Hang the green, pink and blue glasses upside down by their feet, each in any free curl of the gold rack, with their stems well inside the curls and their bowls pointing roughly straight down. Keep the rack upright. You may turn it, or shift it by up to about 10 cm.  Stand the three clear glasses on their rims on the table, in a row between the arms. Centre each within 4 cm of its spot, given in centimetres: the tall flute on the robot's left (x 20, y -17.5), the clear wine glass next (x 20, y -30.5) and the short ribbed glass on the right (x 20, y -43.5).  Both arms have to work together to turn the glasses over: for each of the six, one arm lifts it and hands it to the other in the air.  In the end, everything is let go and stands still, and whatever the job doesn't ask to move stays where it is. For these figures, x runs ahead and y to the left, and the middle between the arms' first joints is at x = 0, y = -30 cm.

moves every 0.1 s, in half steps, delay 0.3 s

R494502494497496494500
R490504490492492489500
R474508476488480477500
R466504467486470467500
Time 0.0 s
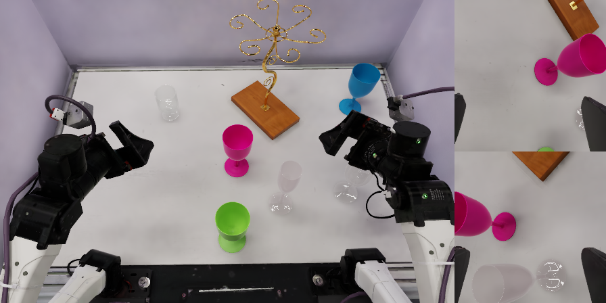C559 R566662358478547586588547497086 L453659352526538589585447497087

R448494453489454455500
R442492440489442446500
R430494433491432442500
R424498430494428442500
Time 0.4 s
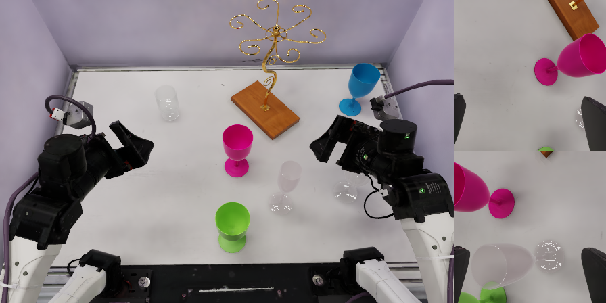C559 R558665353470556577592539507086 L453659352526538589585447497087

R414508432496426445460
R406512434500426450460
R396524440504430456460
R387530448507432463486
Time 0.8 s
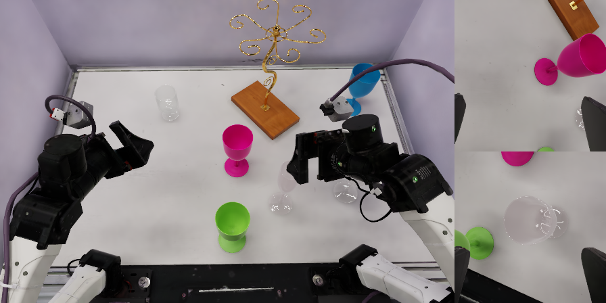C559 R544665343458568561590520539081 L453659352526538589585447497087

R396548460507442472490
R405558472505452478500
R426552489506468490500
R442550497507478495500
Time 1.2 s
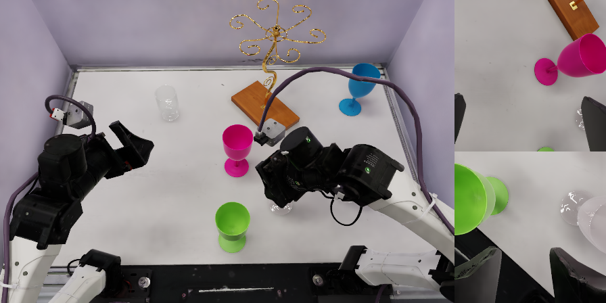C559 R525673331455580539569504572036 L453659352526538589585447497087

R464538503505488498500
R479524504504492500500
R487506507505496503500
R490500506505496503500
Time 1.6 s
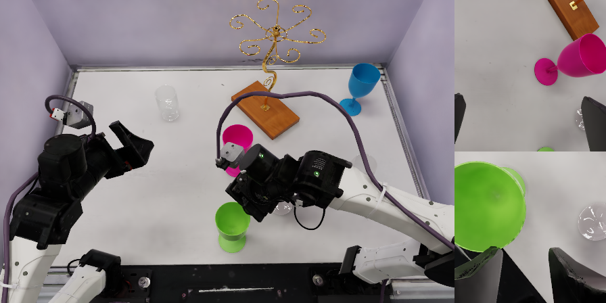C559 R515684327457586529555499584035 L453659352526538589585447497087

R493498505505496503500
R495498504504496500500
R496498503
R496498503
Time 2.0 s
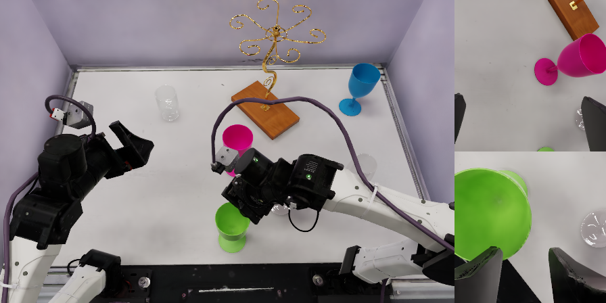C559 R514685327457585530555499584035 L453659352526538589585447497087

R496498503
R496498503
R498498503
hold
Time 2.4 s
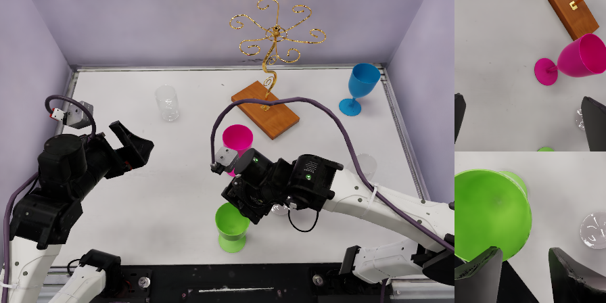C559 R513685327456585530554498584035 L453659352526538589585447497087

hold
hold
R491510509503502504500
R482520513502500505500
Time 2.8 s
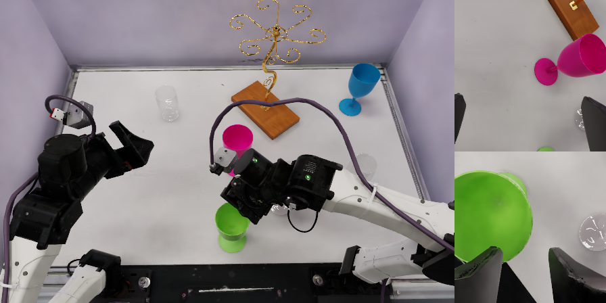C559 R513686327456585530553497585035 L453659352526538589585447497087

R473540519503500506500
R469552522
R474552518
R478544515499500502500
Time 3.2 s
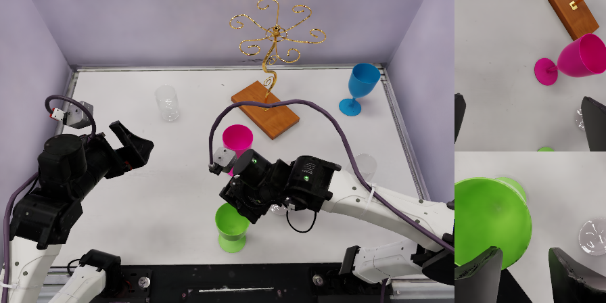C559 R511688328455584531553497585035 L453659352526538589585447497087

R489530512
R495522509497502501500
R502514505
R503508504
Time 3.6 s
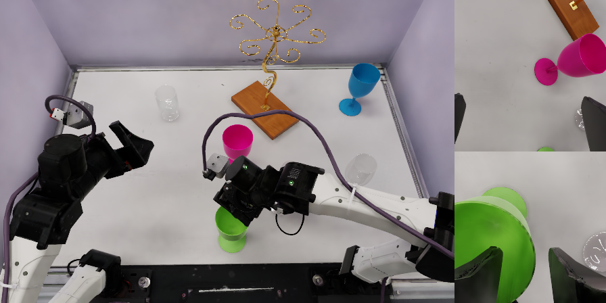C559 R508696330455584531552496585035 L453659352526538589585447497087

R503506504
R505506503
R505506503
R505506503
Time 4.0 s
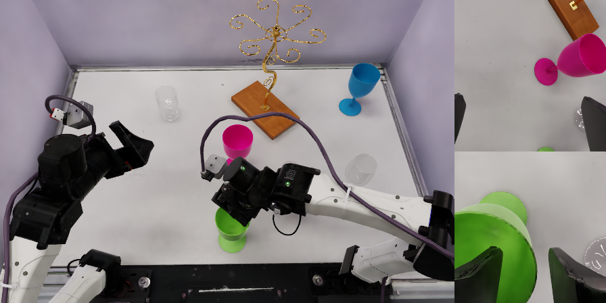C559 R508697330455584531552496586035 L453659352526538589585447497087

R505506503
R503504499
R501502498497500501466
R499500497499500502466
R499500497500500500477
R501502498500500500495
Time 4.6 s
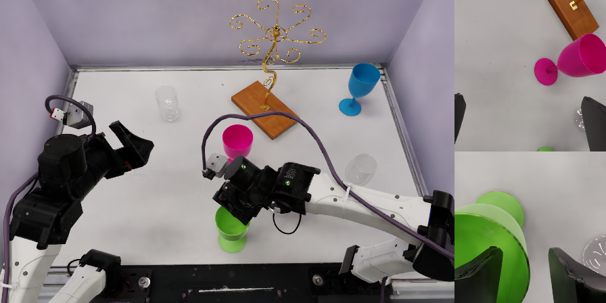C559 R508697331456584531553496585024 L453659352526538589585447497087

R501502498500500500495
R501502498500500500495
R505484496499500497495
R507466495
R507444495
R506426497500498496496
R493398508512490511496
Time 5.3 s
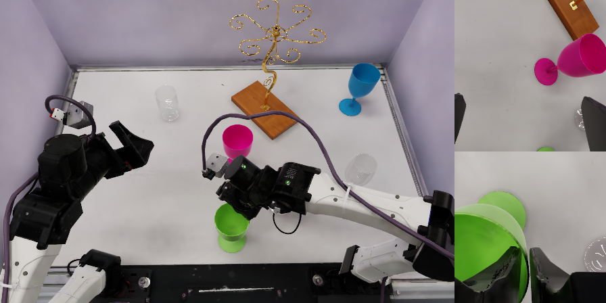C559 R508697330455584530553497585006 L453659352526538589585447497087

R483382518524480523496
R475364532542468535496
R470338545561458547496
R454320562581454556496 L514496496498502487500
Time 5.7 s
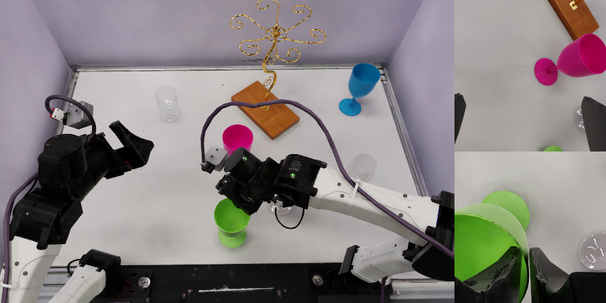C559 R507687331453583531551496586006 L453659352526538589585447497087

R443316574596454563496 L526492494494504474500
R443332574607460559496 L554484489487510449500
R449348575611466555496 L579474482480516429500
R466350568618474547496 L602460481468520405500
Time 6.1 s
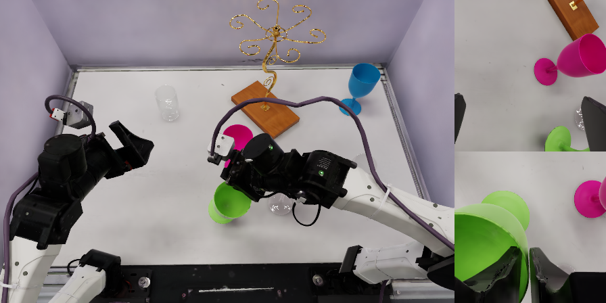C559 R505668338431560542537480591006 L454659352527538589583445498087

R482338565626482545496 L618446481459524388500
R502346554624490537496 L626436492454526385500
R517360544617496529496 L629430499451526386500
R524384532598502521496 L623432514459522406500
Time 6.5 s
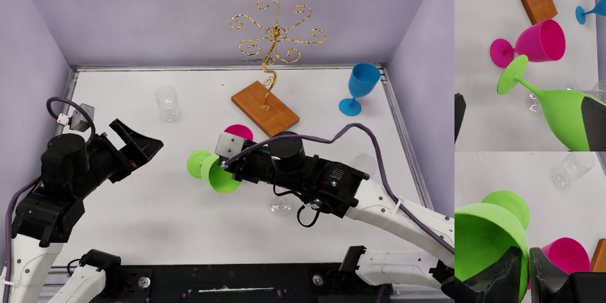C559 R501660348418526550531447579006 L464657350545537581559419504087

R526406524581504515496 L614436522466518421500
R521430512555504512496 L595452530480512445500
R517450507535502511496 L581470536491508463500
R512452500522500510496 L555484524497506480500
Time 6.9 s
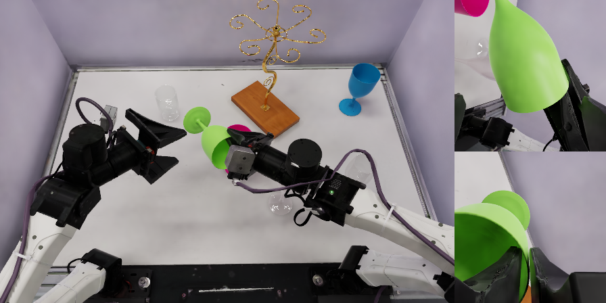C559 R503653355416499554534421551006 L482654352568531566520405524087

R508454498517500510496 L536484513504504489500
R507452495515500511496 L517478507508502493500
R507454495513498510496 L507476504510500494500
R506456494513498510496 L503478504509498496500
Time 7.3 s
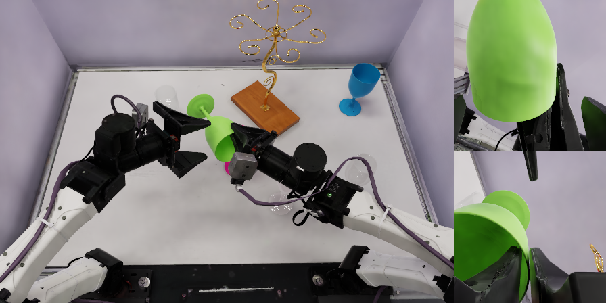C559 R504652357417494555534416542006 L493656356574530559511406534087

R505458496511498509496 L502480505509498496500
R505462496510500508496 L501480503509498496500
R504472497508500507496 L500480504507498495500
R503480499504500505496 L501482503506498497500
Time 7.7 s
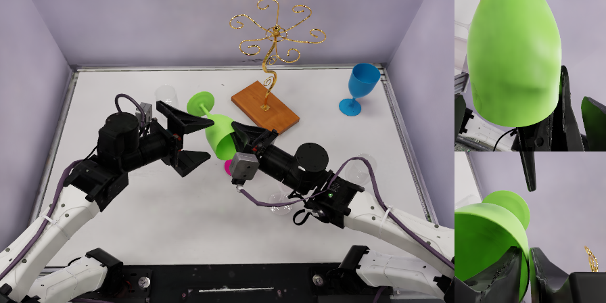C559 R505650357416491554535415540006 L493655356575529559511406533087

R500486500 L499488502
R499492502 L500490500
R499494502 L500492500
R499494502 L498494499
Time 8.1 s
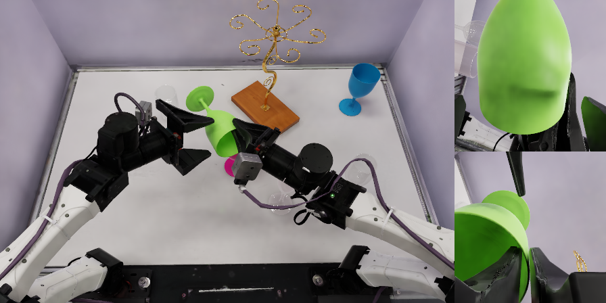C559 R505647356417488554537415538006 L494654357575527561509405530087

R499494502 L499494497
R500494500 L499496497
R499498502 L499496497
L498496499
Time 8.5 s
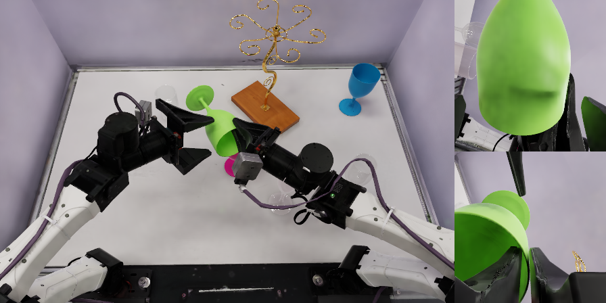C559 R505647356417487554537415537006 L494654357575526561509405530087

R499504502
R498506499
R498504499
R498506499
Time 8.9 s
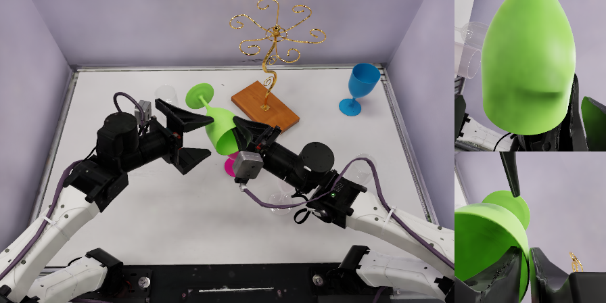C559 R505646356417486554538415537005 L493653356575526561509405530087

R498506499 L507496508506502501500
R498506499 L513494514512504502500
R498506499 L528498532517504503500
R498506499 L540502547519504504500
R498506499 L549508552514504503500
R498506499 L550506551511500501500
L540498536508500502500
L530498524506502501500
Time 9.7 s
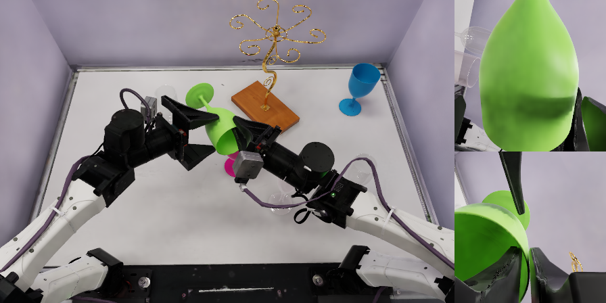C559 R505646357417487554538415537005 L498656361576525560511404527087

L516492513506500501500
L508490511506500501500
L505488507506500501500
L505488507506500501500
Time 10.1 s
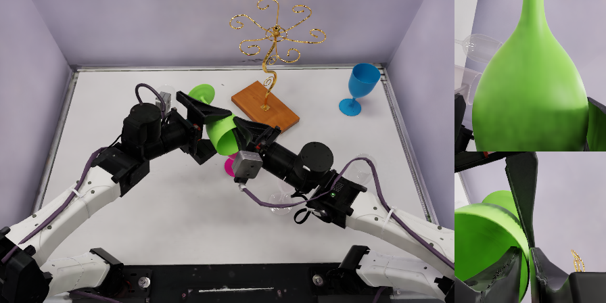C559 R505646357417488554537415537005 L503658365576526560512404527087

L505490507506500501500
L505490507506500501500
L503492506506500501460
L503494504504500500460
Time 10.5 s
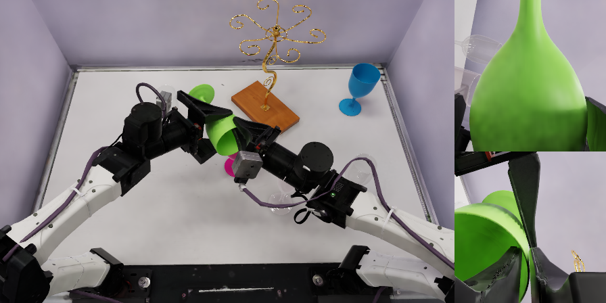C559 R505646357417488554537415538005 L503658365576526560512404526087

L502498501502500501460
L502498501502500501460
L502500501502500501460
L502500501502500501460
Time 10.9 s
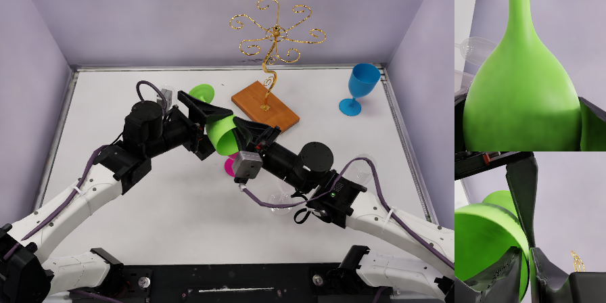C559 R505646357417487554537415537005 L503657366576525560512404525075

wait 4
R500502500500500500533
R500502500500500500533
R500502500500500500529
R499506502 L496496500
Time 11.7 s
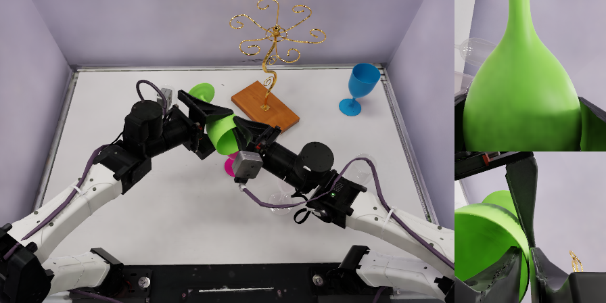C559 R505646357417487554537415537007 L504656366576525561512404524075

R499510502 L494494499
R499510502 L497494498
R499510502 L497494496
R509514491496502495500 L497494496
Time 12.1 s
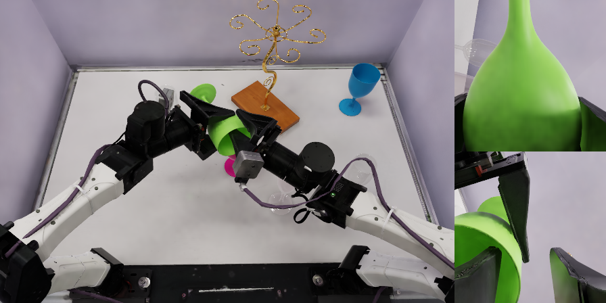C559 R505645357417485554538415536037 L504657366576525560514404524075

R518520480493504492500 L497494496
R532522458491506491500 L497496496
R544520438492508489500 L497496496
R555522442488510489500 L498494508510504503490
R563528453484512487500 L498496520523508508490
R576534478475516484500 L493500549547516519490
R581540490467518481500 L490502575569520529490
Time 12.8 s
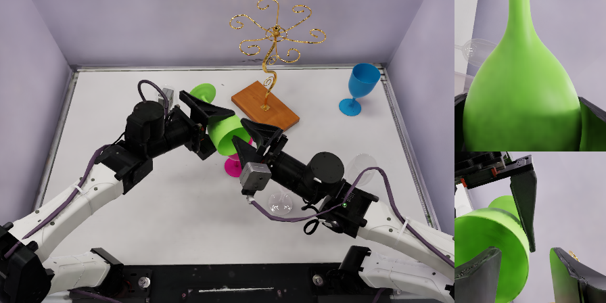C559 R509643346416486552538415538037 L504657366576525560513404523075

R584544517457522483500 L484510610591524542490
R590532536453526485500 L478512630610526550490
R591536571442534488500 L473512643620526556490
R588546584432534490500 L470512648625526556490
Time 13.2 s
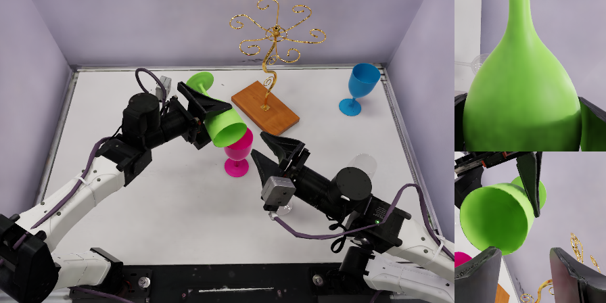C559 R520644341418493556537418544037 L501657376576519562523403501075

R590546594428534499500 L473516647626522557490
R593546596428534506500 L477520648625520558490
R600538595429536516500 L491526648624514557490
R602524591435538523500 L504530649621512558490
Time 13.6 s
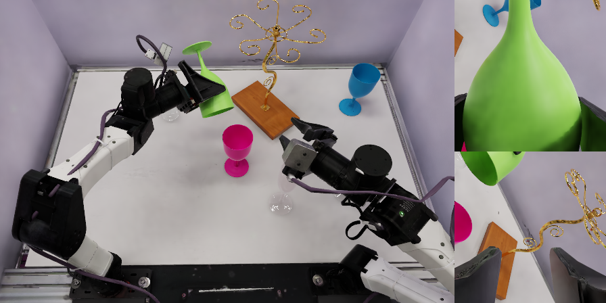C559 R536646357434512574546429553037 L496661400579506561543423453075

R605512600440540530500 L527532636607506550490
R605512607443542532500 L542538622592504544490
R607522617449540534500 L558538589565500532490
R605530623452540533500 L571536562544500524490
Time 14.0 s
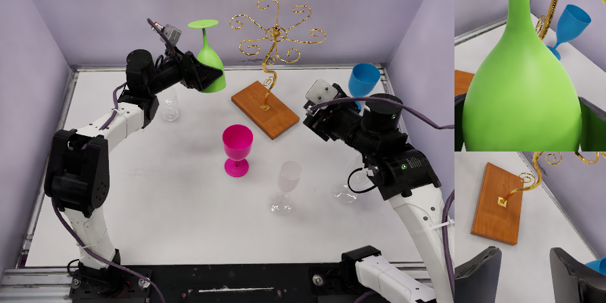C559 R555650376452532582565450557037 L496665423582494557553470420075

R602542625458538529500 L572528527522502514490
R600542629464538528500 L561518509510504508490
R597562625467536527500 L533518507
R601576623468536525500 L512524511
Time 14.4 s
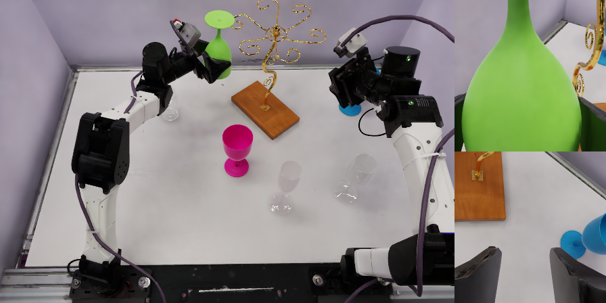C559 R573656400467547581583475549037 L505669434585489552552500415075

R596586604471532523500 L498534515494494503490
R589584591478528520500 L497540517493494505490
R571574565483522514500 L497540517493494505490
R559560551490518510500 L497540517493494505490
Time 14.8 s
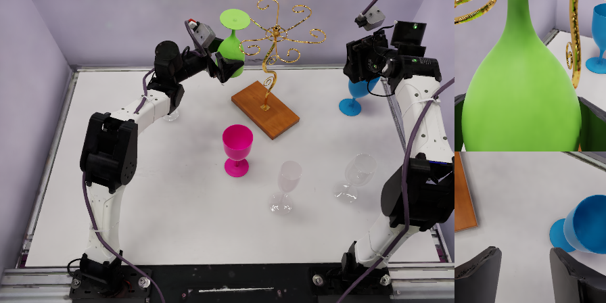C559 R588668422475557578593492536037 L510666432586487549550503413075

R537536532494512506500 L498538515491494504490
R525516521499508502500 L499528511492496502490
R518496512503506499500 L498512503
R517482510505504498500
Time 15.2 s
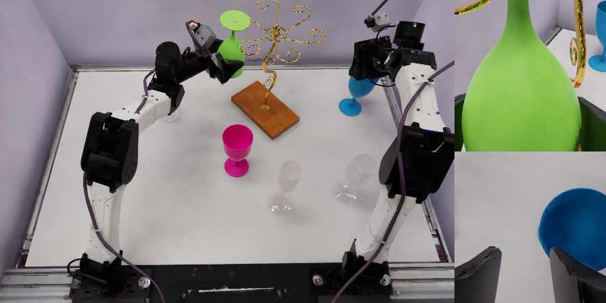C559 R596683431478564574596502527037 L510670433585488551551502414075

R517480507506504497500 L501494498
R517482507505504498500 L501494498
R517484507505504498500 L501492498
R516484504505504498500 L501492498
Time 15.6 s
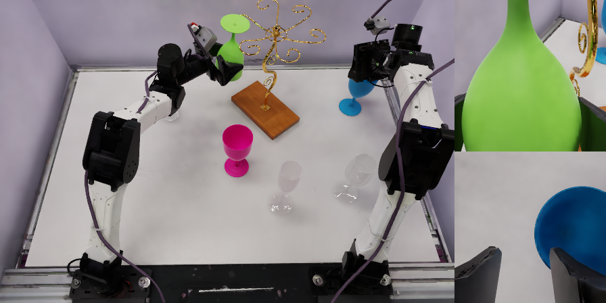C559 R596685432478564573596503527037 L510672434585491552552500415075

R516486504 L501494498
R512486502 L499494497
R508488502 L500496496
R502492501 L502496497
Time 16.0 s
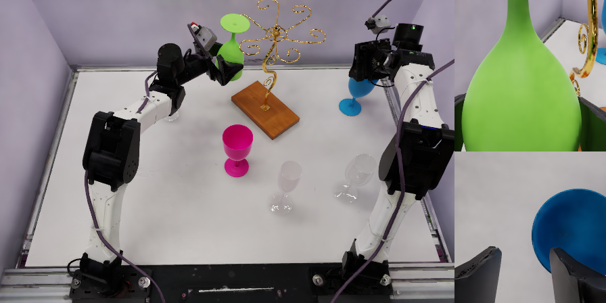C559 R597684432478563574596502526037 L510672434585490552552501415075

L501496498
L499496497
L501496498
L501496498
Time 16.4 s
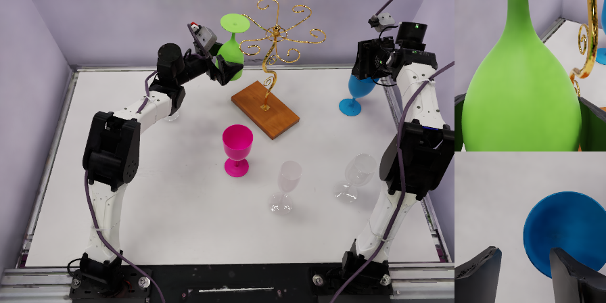C559 R599683433480562576597501525037 L510672434585490552552501415075

L501496498
L499496497
L501496498
L520498497500498500490
L539500499
L554504510499498502490
L563510522496498503490
L554526539494500503490
L533550555488498505490
L504558562487498507490
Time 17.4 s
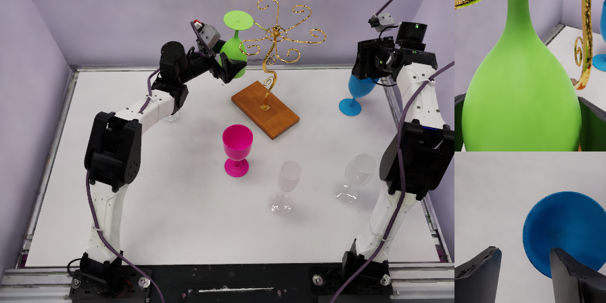C559 R599683433480562576597501525037 L515667434585487551552503414075

L483554564487498507490
L466542557491498504490
L460530551494498503490
L463530537
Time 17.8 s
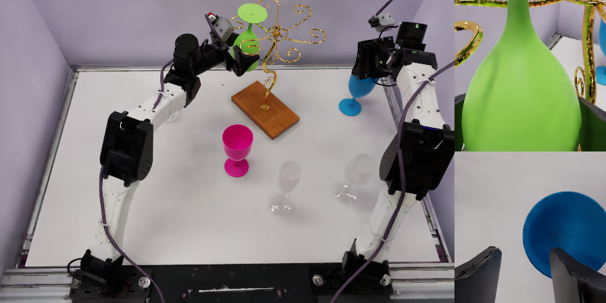C559 R599683433480562576597501525037 L521669441586488550551502414075

L473534528494500503490
L478534515494502503490
L476528510495500502490
L479526509495500502490
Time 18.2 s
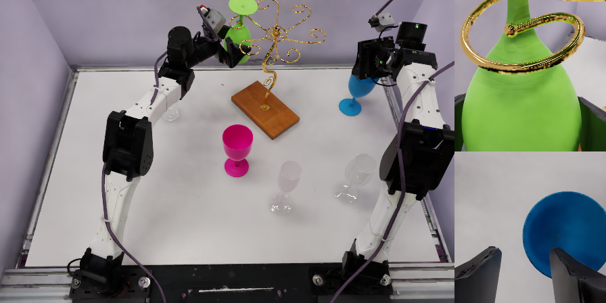C559 R599683433480562576597501525037 L514668448584488552553503415075

L484526507495500502490
L491526504495502502490
L497526501495502502490
L497526501495502502490
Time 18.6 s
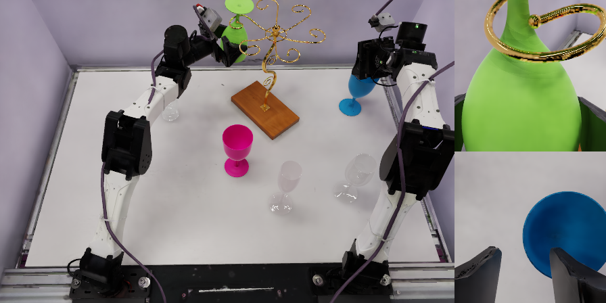C559 R599683433480562576597501525037 L512668449584488552553503415075

L497526501495502502490
L497526501495500502490
L496524503
L498524503
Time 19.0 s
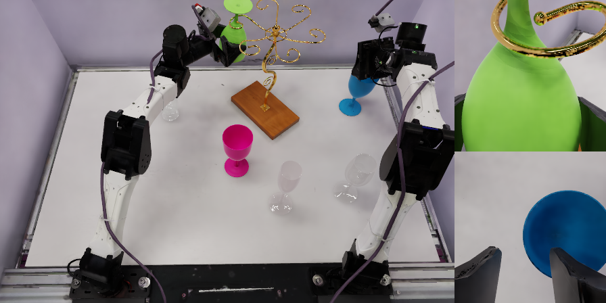C559 R599683432480562575597501525037 L512668449585488552553503415075

L498518503
L499514502
L499514502
L499512502
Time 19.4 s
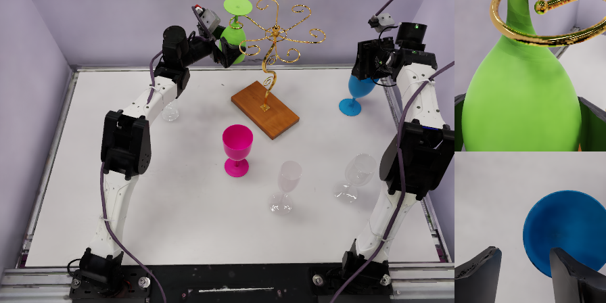C559 R599683432480562575597501525037 L512670449585489552553502415075

L501502503
L502498501
L500496500
L500494500
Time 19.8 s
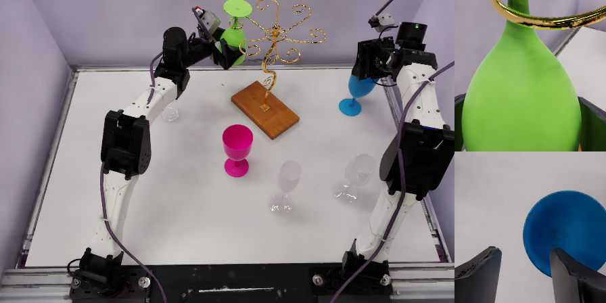C559 R599683432480562575597501525037 L511672449585490552553501415075

L500494500
L500494500
L500494500
L500494500
L500494500
L500494500
L497492496
L493488492503502499490
L478482481505502498490
L465476469505502498490
L481472453505500498490
L503442437511498497490
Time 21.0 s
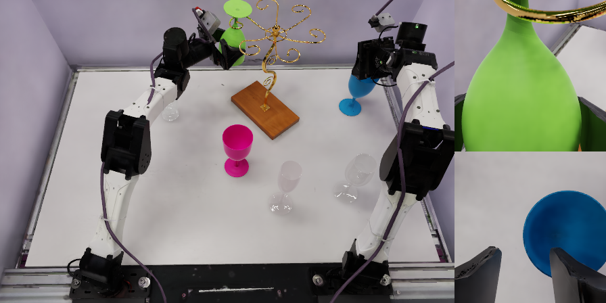C559 R599683432480562575597501525037 L511673449585490552553501415075

L516450447509498496490
L525456459509500496490
L526458487511500488490
L526464503511498484490
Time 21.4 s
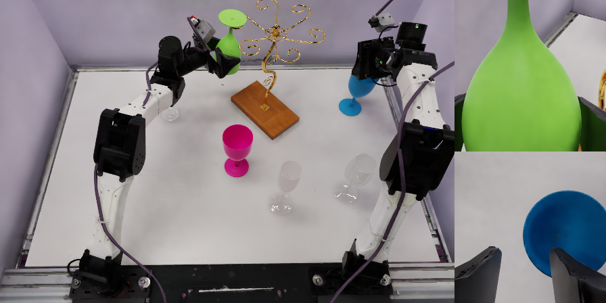C559 R599683432480562575597501525037 L508677444585493553553499415075

L520468504512498479490
L518486505512498479490
L513502505507498483490
L511510504504498489490
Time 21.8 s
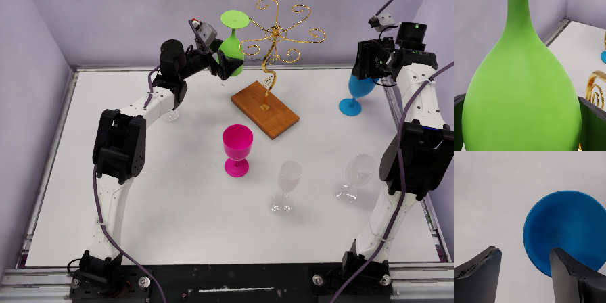C559 R599683432480562575597501525037 L510675442585487552552499415075

L510502503502498492490
L509496500503498495490
L509492500503496495490
L509490500
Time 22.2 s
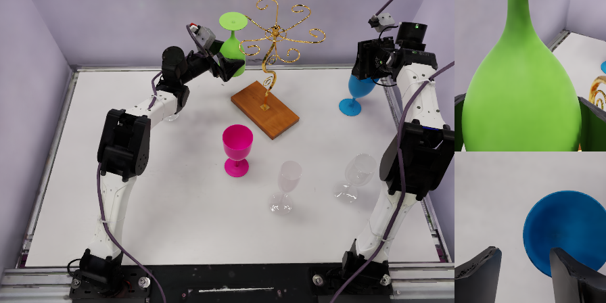C559 R599683432480562575597501525037 L511677443584483551552497414075

L509492500
L509494500
L508496498
L505500498
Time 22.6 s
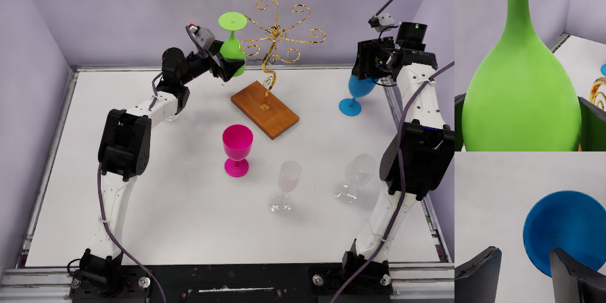C559 R599683432480562575597501525037 L511677443583481552552496415075

hold
hold
L497506501
L497506501
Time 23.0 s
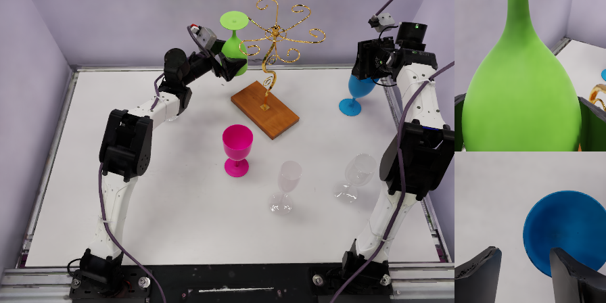C559 R599683432480562575597501525037 L512676443583479552553497415075

L498506499
L498506499
L500506500
hold
hold
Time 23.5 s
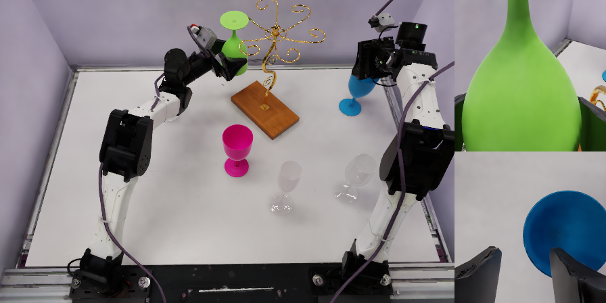C559 R599683432480562575597501525037 L512676443582479553553497415075

hold
R499512511 L500500500499502502514
R497526521 L501500498499502502511
R495544529 L501500498499502502511
R497564537
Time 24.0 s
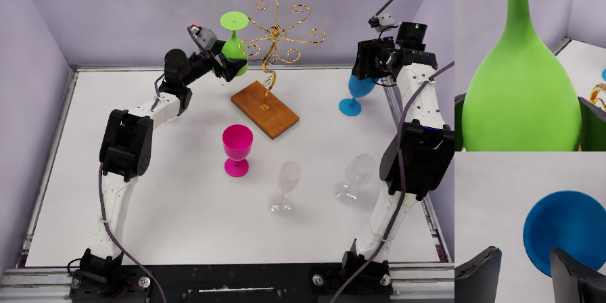C559 R599683432480562575597501525037 L512677443582480553553496415075

R495576538
R492580535
R493566526
R496548520
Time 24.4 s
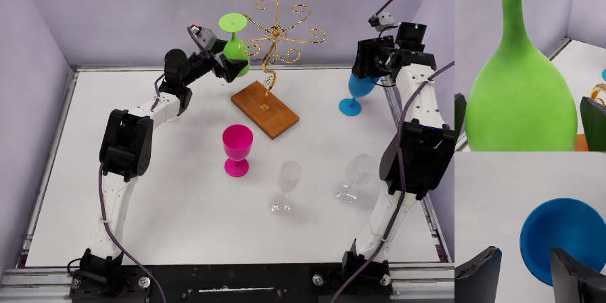C559 R599685435480561577597501525037 L512677443582480553553496415085

R498536515498502499496 L493492492502502501500
R499532513 L487486486
R499532511496500500494 L477484480505502498500
R499532511 L469478474505502498500
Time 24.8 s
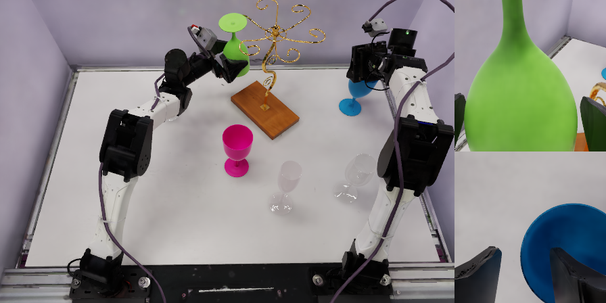C559 R598690437480561576597501525037 L512677443583480553553496415085

R499532511496500500493 L452456467512500495500
R499532511496500500495 L437432460517500494500
R498528508496500500492 L432416458520500493500
R499518506497500501495 L435416457520500493500
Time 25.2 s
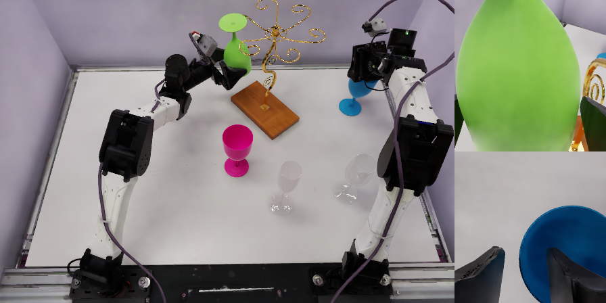C559 R598690437480561577597501524031 L511686441584486552552492415085

R500502504500500500491 L444426457516500493500
R501492503503500499494 L449440456510500494500
R501490503503500499479 L452452450501502494500
R501490503503500499482 L451456445495502493500
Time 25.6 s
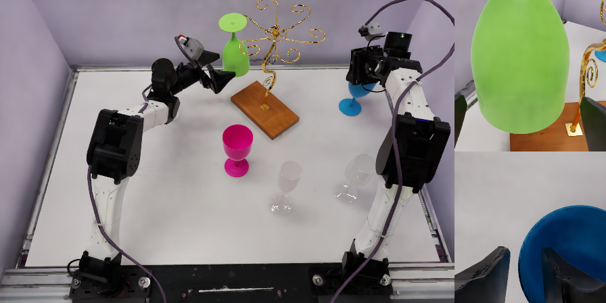C559 R597695438480564575597502525022 L502681436584484552552493415085

R502492501503500499489 L450450433487504490500
R498494499500500500494 L451444424482504488500
R497478496499500502494 L454438415474506485500
R497462494497500501494 L457440409469506485500
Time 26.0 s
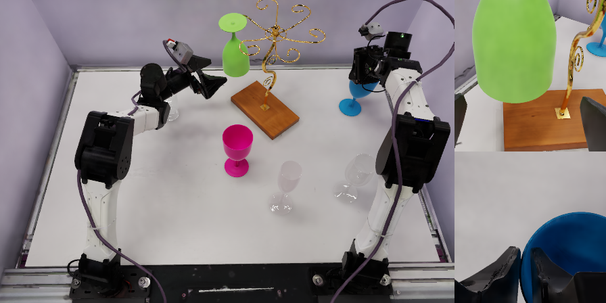C559 R598695438481563575597501524007 L496682430584486553552488415085

R498446492 L460450404460506482500
R498442487495500502495 L463464402452504483500
R491430475497496498495 L469470400446504481500
R485420462499492493495 L474472403444502480500
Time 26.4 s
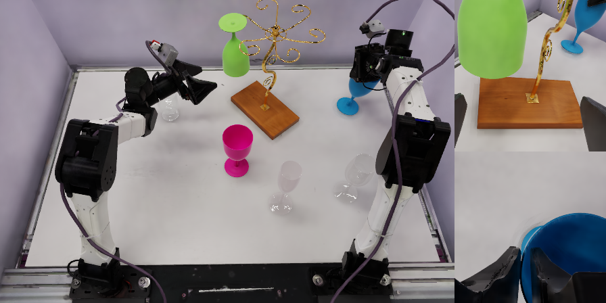C559 R598691439481562576597501524007 L490676419584488553549474417085

R468418430499486486495 L478472403443502480500
R453404400500478479495 L482474405440502480500
R438374376509472471495 L484478406438502479500
R432362364515466465495 L485480404437500478500
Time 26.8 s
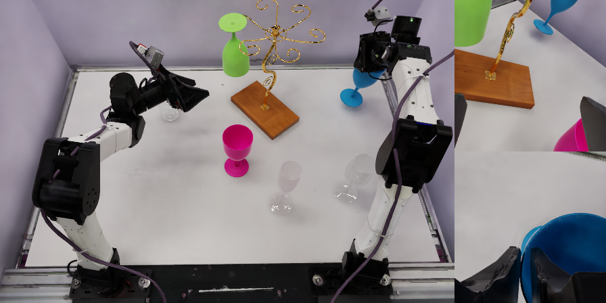C559 R597682437480563575597500525007 L486670403584494554544449426085

R415384361519458458495 L486486405434500479500
R401412365520452452495 L486488405434498479500
R389450370523446446495 L490490407432498478500
R384466376525442443495 L495498406432496478500
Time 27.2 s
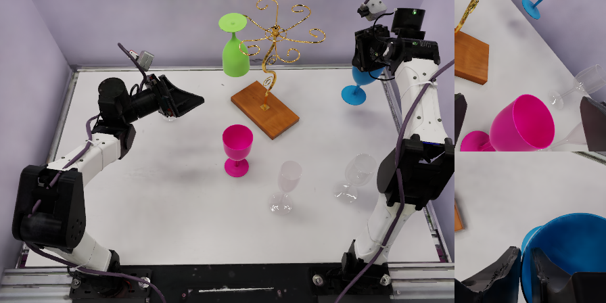C559 R586660420477559578591485538007 L484664389584501554537428442085

R388480380531440444495 L501502409430496477500
R394478386538438444495 L507506410430496477500
R402490388545436445495 L515508416430494477500
R407494391549436445495 L521512420430492477500
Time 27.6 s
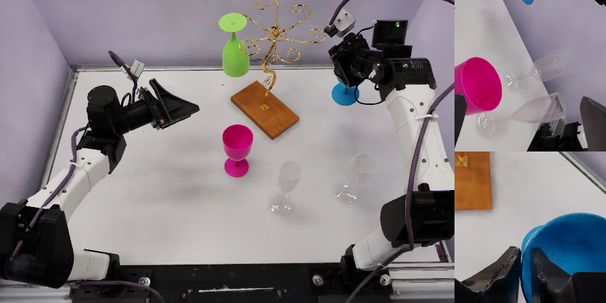C559 R564653399467556575570461560007 L483660376584507553530411465085

R411502397556434449495 L526514432437490478500
R409508404561432452495 L527514447440488480500
R406516413568432456495 L533512461447488484500
R403518423573432460495 L535510469453488485500
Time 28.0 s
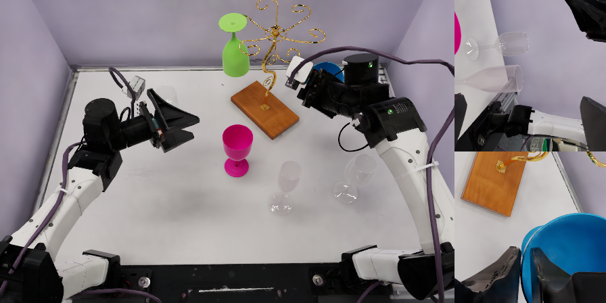C559 R546654378452552571535437569007 L486658363586513550519402492085

R397524434576432467495 L538512480463490488500
R392526442575434473495 L538510489471490491500
R399526451568442481495 L537514503479490493500
R404524455562448487495 L539518512484490496500
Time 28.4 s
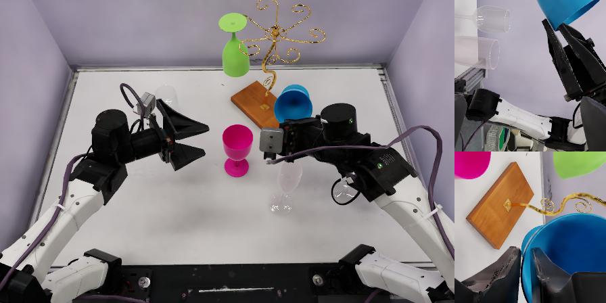C559 R533660362437545563500419558007 L492658357586517547513402511085

R424518464552460493495 L531518518489492499500
R439516470543468497495 L526510519497494498500
R461514480531480499495 L515496518504494497500
R476518489520488497495 L513484514507496495500
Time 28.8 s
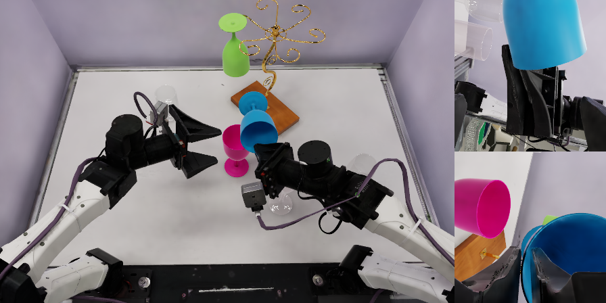C559 R517670351422539550475409532006 L499660354587521545511403524085

R489512499513494498495 L509480512509498496500
R495508504510498499495 L506478510510498494500
R499504506507500499495 L503476511510496494500
R500504504507500499495 L503474511510496494500
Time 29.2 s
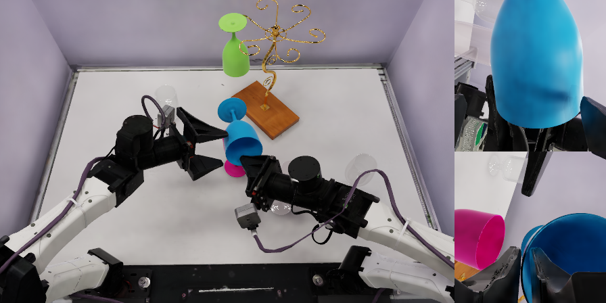C559 R511673347417535543470406518006 L501664355586524545513405528085

R500506504505500498495 L503476511510496494500
R500506504505500498495 L504476509510498494500
R501506503 L502478508509498496500
R501504503 L502482505506498497500
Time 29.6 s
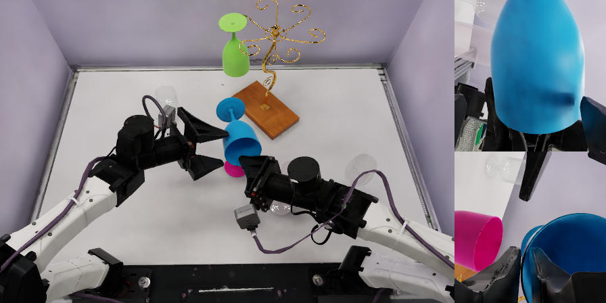C559 R511673347417534544470406517006 L502664355586524545512405528085

L502488505
L501490503
L502494501
hold
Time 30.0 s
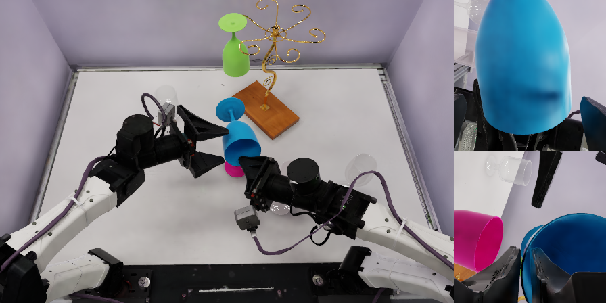C559 R511674347417534544470406516006 L502662356586521547510404525085

hold
hold
hold
L505504507496500500500
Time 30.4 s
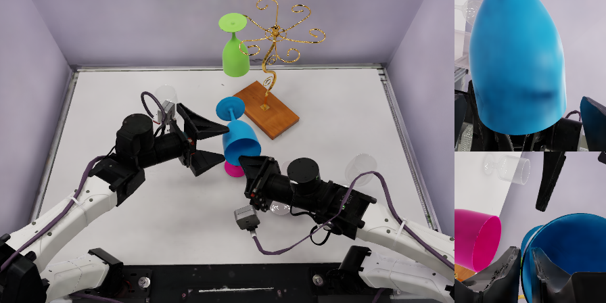C559 R511674347417534544470406515006 L502661357586520547510403524085

L510506515492498498500
L527512529489496496500
L540518539487494495500
L552516538493496496500
L553512536
L539504524501498498500
L526500515501500498500
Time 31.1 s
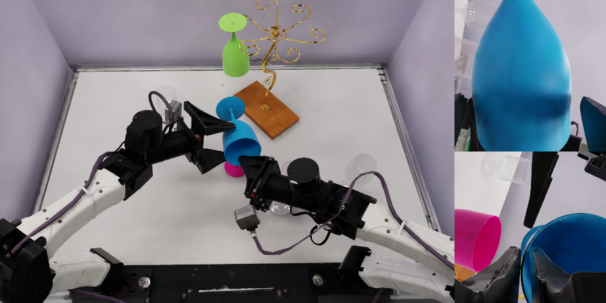C559 R511674347417534544470406515006 L508665361585523546509405531085

L511496509
L504496505
hold
hold
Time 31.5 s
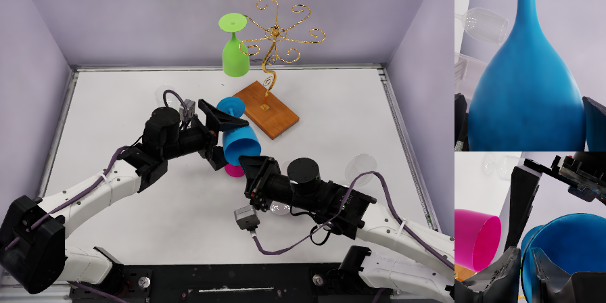C559 R511674347417534544470406515006 L513666364586524546510406532085

hold
hold
L500500500502500501460
L500500500500500500460
L500500500500500500460
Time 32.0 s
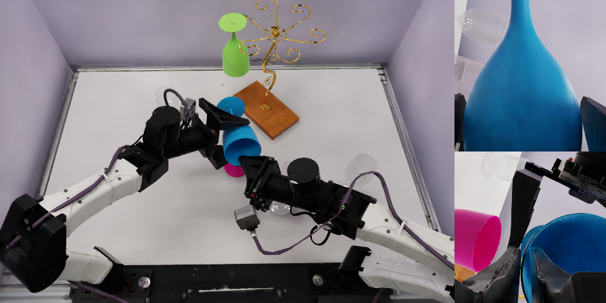C559 R511674347417534544470406515006 L513666364586523546509405531085

L500500500500500500460
L500500500500500500460
hold
hold
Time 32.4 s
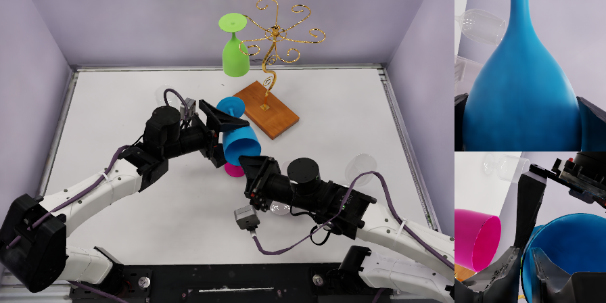C559 R511674347417534544470406515006 L513666364586523546509405531075

hold
hold
R500502500500500500532
R500502500500500500532
R500502500500500500528
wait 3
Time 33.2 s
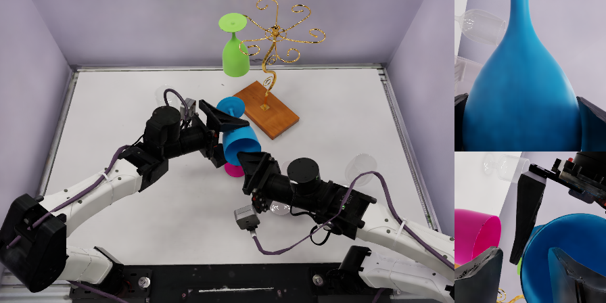C559 R511674347417534544470406515037 L513666364586523546509405531075

hold
R508500490499504497500
R512500482497506496500
R521494459498510495500
R529492443496512495500
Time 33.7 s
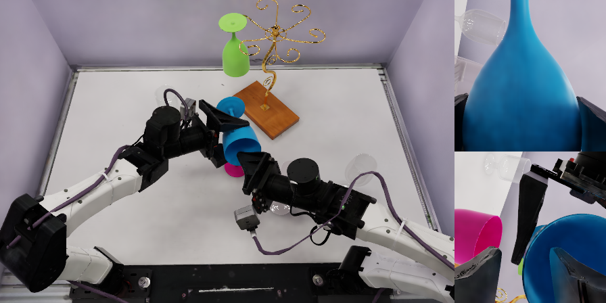C559 R511674347417534545470406515037 L513666364586523546509405531075

R534488439490514497500
R539486446483516497500
R565496458468526496500 L502498505519500506490
R588494462456532496500 L502494513537498512490
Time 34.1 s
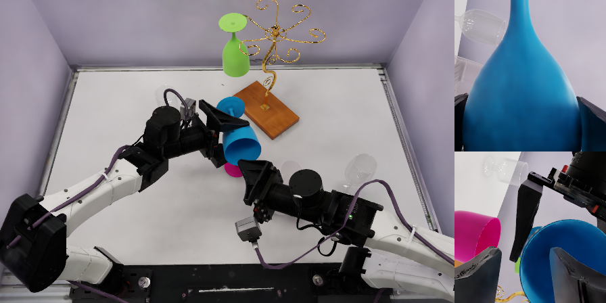C559 R511672340417533544469406513037 L513666364586523546509405531075

R602486472450540500500 L504490525571494524490
R612488480446542502500 L507486536601490533490
R618494497437554502540 L509478549629484547490
R625506510430562502540 L511472559650480556490
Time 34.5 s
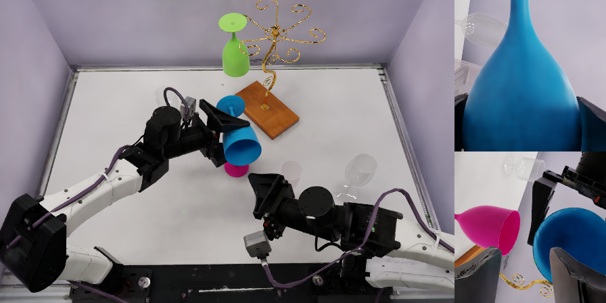C559 R520670330421540546470409529037 L514666365585521549512403521075

R630512522423576503539 L512466573657474563490
R625514522420580508512 L515458584659468564490
R613512510420582517508 L518470604646464563490
R606510502419584526500 L520474616636464560490
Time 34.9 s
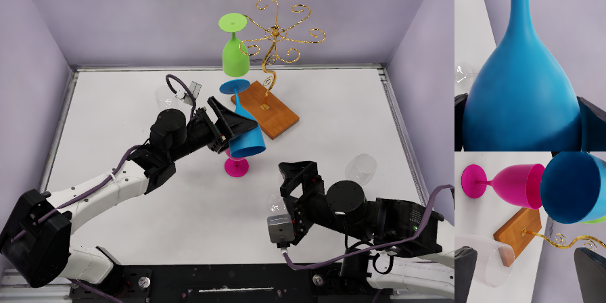C559 R537665333433549556488419557079 L518663370580505560533413464075

R602506490423590535500 L519488625610468552490
R596500485426596543500 L519502623588472544490
R590504486432600549500 L518506608558480532490
R587508491438606554500 L512504601537484520490
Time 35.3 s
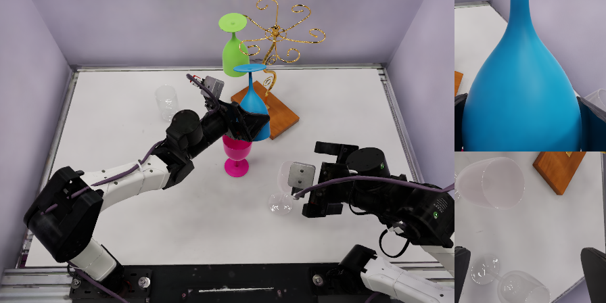C559 R556664339456564563528443577085 L524665384574489566558461429075

R587528508447606550500 L501496576520488509490
R586540518458602547500 L497490555512492502490
R579550526469588540500 L492492530506496501490
R576558531477578533500 L490492517
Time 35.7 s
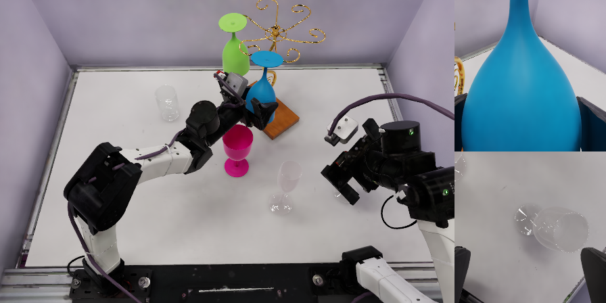C559 R574665342479575563578474557085 L530669399572484568566484427075

R558562528484558525500 L489494512
R542556528491542520500 L490498510
R521540521497524514500 L490498510
R506530510499512511500 L490498510
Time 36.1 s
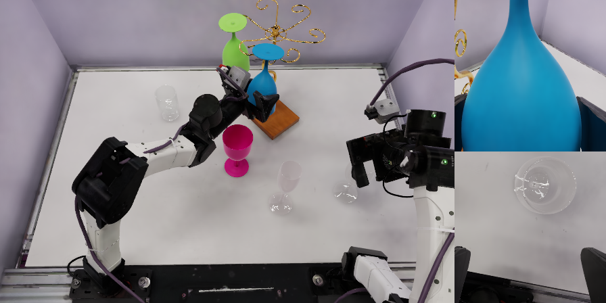C559 R588674346495582556598492520085 L530668401571483568567485427075

R498516508501506507500 L491498509
R495506504501504507500 L494500506
R495498504502504505500
R495496502502502505500
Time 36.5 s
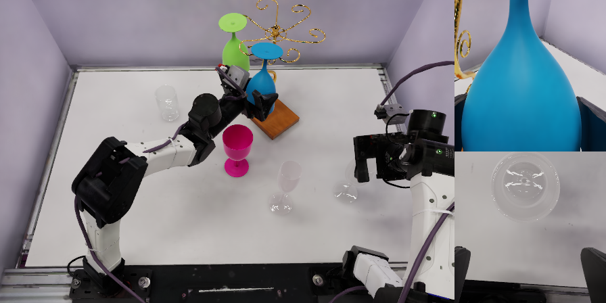C559 R591682348497585553599496511085 L528667403570483569568486428075

R496498500502502505500
R496498500
R496498500
R496498500
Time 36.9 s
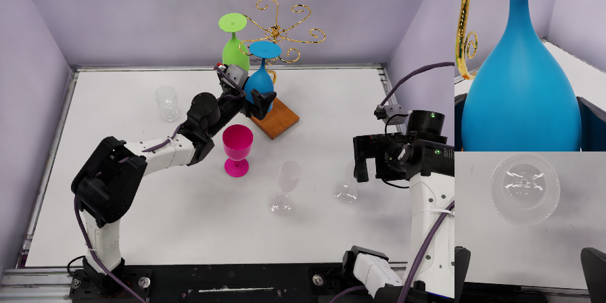C559 R591682349497585553599497510085 L528667403570483570568487428075

hold
hold
hold
hold
hold
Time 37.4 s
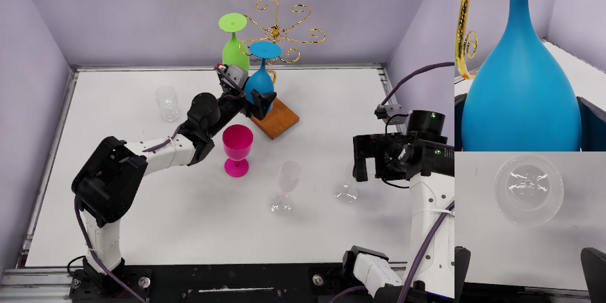C559 R590682349496584554600499510085 L528668403570483569568487428075

L504506518
L507514536
L513520555
L511526566496500503490
L503520564
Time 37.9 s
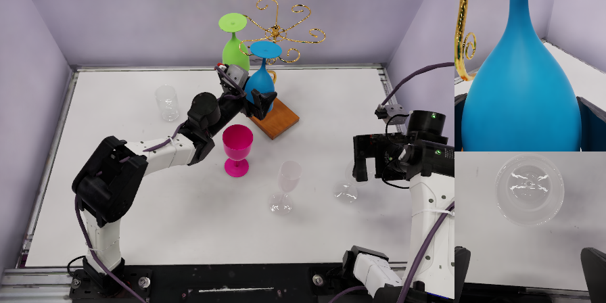C559 R590681349496584554600499510085 L529667404570481569567487427075

L496512560
L479508546495502502490
L465508538495502502490
L451506518492502502490
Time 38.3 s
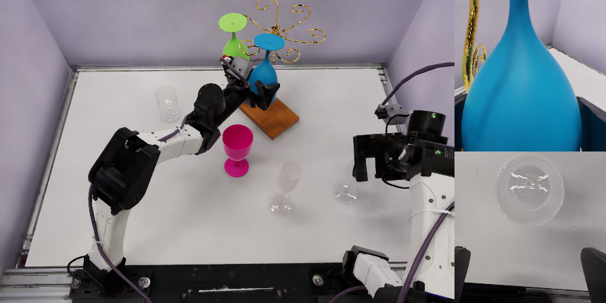C559 R590681349496584554600499510085 L531669413570480569568488427075

L444500506492502502490
L446498490493502501490
L447496475491502500490
L454488467494502499490
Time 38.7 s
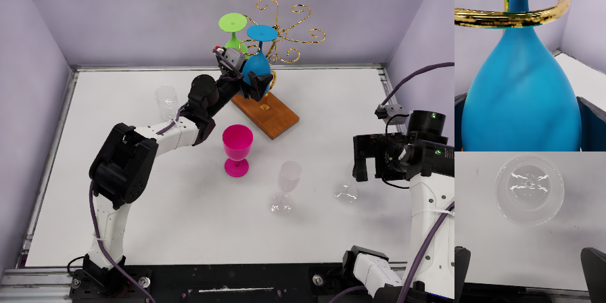C559 R590681349496584554600499510085 L526668420570479568568489427075

L459478466
L467476468497500496490
L474484469
L480490475
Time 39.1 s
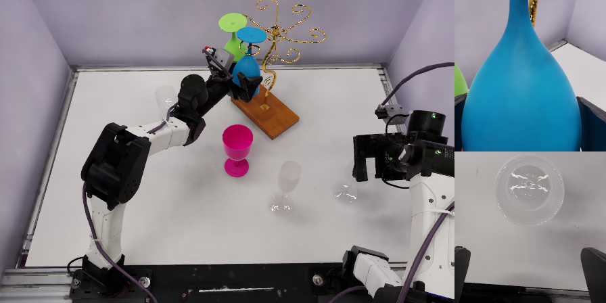C559 R590681349496584554600499510085 L519670419570482569568489427075

L483490481
L485488485
L485488485
L485488485
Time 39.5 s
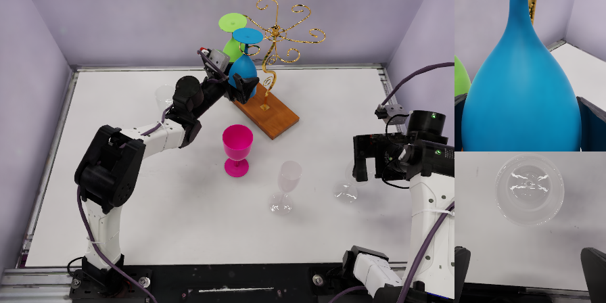C559 R590681349496584554600499510085 L518669417571482569568489427075

L485488485
L487486486
L490486492
L495494497
L499506502
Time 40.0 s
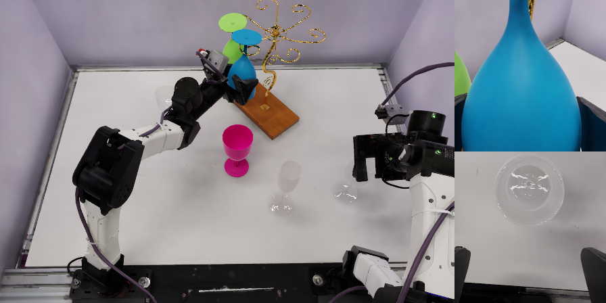C559 R590681349496584554600499510085 L517668416570482569568487427075

L501514503
L501512503
L501512503
L501510503
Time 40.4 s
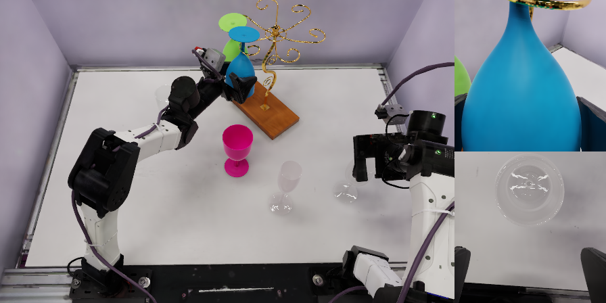C559 R590681349496584554600499510085 L516666415570481569568487427075

L501510503
L501510503
L501510503
L501510503
L498512499
L496512495
L495518497
L495516502500498500490
L526504487503496499490
L555500471503492499490
L557494472503498499490
L547488481503504499490
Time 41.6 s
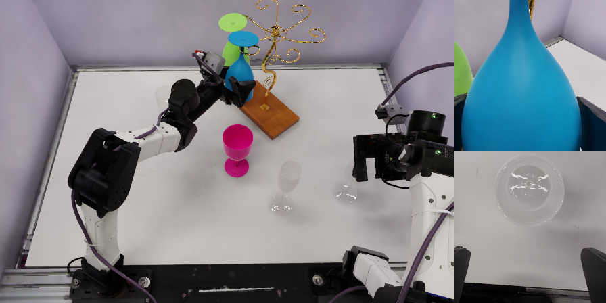C559 R590681349496584554600499510085 L515669414570483569568486428075

L518482501515502497490
L496476519527498492490
L493482526533498491490
L494494527532498492490
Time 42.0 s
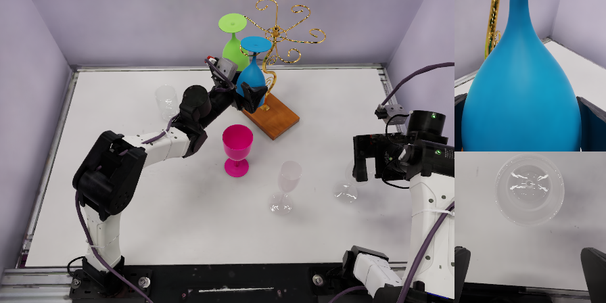C559 R590682349496584554600499510085 L523669409571483568567485427075

L496496520529500493490
L497490514528500495490
L504490509524500495490
L508498511520500497490
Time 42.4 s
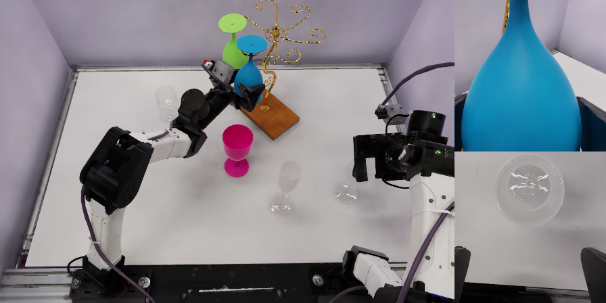C559 R590682349496584554600499510085 L521671413569475568568489427075

L509498509514500499490
L510494508512500500490
L510492508509500500490
L510492508506500501490
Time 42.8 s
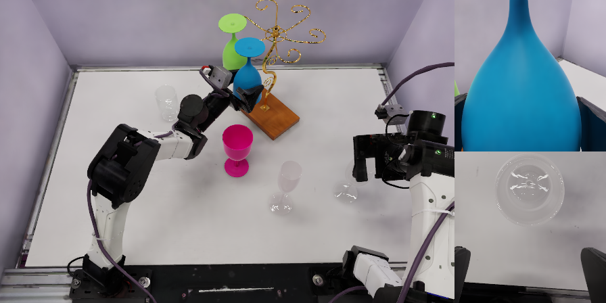C559 R590682349496584554600499510085 L521673414568469566568493427075

L510492508506500501490
L510492508506500501490
L508492507
L505494503
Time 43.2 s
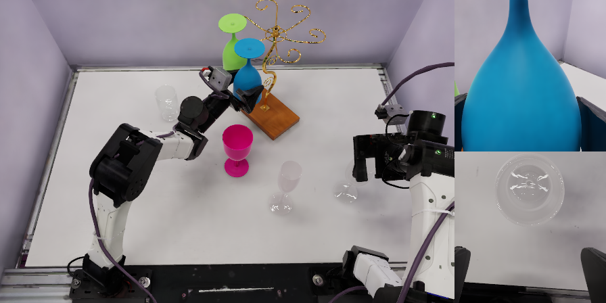C559 R590682349496584554600499510085 L521673414568467565568494427075

L504494500
L504496497
L504498497
hold
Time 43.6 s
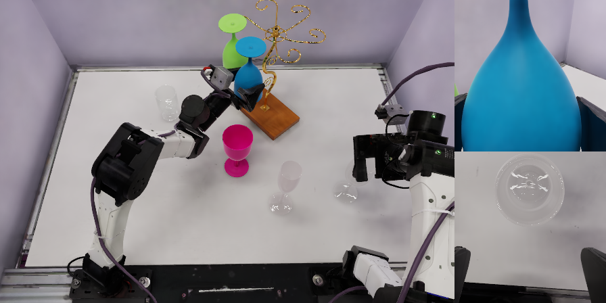C559 R590682349496584554600499510085 L522672415568466565568496427075

hold
R504514514 L501502498500502500514
R508526527503500499500 L500506500501502498511
R510552547505502498500 L500508500500500500511
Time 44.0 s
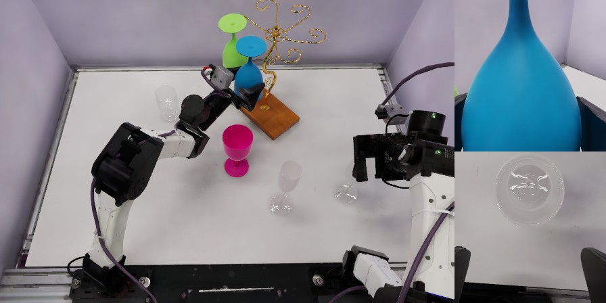C559 R590682349496584554600499510085 L522672415568466565568496427075

R511576563508502498500 L501510498
R504586559505502498500 L501508498
R499580555504502500500 L500506500
R495562545 L499508502
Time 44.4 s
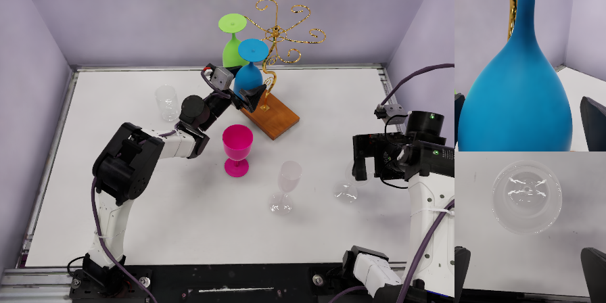C559 R591686351496584555600498509085 L522672415568465564567497426085

R494548536506500501500 L497508501
R493532526 L497508501
R492526518502498501500 L497508498
R491522511 L489498487500500500500
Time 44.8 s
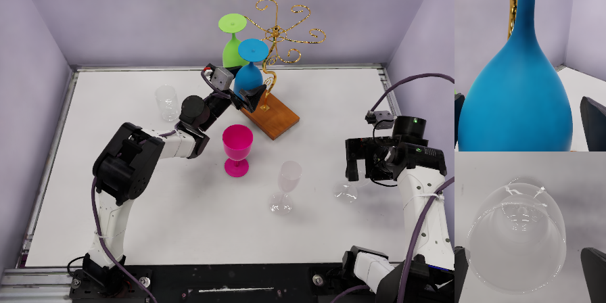C559 R591698356496585553600499509085 L522672415568465564567497426085

R493518508 L479490477501502498500
R493516505 L466490463
R494516503 L456484452
R494516503499500502496 L444466444505502496500
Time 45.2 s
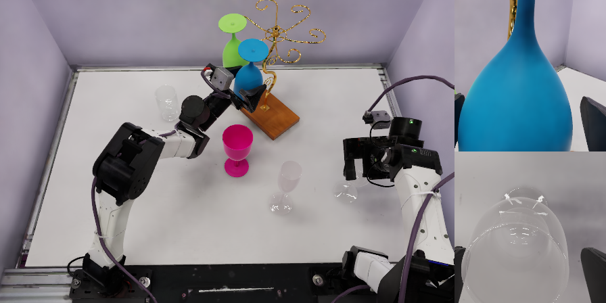C559 R591699358496584554600499509085 L522673415568465564567497426085

R494516503 L436452442508500493500
R495514502499500502494 L435456443508500493500
R496508503 L440466444504502493500
R499502502500500500495 L445476442495502493500
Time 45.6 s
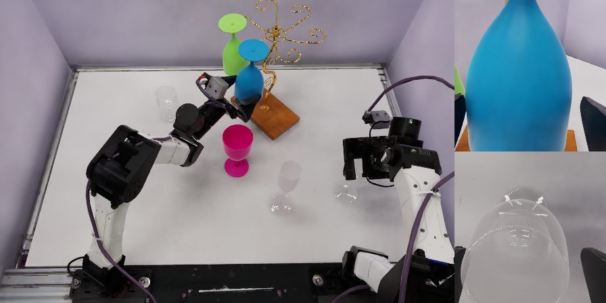C559 R591700358496584554600499509084 L517676409569468565567496426085

L446482438485502489500
R500500500500500500460 L444478428477502485500
R500500500500500500460 L443474422471502479500
R500500500500500500460 L440480414462502474500
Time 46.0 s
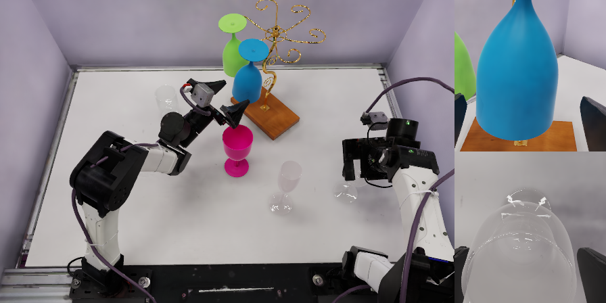C559 R590701359496584554600499509078 L509674402569467565568496426085

R500500500500500500460 L440494411452500471500
R497482496500500500460 L443504413444498469489
R498464492497500501490 L448508416439498466489
R496440491 L458508419436500462491
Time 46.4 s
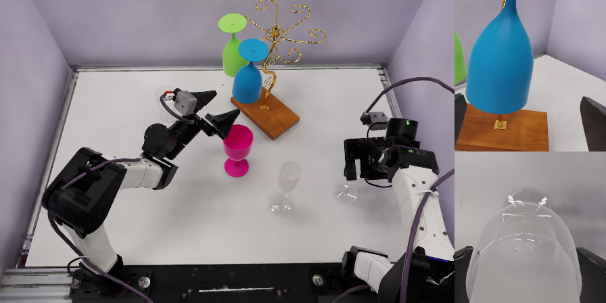C559 R590701359496584553600499509070 L502668390568467566565484425085

R496418491498502503490 L464514420433500460500
R483392502510510508490 L470522422431502459500
R469382503517518514490 L471528424429500458500
R449376510529524523490 L470528431429500456500
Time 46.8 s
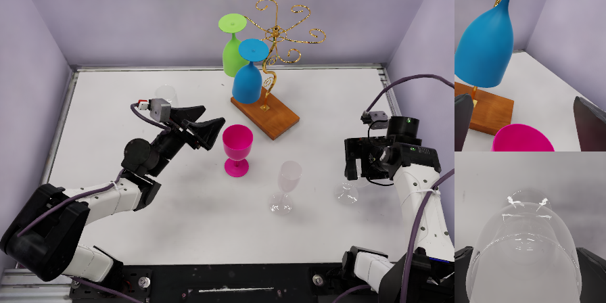C559 R590698358496585552600500509071 L495662376563470572559459431075

R440372517539528529490 L470528435428500453500
R419374526553532541490 L473532446427500450500
R403378535560536552490 L476542452425500449500
R388376536567532565490 L486534467427502450500
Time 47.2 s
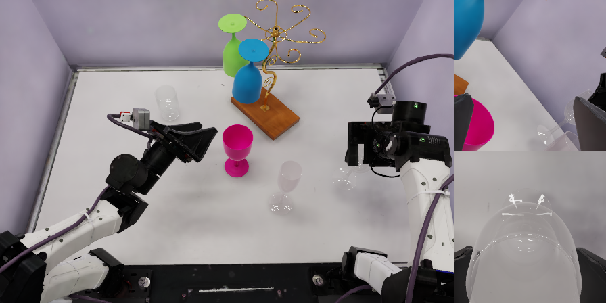C559 R585683360494580559600505503071 L491657363560473576544432441075

R382376535567528576490 L490522476430504449500
R386376528564522586490 L498508492436502451500
R387368526563518592490 L503492499443502450500
R385358525564510595490 L513478510450502454500
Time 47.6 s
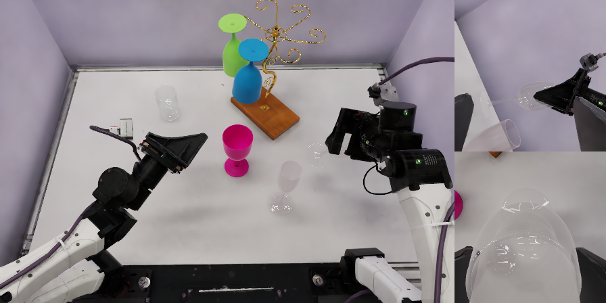C559 R569669362485562577596526498071 L488653354556478580521411460075

R385350525565506598490 L520476518456502460500
R384356523562500599490 L523478529467500468500
R386360519558498601490 L525482532475500475500
R398382507550496592490 L522492531484500484500
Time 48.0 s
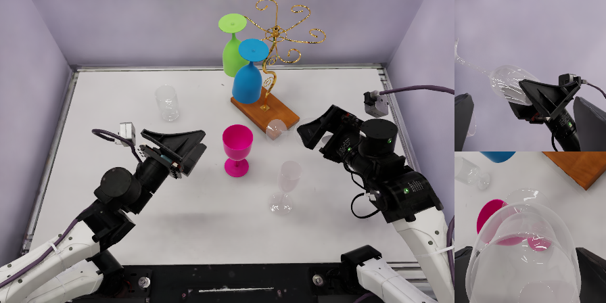C559 R549658362469535588580560505071 L489650353555485582499402482075

R409396499544496586490 L517490528490498490500
R432414490536496571490 L507484520496498491500
R450426483529498559490 L503484515499498493500
R469444485521498541490 L500486509499498493500
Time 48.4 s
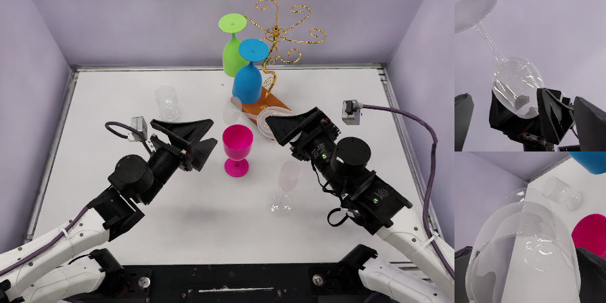C559 R529651362455505589553582522071 L494651358555492583492400496075

R483454486516500529490 L497484505501498494500
R495458493513500521490 L496480503501498494500
R504462497512502516490 L496480503501498494500
R507462499510502515490 L496480503501498494500
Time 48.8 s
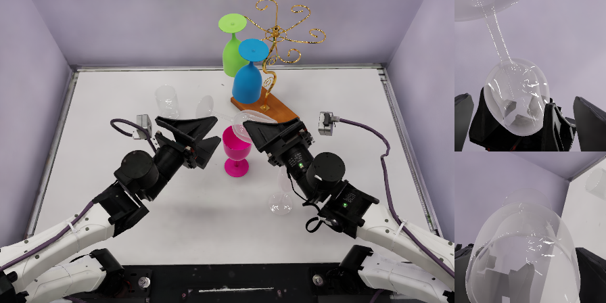C559 R517652360451492587535589529070 L496652360555494583492400498075

R508460498510502515490 L496482503501498494500
R507462499509502512490 L495486502
R507464499509502512490 L495492502
R507466499508502511490 L496494503
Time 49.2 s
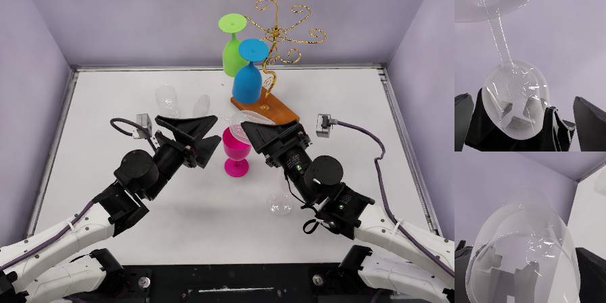C559 R517651360451490587534589529070 L496651360555493583490400497075

R505472498507502508490 L496496503
R505482498504502505490 L497496501
R503488499 L497496501
R501492498
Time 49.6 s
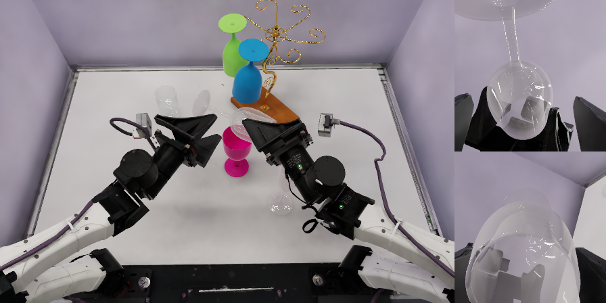C559 R517649360452486587531590531070 L496650360555492583489401498075

R501494498
R499496497
R499496497
hold
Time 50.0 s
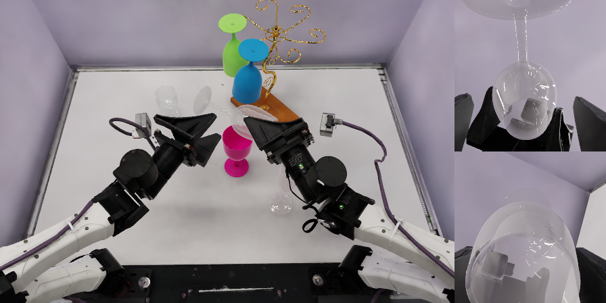C559 R518647360453484587529590532070 L496650360554492584489401497075

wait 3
L509494509503504499500
L519488520504506497500
L533486544504506497500
L548492559501508498500
L547504551499508502500
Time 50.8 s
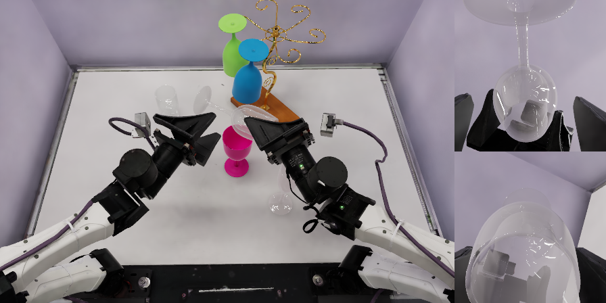C559 R518647359453484587529590532070 L495648362553490584488401496075

L536510538496506503500
L522508514499506502500
L514504503500506500500
L511506497500506500460
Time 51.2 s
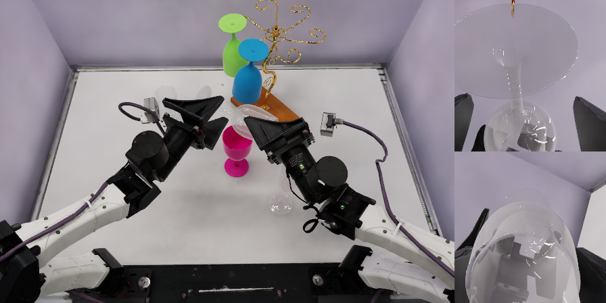C559 R518647359453484587529590532070 L501648371553491585488401497075

L511508497499506502460
L513510498497506501463
L513512498496506503490
L510510499497506501494
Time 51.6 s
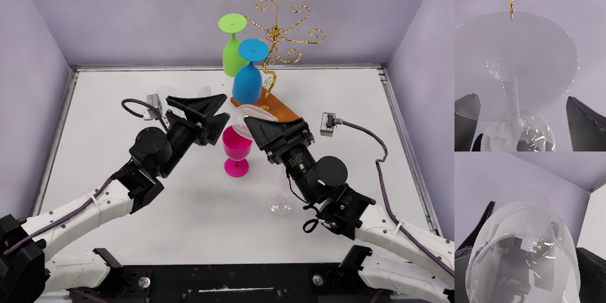C559 R518647359453484587529590532070 L501647372552490585488401496050

L508508498
L504504497
hold
L500502500500500500472
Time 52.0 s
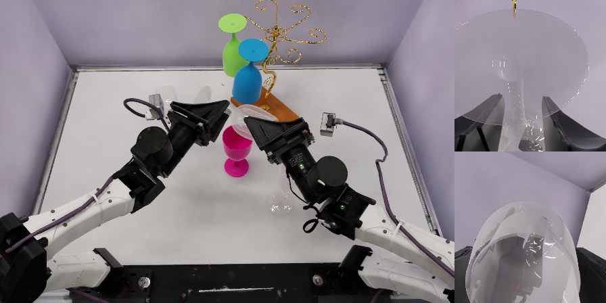C559 R518647359453484587529590532070 L502648372554491584488401497027

L500502500500500500472
L497502501500500500482
L497500501500498500491
L497500501500500500491
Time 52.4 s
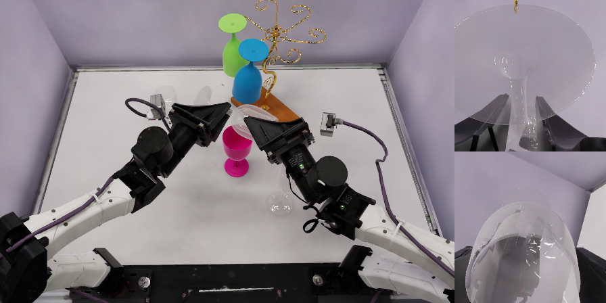C559 R518647359453484587529590532070 L503648372555491583488401498010

L497500501500500500491
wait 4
R500502500500500500517
R500502500500500500517
R500502500500500500516
R499504502
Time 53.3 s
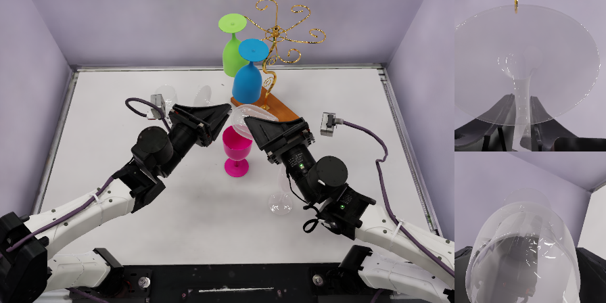C559 R518647359453484587529590532070 L503648372556491583488401498010

R499506502 L505500496
R499508502 L505500496
R499508502 L504502497
R510514494496498495500 L502500497
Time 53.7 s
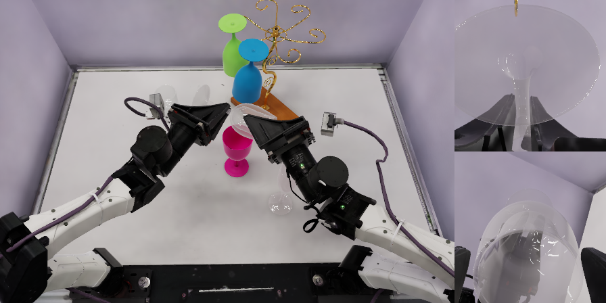C559 R518646359453483587528590533085 L502648372555491583488401497010

R522522485494498494500
R548532467490498490500
R566550452487496486500
R575558448485494485500
R575564452484494484500
R559572460478494469500 L497510489507500516491
R546582464472494455500 L496520479515502527491
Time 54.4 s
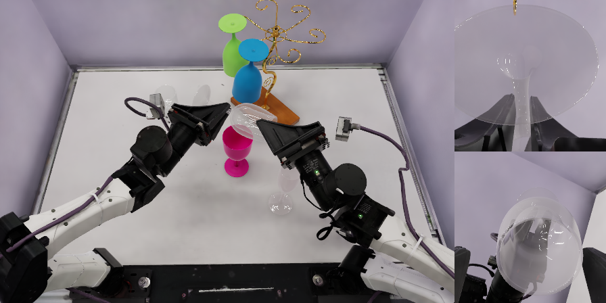C559 R528642352453480586527590536085 L502648372555491583487401498010

R534592468467492436500 L494536462531504552491
R535582467468492425500 L493552448545508571491
R532588467467486404493 L496570434564514595491
R530604466461480385493 L498584426578518610491
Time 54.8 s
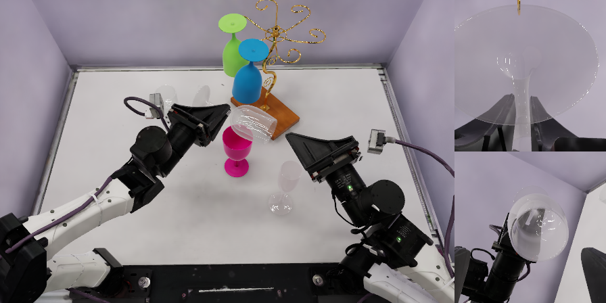C559 R539644345452487587536588533085 L501650371555492583496400493010

R527604467458472374494 L504592427590518614491
R531604465455466372500 L511596431597520614491
R537598459456458374500 L523604442597522609491
R546588455459452381500 L533604450598522603491
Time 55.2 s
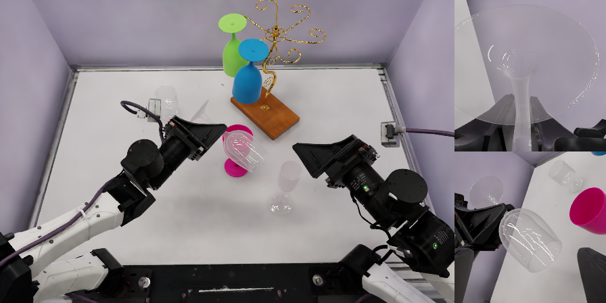C559 R543645341449515585567569528079 L501658360564493577536415463010

R541586463461446389500 L533590457591522583491
R536586472463442397500 L533582461584522567491
R521594491468444414500 L523568476567518544491
R510596506472448427500 L519554483553516527491
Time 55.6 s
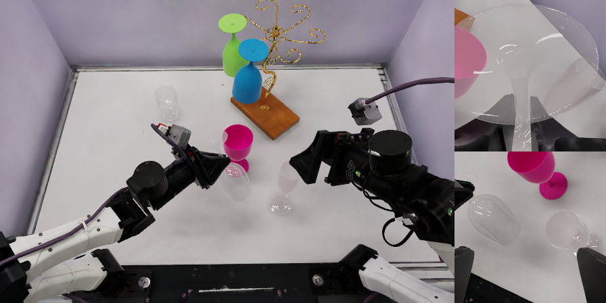C559 R545651339452550572587535534079 L505674351575500566560456433010

R501596510478460449500 L512542491535510511491
R497590514483470465500 L510536490523508499491
R499572506487484479500 L505530491516506493491
R501554498488492489500 L504528493512504491491
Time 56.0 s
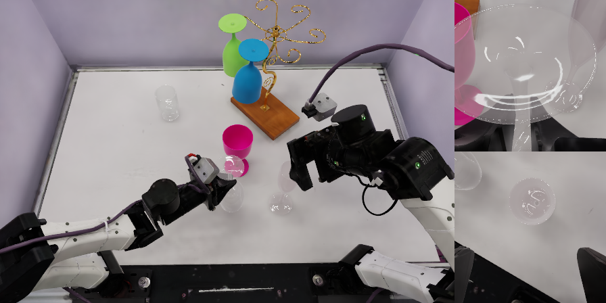C559 R545662341463576553585504553079 L509690346581506559559492420010

R501532498491498495500 L505518496509504491491
R502528497492500498500 L506510497509504491491
R503528495490500497500 L506500497509504491491
R504528493491500495500 L505500496508504493491
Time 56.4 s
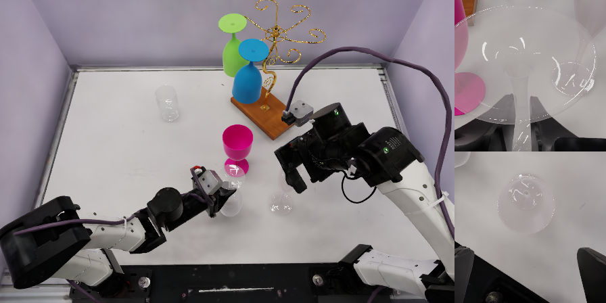C559 R544670343467582547579498561079 L509701346581507558558496419010

R504526493491500495500 L501506494505504496491
R506526494491502495500 L499512493
R506522494491502495500 L499508493
R503514495492502498500 L499504493
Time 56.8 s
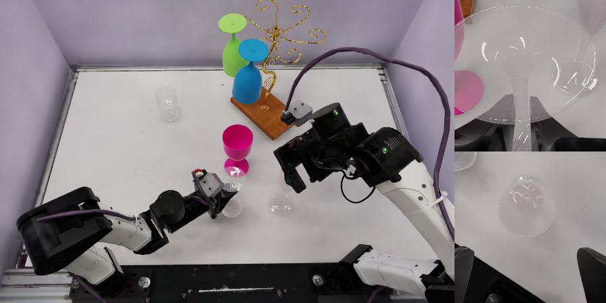C559 R544671343467582546579498561079 L510703346582505558558497418010

R502508497 L498504492
R503504495 L498504492
R505502496 L498504492
R505502496 L499504493
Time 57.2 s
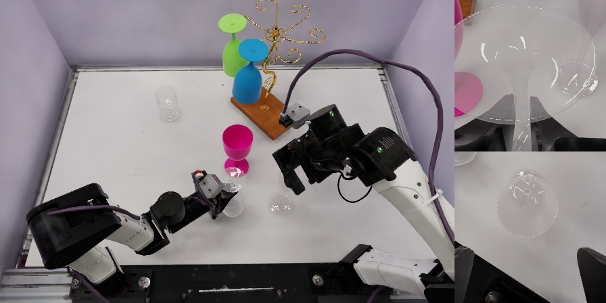C559 R544673343468584544579498561079 L510703346582504558558497418010

R505502496 L498504495
R505502496 L499504497
R502502497 L499504497
L500504500
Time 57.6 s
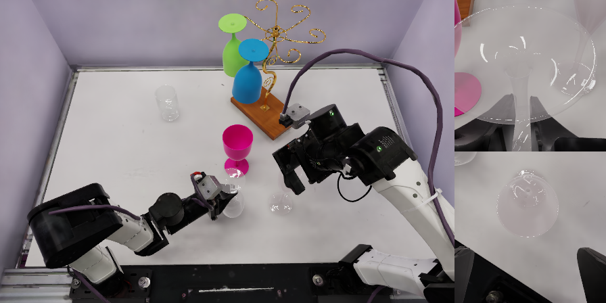C559 R544674343468584544579499561079 L510703345582502557557497418010

L500504500
L499504502
L500504500
L499504502
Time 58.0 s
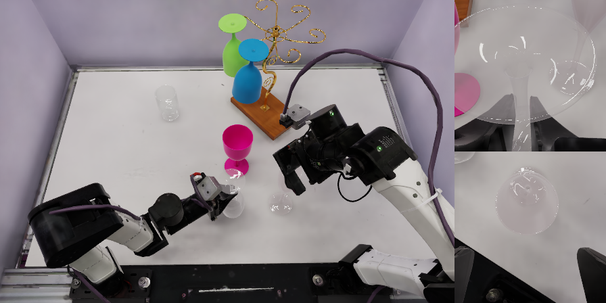C559 R544674342468585543580499561079 L510703345583502556556497417010

hold
L500504500
L500504500
R490510513503498502500 L500504500499500502540
R483522527507498504500 L499504502499498502540
R473544540509498505500 L500504500499500502540
R464556553510498506500 L500504500499500502540
R467552548510498506500 L499504502499498502536
R472544542509498505500 L500504500499498502524
R480528532509498505500 L498504499
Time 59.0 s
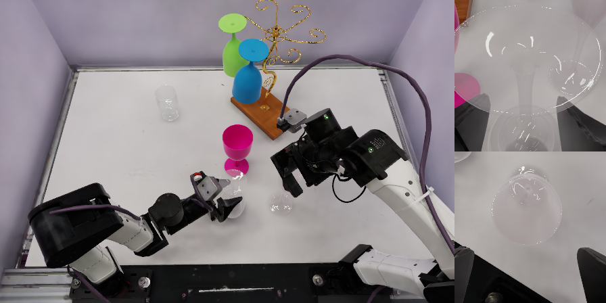C559 R544680343469586542580499560079 L510703345583502556556497417055

R486518522507498504500 L496504500498498503500
R489506519505498503500 L491506495497500505500
R489500515 L484506491496500507500
R489496515505498503495 L477494487496500507500
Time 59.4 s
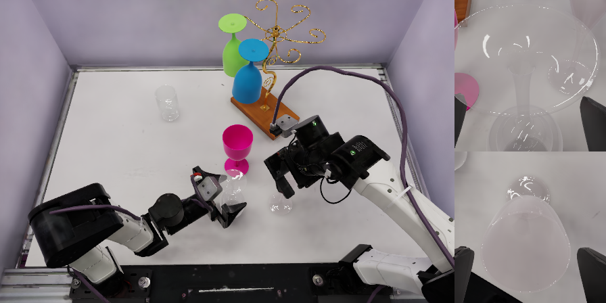C559 R541689347469586542580499560079 L510704345583503556556497417085

R490496513505498503495 L474486485496498507500
R492496514505498503493 L469480482496498507500
R493496512 L464486478494498510500
R493496512504498500493 L465488481492498510500
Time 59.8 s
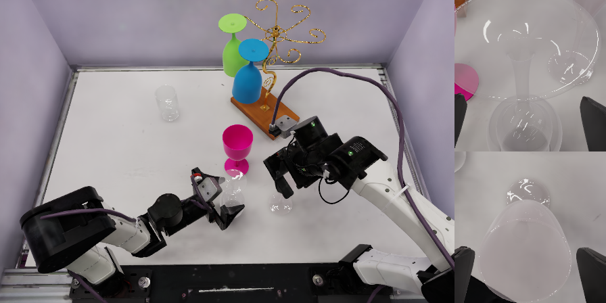C559 R541690347469586542580499560075 L508703343583506556556497417085

R495498509503498499495 L469484482494498510500
R497498505503498499492 L474478485493498508500
R499496502503498499495 L477470487494498506500
R500494500503498499460 L480458491488496500500
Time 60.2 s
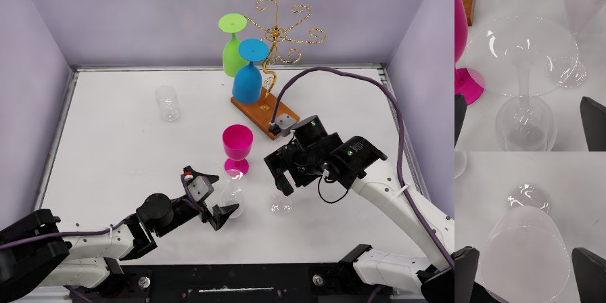C559 R540690348469585543580499560068 L504696341583505556556497417085

R500496500503498499460 L480448496483492493500
R500496500502500501460 L477438496474488485489
R500496500502500501460 L472438496468486480489
R502478497500500500460 L464434498457480471491
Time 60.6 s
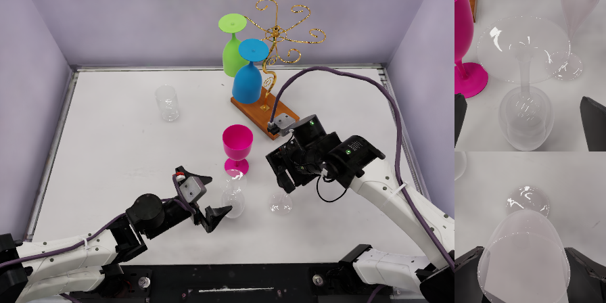C559 R540690349468585543580499560054 L501692338583507556556497417085

R504462493498500499460 L458430502451476466500
R505442491 L454428509445472460500
R504430493 L454424509443470454500
R505422496503508506490 L453426510440470451500
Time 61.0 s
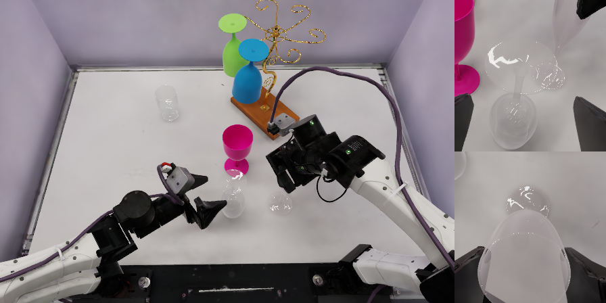C559 R540689348469585542579499561053 L497681336581505559559478422075

R510418494508516511490 L453422510441468446500
R518398492515530527490 L452424512439468445500
R527376488522544538490 L452424512442468445500
R532350488533554555490 L451420514444468441500
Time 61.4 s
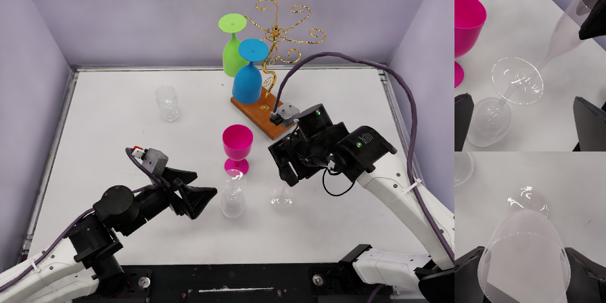C559 R540678349467583545580499560053 L490669337574504567559448438075

R533334493538558567490 L451418514446468438500
R511344513540554577490 L456420521445468435500
R488354534542548585490 L459424528445468435500
R451360560545538596490 L465422538449470435500
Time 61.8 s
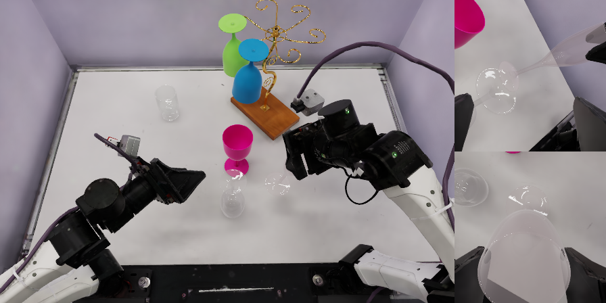C559 R543659346460568562588509547053 L484659339565505576549421463075

R426358571549528605490 L471422543455472436500
R407376572542518610490 L480428548460474441500
R396376563539510615490 L484430549465476444500
R394388551527506625490 L490438551473480453500
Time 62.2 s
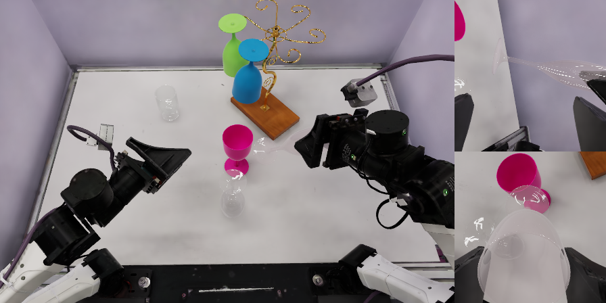C559 R542643349454538580587535534053 L479649344556507583528405490075

R394398542517502631490 L490448554480480462500
R407418528504500624490 L494460552487484470500
R419438519497496615490 L501458548494488474500
R442450506494496597490 L500456541502490480500
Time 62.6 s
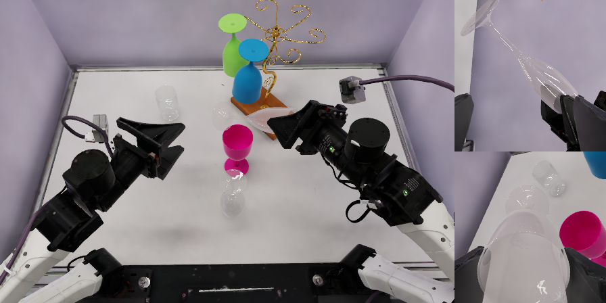C559 R526638356445509583566566536053 L479644352549511586509401508075

R457462499491496582490 L499450531507492483500
R476460494495498562490 L496446520511494485500
R482468495499498543490 L495446513512496486500
R492474498500500530490 L492442507514496487500
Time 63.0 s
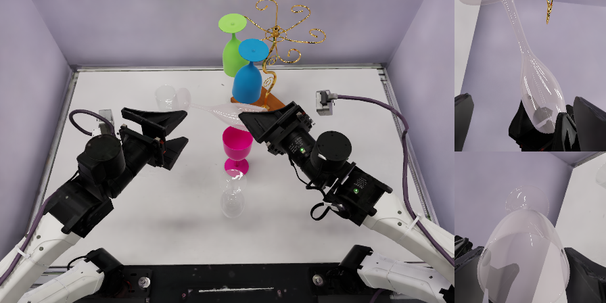C559 R513643359443497582538588530053 L480647359545517588505402517075

R498476499502500522490 L493442505514498487500
R501472498501500519490 L493446505511498488500
R501472498504500518490 L492448502511498488500
R501472498502500517490 L495450502511498488500
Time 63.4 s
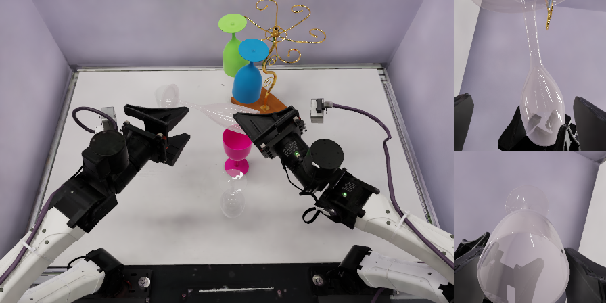C559 R511642359443492582528592528053 L480647360545516588504401517075

R501472498503500515490 L496456500510498490500
R501476498504502514490 L497470498507500492500
R501480498503502511490 L497484498
R500488500502502505490 L498496499
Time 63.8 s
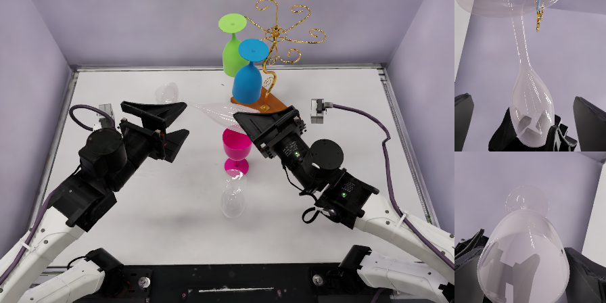C559 R511641359443490582525593528053 L480642361544512589500401513075

hold
hold
R499504502
R498504499
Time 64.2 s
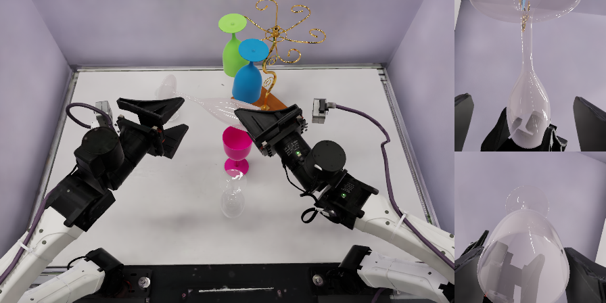C559 R512638358444486582520593530053 L479640361544509589498401512074

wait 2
L500504500
L500504500
L500504500
L507498513502502501500
L516492525503506499500
L525494550504506497500
L533492569505504498500
L530502565502502501500
L523504549502500501500
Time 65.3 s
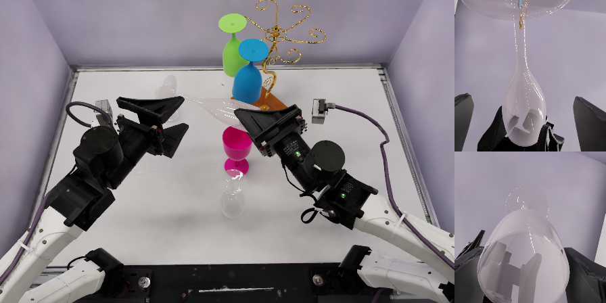C559 R511639358444487582521593529053 L480639363545508589497401511074

R500496500 L511494522
R500496500 L502478508508500498500
L500480504505500498460
R500496500 L500484504504500500460
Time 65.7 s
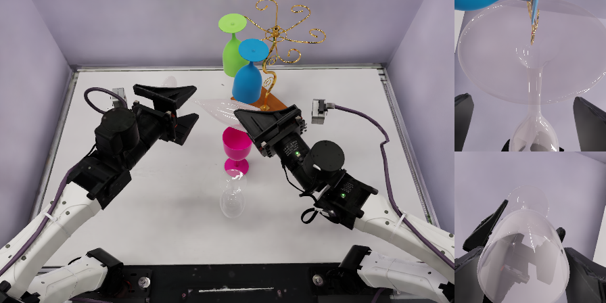C559 R511639358444488582521593529053 L484644372546513588499401515074

R500496500 L500488504504500500463
R500496500 L500494504502500501490
R500496500 L500496504502500501494
L501498503
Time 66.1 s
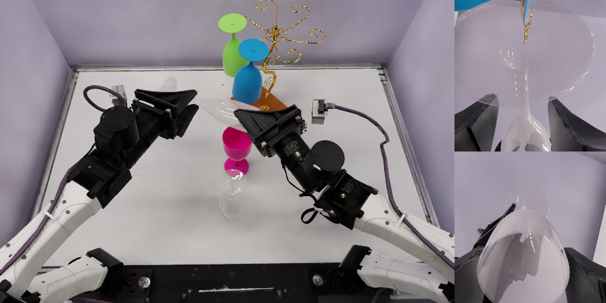C559 R511639358444488582521593529053 L484642372546510588498401513033

R500496500
R500496500
L500500500502500501473
L500500500502500501473
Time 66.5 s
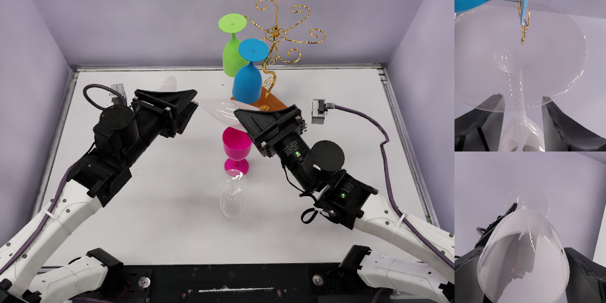C559 R511639358444488582521593529053 L484641373546510588498401513027

R500496500 L500500500500500500482
L500500500500498500492
L500500500500498500492
L500500500500498500492
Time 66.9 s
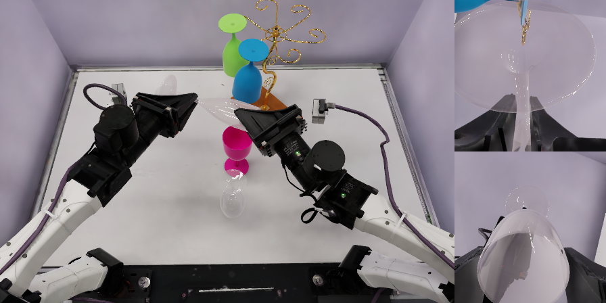C559 R511639358444487582521593529053 L485641373546510588498401512009

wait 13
R500502500500500500532
R500502500500500500532
R500502500500500500530
hold
R500504500 L505500496
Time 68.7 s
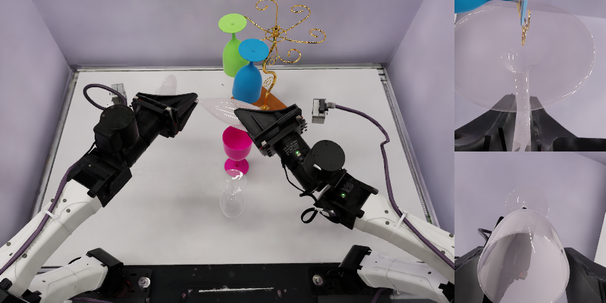C559 R511638358444487582521593529081 L484641373544510589498401512009

R500504500 L505500496
R500504500 L505500496
R514508492498498499500 L505500496
R526512482497496496500 L505500496
R552518469496496495500 L505500496
R570532457491494491500 L504500497
R578540463490496490500
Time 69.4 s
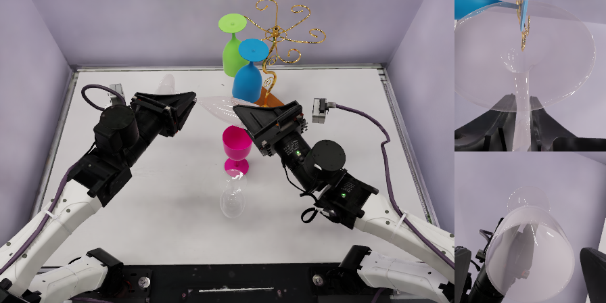C559 R512637358444485582519593530084 L484641373544510589498401512009

R574536466490496492500
R548538483490498494500 L496506486504506509492
R527546497488498493500 L495512472508512518492
R502558508483498490500 L492526445516526537492
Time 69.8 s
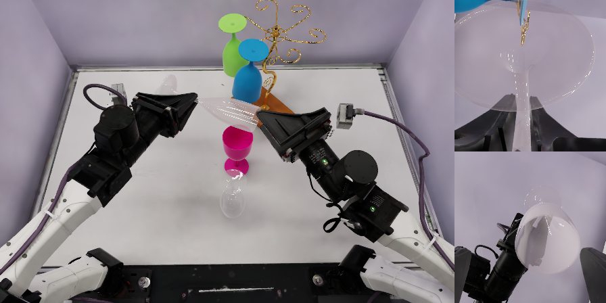C559 R524632351445480581517592534084 L485641373546510588498401512009

R495558509483498490500 L486540423523536549492
R494550506486498492500 L478558401536548566492
R494544506488498493500 L476576383547558576492
R494542506488498493500 L478588380559562583492
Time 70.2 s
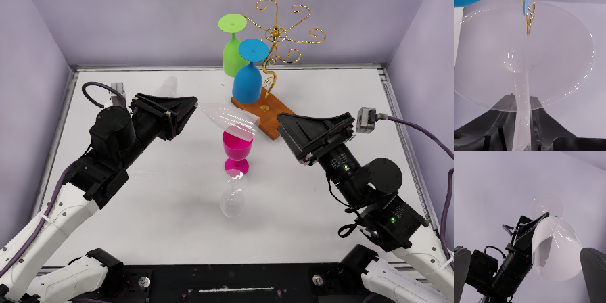C559 R530630349445479581517592536084 L484641369550509586507400507009

R494542506488498493500 L480592379571564583492
R495538504490498494500 L487592401583560581492
R498526503492498498500 L489592421596558579492
R501512503 L495598456605548575492
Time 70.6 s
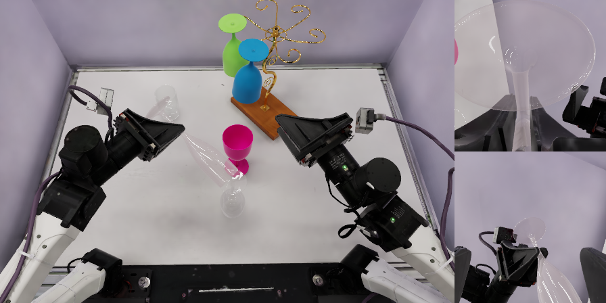C559 R530633349445482581518593533084 L478646351567507574540413472009

L498600483612542570492
R502494501 L503606506608532560492
R500494500 L504604521602524550492
R502496501 L506604522583516537492
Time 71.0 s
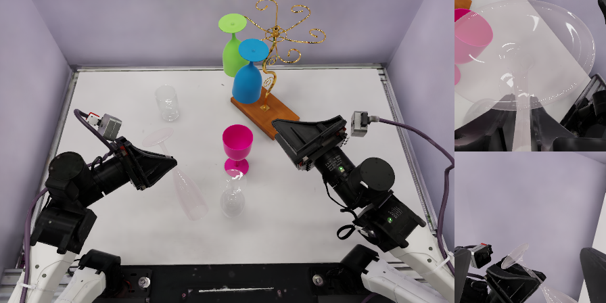C559 R529637349444486581519594529084 L476660341581504559553452430009

R502496501 L505602516562512525492
R502496501 L504590509536508513492
R500496500 L503578502518504505492
R500496500 L502560497509504500492
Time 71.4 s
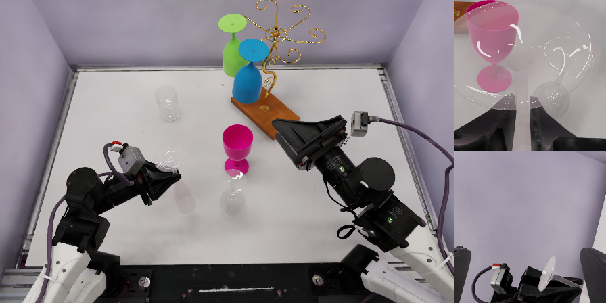C559 R529637349443486581519594529084 L476676343586502551551489415009

R500496500 L501552494
R501496498 L500542496504502500492
R500496500 L501536494
R500496500 L501528494502502501492
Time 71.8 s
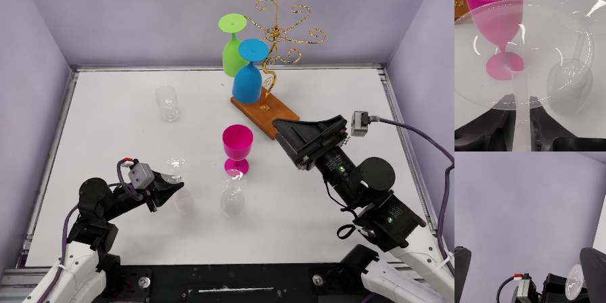C559 R529637350444486581519594529084 L477689344587502550550498413009

L499526493
L499526493
L498524492
L499522490
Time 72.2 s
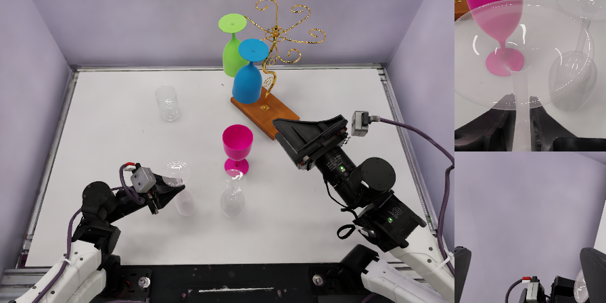C559 R530636349444485581519594530084 L477692344587501550550499413009

L499520490
L501520489
L500522491
L500518491
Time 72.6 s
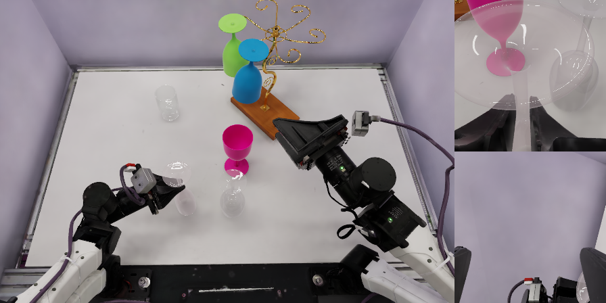C559 R530636349444485581519593530084 L477693344587501550550499413009

L498510495
hold
hold
hold
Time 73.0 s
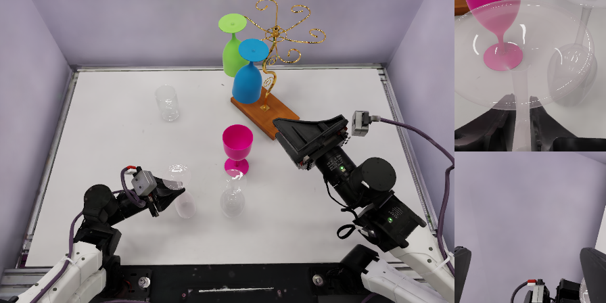C559 R530636349444485581519593530084 L476695343587502549549498413009

hold
R504506500492498502500 L500500500498500499540
R509508500484496505500 L500500500498500499540
R526516503464496512500 L500502500498500499540
R539522504448496519500 L500504500496500500540
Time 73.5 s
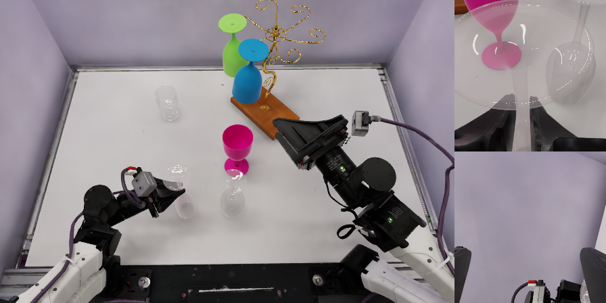C559 R530636349444485581518594530084 L477695343587502549549498413013

R553518507437500527500 L496504491490502501537
R558514507433502534500 L491502483487506502524
R552514506440504530500 L480490470483508502500
R543518506447504525500 L469474462479508500500
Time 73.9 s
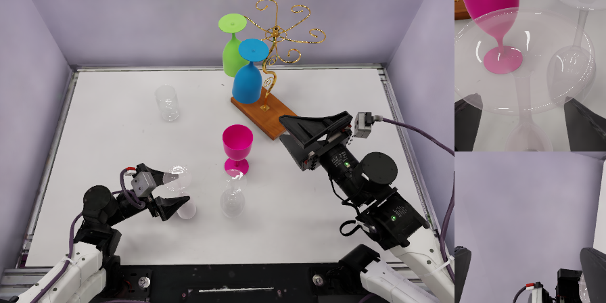C559 R536640353447497585513598512084 L477695343587501548548500413083

R526510503465504517500 L466450463482506499500
R518498501480504512500 L468432464484506500500
R509490496492500507500 L472434473479504500500
R506482494 L477438480477500501500
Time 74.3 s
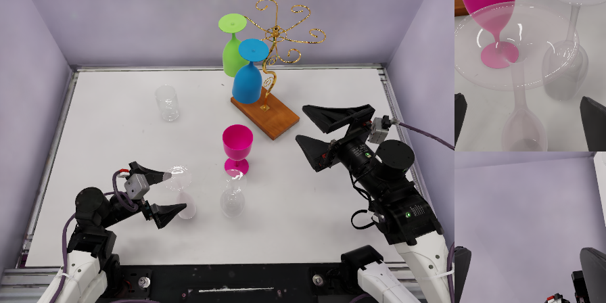C559 R545643357453512587500599487084 L472689340588500548548501412085

R504478493 L484446496466494504500
R500478491 L493450508458488506500
R499478493 L507452529447484516460
R501478494 L513462546439478528460
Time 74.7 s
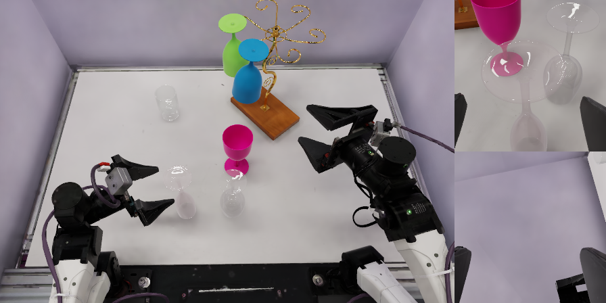C559 R546645358453515587498598482084 L468679338587501549549499413085

R501480494 L529476555440480542460
R502490497 L533490560443480553487
L541508555451484564491
R500504500 L544516552458486571500
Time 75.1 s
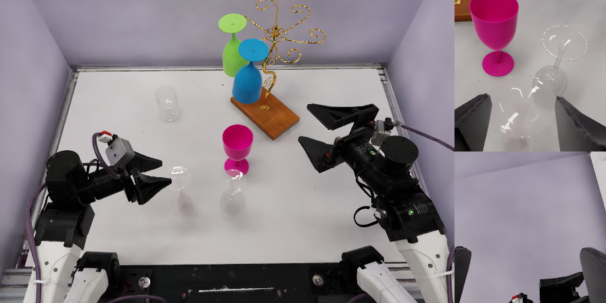C559 R546642357452513587497599484084 L472664343586519548551485415043

L554524551466490573500
L559532551472492574500
L567540553478492568500
L574548560483492564500
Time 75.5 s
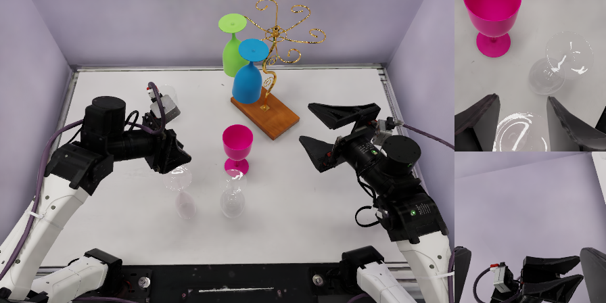C559 R546642357452514587497598483084 L486664353576552539554481418035

L573562559488492555500
L572566556491492545500
L556566543495492534500
L549560534499492522500
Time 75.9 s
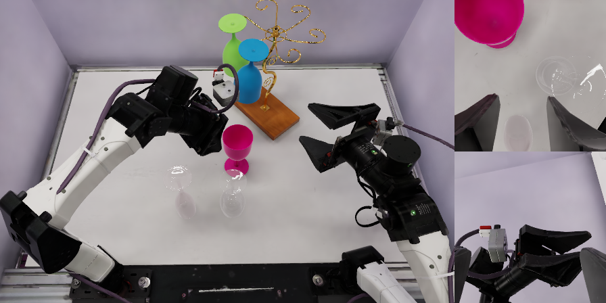C559 R546642357452514587497598483084 L502669361561572532556489418035

L528542520499494513500
L515524511501494507500
L508502511502494501500
L503490511504494500500
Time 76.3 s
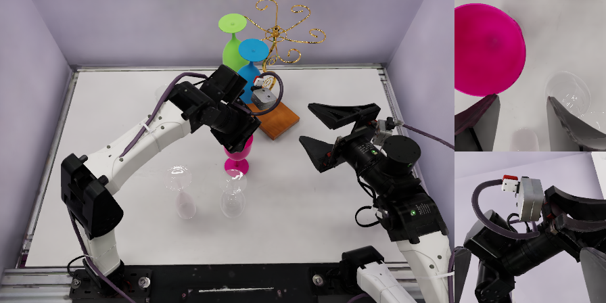C559 R546642357452514587497598483084 L514684367547584527556495418035

L501492510
L501492507
L501492507
L501492507
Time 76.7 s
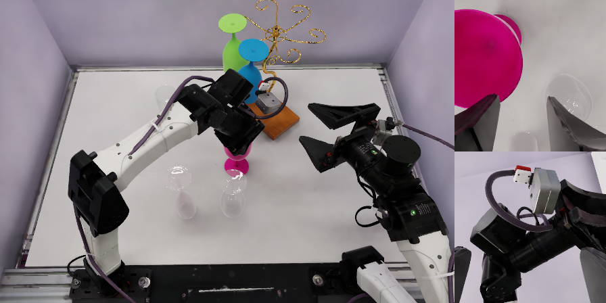C559 R546642357452514587497598483084 L514685367547584527557495418035

L501492507
L502492505
L499496502
hold
L497504496
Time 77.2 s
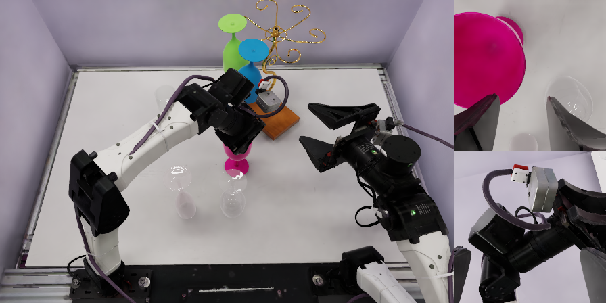C559 R546642357452514587497598483084 L515684368546584529558496418035

L497504496
L497504496
L497502496
L497502496
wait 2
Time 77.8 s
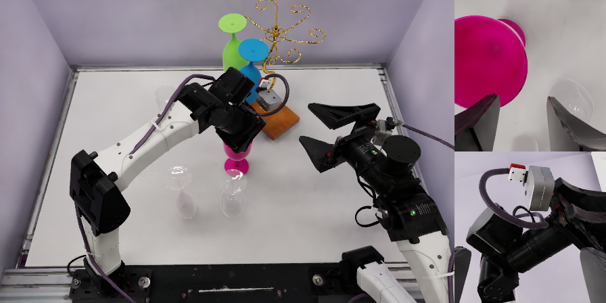C559 R546642357452514587497598483084 L515684369546584530558497419035

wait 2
L508514507
L516530516
L524550523501500498500
L533564527
L531560526503500495500
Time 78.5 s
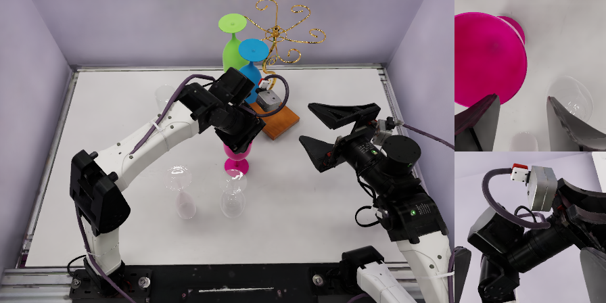C559 R546642357452514587497598483084 L515684368545584529558496419035

L526554519
L518542512
L512530507501500498500
L509522505
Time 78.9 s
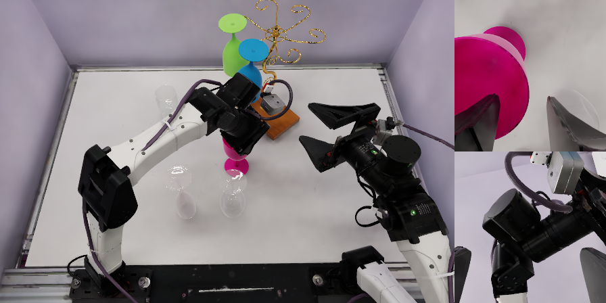C559 R546642357452513587497598483084 L518693371545585528558496419035

L505518503
L503516504
L503512504
L503510504
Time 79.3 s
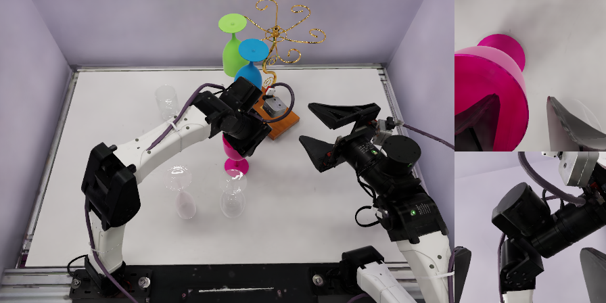C559 R546642357452513587497598483084 L519695372545585528558496419035

L502510501
L500510500
L498508499
L498502499500500500465
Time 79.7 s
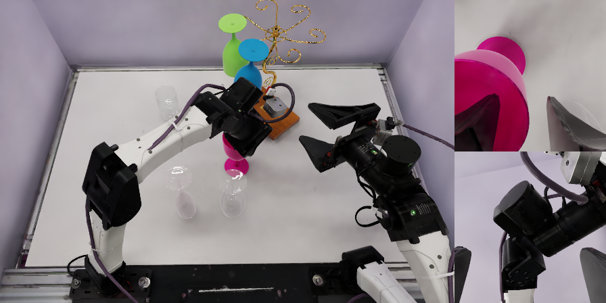C559 R546642357452513587497598483084 L520696372546584529558496419035

L498500499500500500465
L498498499500500500478
L499500497500500500495
L499500497500500500495
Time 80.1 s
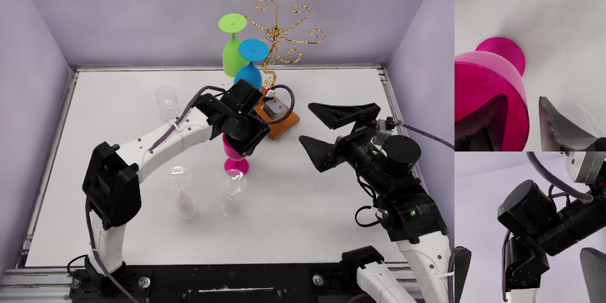C559 R546642357452513587497598483084 L520697373546584529558496419014

L499500497500500500495
L497484494497500501495
L493468492
L491446491496502503495
L489426487495502504495
L492392486509512500495
L491378483521522500495
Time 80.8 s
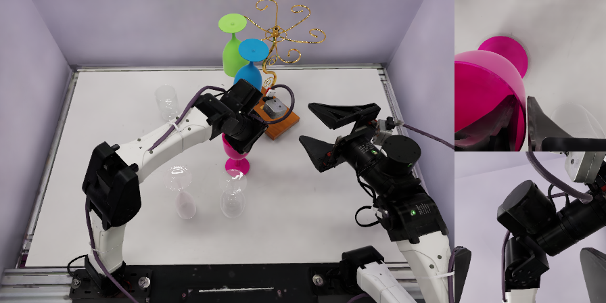C559 R546642357452513587497598483084 L520696372545584529559497419006

L489392475533536502495
L489394471545546502495
L491382467568562501495
L493378464586574502495
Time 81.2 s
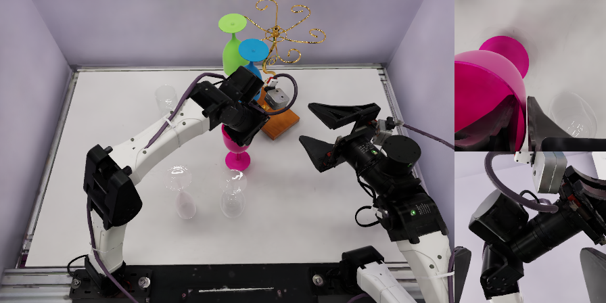C559 R546642357452513587497598483084 L520686372546584530555499417006

L496386459604582503495
L500392459615584503495
R494510490500498500500 L498406458621582501495
R488520480500494500500 L500410463625578498495
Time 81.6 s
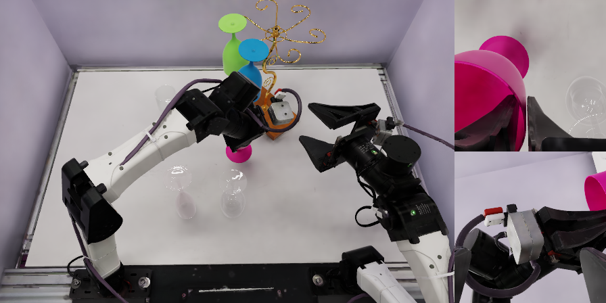C559 R546642357452513587497598483084 L518675363554577534529520407005

R476534461500484500500 L503416470627570498495
R466544449500478500500 L505422471629564494495
R451550445497470501500 L506432476619554493495
R436552446496464500500 L504438481606546490495
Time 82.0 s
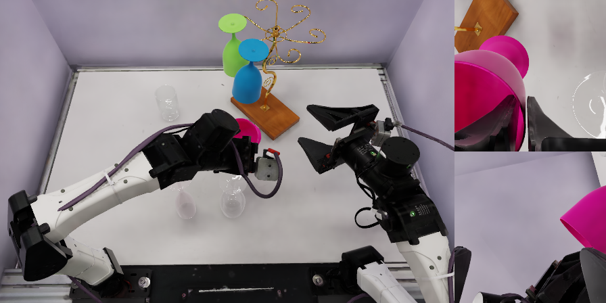C559 R545643355450514586497598483084 L514671351568562540490561422005

R427552462494462499500 L505446491588534490495
R425550474494466499500 L507458492571526492495
R429534500497476501500 L506470494550516493495
R433524518499484502500 L505480496531510494495
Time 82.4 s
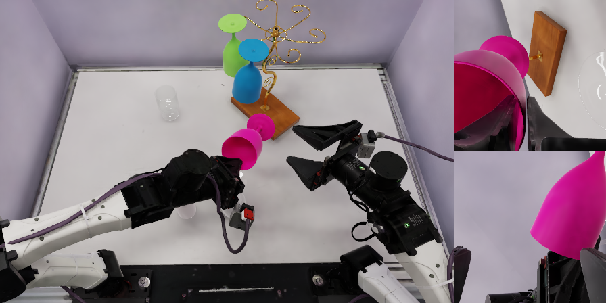C559 R536652347437516576501598480084 L512674345580542542470590467005

R452518521499492502500 L504470500520504493495
R470518517498498499500 L503464502517502491495
R490510510 L504458505515502490495
R499504506 L504458505513502489495
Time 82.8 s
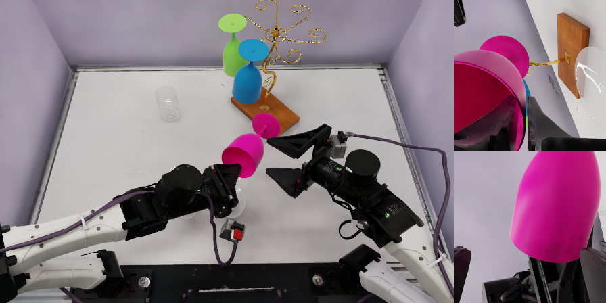C559 R525658347427520566506597476084 L511678343582539542466592482005

R502502505 L503460504512500491495
R503504504 L503462504512500491495
R503504504 L503466504509500491495
R503506504 L503474504506500494495
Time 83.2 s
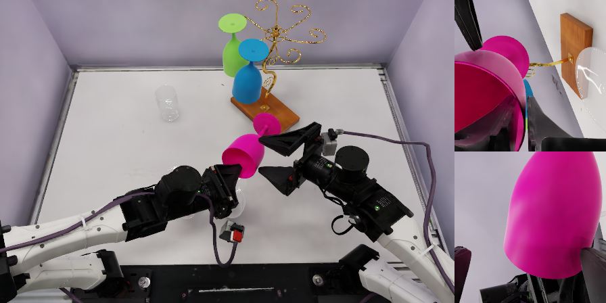C559 R523659348427520565506597476084 L512676343583537542466593485005

R503506504 L501486503
R502506501 L501492503
L501494503
L501494503
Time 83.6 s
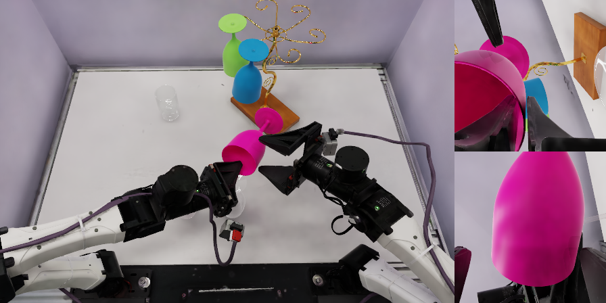C559 R523659348427520566506597476084 L512673343584533543469594488005

L502494501
L502494501
L502494501
L502494501
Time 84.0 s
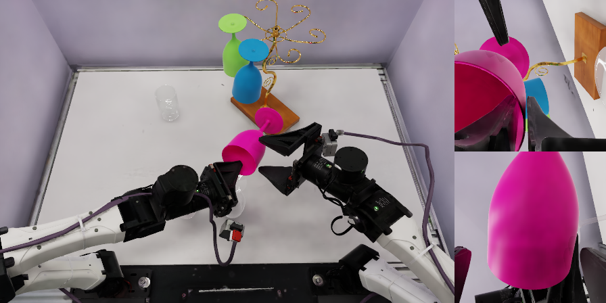C559 R523660349428521566506597476084 L512673343584533543469594488005

L502494501
L502496501
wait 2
L501504498
L500504500
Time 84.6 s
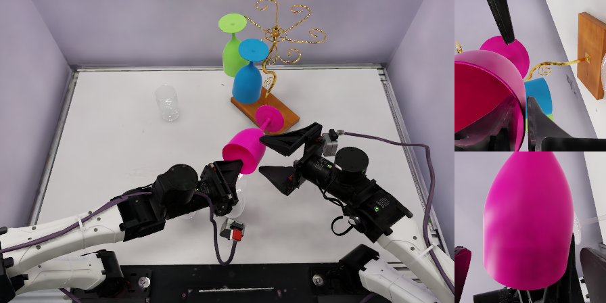C559 R523660348428520566506597476084 L512672343585532543470595489005

L500504500
L499506502
L500506500
R493498508498500503500 L500506500
R489498516496502507500 L501506498
R473500533495504509500 L501504498
R460504547495506509500 L498504499
R454508550497504505500
R457506549
R469498535503502504500
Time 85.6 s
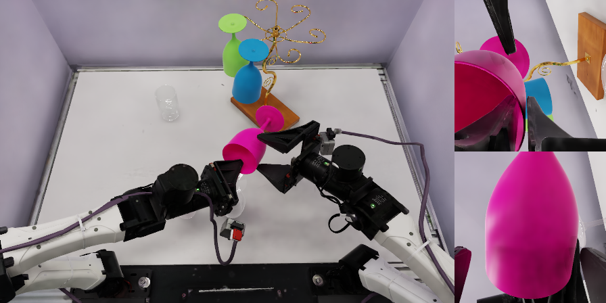C559 R520661351428521566503596473084 L512672343584532543470595488005

R478498522502502501500 L501496498
R490490510 L503492499
R494488506 L503490499
R497488505 L502490501
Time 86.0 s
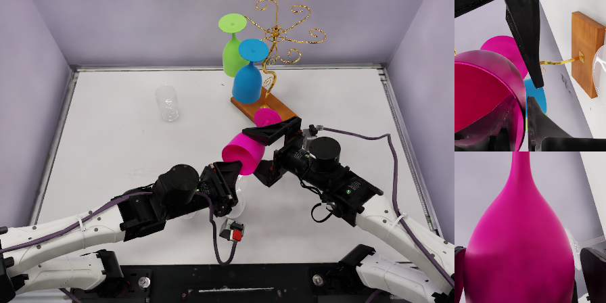C559 R514666357428524565504595469084 L512674343583534543468594487005

R497488505 L502490501
R497488505 L502490501
R498488503 L503492499
R499490502501500498460 L503494499
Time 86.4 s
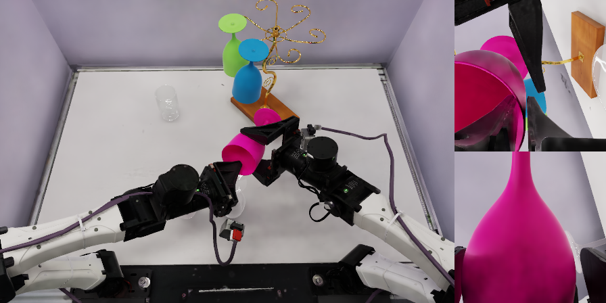C559 R514666358428524566503595470084 L512673343583534543468594487005

R500494500501500498460
R501502498499498497460
R501506498498498499460
R501506498498498499460
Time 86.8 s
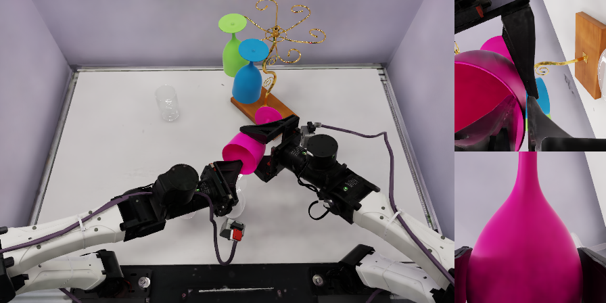C559 R513664359429522567503596471075 L512672344584532543470595488005

R501506498
R499506497
R499506497
R499506497
R501506498
R499506497
R499506497
R497506496
R499506497
R499506497
R499506497
R499506497
R497504496
R499506497 L500502500500500500532
R499506497 L500500500500500500532
R501504498 L500502500500500500528
R503494504 L497506501
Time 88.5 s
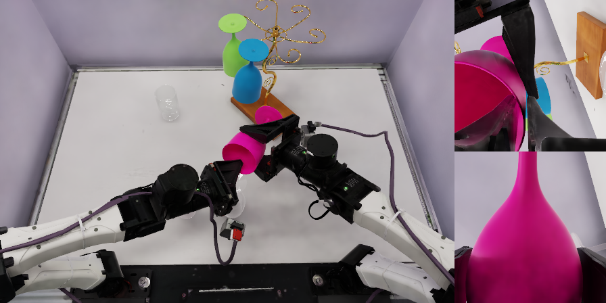C559 R513664358429523566503596471075 L512672344584532543470595488008

R502490505505504503490 L498506499
R503488506505504503490 L498508499
R503488506505504503490 L498508499
R503488506505504503490 L487510490499498506500
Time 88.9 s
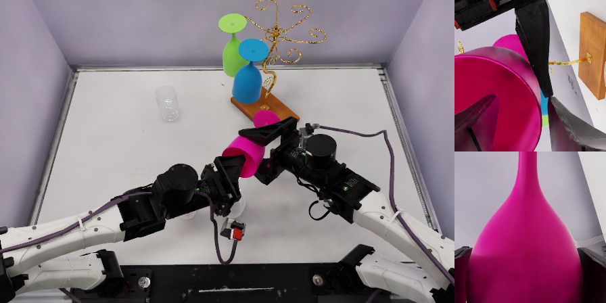C559 R513666357427526564505595468075 L512671344585531543471595489036

R502488505505504503490 L477510480498496508500
R502490505 L460510457497494510500
R502494505 L445512442496492511500
R503498504 L440512444489488512500
R503502502 L438516452480486512500
R511504501510498494490 L432526474465476513500
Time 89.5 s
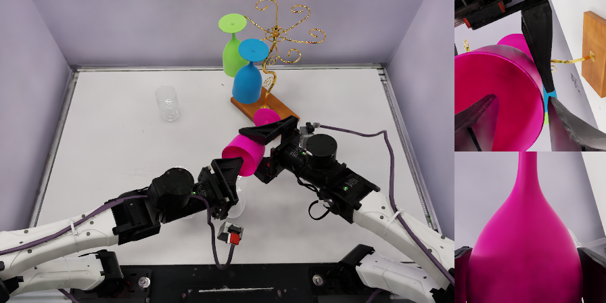C559 R513664358428523565503595470075 L510667338585529544471595491036

R517502498521494491490 L427526487454470513500
R536496502545492481490 L432522510444460510500
R551488510564490476490 L438524525435456510500
R573480520589490463490 L443532553423446507500
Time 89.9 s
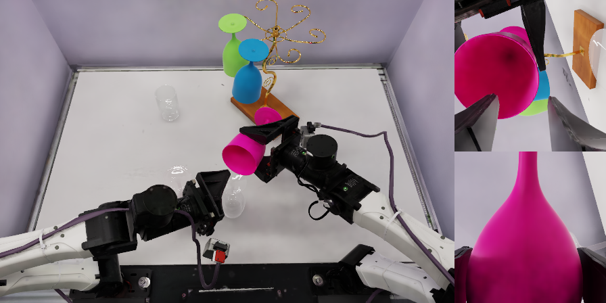C559 R514665358429522567505596473075 L502666331582535545471594481036

R584478526609490453490 L442538575413436504500
R592486535614492440490 L445546591409430499496
R593492543616492432490 L446546589408430492500
R593484552614496424490 L443546590410428484500
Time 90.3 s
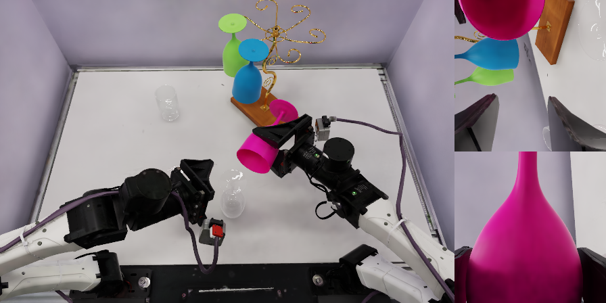C559 R526666363433511573520598504075 L494662339571546553482585450036

R592478561612498418490 L440536590412426476500
R587466578609504414490 L442538596417424472500
R584460595609508412490 L443544599419424469500
R567452618602512415490 L444552604426424468500
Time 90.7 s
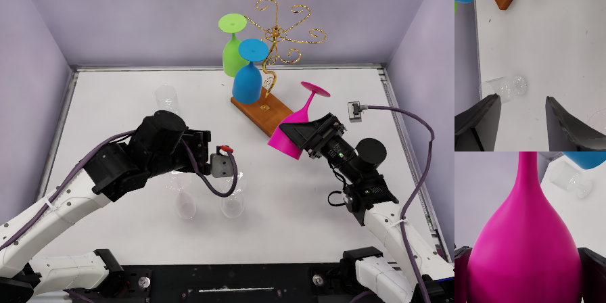C559 R543666373438494578550573546075 L486664359552564557512560421033

R557440632602516420490 L447554608432424466500
R533448630585514433490 L451560617441426467500
R520466628569514447490 L457566623448426466500
R501482608546510464490 L459582623454432467500
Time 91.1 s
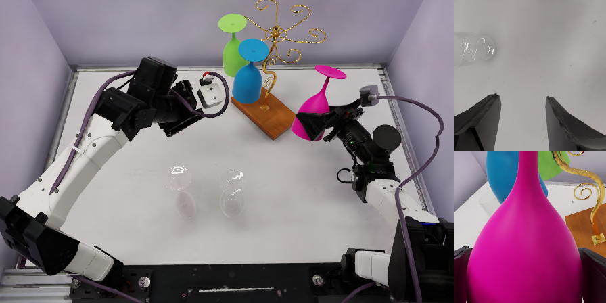C559 R556668391440487579574527561075 L477668382539574555552531421033

R486486595530508475490 L461592623459434470500
R476486564516502488490 L465596609466444474500
R470482541509498496490 L467594596471452477500
R483484523 L475588569477464483500
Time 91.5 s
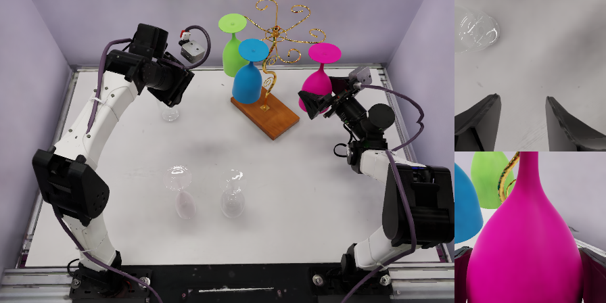C559 R558669408440481578580496560075 L469678406530579553580509441033

R491484516 L481576554483474486500
R497486514 L489556528487484490500
R498486512 L496536516492492493500
R498486512 L499518506495496493500
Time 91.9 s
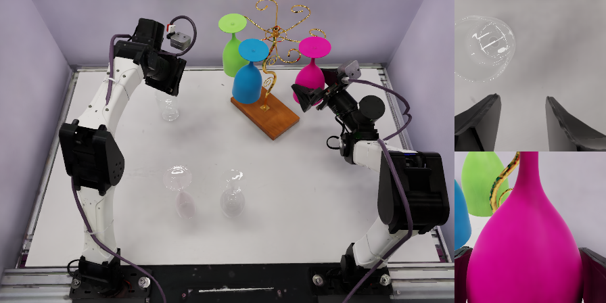C559 R554669412439480577579492561075 L464693420525583550591498458033

R498486512 L501508503497496494500
R497488510 L500508500497496494500
R496496507 L498508499496498495500
R498502503 L497510498496498495500
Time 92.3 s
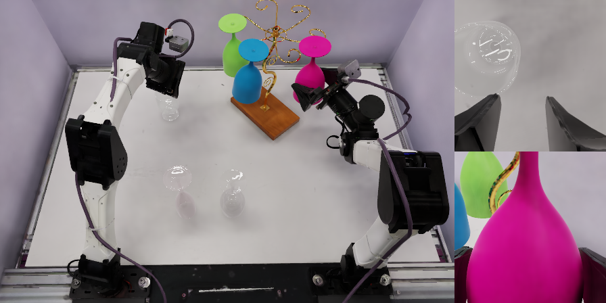C559 R554668412439479577579492560075 L464696422524584549592496461033

R499506502 L497510496493498496500
R500506500 L497510496493498496500
L500510496495498497500
L501510494
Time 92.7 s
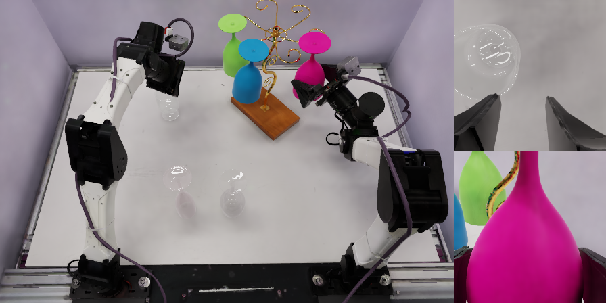C559 R554667413439478576579491560075 L464696423525583550592495461033

L501506494
L499506493
L499506493
L498506495
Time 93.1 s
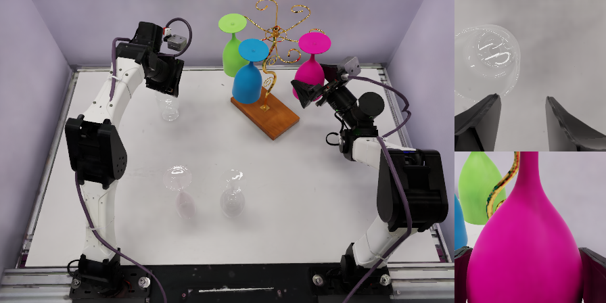C559 R554667414439479577579491560075 L464696423526583549592494462033

L498504495
L500504496
L499504497
hold
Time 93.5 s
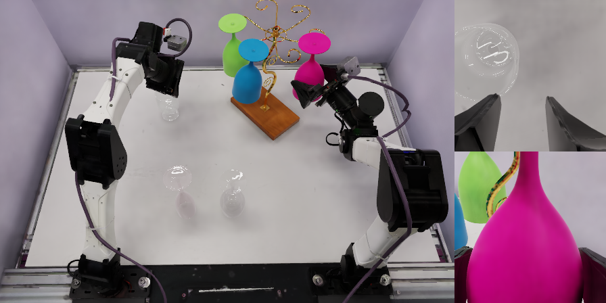C559 R554667414439479577579492560075 L464696423526583549592493462033

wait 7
R486508517500504500490
R472518537502506501490
R457522552500504500490
R453526561
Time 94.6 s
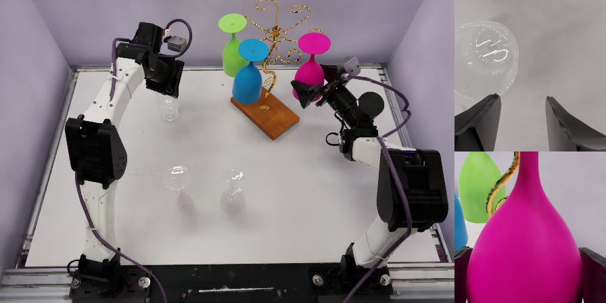C559 R554667414440479577579492560075 L464697422526584548592493462033

R455510548
R455496535505506496490
R453484510505504496490
R451478493505504496490
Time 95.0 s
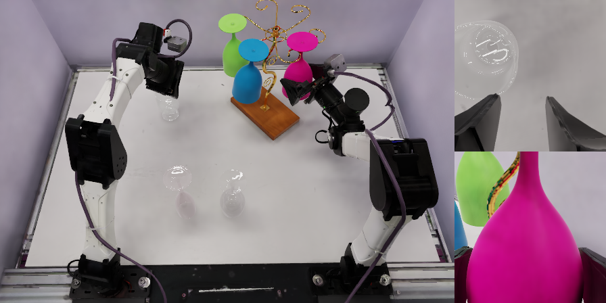C559 R546672421440480577579495560075 L464697422526584548592493462033

R461484476505502496490
R471484461508502498490
R484482450508502498490
R492490445506502497490
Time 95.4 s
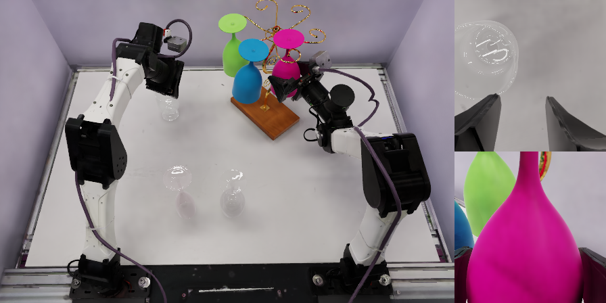C559 R537672421440481577579495561075 L464697422526584548592493462033

R495486451508502498490
R498484458509500496490
R509482468509500496490
R521478475509500496490
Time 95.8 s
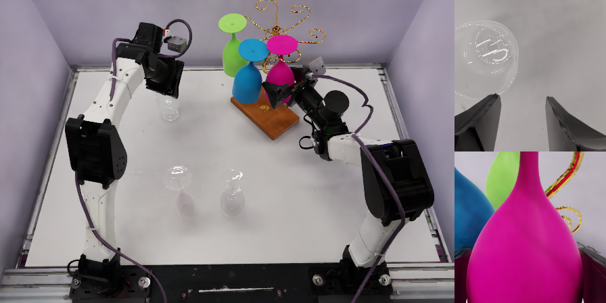C559 R535671414440482578579495561075 L464697422526584548592493462033

R520482481508500498490
R511488484506498497490
R509496489505498496490
R508498490505498496490
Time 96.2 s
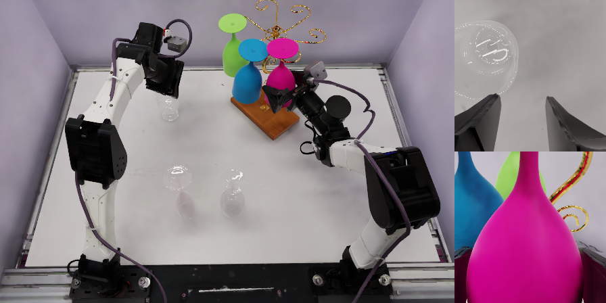C559 R535670411440481577579495560075 L464697422526584548592493462033

R508498490505498496490
R508498490505498496490
R508496490505498496490
R504494493505498498490
R500494496
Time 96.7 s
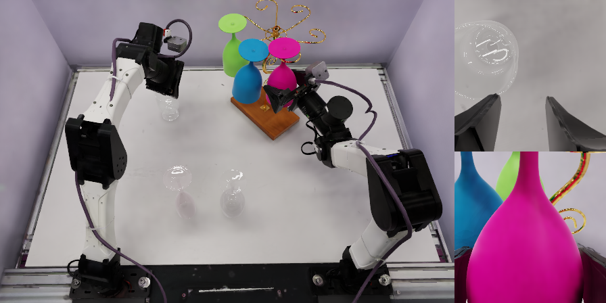C559 R536669410440481578580494560075 L464697422526584548592493462033

R499496497
hold
hold
hold
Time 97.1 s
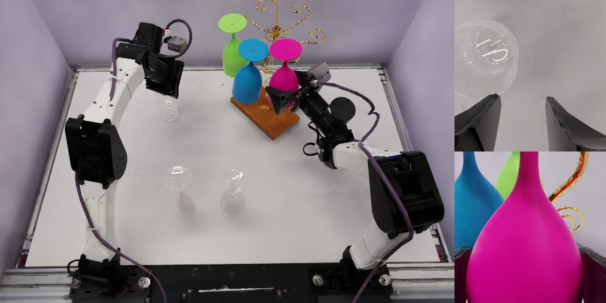C559 R537669409439480577579492561075 L464697422526584548592493462033

hold
R501504503
R501504503
R501504503
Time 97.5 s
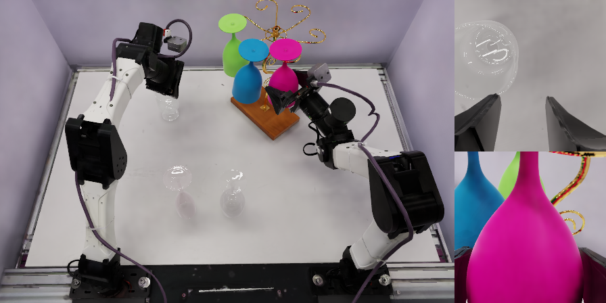C559 R536668409439479576579492561075 L464697422526584548592493462033

R513510501498498499490
R527514497500496500490
R532514500498498499490
R529512502496498500490
R512500507
R503494511495496502490
R500488516496498503490
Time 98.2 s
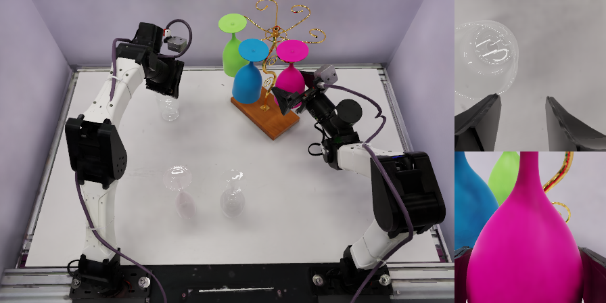C559 R542669410440479577580490559075 L464697422526584548592493462033

R501484523498498503490
R494482527506500510490
R490488526511500517490
R483506523507498520490
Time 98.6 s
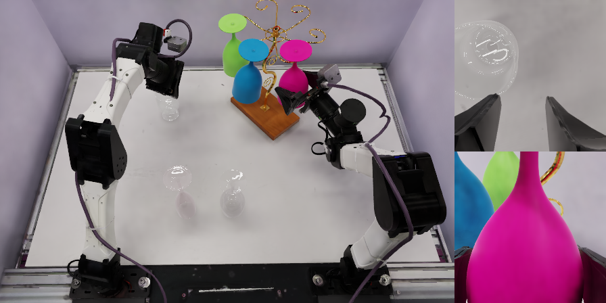C559 R543669410439479577579490560075 L464697422526584548592493462033

R481510517507498520490
R482510508504500518490
R484512500501500514490
R485510498499498511490
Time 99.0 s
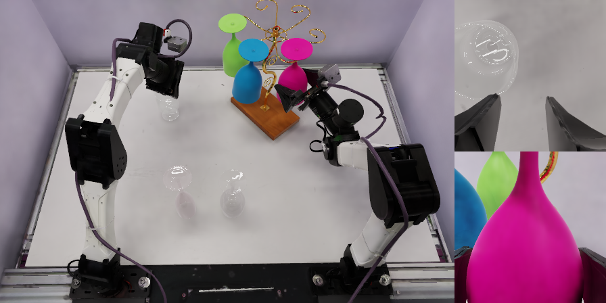C559 R543671413440475576580491560075 L464697422526584548592493462033

R487512499495498509490
R489512503495500509490
R489512503494500506490
R489514503493500505490
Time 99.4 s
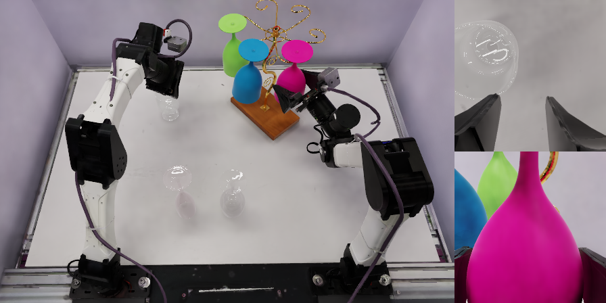C559 R542671413441470575580493560075 L464697422526584548592493462033

R489516503493500505490
R489516503493500505490
R494514503494500503490
R499508502
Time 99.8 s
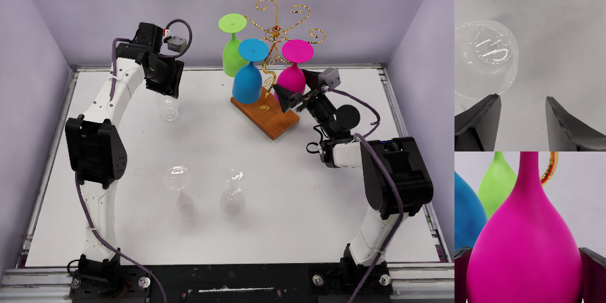C559 R542671413442469575580493560075 L464697422526584548592493462033

hold
hold
hold
R500498500500500500514 L500512512
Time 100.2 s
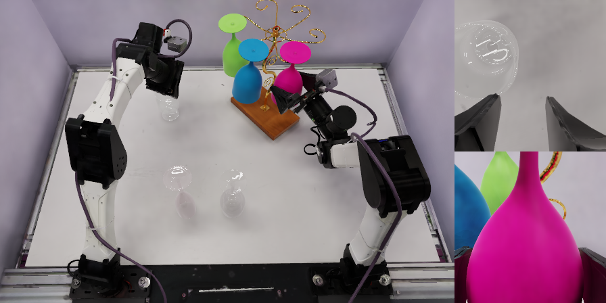C559 R541673413442470576580496560075 L464697422526584548592493462033

R500498500500500500512 L501524523503500499500
R500498500500500500512 L504546534
L507562545
L506560542
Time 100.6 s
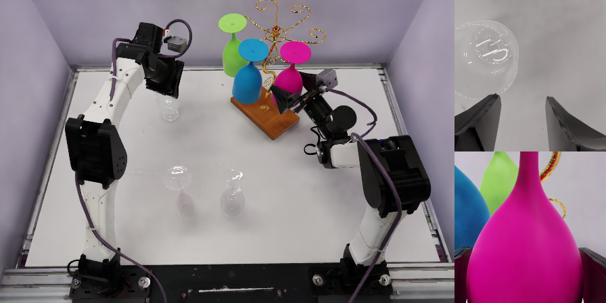C559 R541673413442470576580497560079 L464697422526584548592493462033

L506554535
R501498498 L503534523
R502498497 L503518515503500499500
R508492486503498499500 L503508511
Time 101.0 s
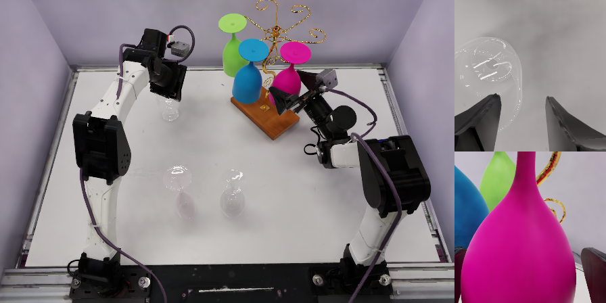C559 R541673413442470576580497560085 L465706427526585547592493462033

R514486476 L503502511
R520482463504496500500 L503500511503500499495
R525474455509496500500 L503498511503500499495
R535474446509496500500 L503496511504500500493
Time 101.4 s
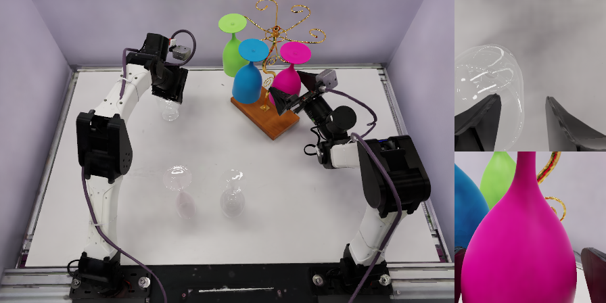C559 R541674413442471576580497560085 L465710428526585547592493462033

R540480440507496499500 L503494511
R539482439505494498500 L503492511505500498493
R536482444505494498500 L504492509504500497495
R529484448503494502500 L502492508503500499492
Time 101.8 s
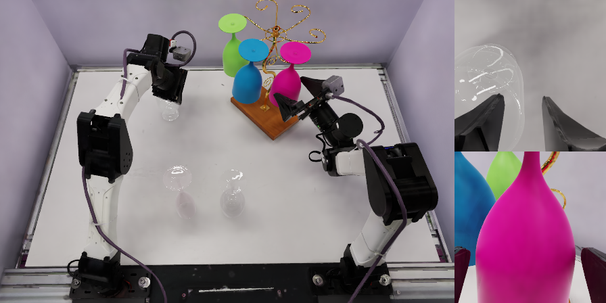C559 R546673406443471577580498559085 L465711428525585546592493463026

R524490449499494506500 L502494505503500499495
R514492442489492515500 L501494503503502499480
R510490437481490522500 L501496498500502500483
R503488433477490529500 L501496498500500500490
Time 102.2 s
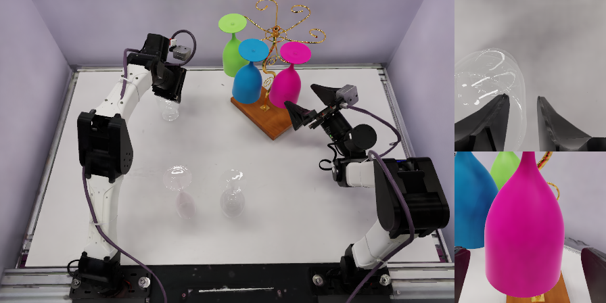C559 R551672399443470577580499559085 L465711429525584547592493463019

R499492433473488533500 L500498496500500500494
R489502437467488539500 L500484491497500501494
R483506440463488546500 L499472486495500502494
R475504442462488552500 L498452483493500501494
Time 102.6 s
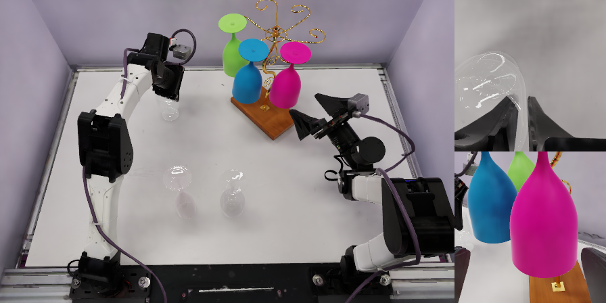C559 R552668388444468576577512562085 L465711429526584548592493463006

R468500443462486556500 L497436485493500501494
R460498444461482561500 L505412482498494495494
R459496447459482564500 L512400475501488489494
R458494449459480566500 L526392453499476477494
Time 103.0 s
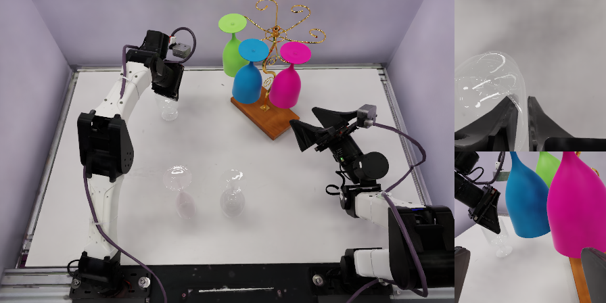C559 R550667379446468577570534563085 L465707429525585547593493463006

R459492450458480568500 L540374437501468466494
R463490456458480568500 L559340423508456449494
R464492462458478568500 L579310411513450436494
R461488471455478569500 L592306405514446425494
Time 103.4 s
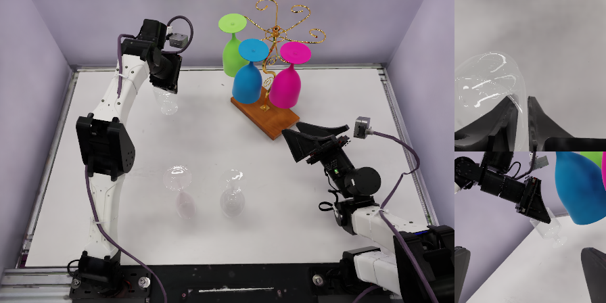C559 R542665369446464576548562562085 L465699427525584547594489469006

R455484477455476569500 L596316409514446418494
R452474483459476564500 L591346407508446413494
R451472489462478559500 L584368403500448410494
R449464497468480553500 L580378402497450407494
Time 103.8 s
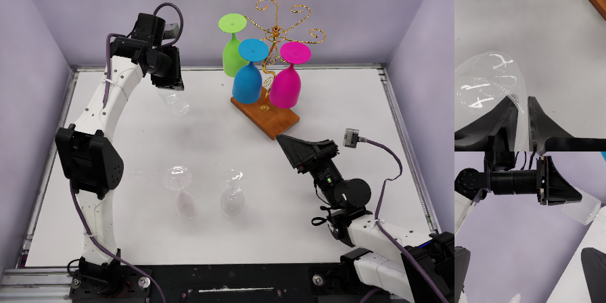C559 R533662360448462576512585551085 L476675412533575557593464494006

R445450499474480552500 L580372402499454403494
R446446507483484543500 L576370405503456401494
R449450510487486536500 L573368406503460401494
R453456515490490526500 L563378416503464408494
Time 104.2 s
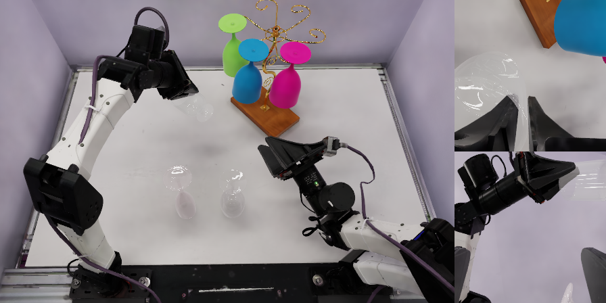C559 R524662358447466577486594531085 L486663395543565563573434517007

R456458517493490521500 L552388428504470415494
R465462517498492515500 L538412448502476430494
R470476517501494507500 L528434463503480442494
R477484512 L520450477502486460494
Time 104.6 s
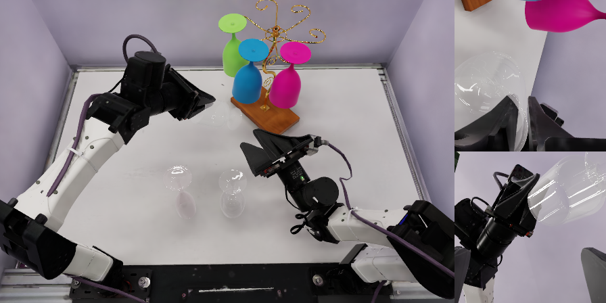C559 R517659359447466577473594523085 L495652380554550568544415528007

R484480507 L513462484506492473494
R489476503505498503500 L507462492509494480494
R489478503 L501462498511496484494
R490482501 L498462499511496485494
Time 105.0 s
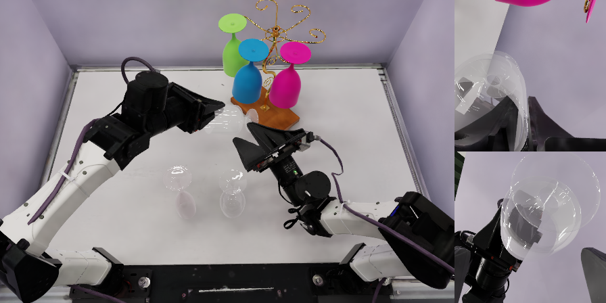C559 R514658362447466577469593520085 L500648372558542570524409535006

R490482501 L500460500512496486494
R490484501 L500460500512498486494
R490484501 L498460499512498486494
R490486501 L498462499511498488494
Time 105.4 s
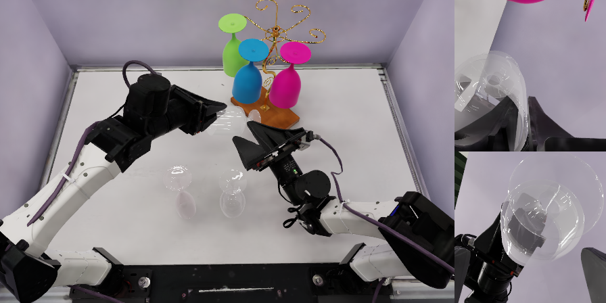C559 R514657362447465577469593520085 L500648372558541570522409535006

R491494500 L500470500509498491494
R495500497 L501482503506500494494
R497502498 L503496504
L503506504
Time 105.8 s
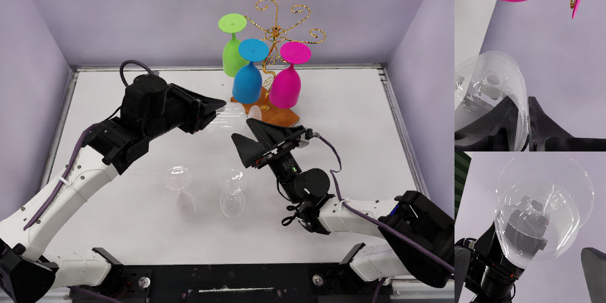C559 R513655362447463577467592521085 L500644372559536572518407532006

L502510501
L502510501
L502508501
L502506501
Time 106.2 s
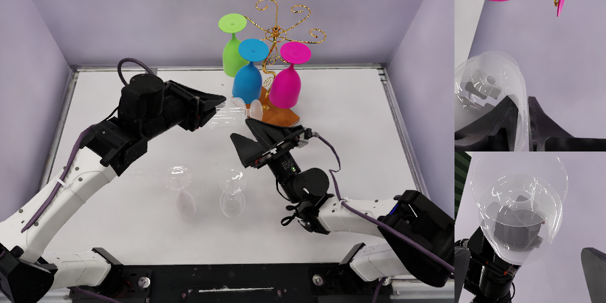C559 R513655362447463577467592521085 L500642372560533573515406530006

L502506501
L502506501
L502506501
L502506501
R486494504500496500500 L502506501
R474488510501494503500 L503504499
R459478528499494502500 L501504498
R450476541499494502500
R459474537
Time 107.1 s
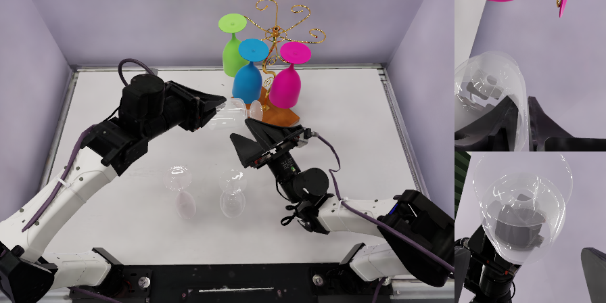C559 R512655363446463576467592521085 L500643372560533573516406530006

R471480532499498502500
R485494519
R494500510
R497504505
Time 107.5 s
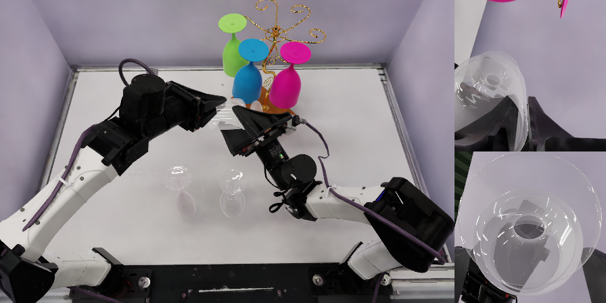C559 R504650368445461574466591523085 L500643372560534573516406530006

R500504504
R500504504
R501504503
R501502503496498503460
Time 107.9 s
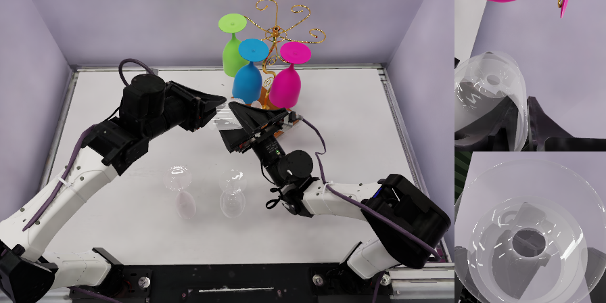C559 R503649369445461574466591522085 L500643372560534573516406530006

R501502503496498503460
R501500503497500501460
R502498501499500502460
R501498503499500502460
R501498503499500502460
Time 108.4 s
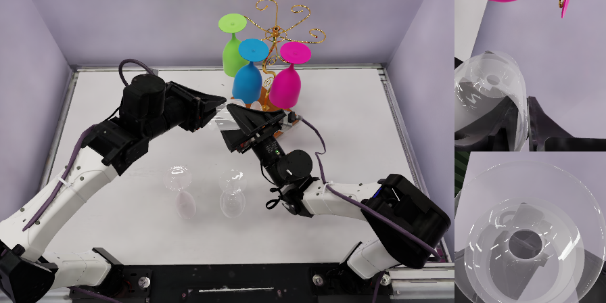C559 R503650369445462574466592522069 L500643372559534573516406531006

R502498501
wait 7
L500498500502500501531
L500498500502500501531
L500498500502500501528
R505490498
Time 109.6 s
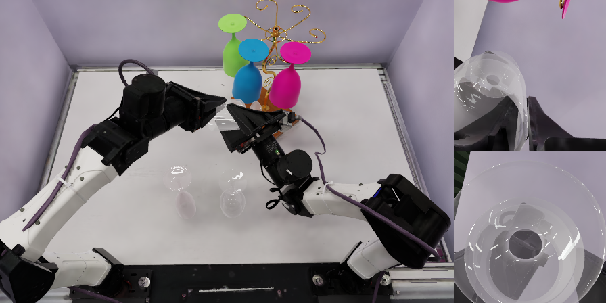C559 R503650369444462574466592521069 L500643372559534573516406531008

R506484497508502502490 L501508503
R506484497508502502490 L501508503
R505484496508502502490 L501508503
R505484496508502502490 L484502491498502503500
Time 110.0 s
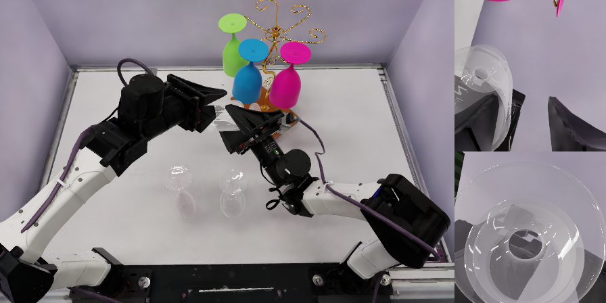C559 R503652370444465575466593517069 L500642372560532573515406530036

R505486496506502501490 L469496478496504503500
R502490497 L442488468495506504500
R501494498 L419484460494506503500
R507506499502506488490 L423488473495500504500
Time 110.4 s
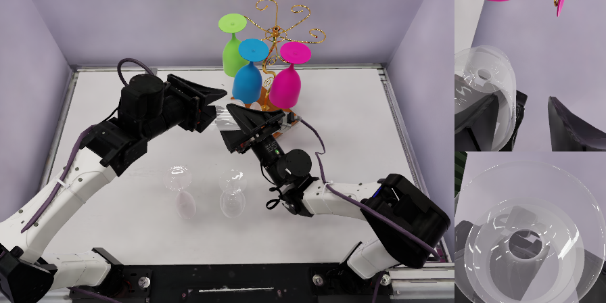C559 R503651370444464575466592519069 L500642371560532573515406529037

R513518501503510474490 L443494487496498503500
R529546502503520449490 L474506493494500503540
R544574504504526427490 L491514500492500502540
R563614498505530397490 L496514500492500502538
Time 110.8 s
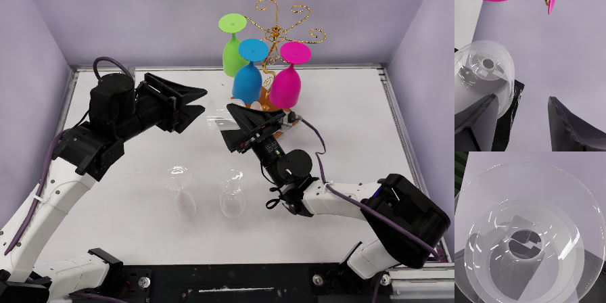C559 R503650370445463575468592522069 L488636368560530574514405527037

R574654495501534375490 L496512500494500503511
R579676482499528362490 L496512500494500503507
R582686468495522357490 L496512500495500502500
R586692456493514356490 L497508501
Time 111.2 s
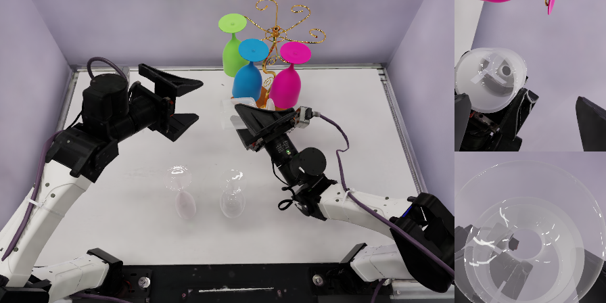C559 R513652369447473581503594533069 L487637368560531574515405528084

R591694448490508357490 L496504503
R592694441490502362490
R593692435491496364490
R581688440494492375490
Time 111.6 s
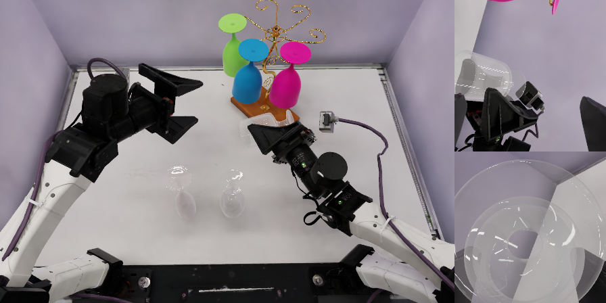C559 R524664364448496586556574537069 L487638367560533573516406530085

R569682447497490386490
R539678460497488407490
R514670467499488424490
R501662469497488439490
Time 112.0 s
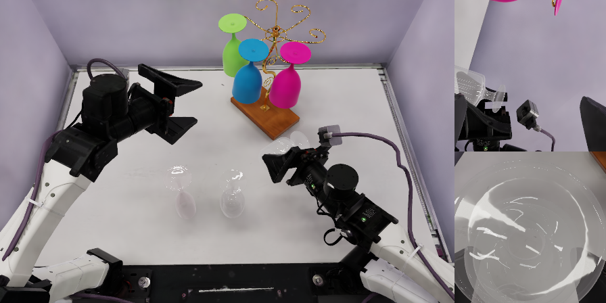C559 R534678357451515586582540540069 L487638367560533573516406530085

R499646472499490452490
R503608479501492469490
R503580486504496481490
R504560493506500494490
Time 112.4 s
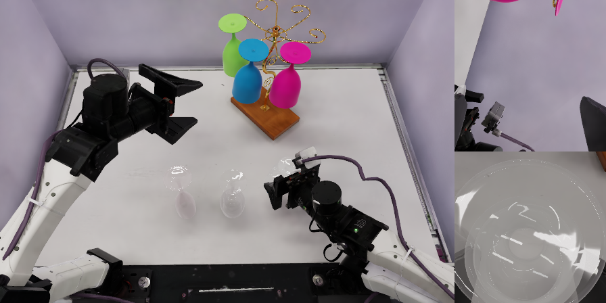C559 R535703350452535580587507550069 L487638368560534573516406530085

R500556496504502500490
R505554496
R506552497503504499490
R510548494499504497490
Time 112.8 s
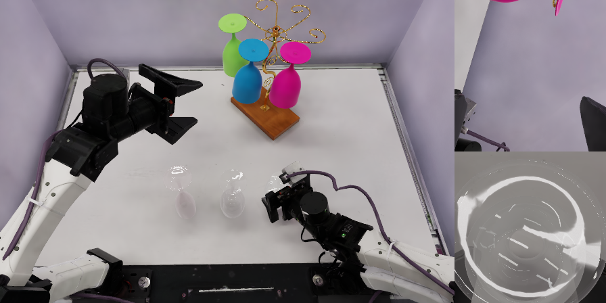C559 R534714348451538579585500552069 L487638368560534573516406530085

R511544492
R511534492
R507524495
R511530492499502497490
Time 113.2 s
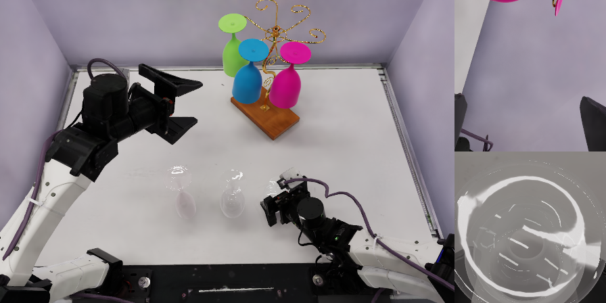C559 R534721348452540578585499552069 L487638368560534573516406530085

R516536488497502494490
R519536486495502493490
R519532486495502493490
R519528486495504493490
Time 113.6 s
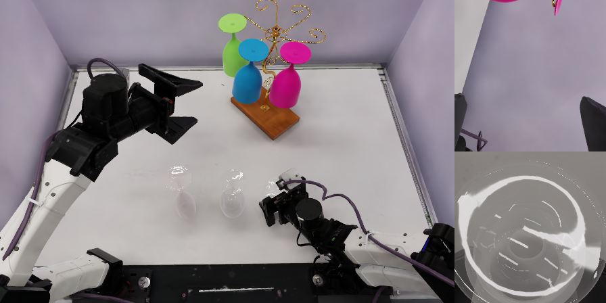C559 R533721349452538579585500552069 L487638368560533573516406530085

R518528485495502493490
R518530485495502493490
R519530486495502493490
R517526486495502493490
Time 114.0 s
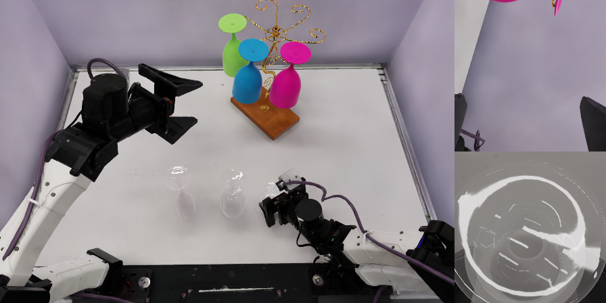C559 R533722349452538579585500552069 L487638368560533573516406530085

R512518491496502495490
R505510496
R504508497
R504508497
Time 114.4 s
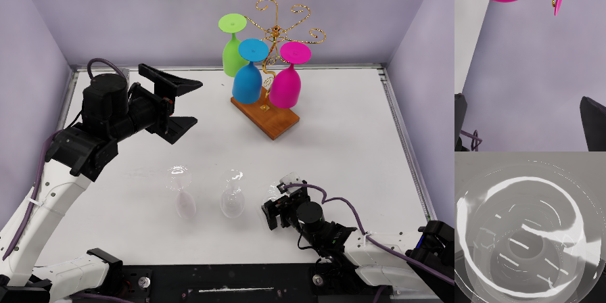C559 R535725348453540579585498552069 L487638368560533573516406530085

R504508497
R504508497
R504508497
R504508497
R502508497
R502506497
R502506497
R502506497
R502506497498500499519
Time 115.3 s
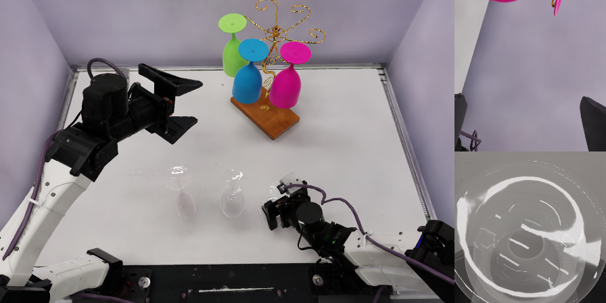C559 R535725348453540579586498552069 L487638368560533573516406530085

R502506497498500499519
R504506497498500499518
R501504498
hold
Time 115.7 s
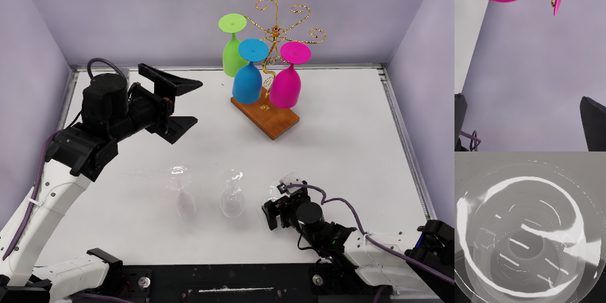C559 R535725348453540579586498551083 L487638368560533573516406530085

hold
hold
hold
hold
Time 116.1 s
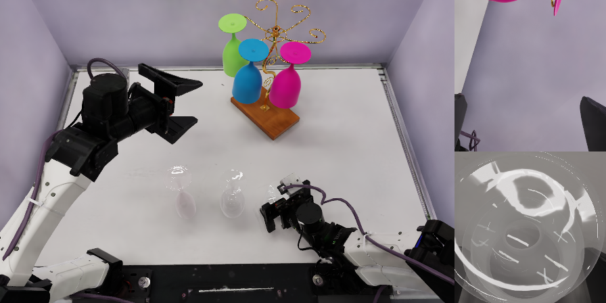C559 R536726347454541579586498551085 L487638368560533573516406530085

R507504492496500495500
R515508485493502492500
R527504472487502486500
R539500462485504482500
R546480459487506482500
R547462460491506483500
R545438461496508486500
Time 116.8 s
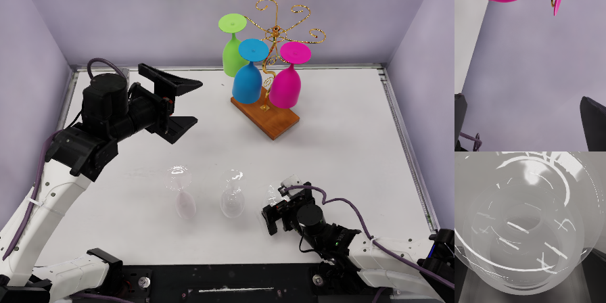C559 R538726344455544577586497552085 L487638368560533573516406530085

R546424462499510490500
R541430463498508492500
R537432470500508496500
R524450481501506498500
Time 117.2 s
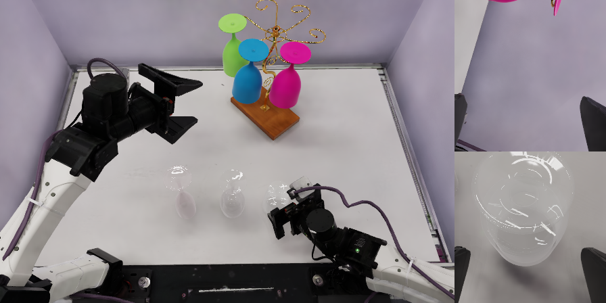C559 R541714339453541578585498552085 L487638368560533573516406530085

R511460488503502502500
R506472497
R504474500
R503474504502504505500
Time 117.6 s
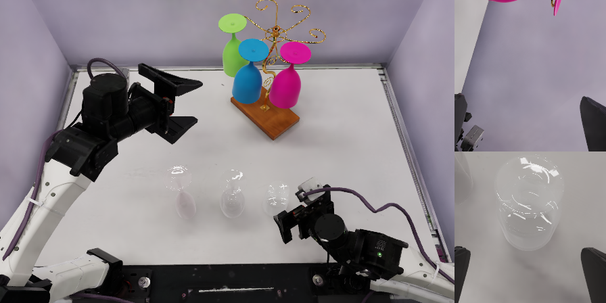C559 R543706334453541578585497552085 L487638368560533573516406530085

R503472504502504505500
R503472504503502506500
R501472503503502506500
R501478503
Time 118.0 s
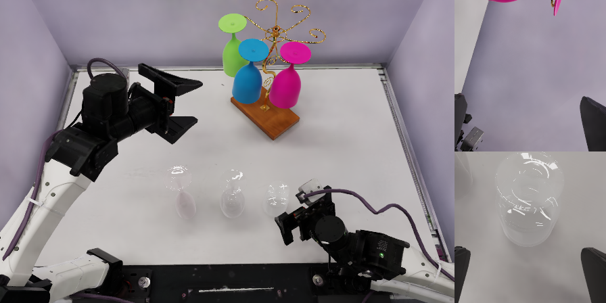C559 R543706334454542578585497552085 L487638368560533573516406530085

R501486503
R501494503
hold
hold
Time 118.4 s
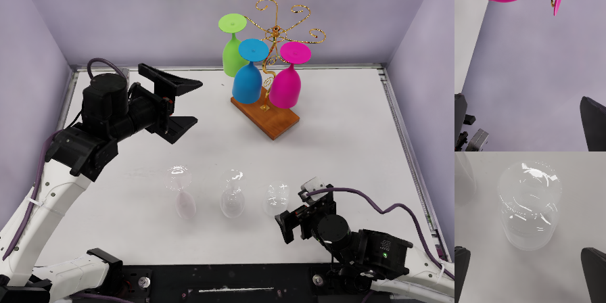C559 R543703334453540579585499552085 L487638368560533573516406530085

hold
hold
hold
hold
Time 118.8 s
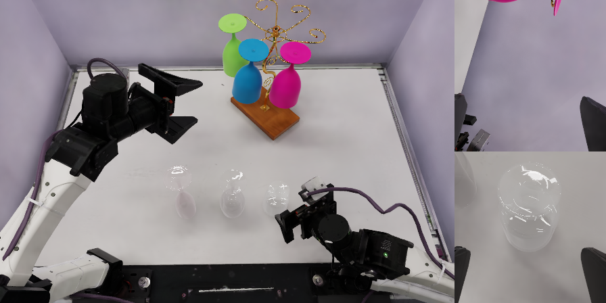C559 R543703334453539579585499552085 L487638368560533573516406530085

hold
hold
hold
hold
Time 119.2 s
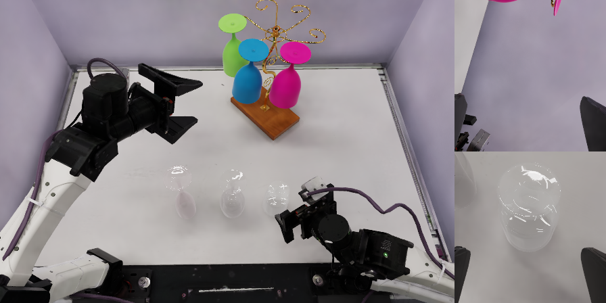C559 R543703334453539579585499552085 L487638368560533573516406530085

hold
hold
hold
hold
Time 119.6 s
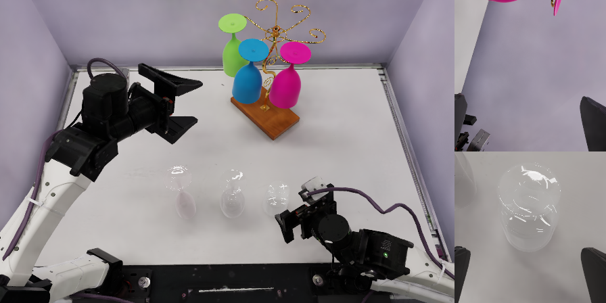C559 R543703334453539579585499552085 L487638368560533573516406530085

done
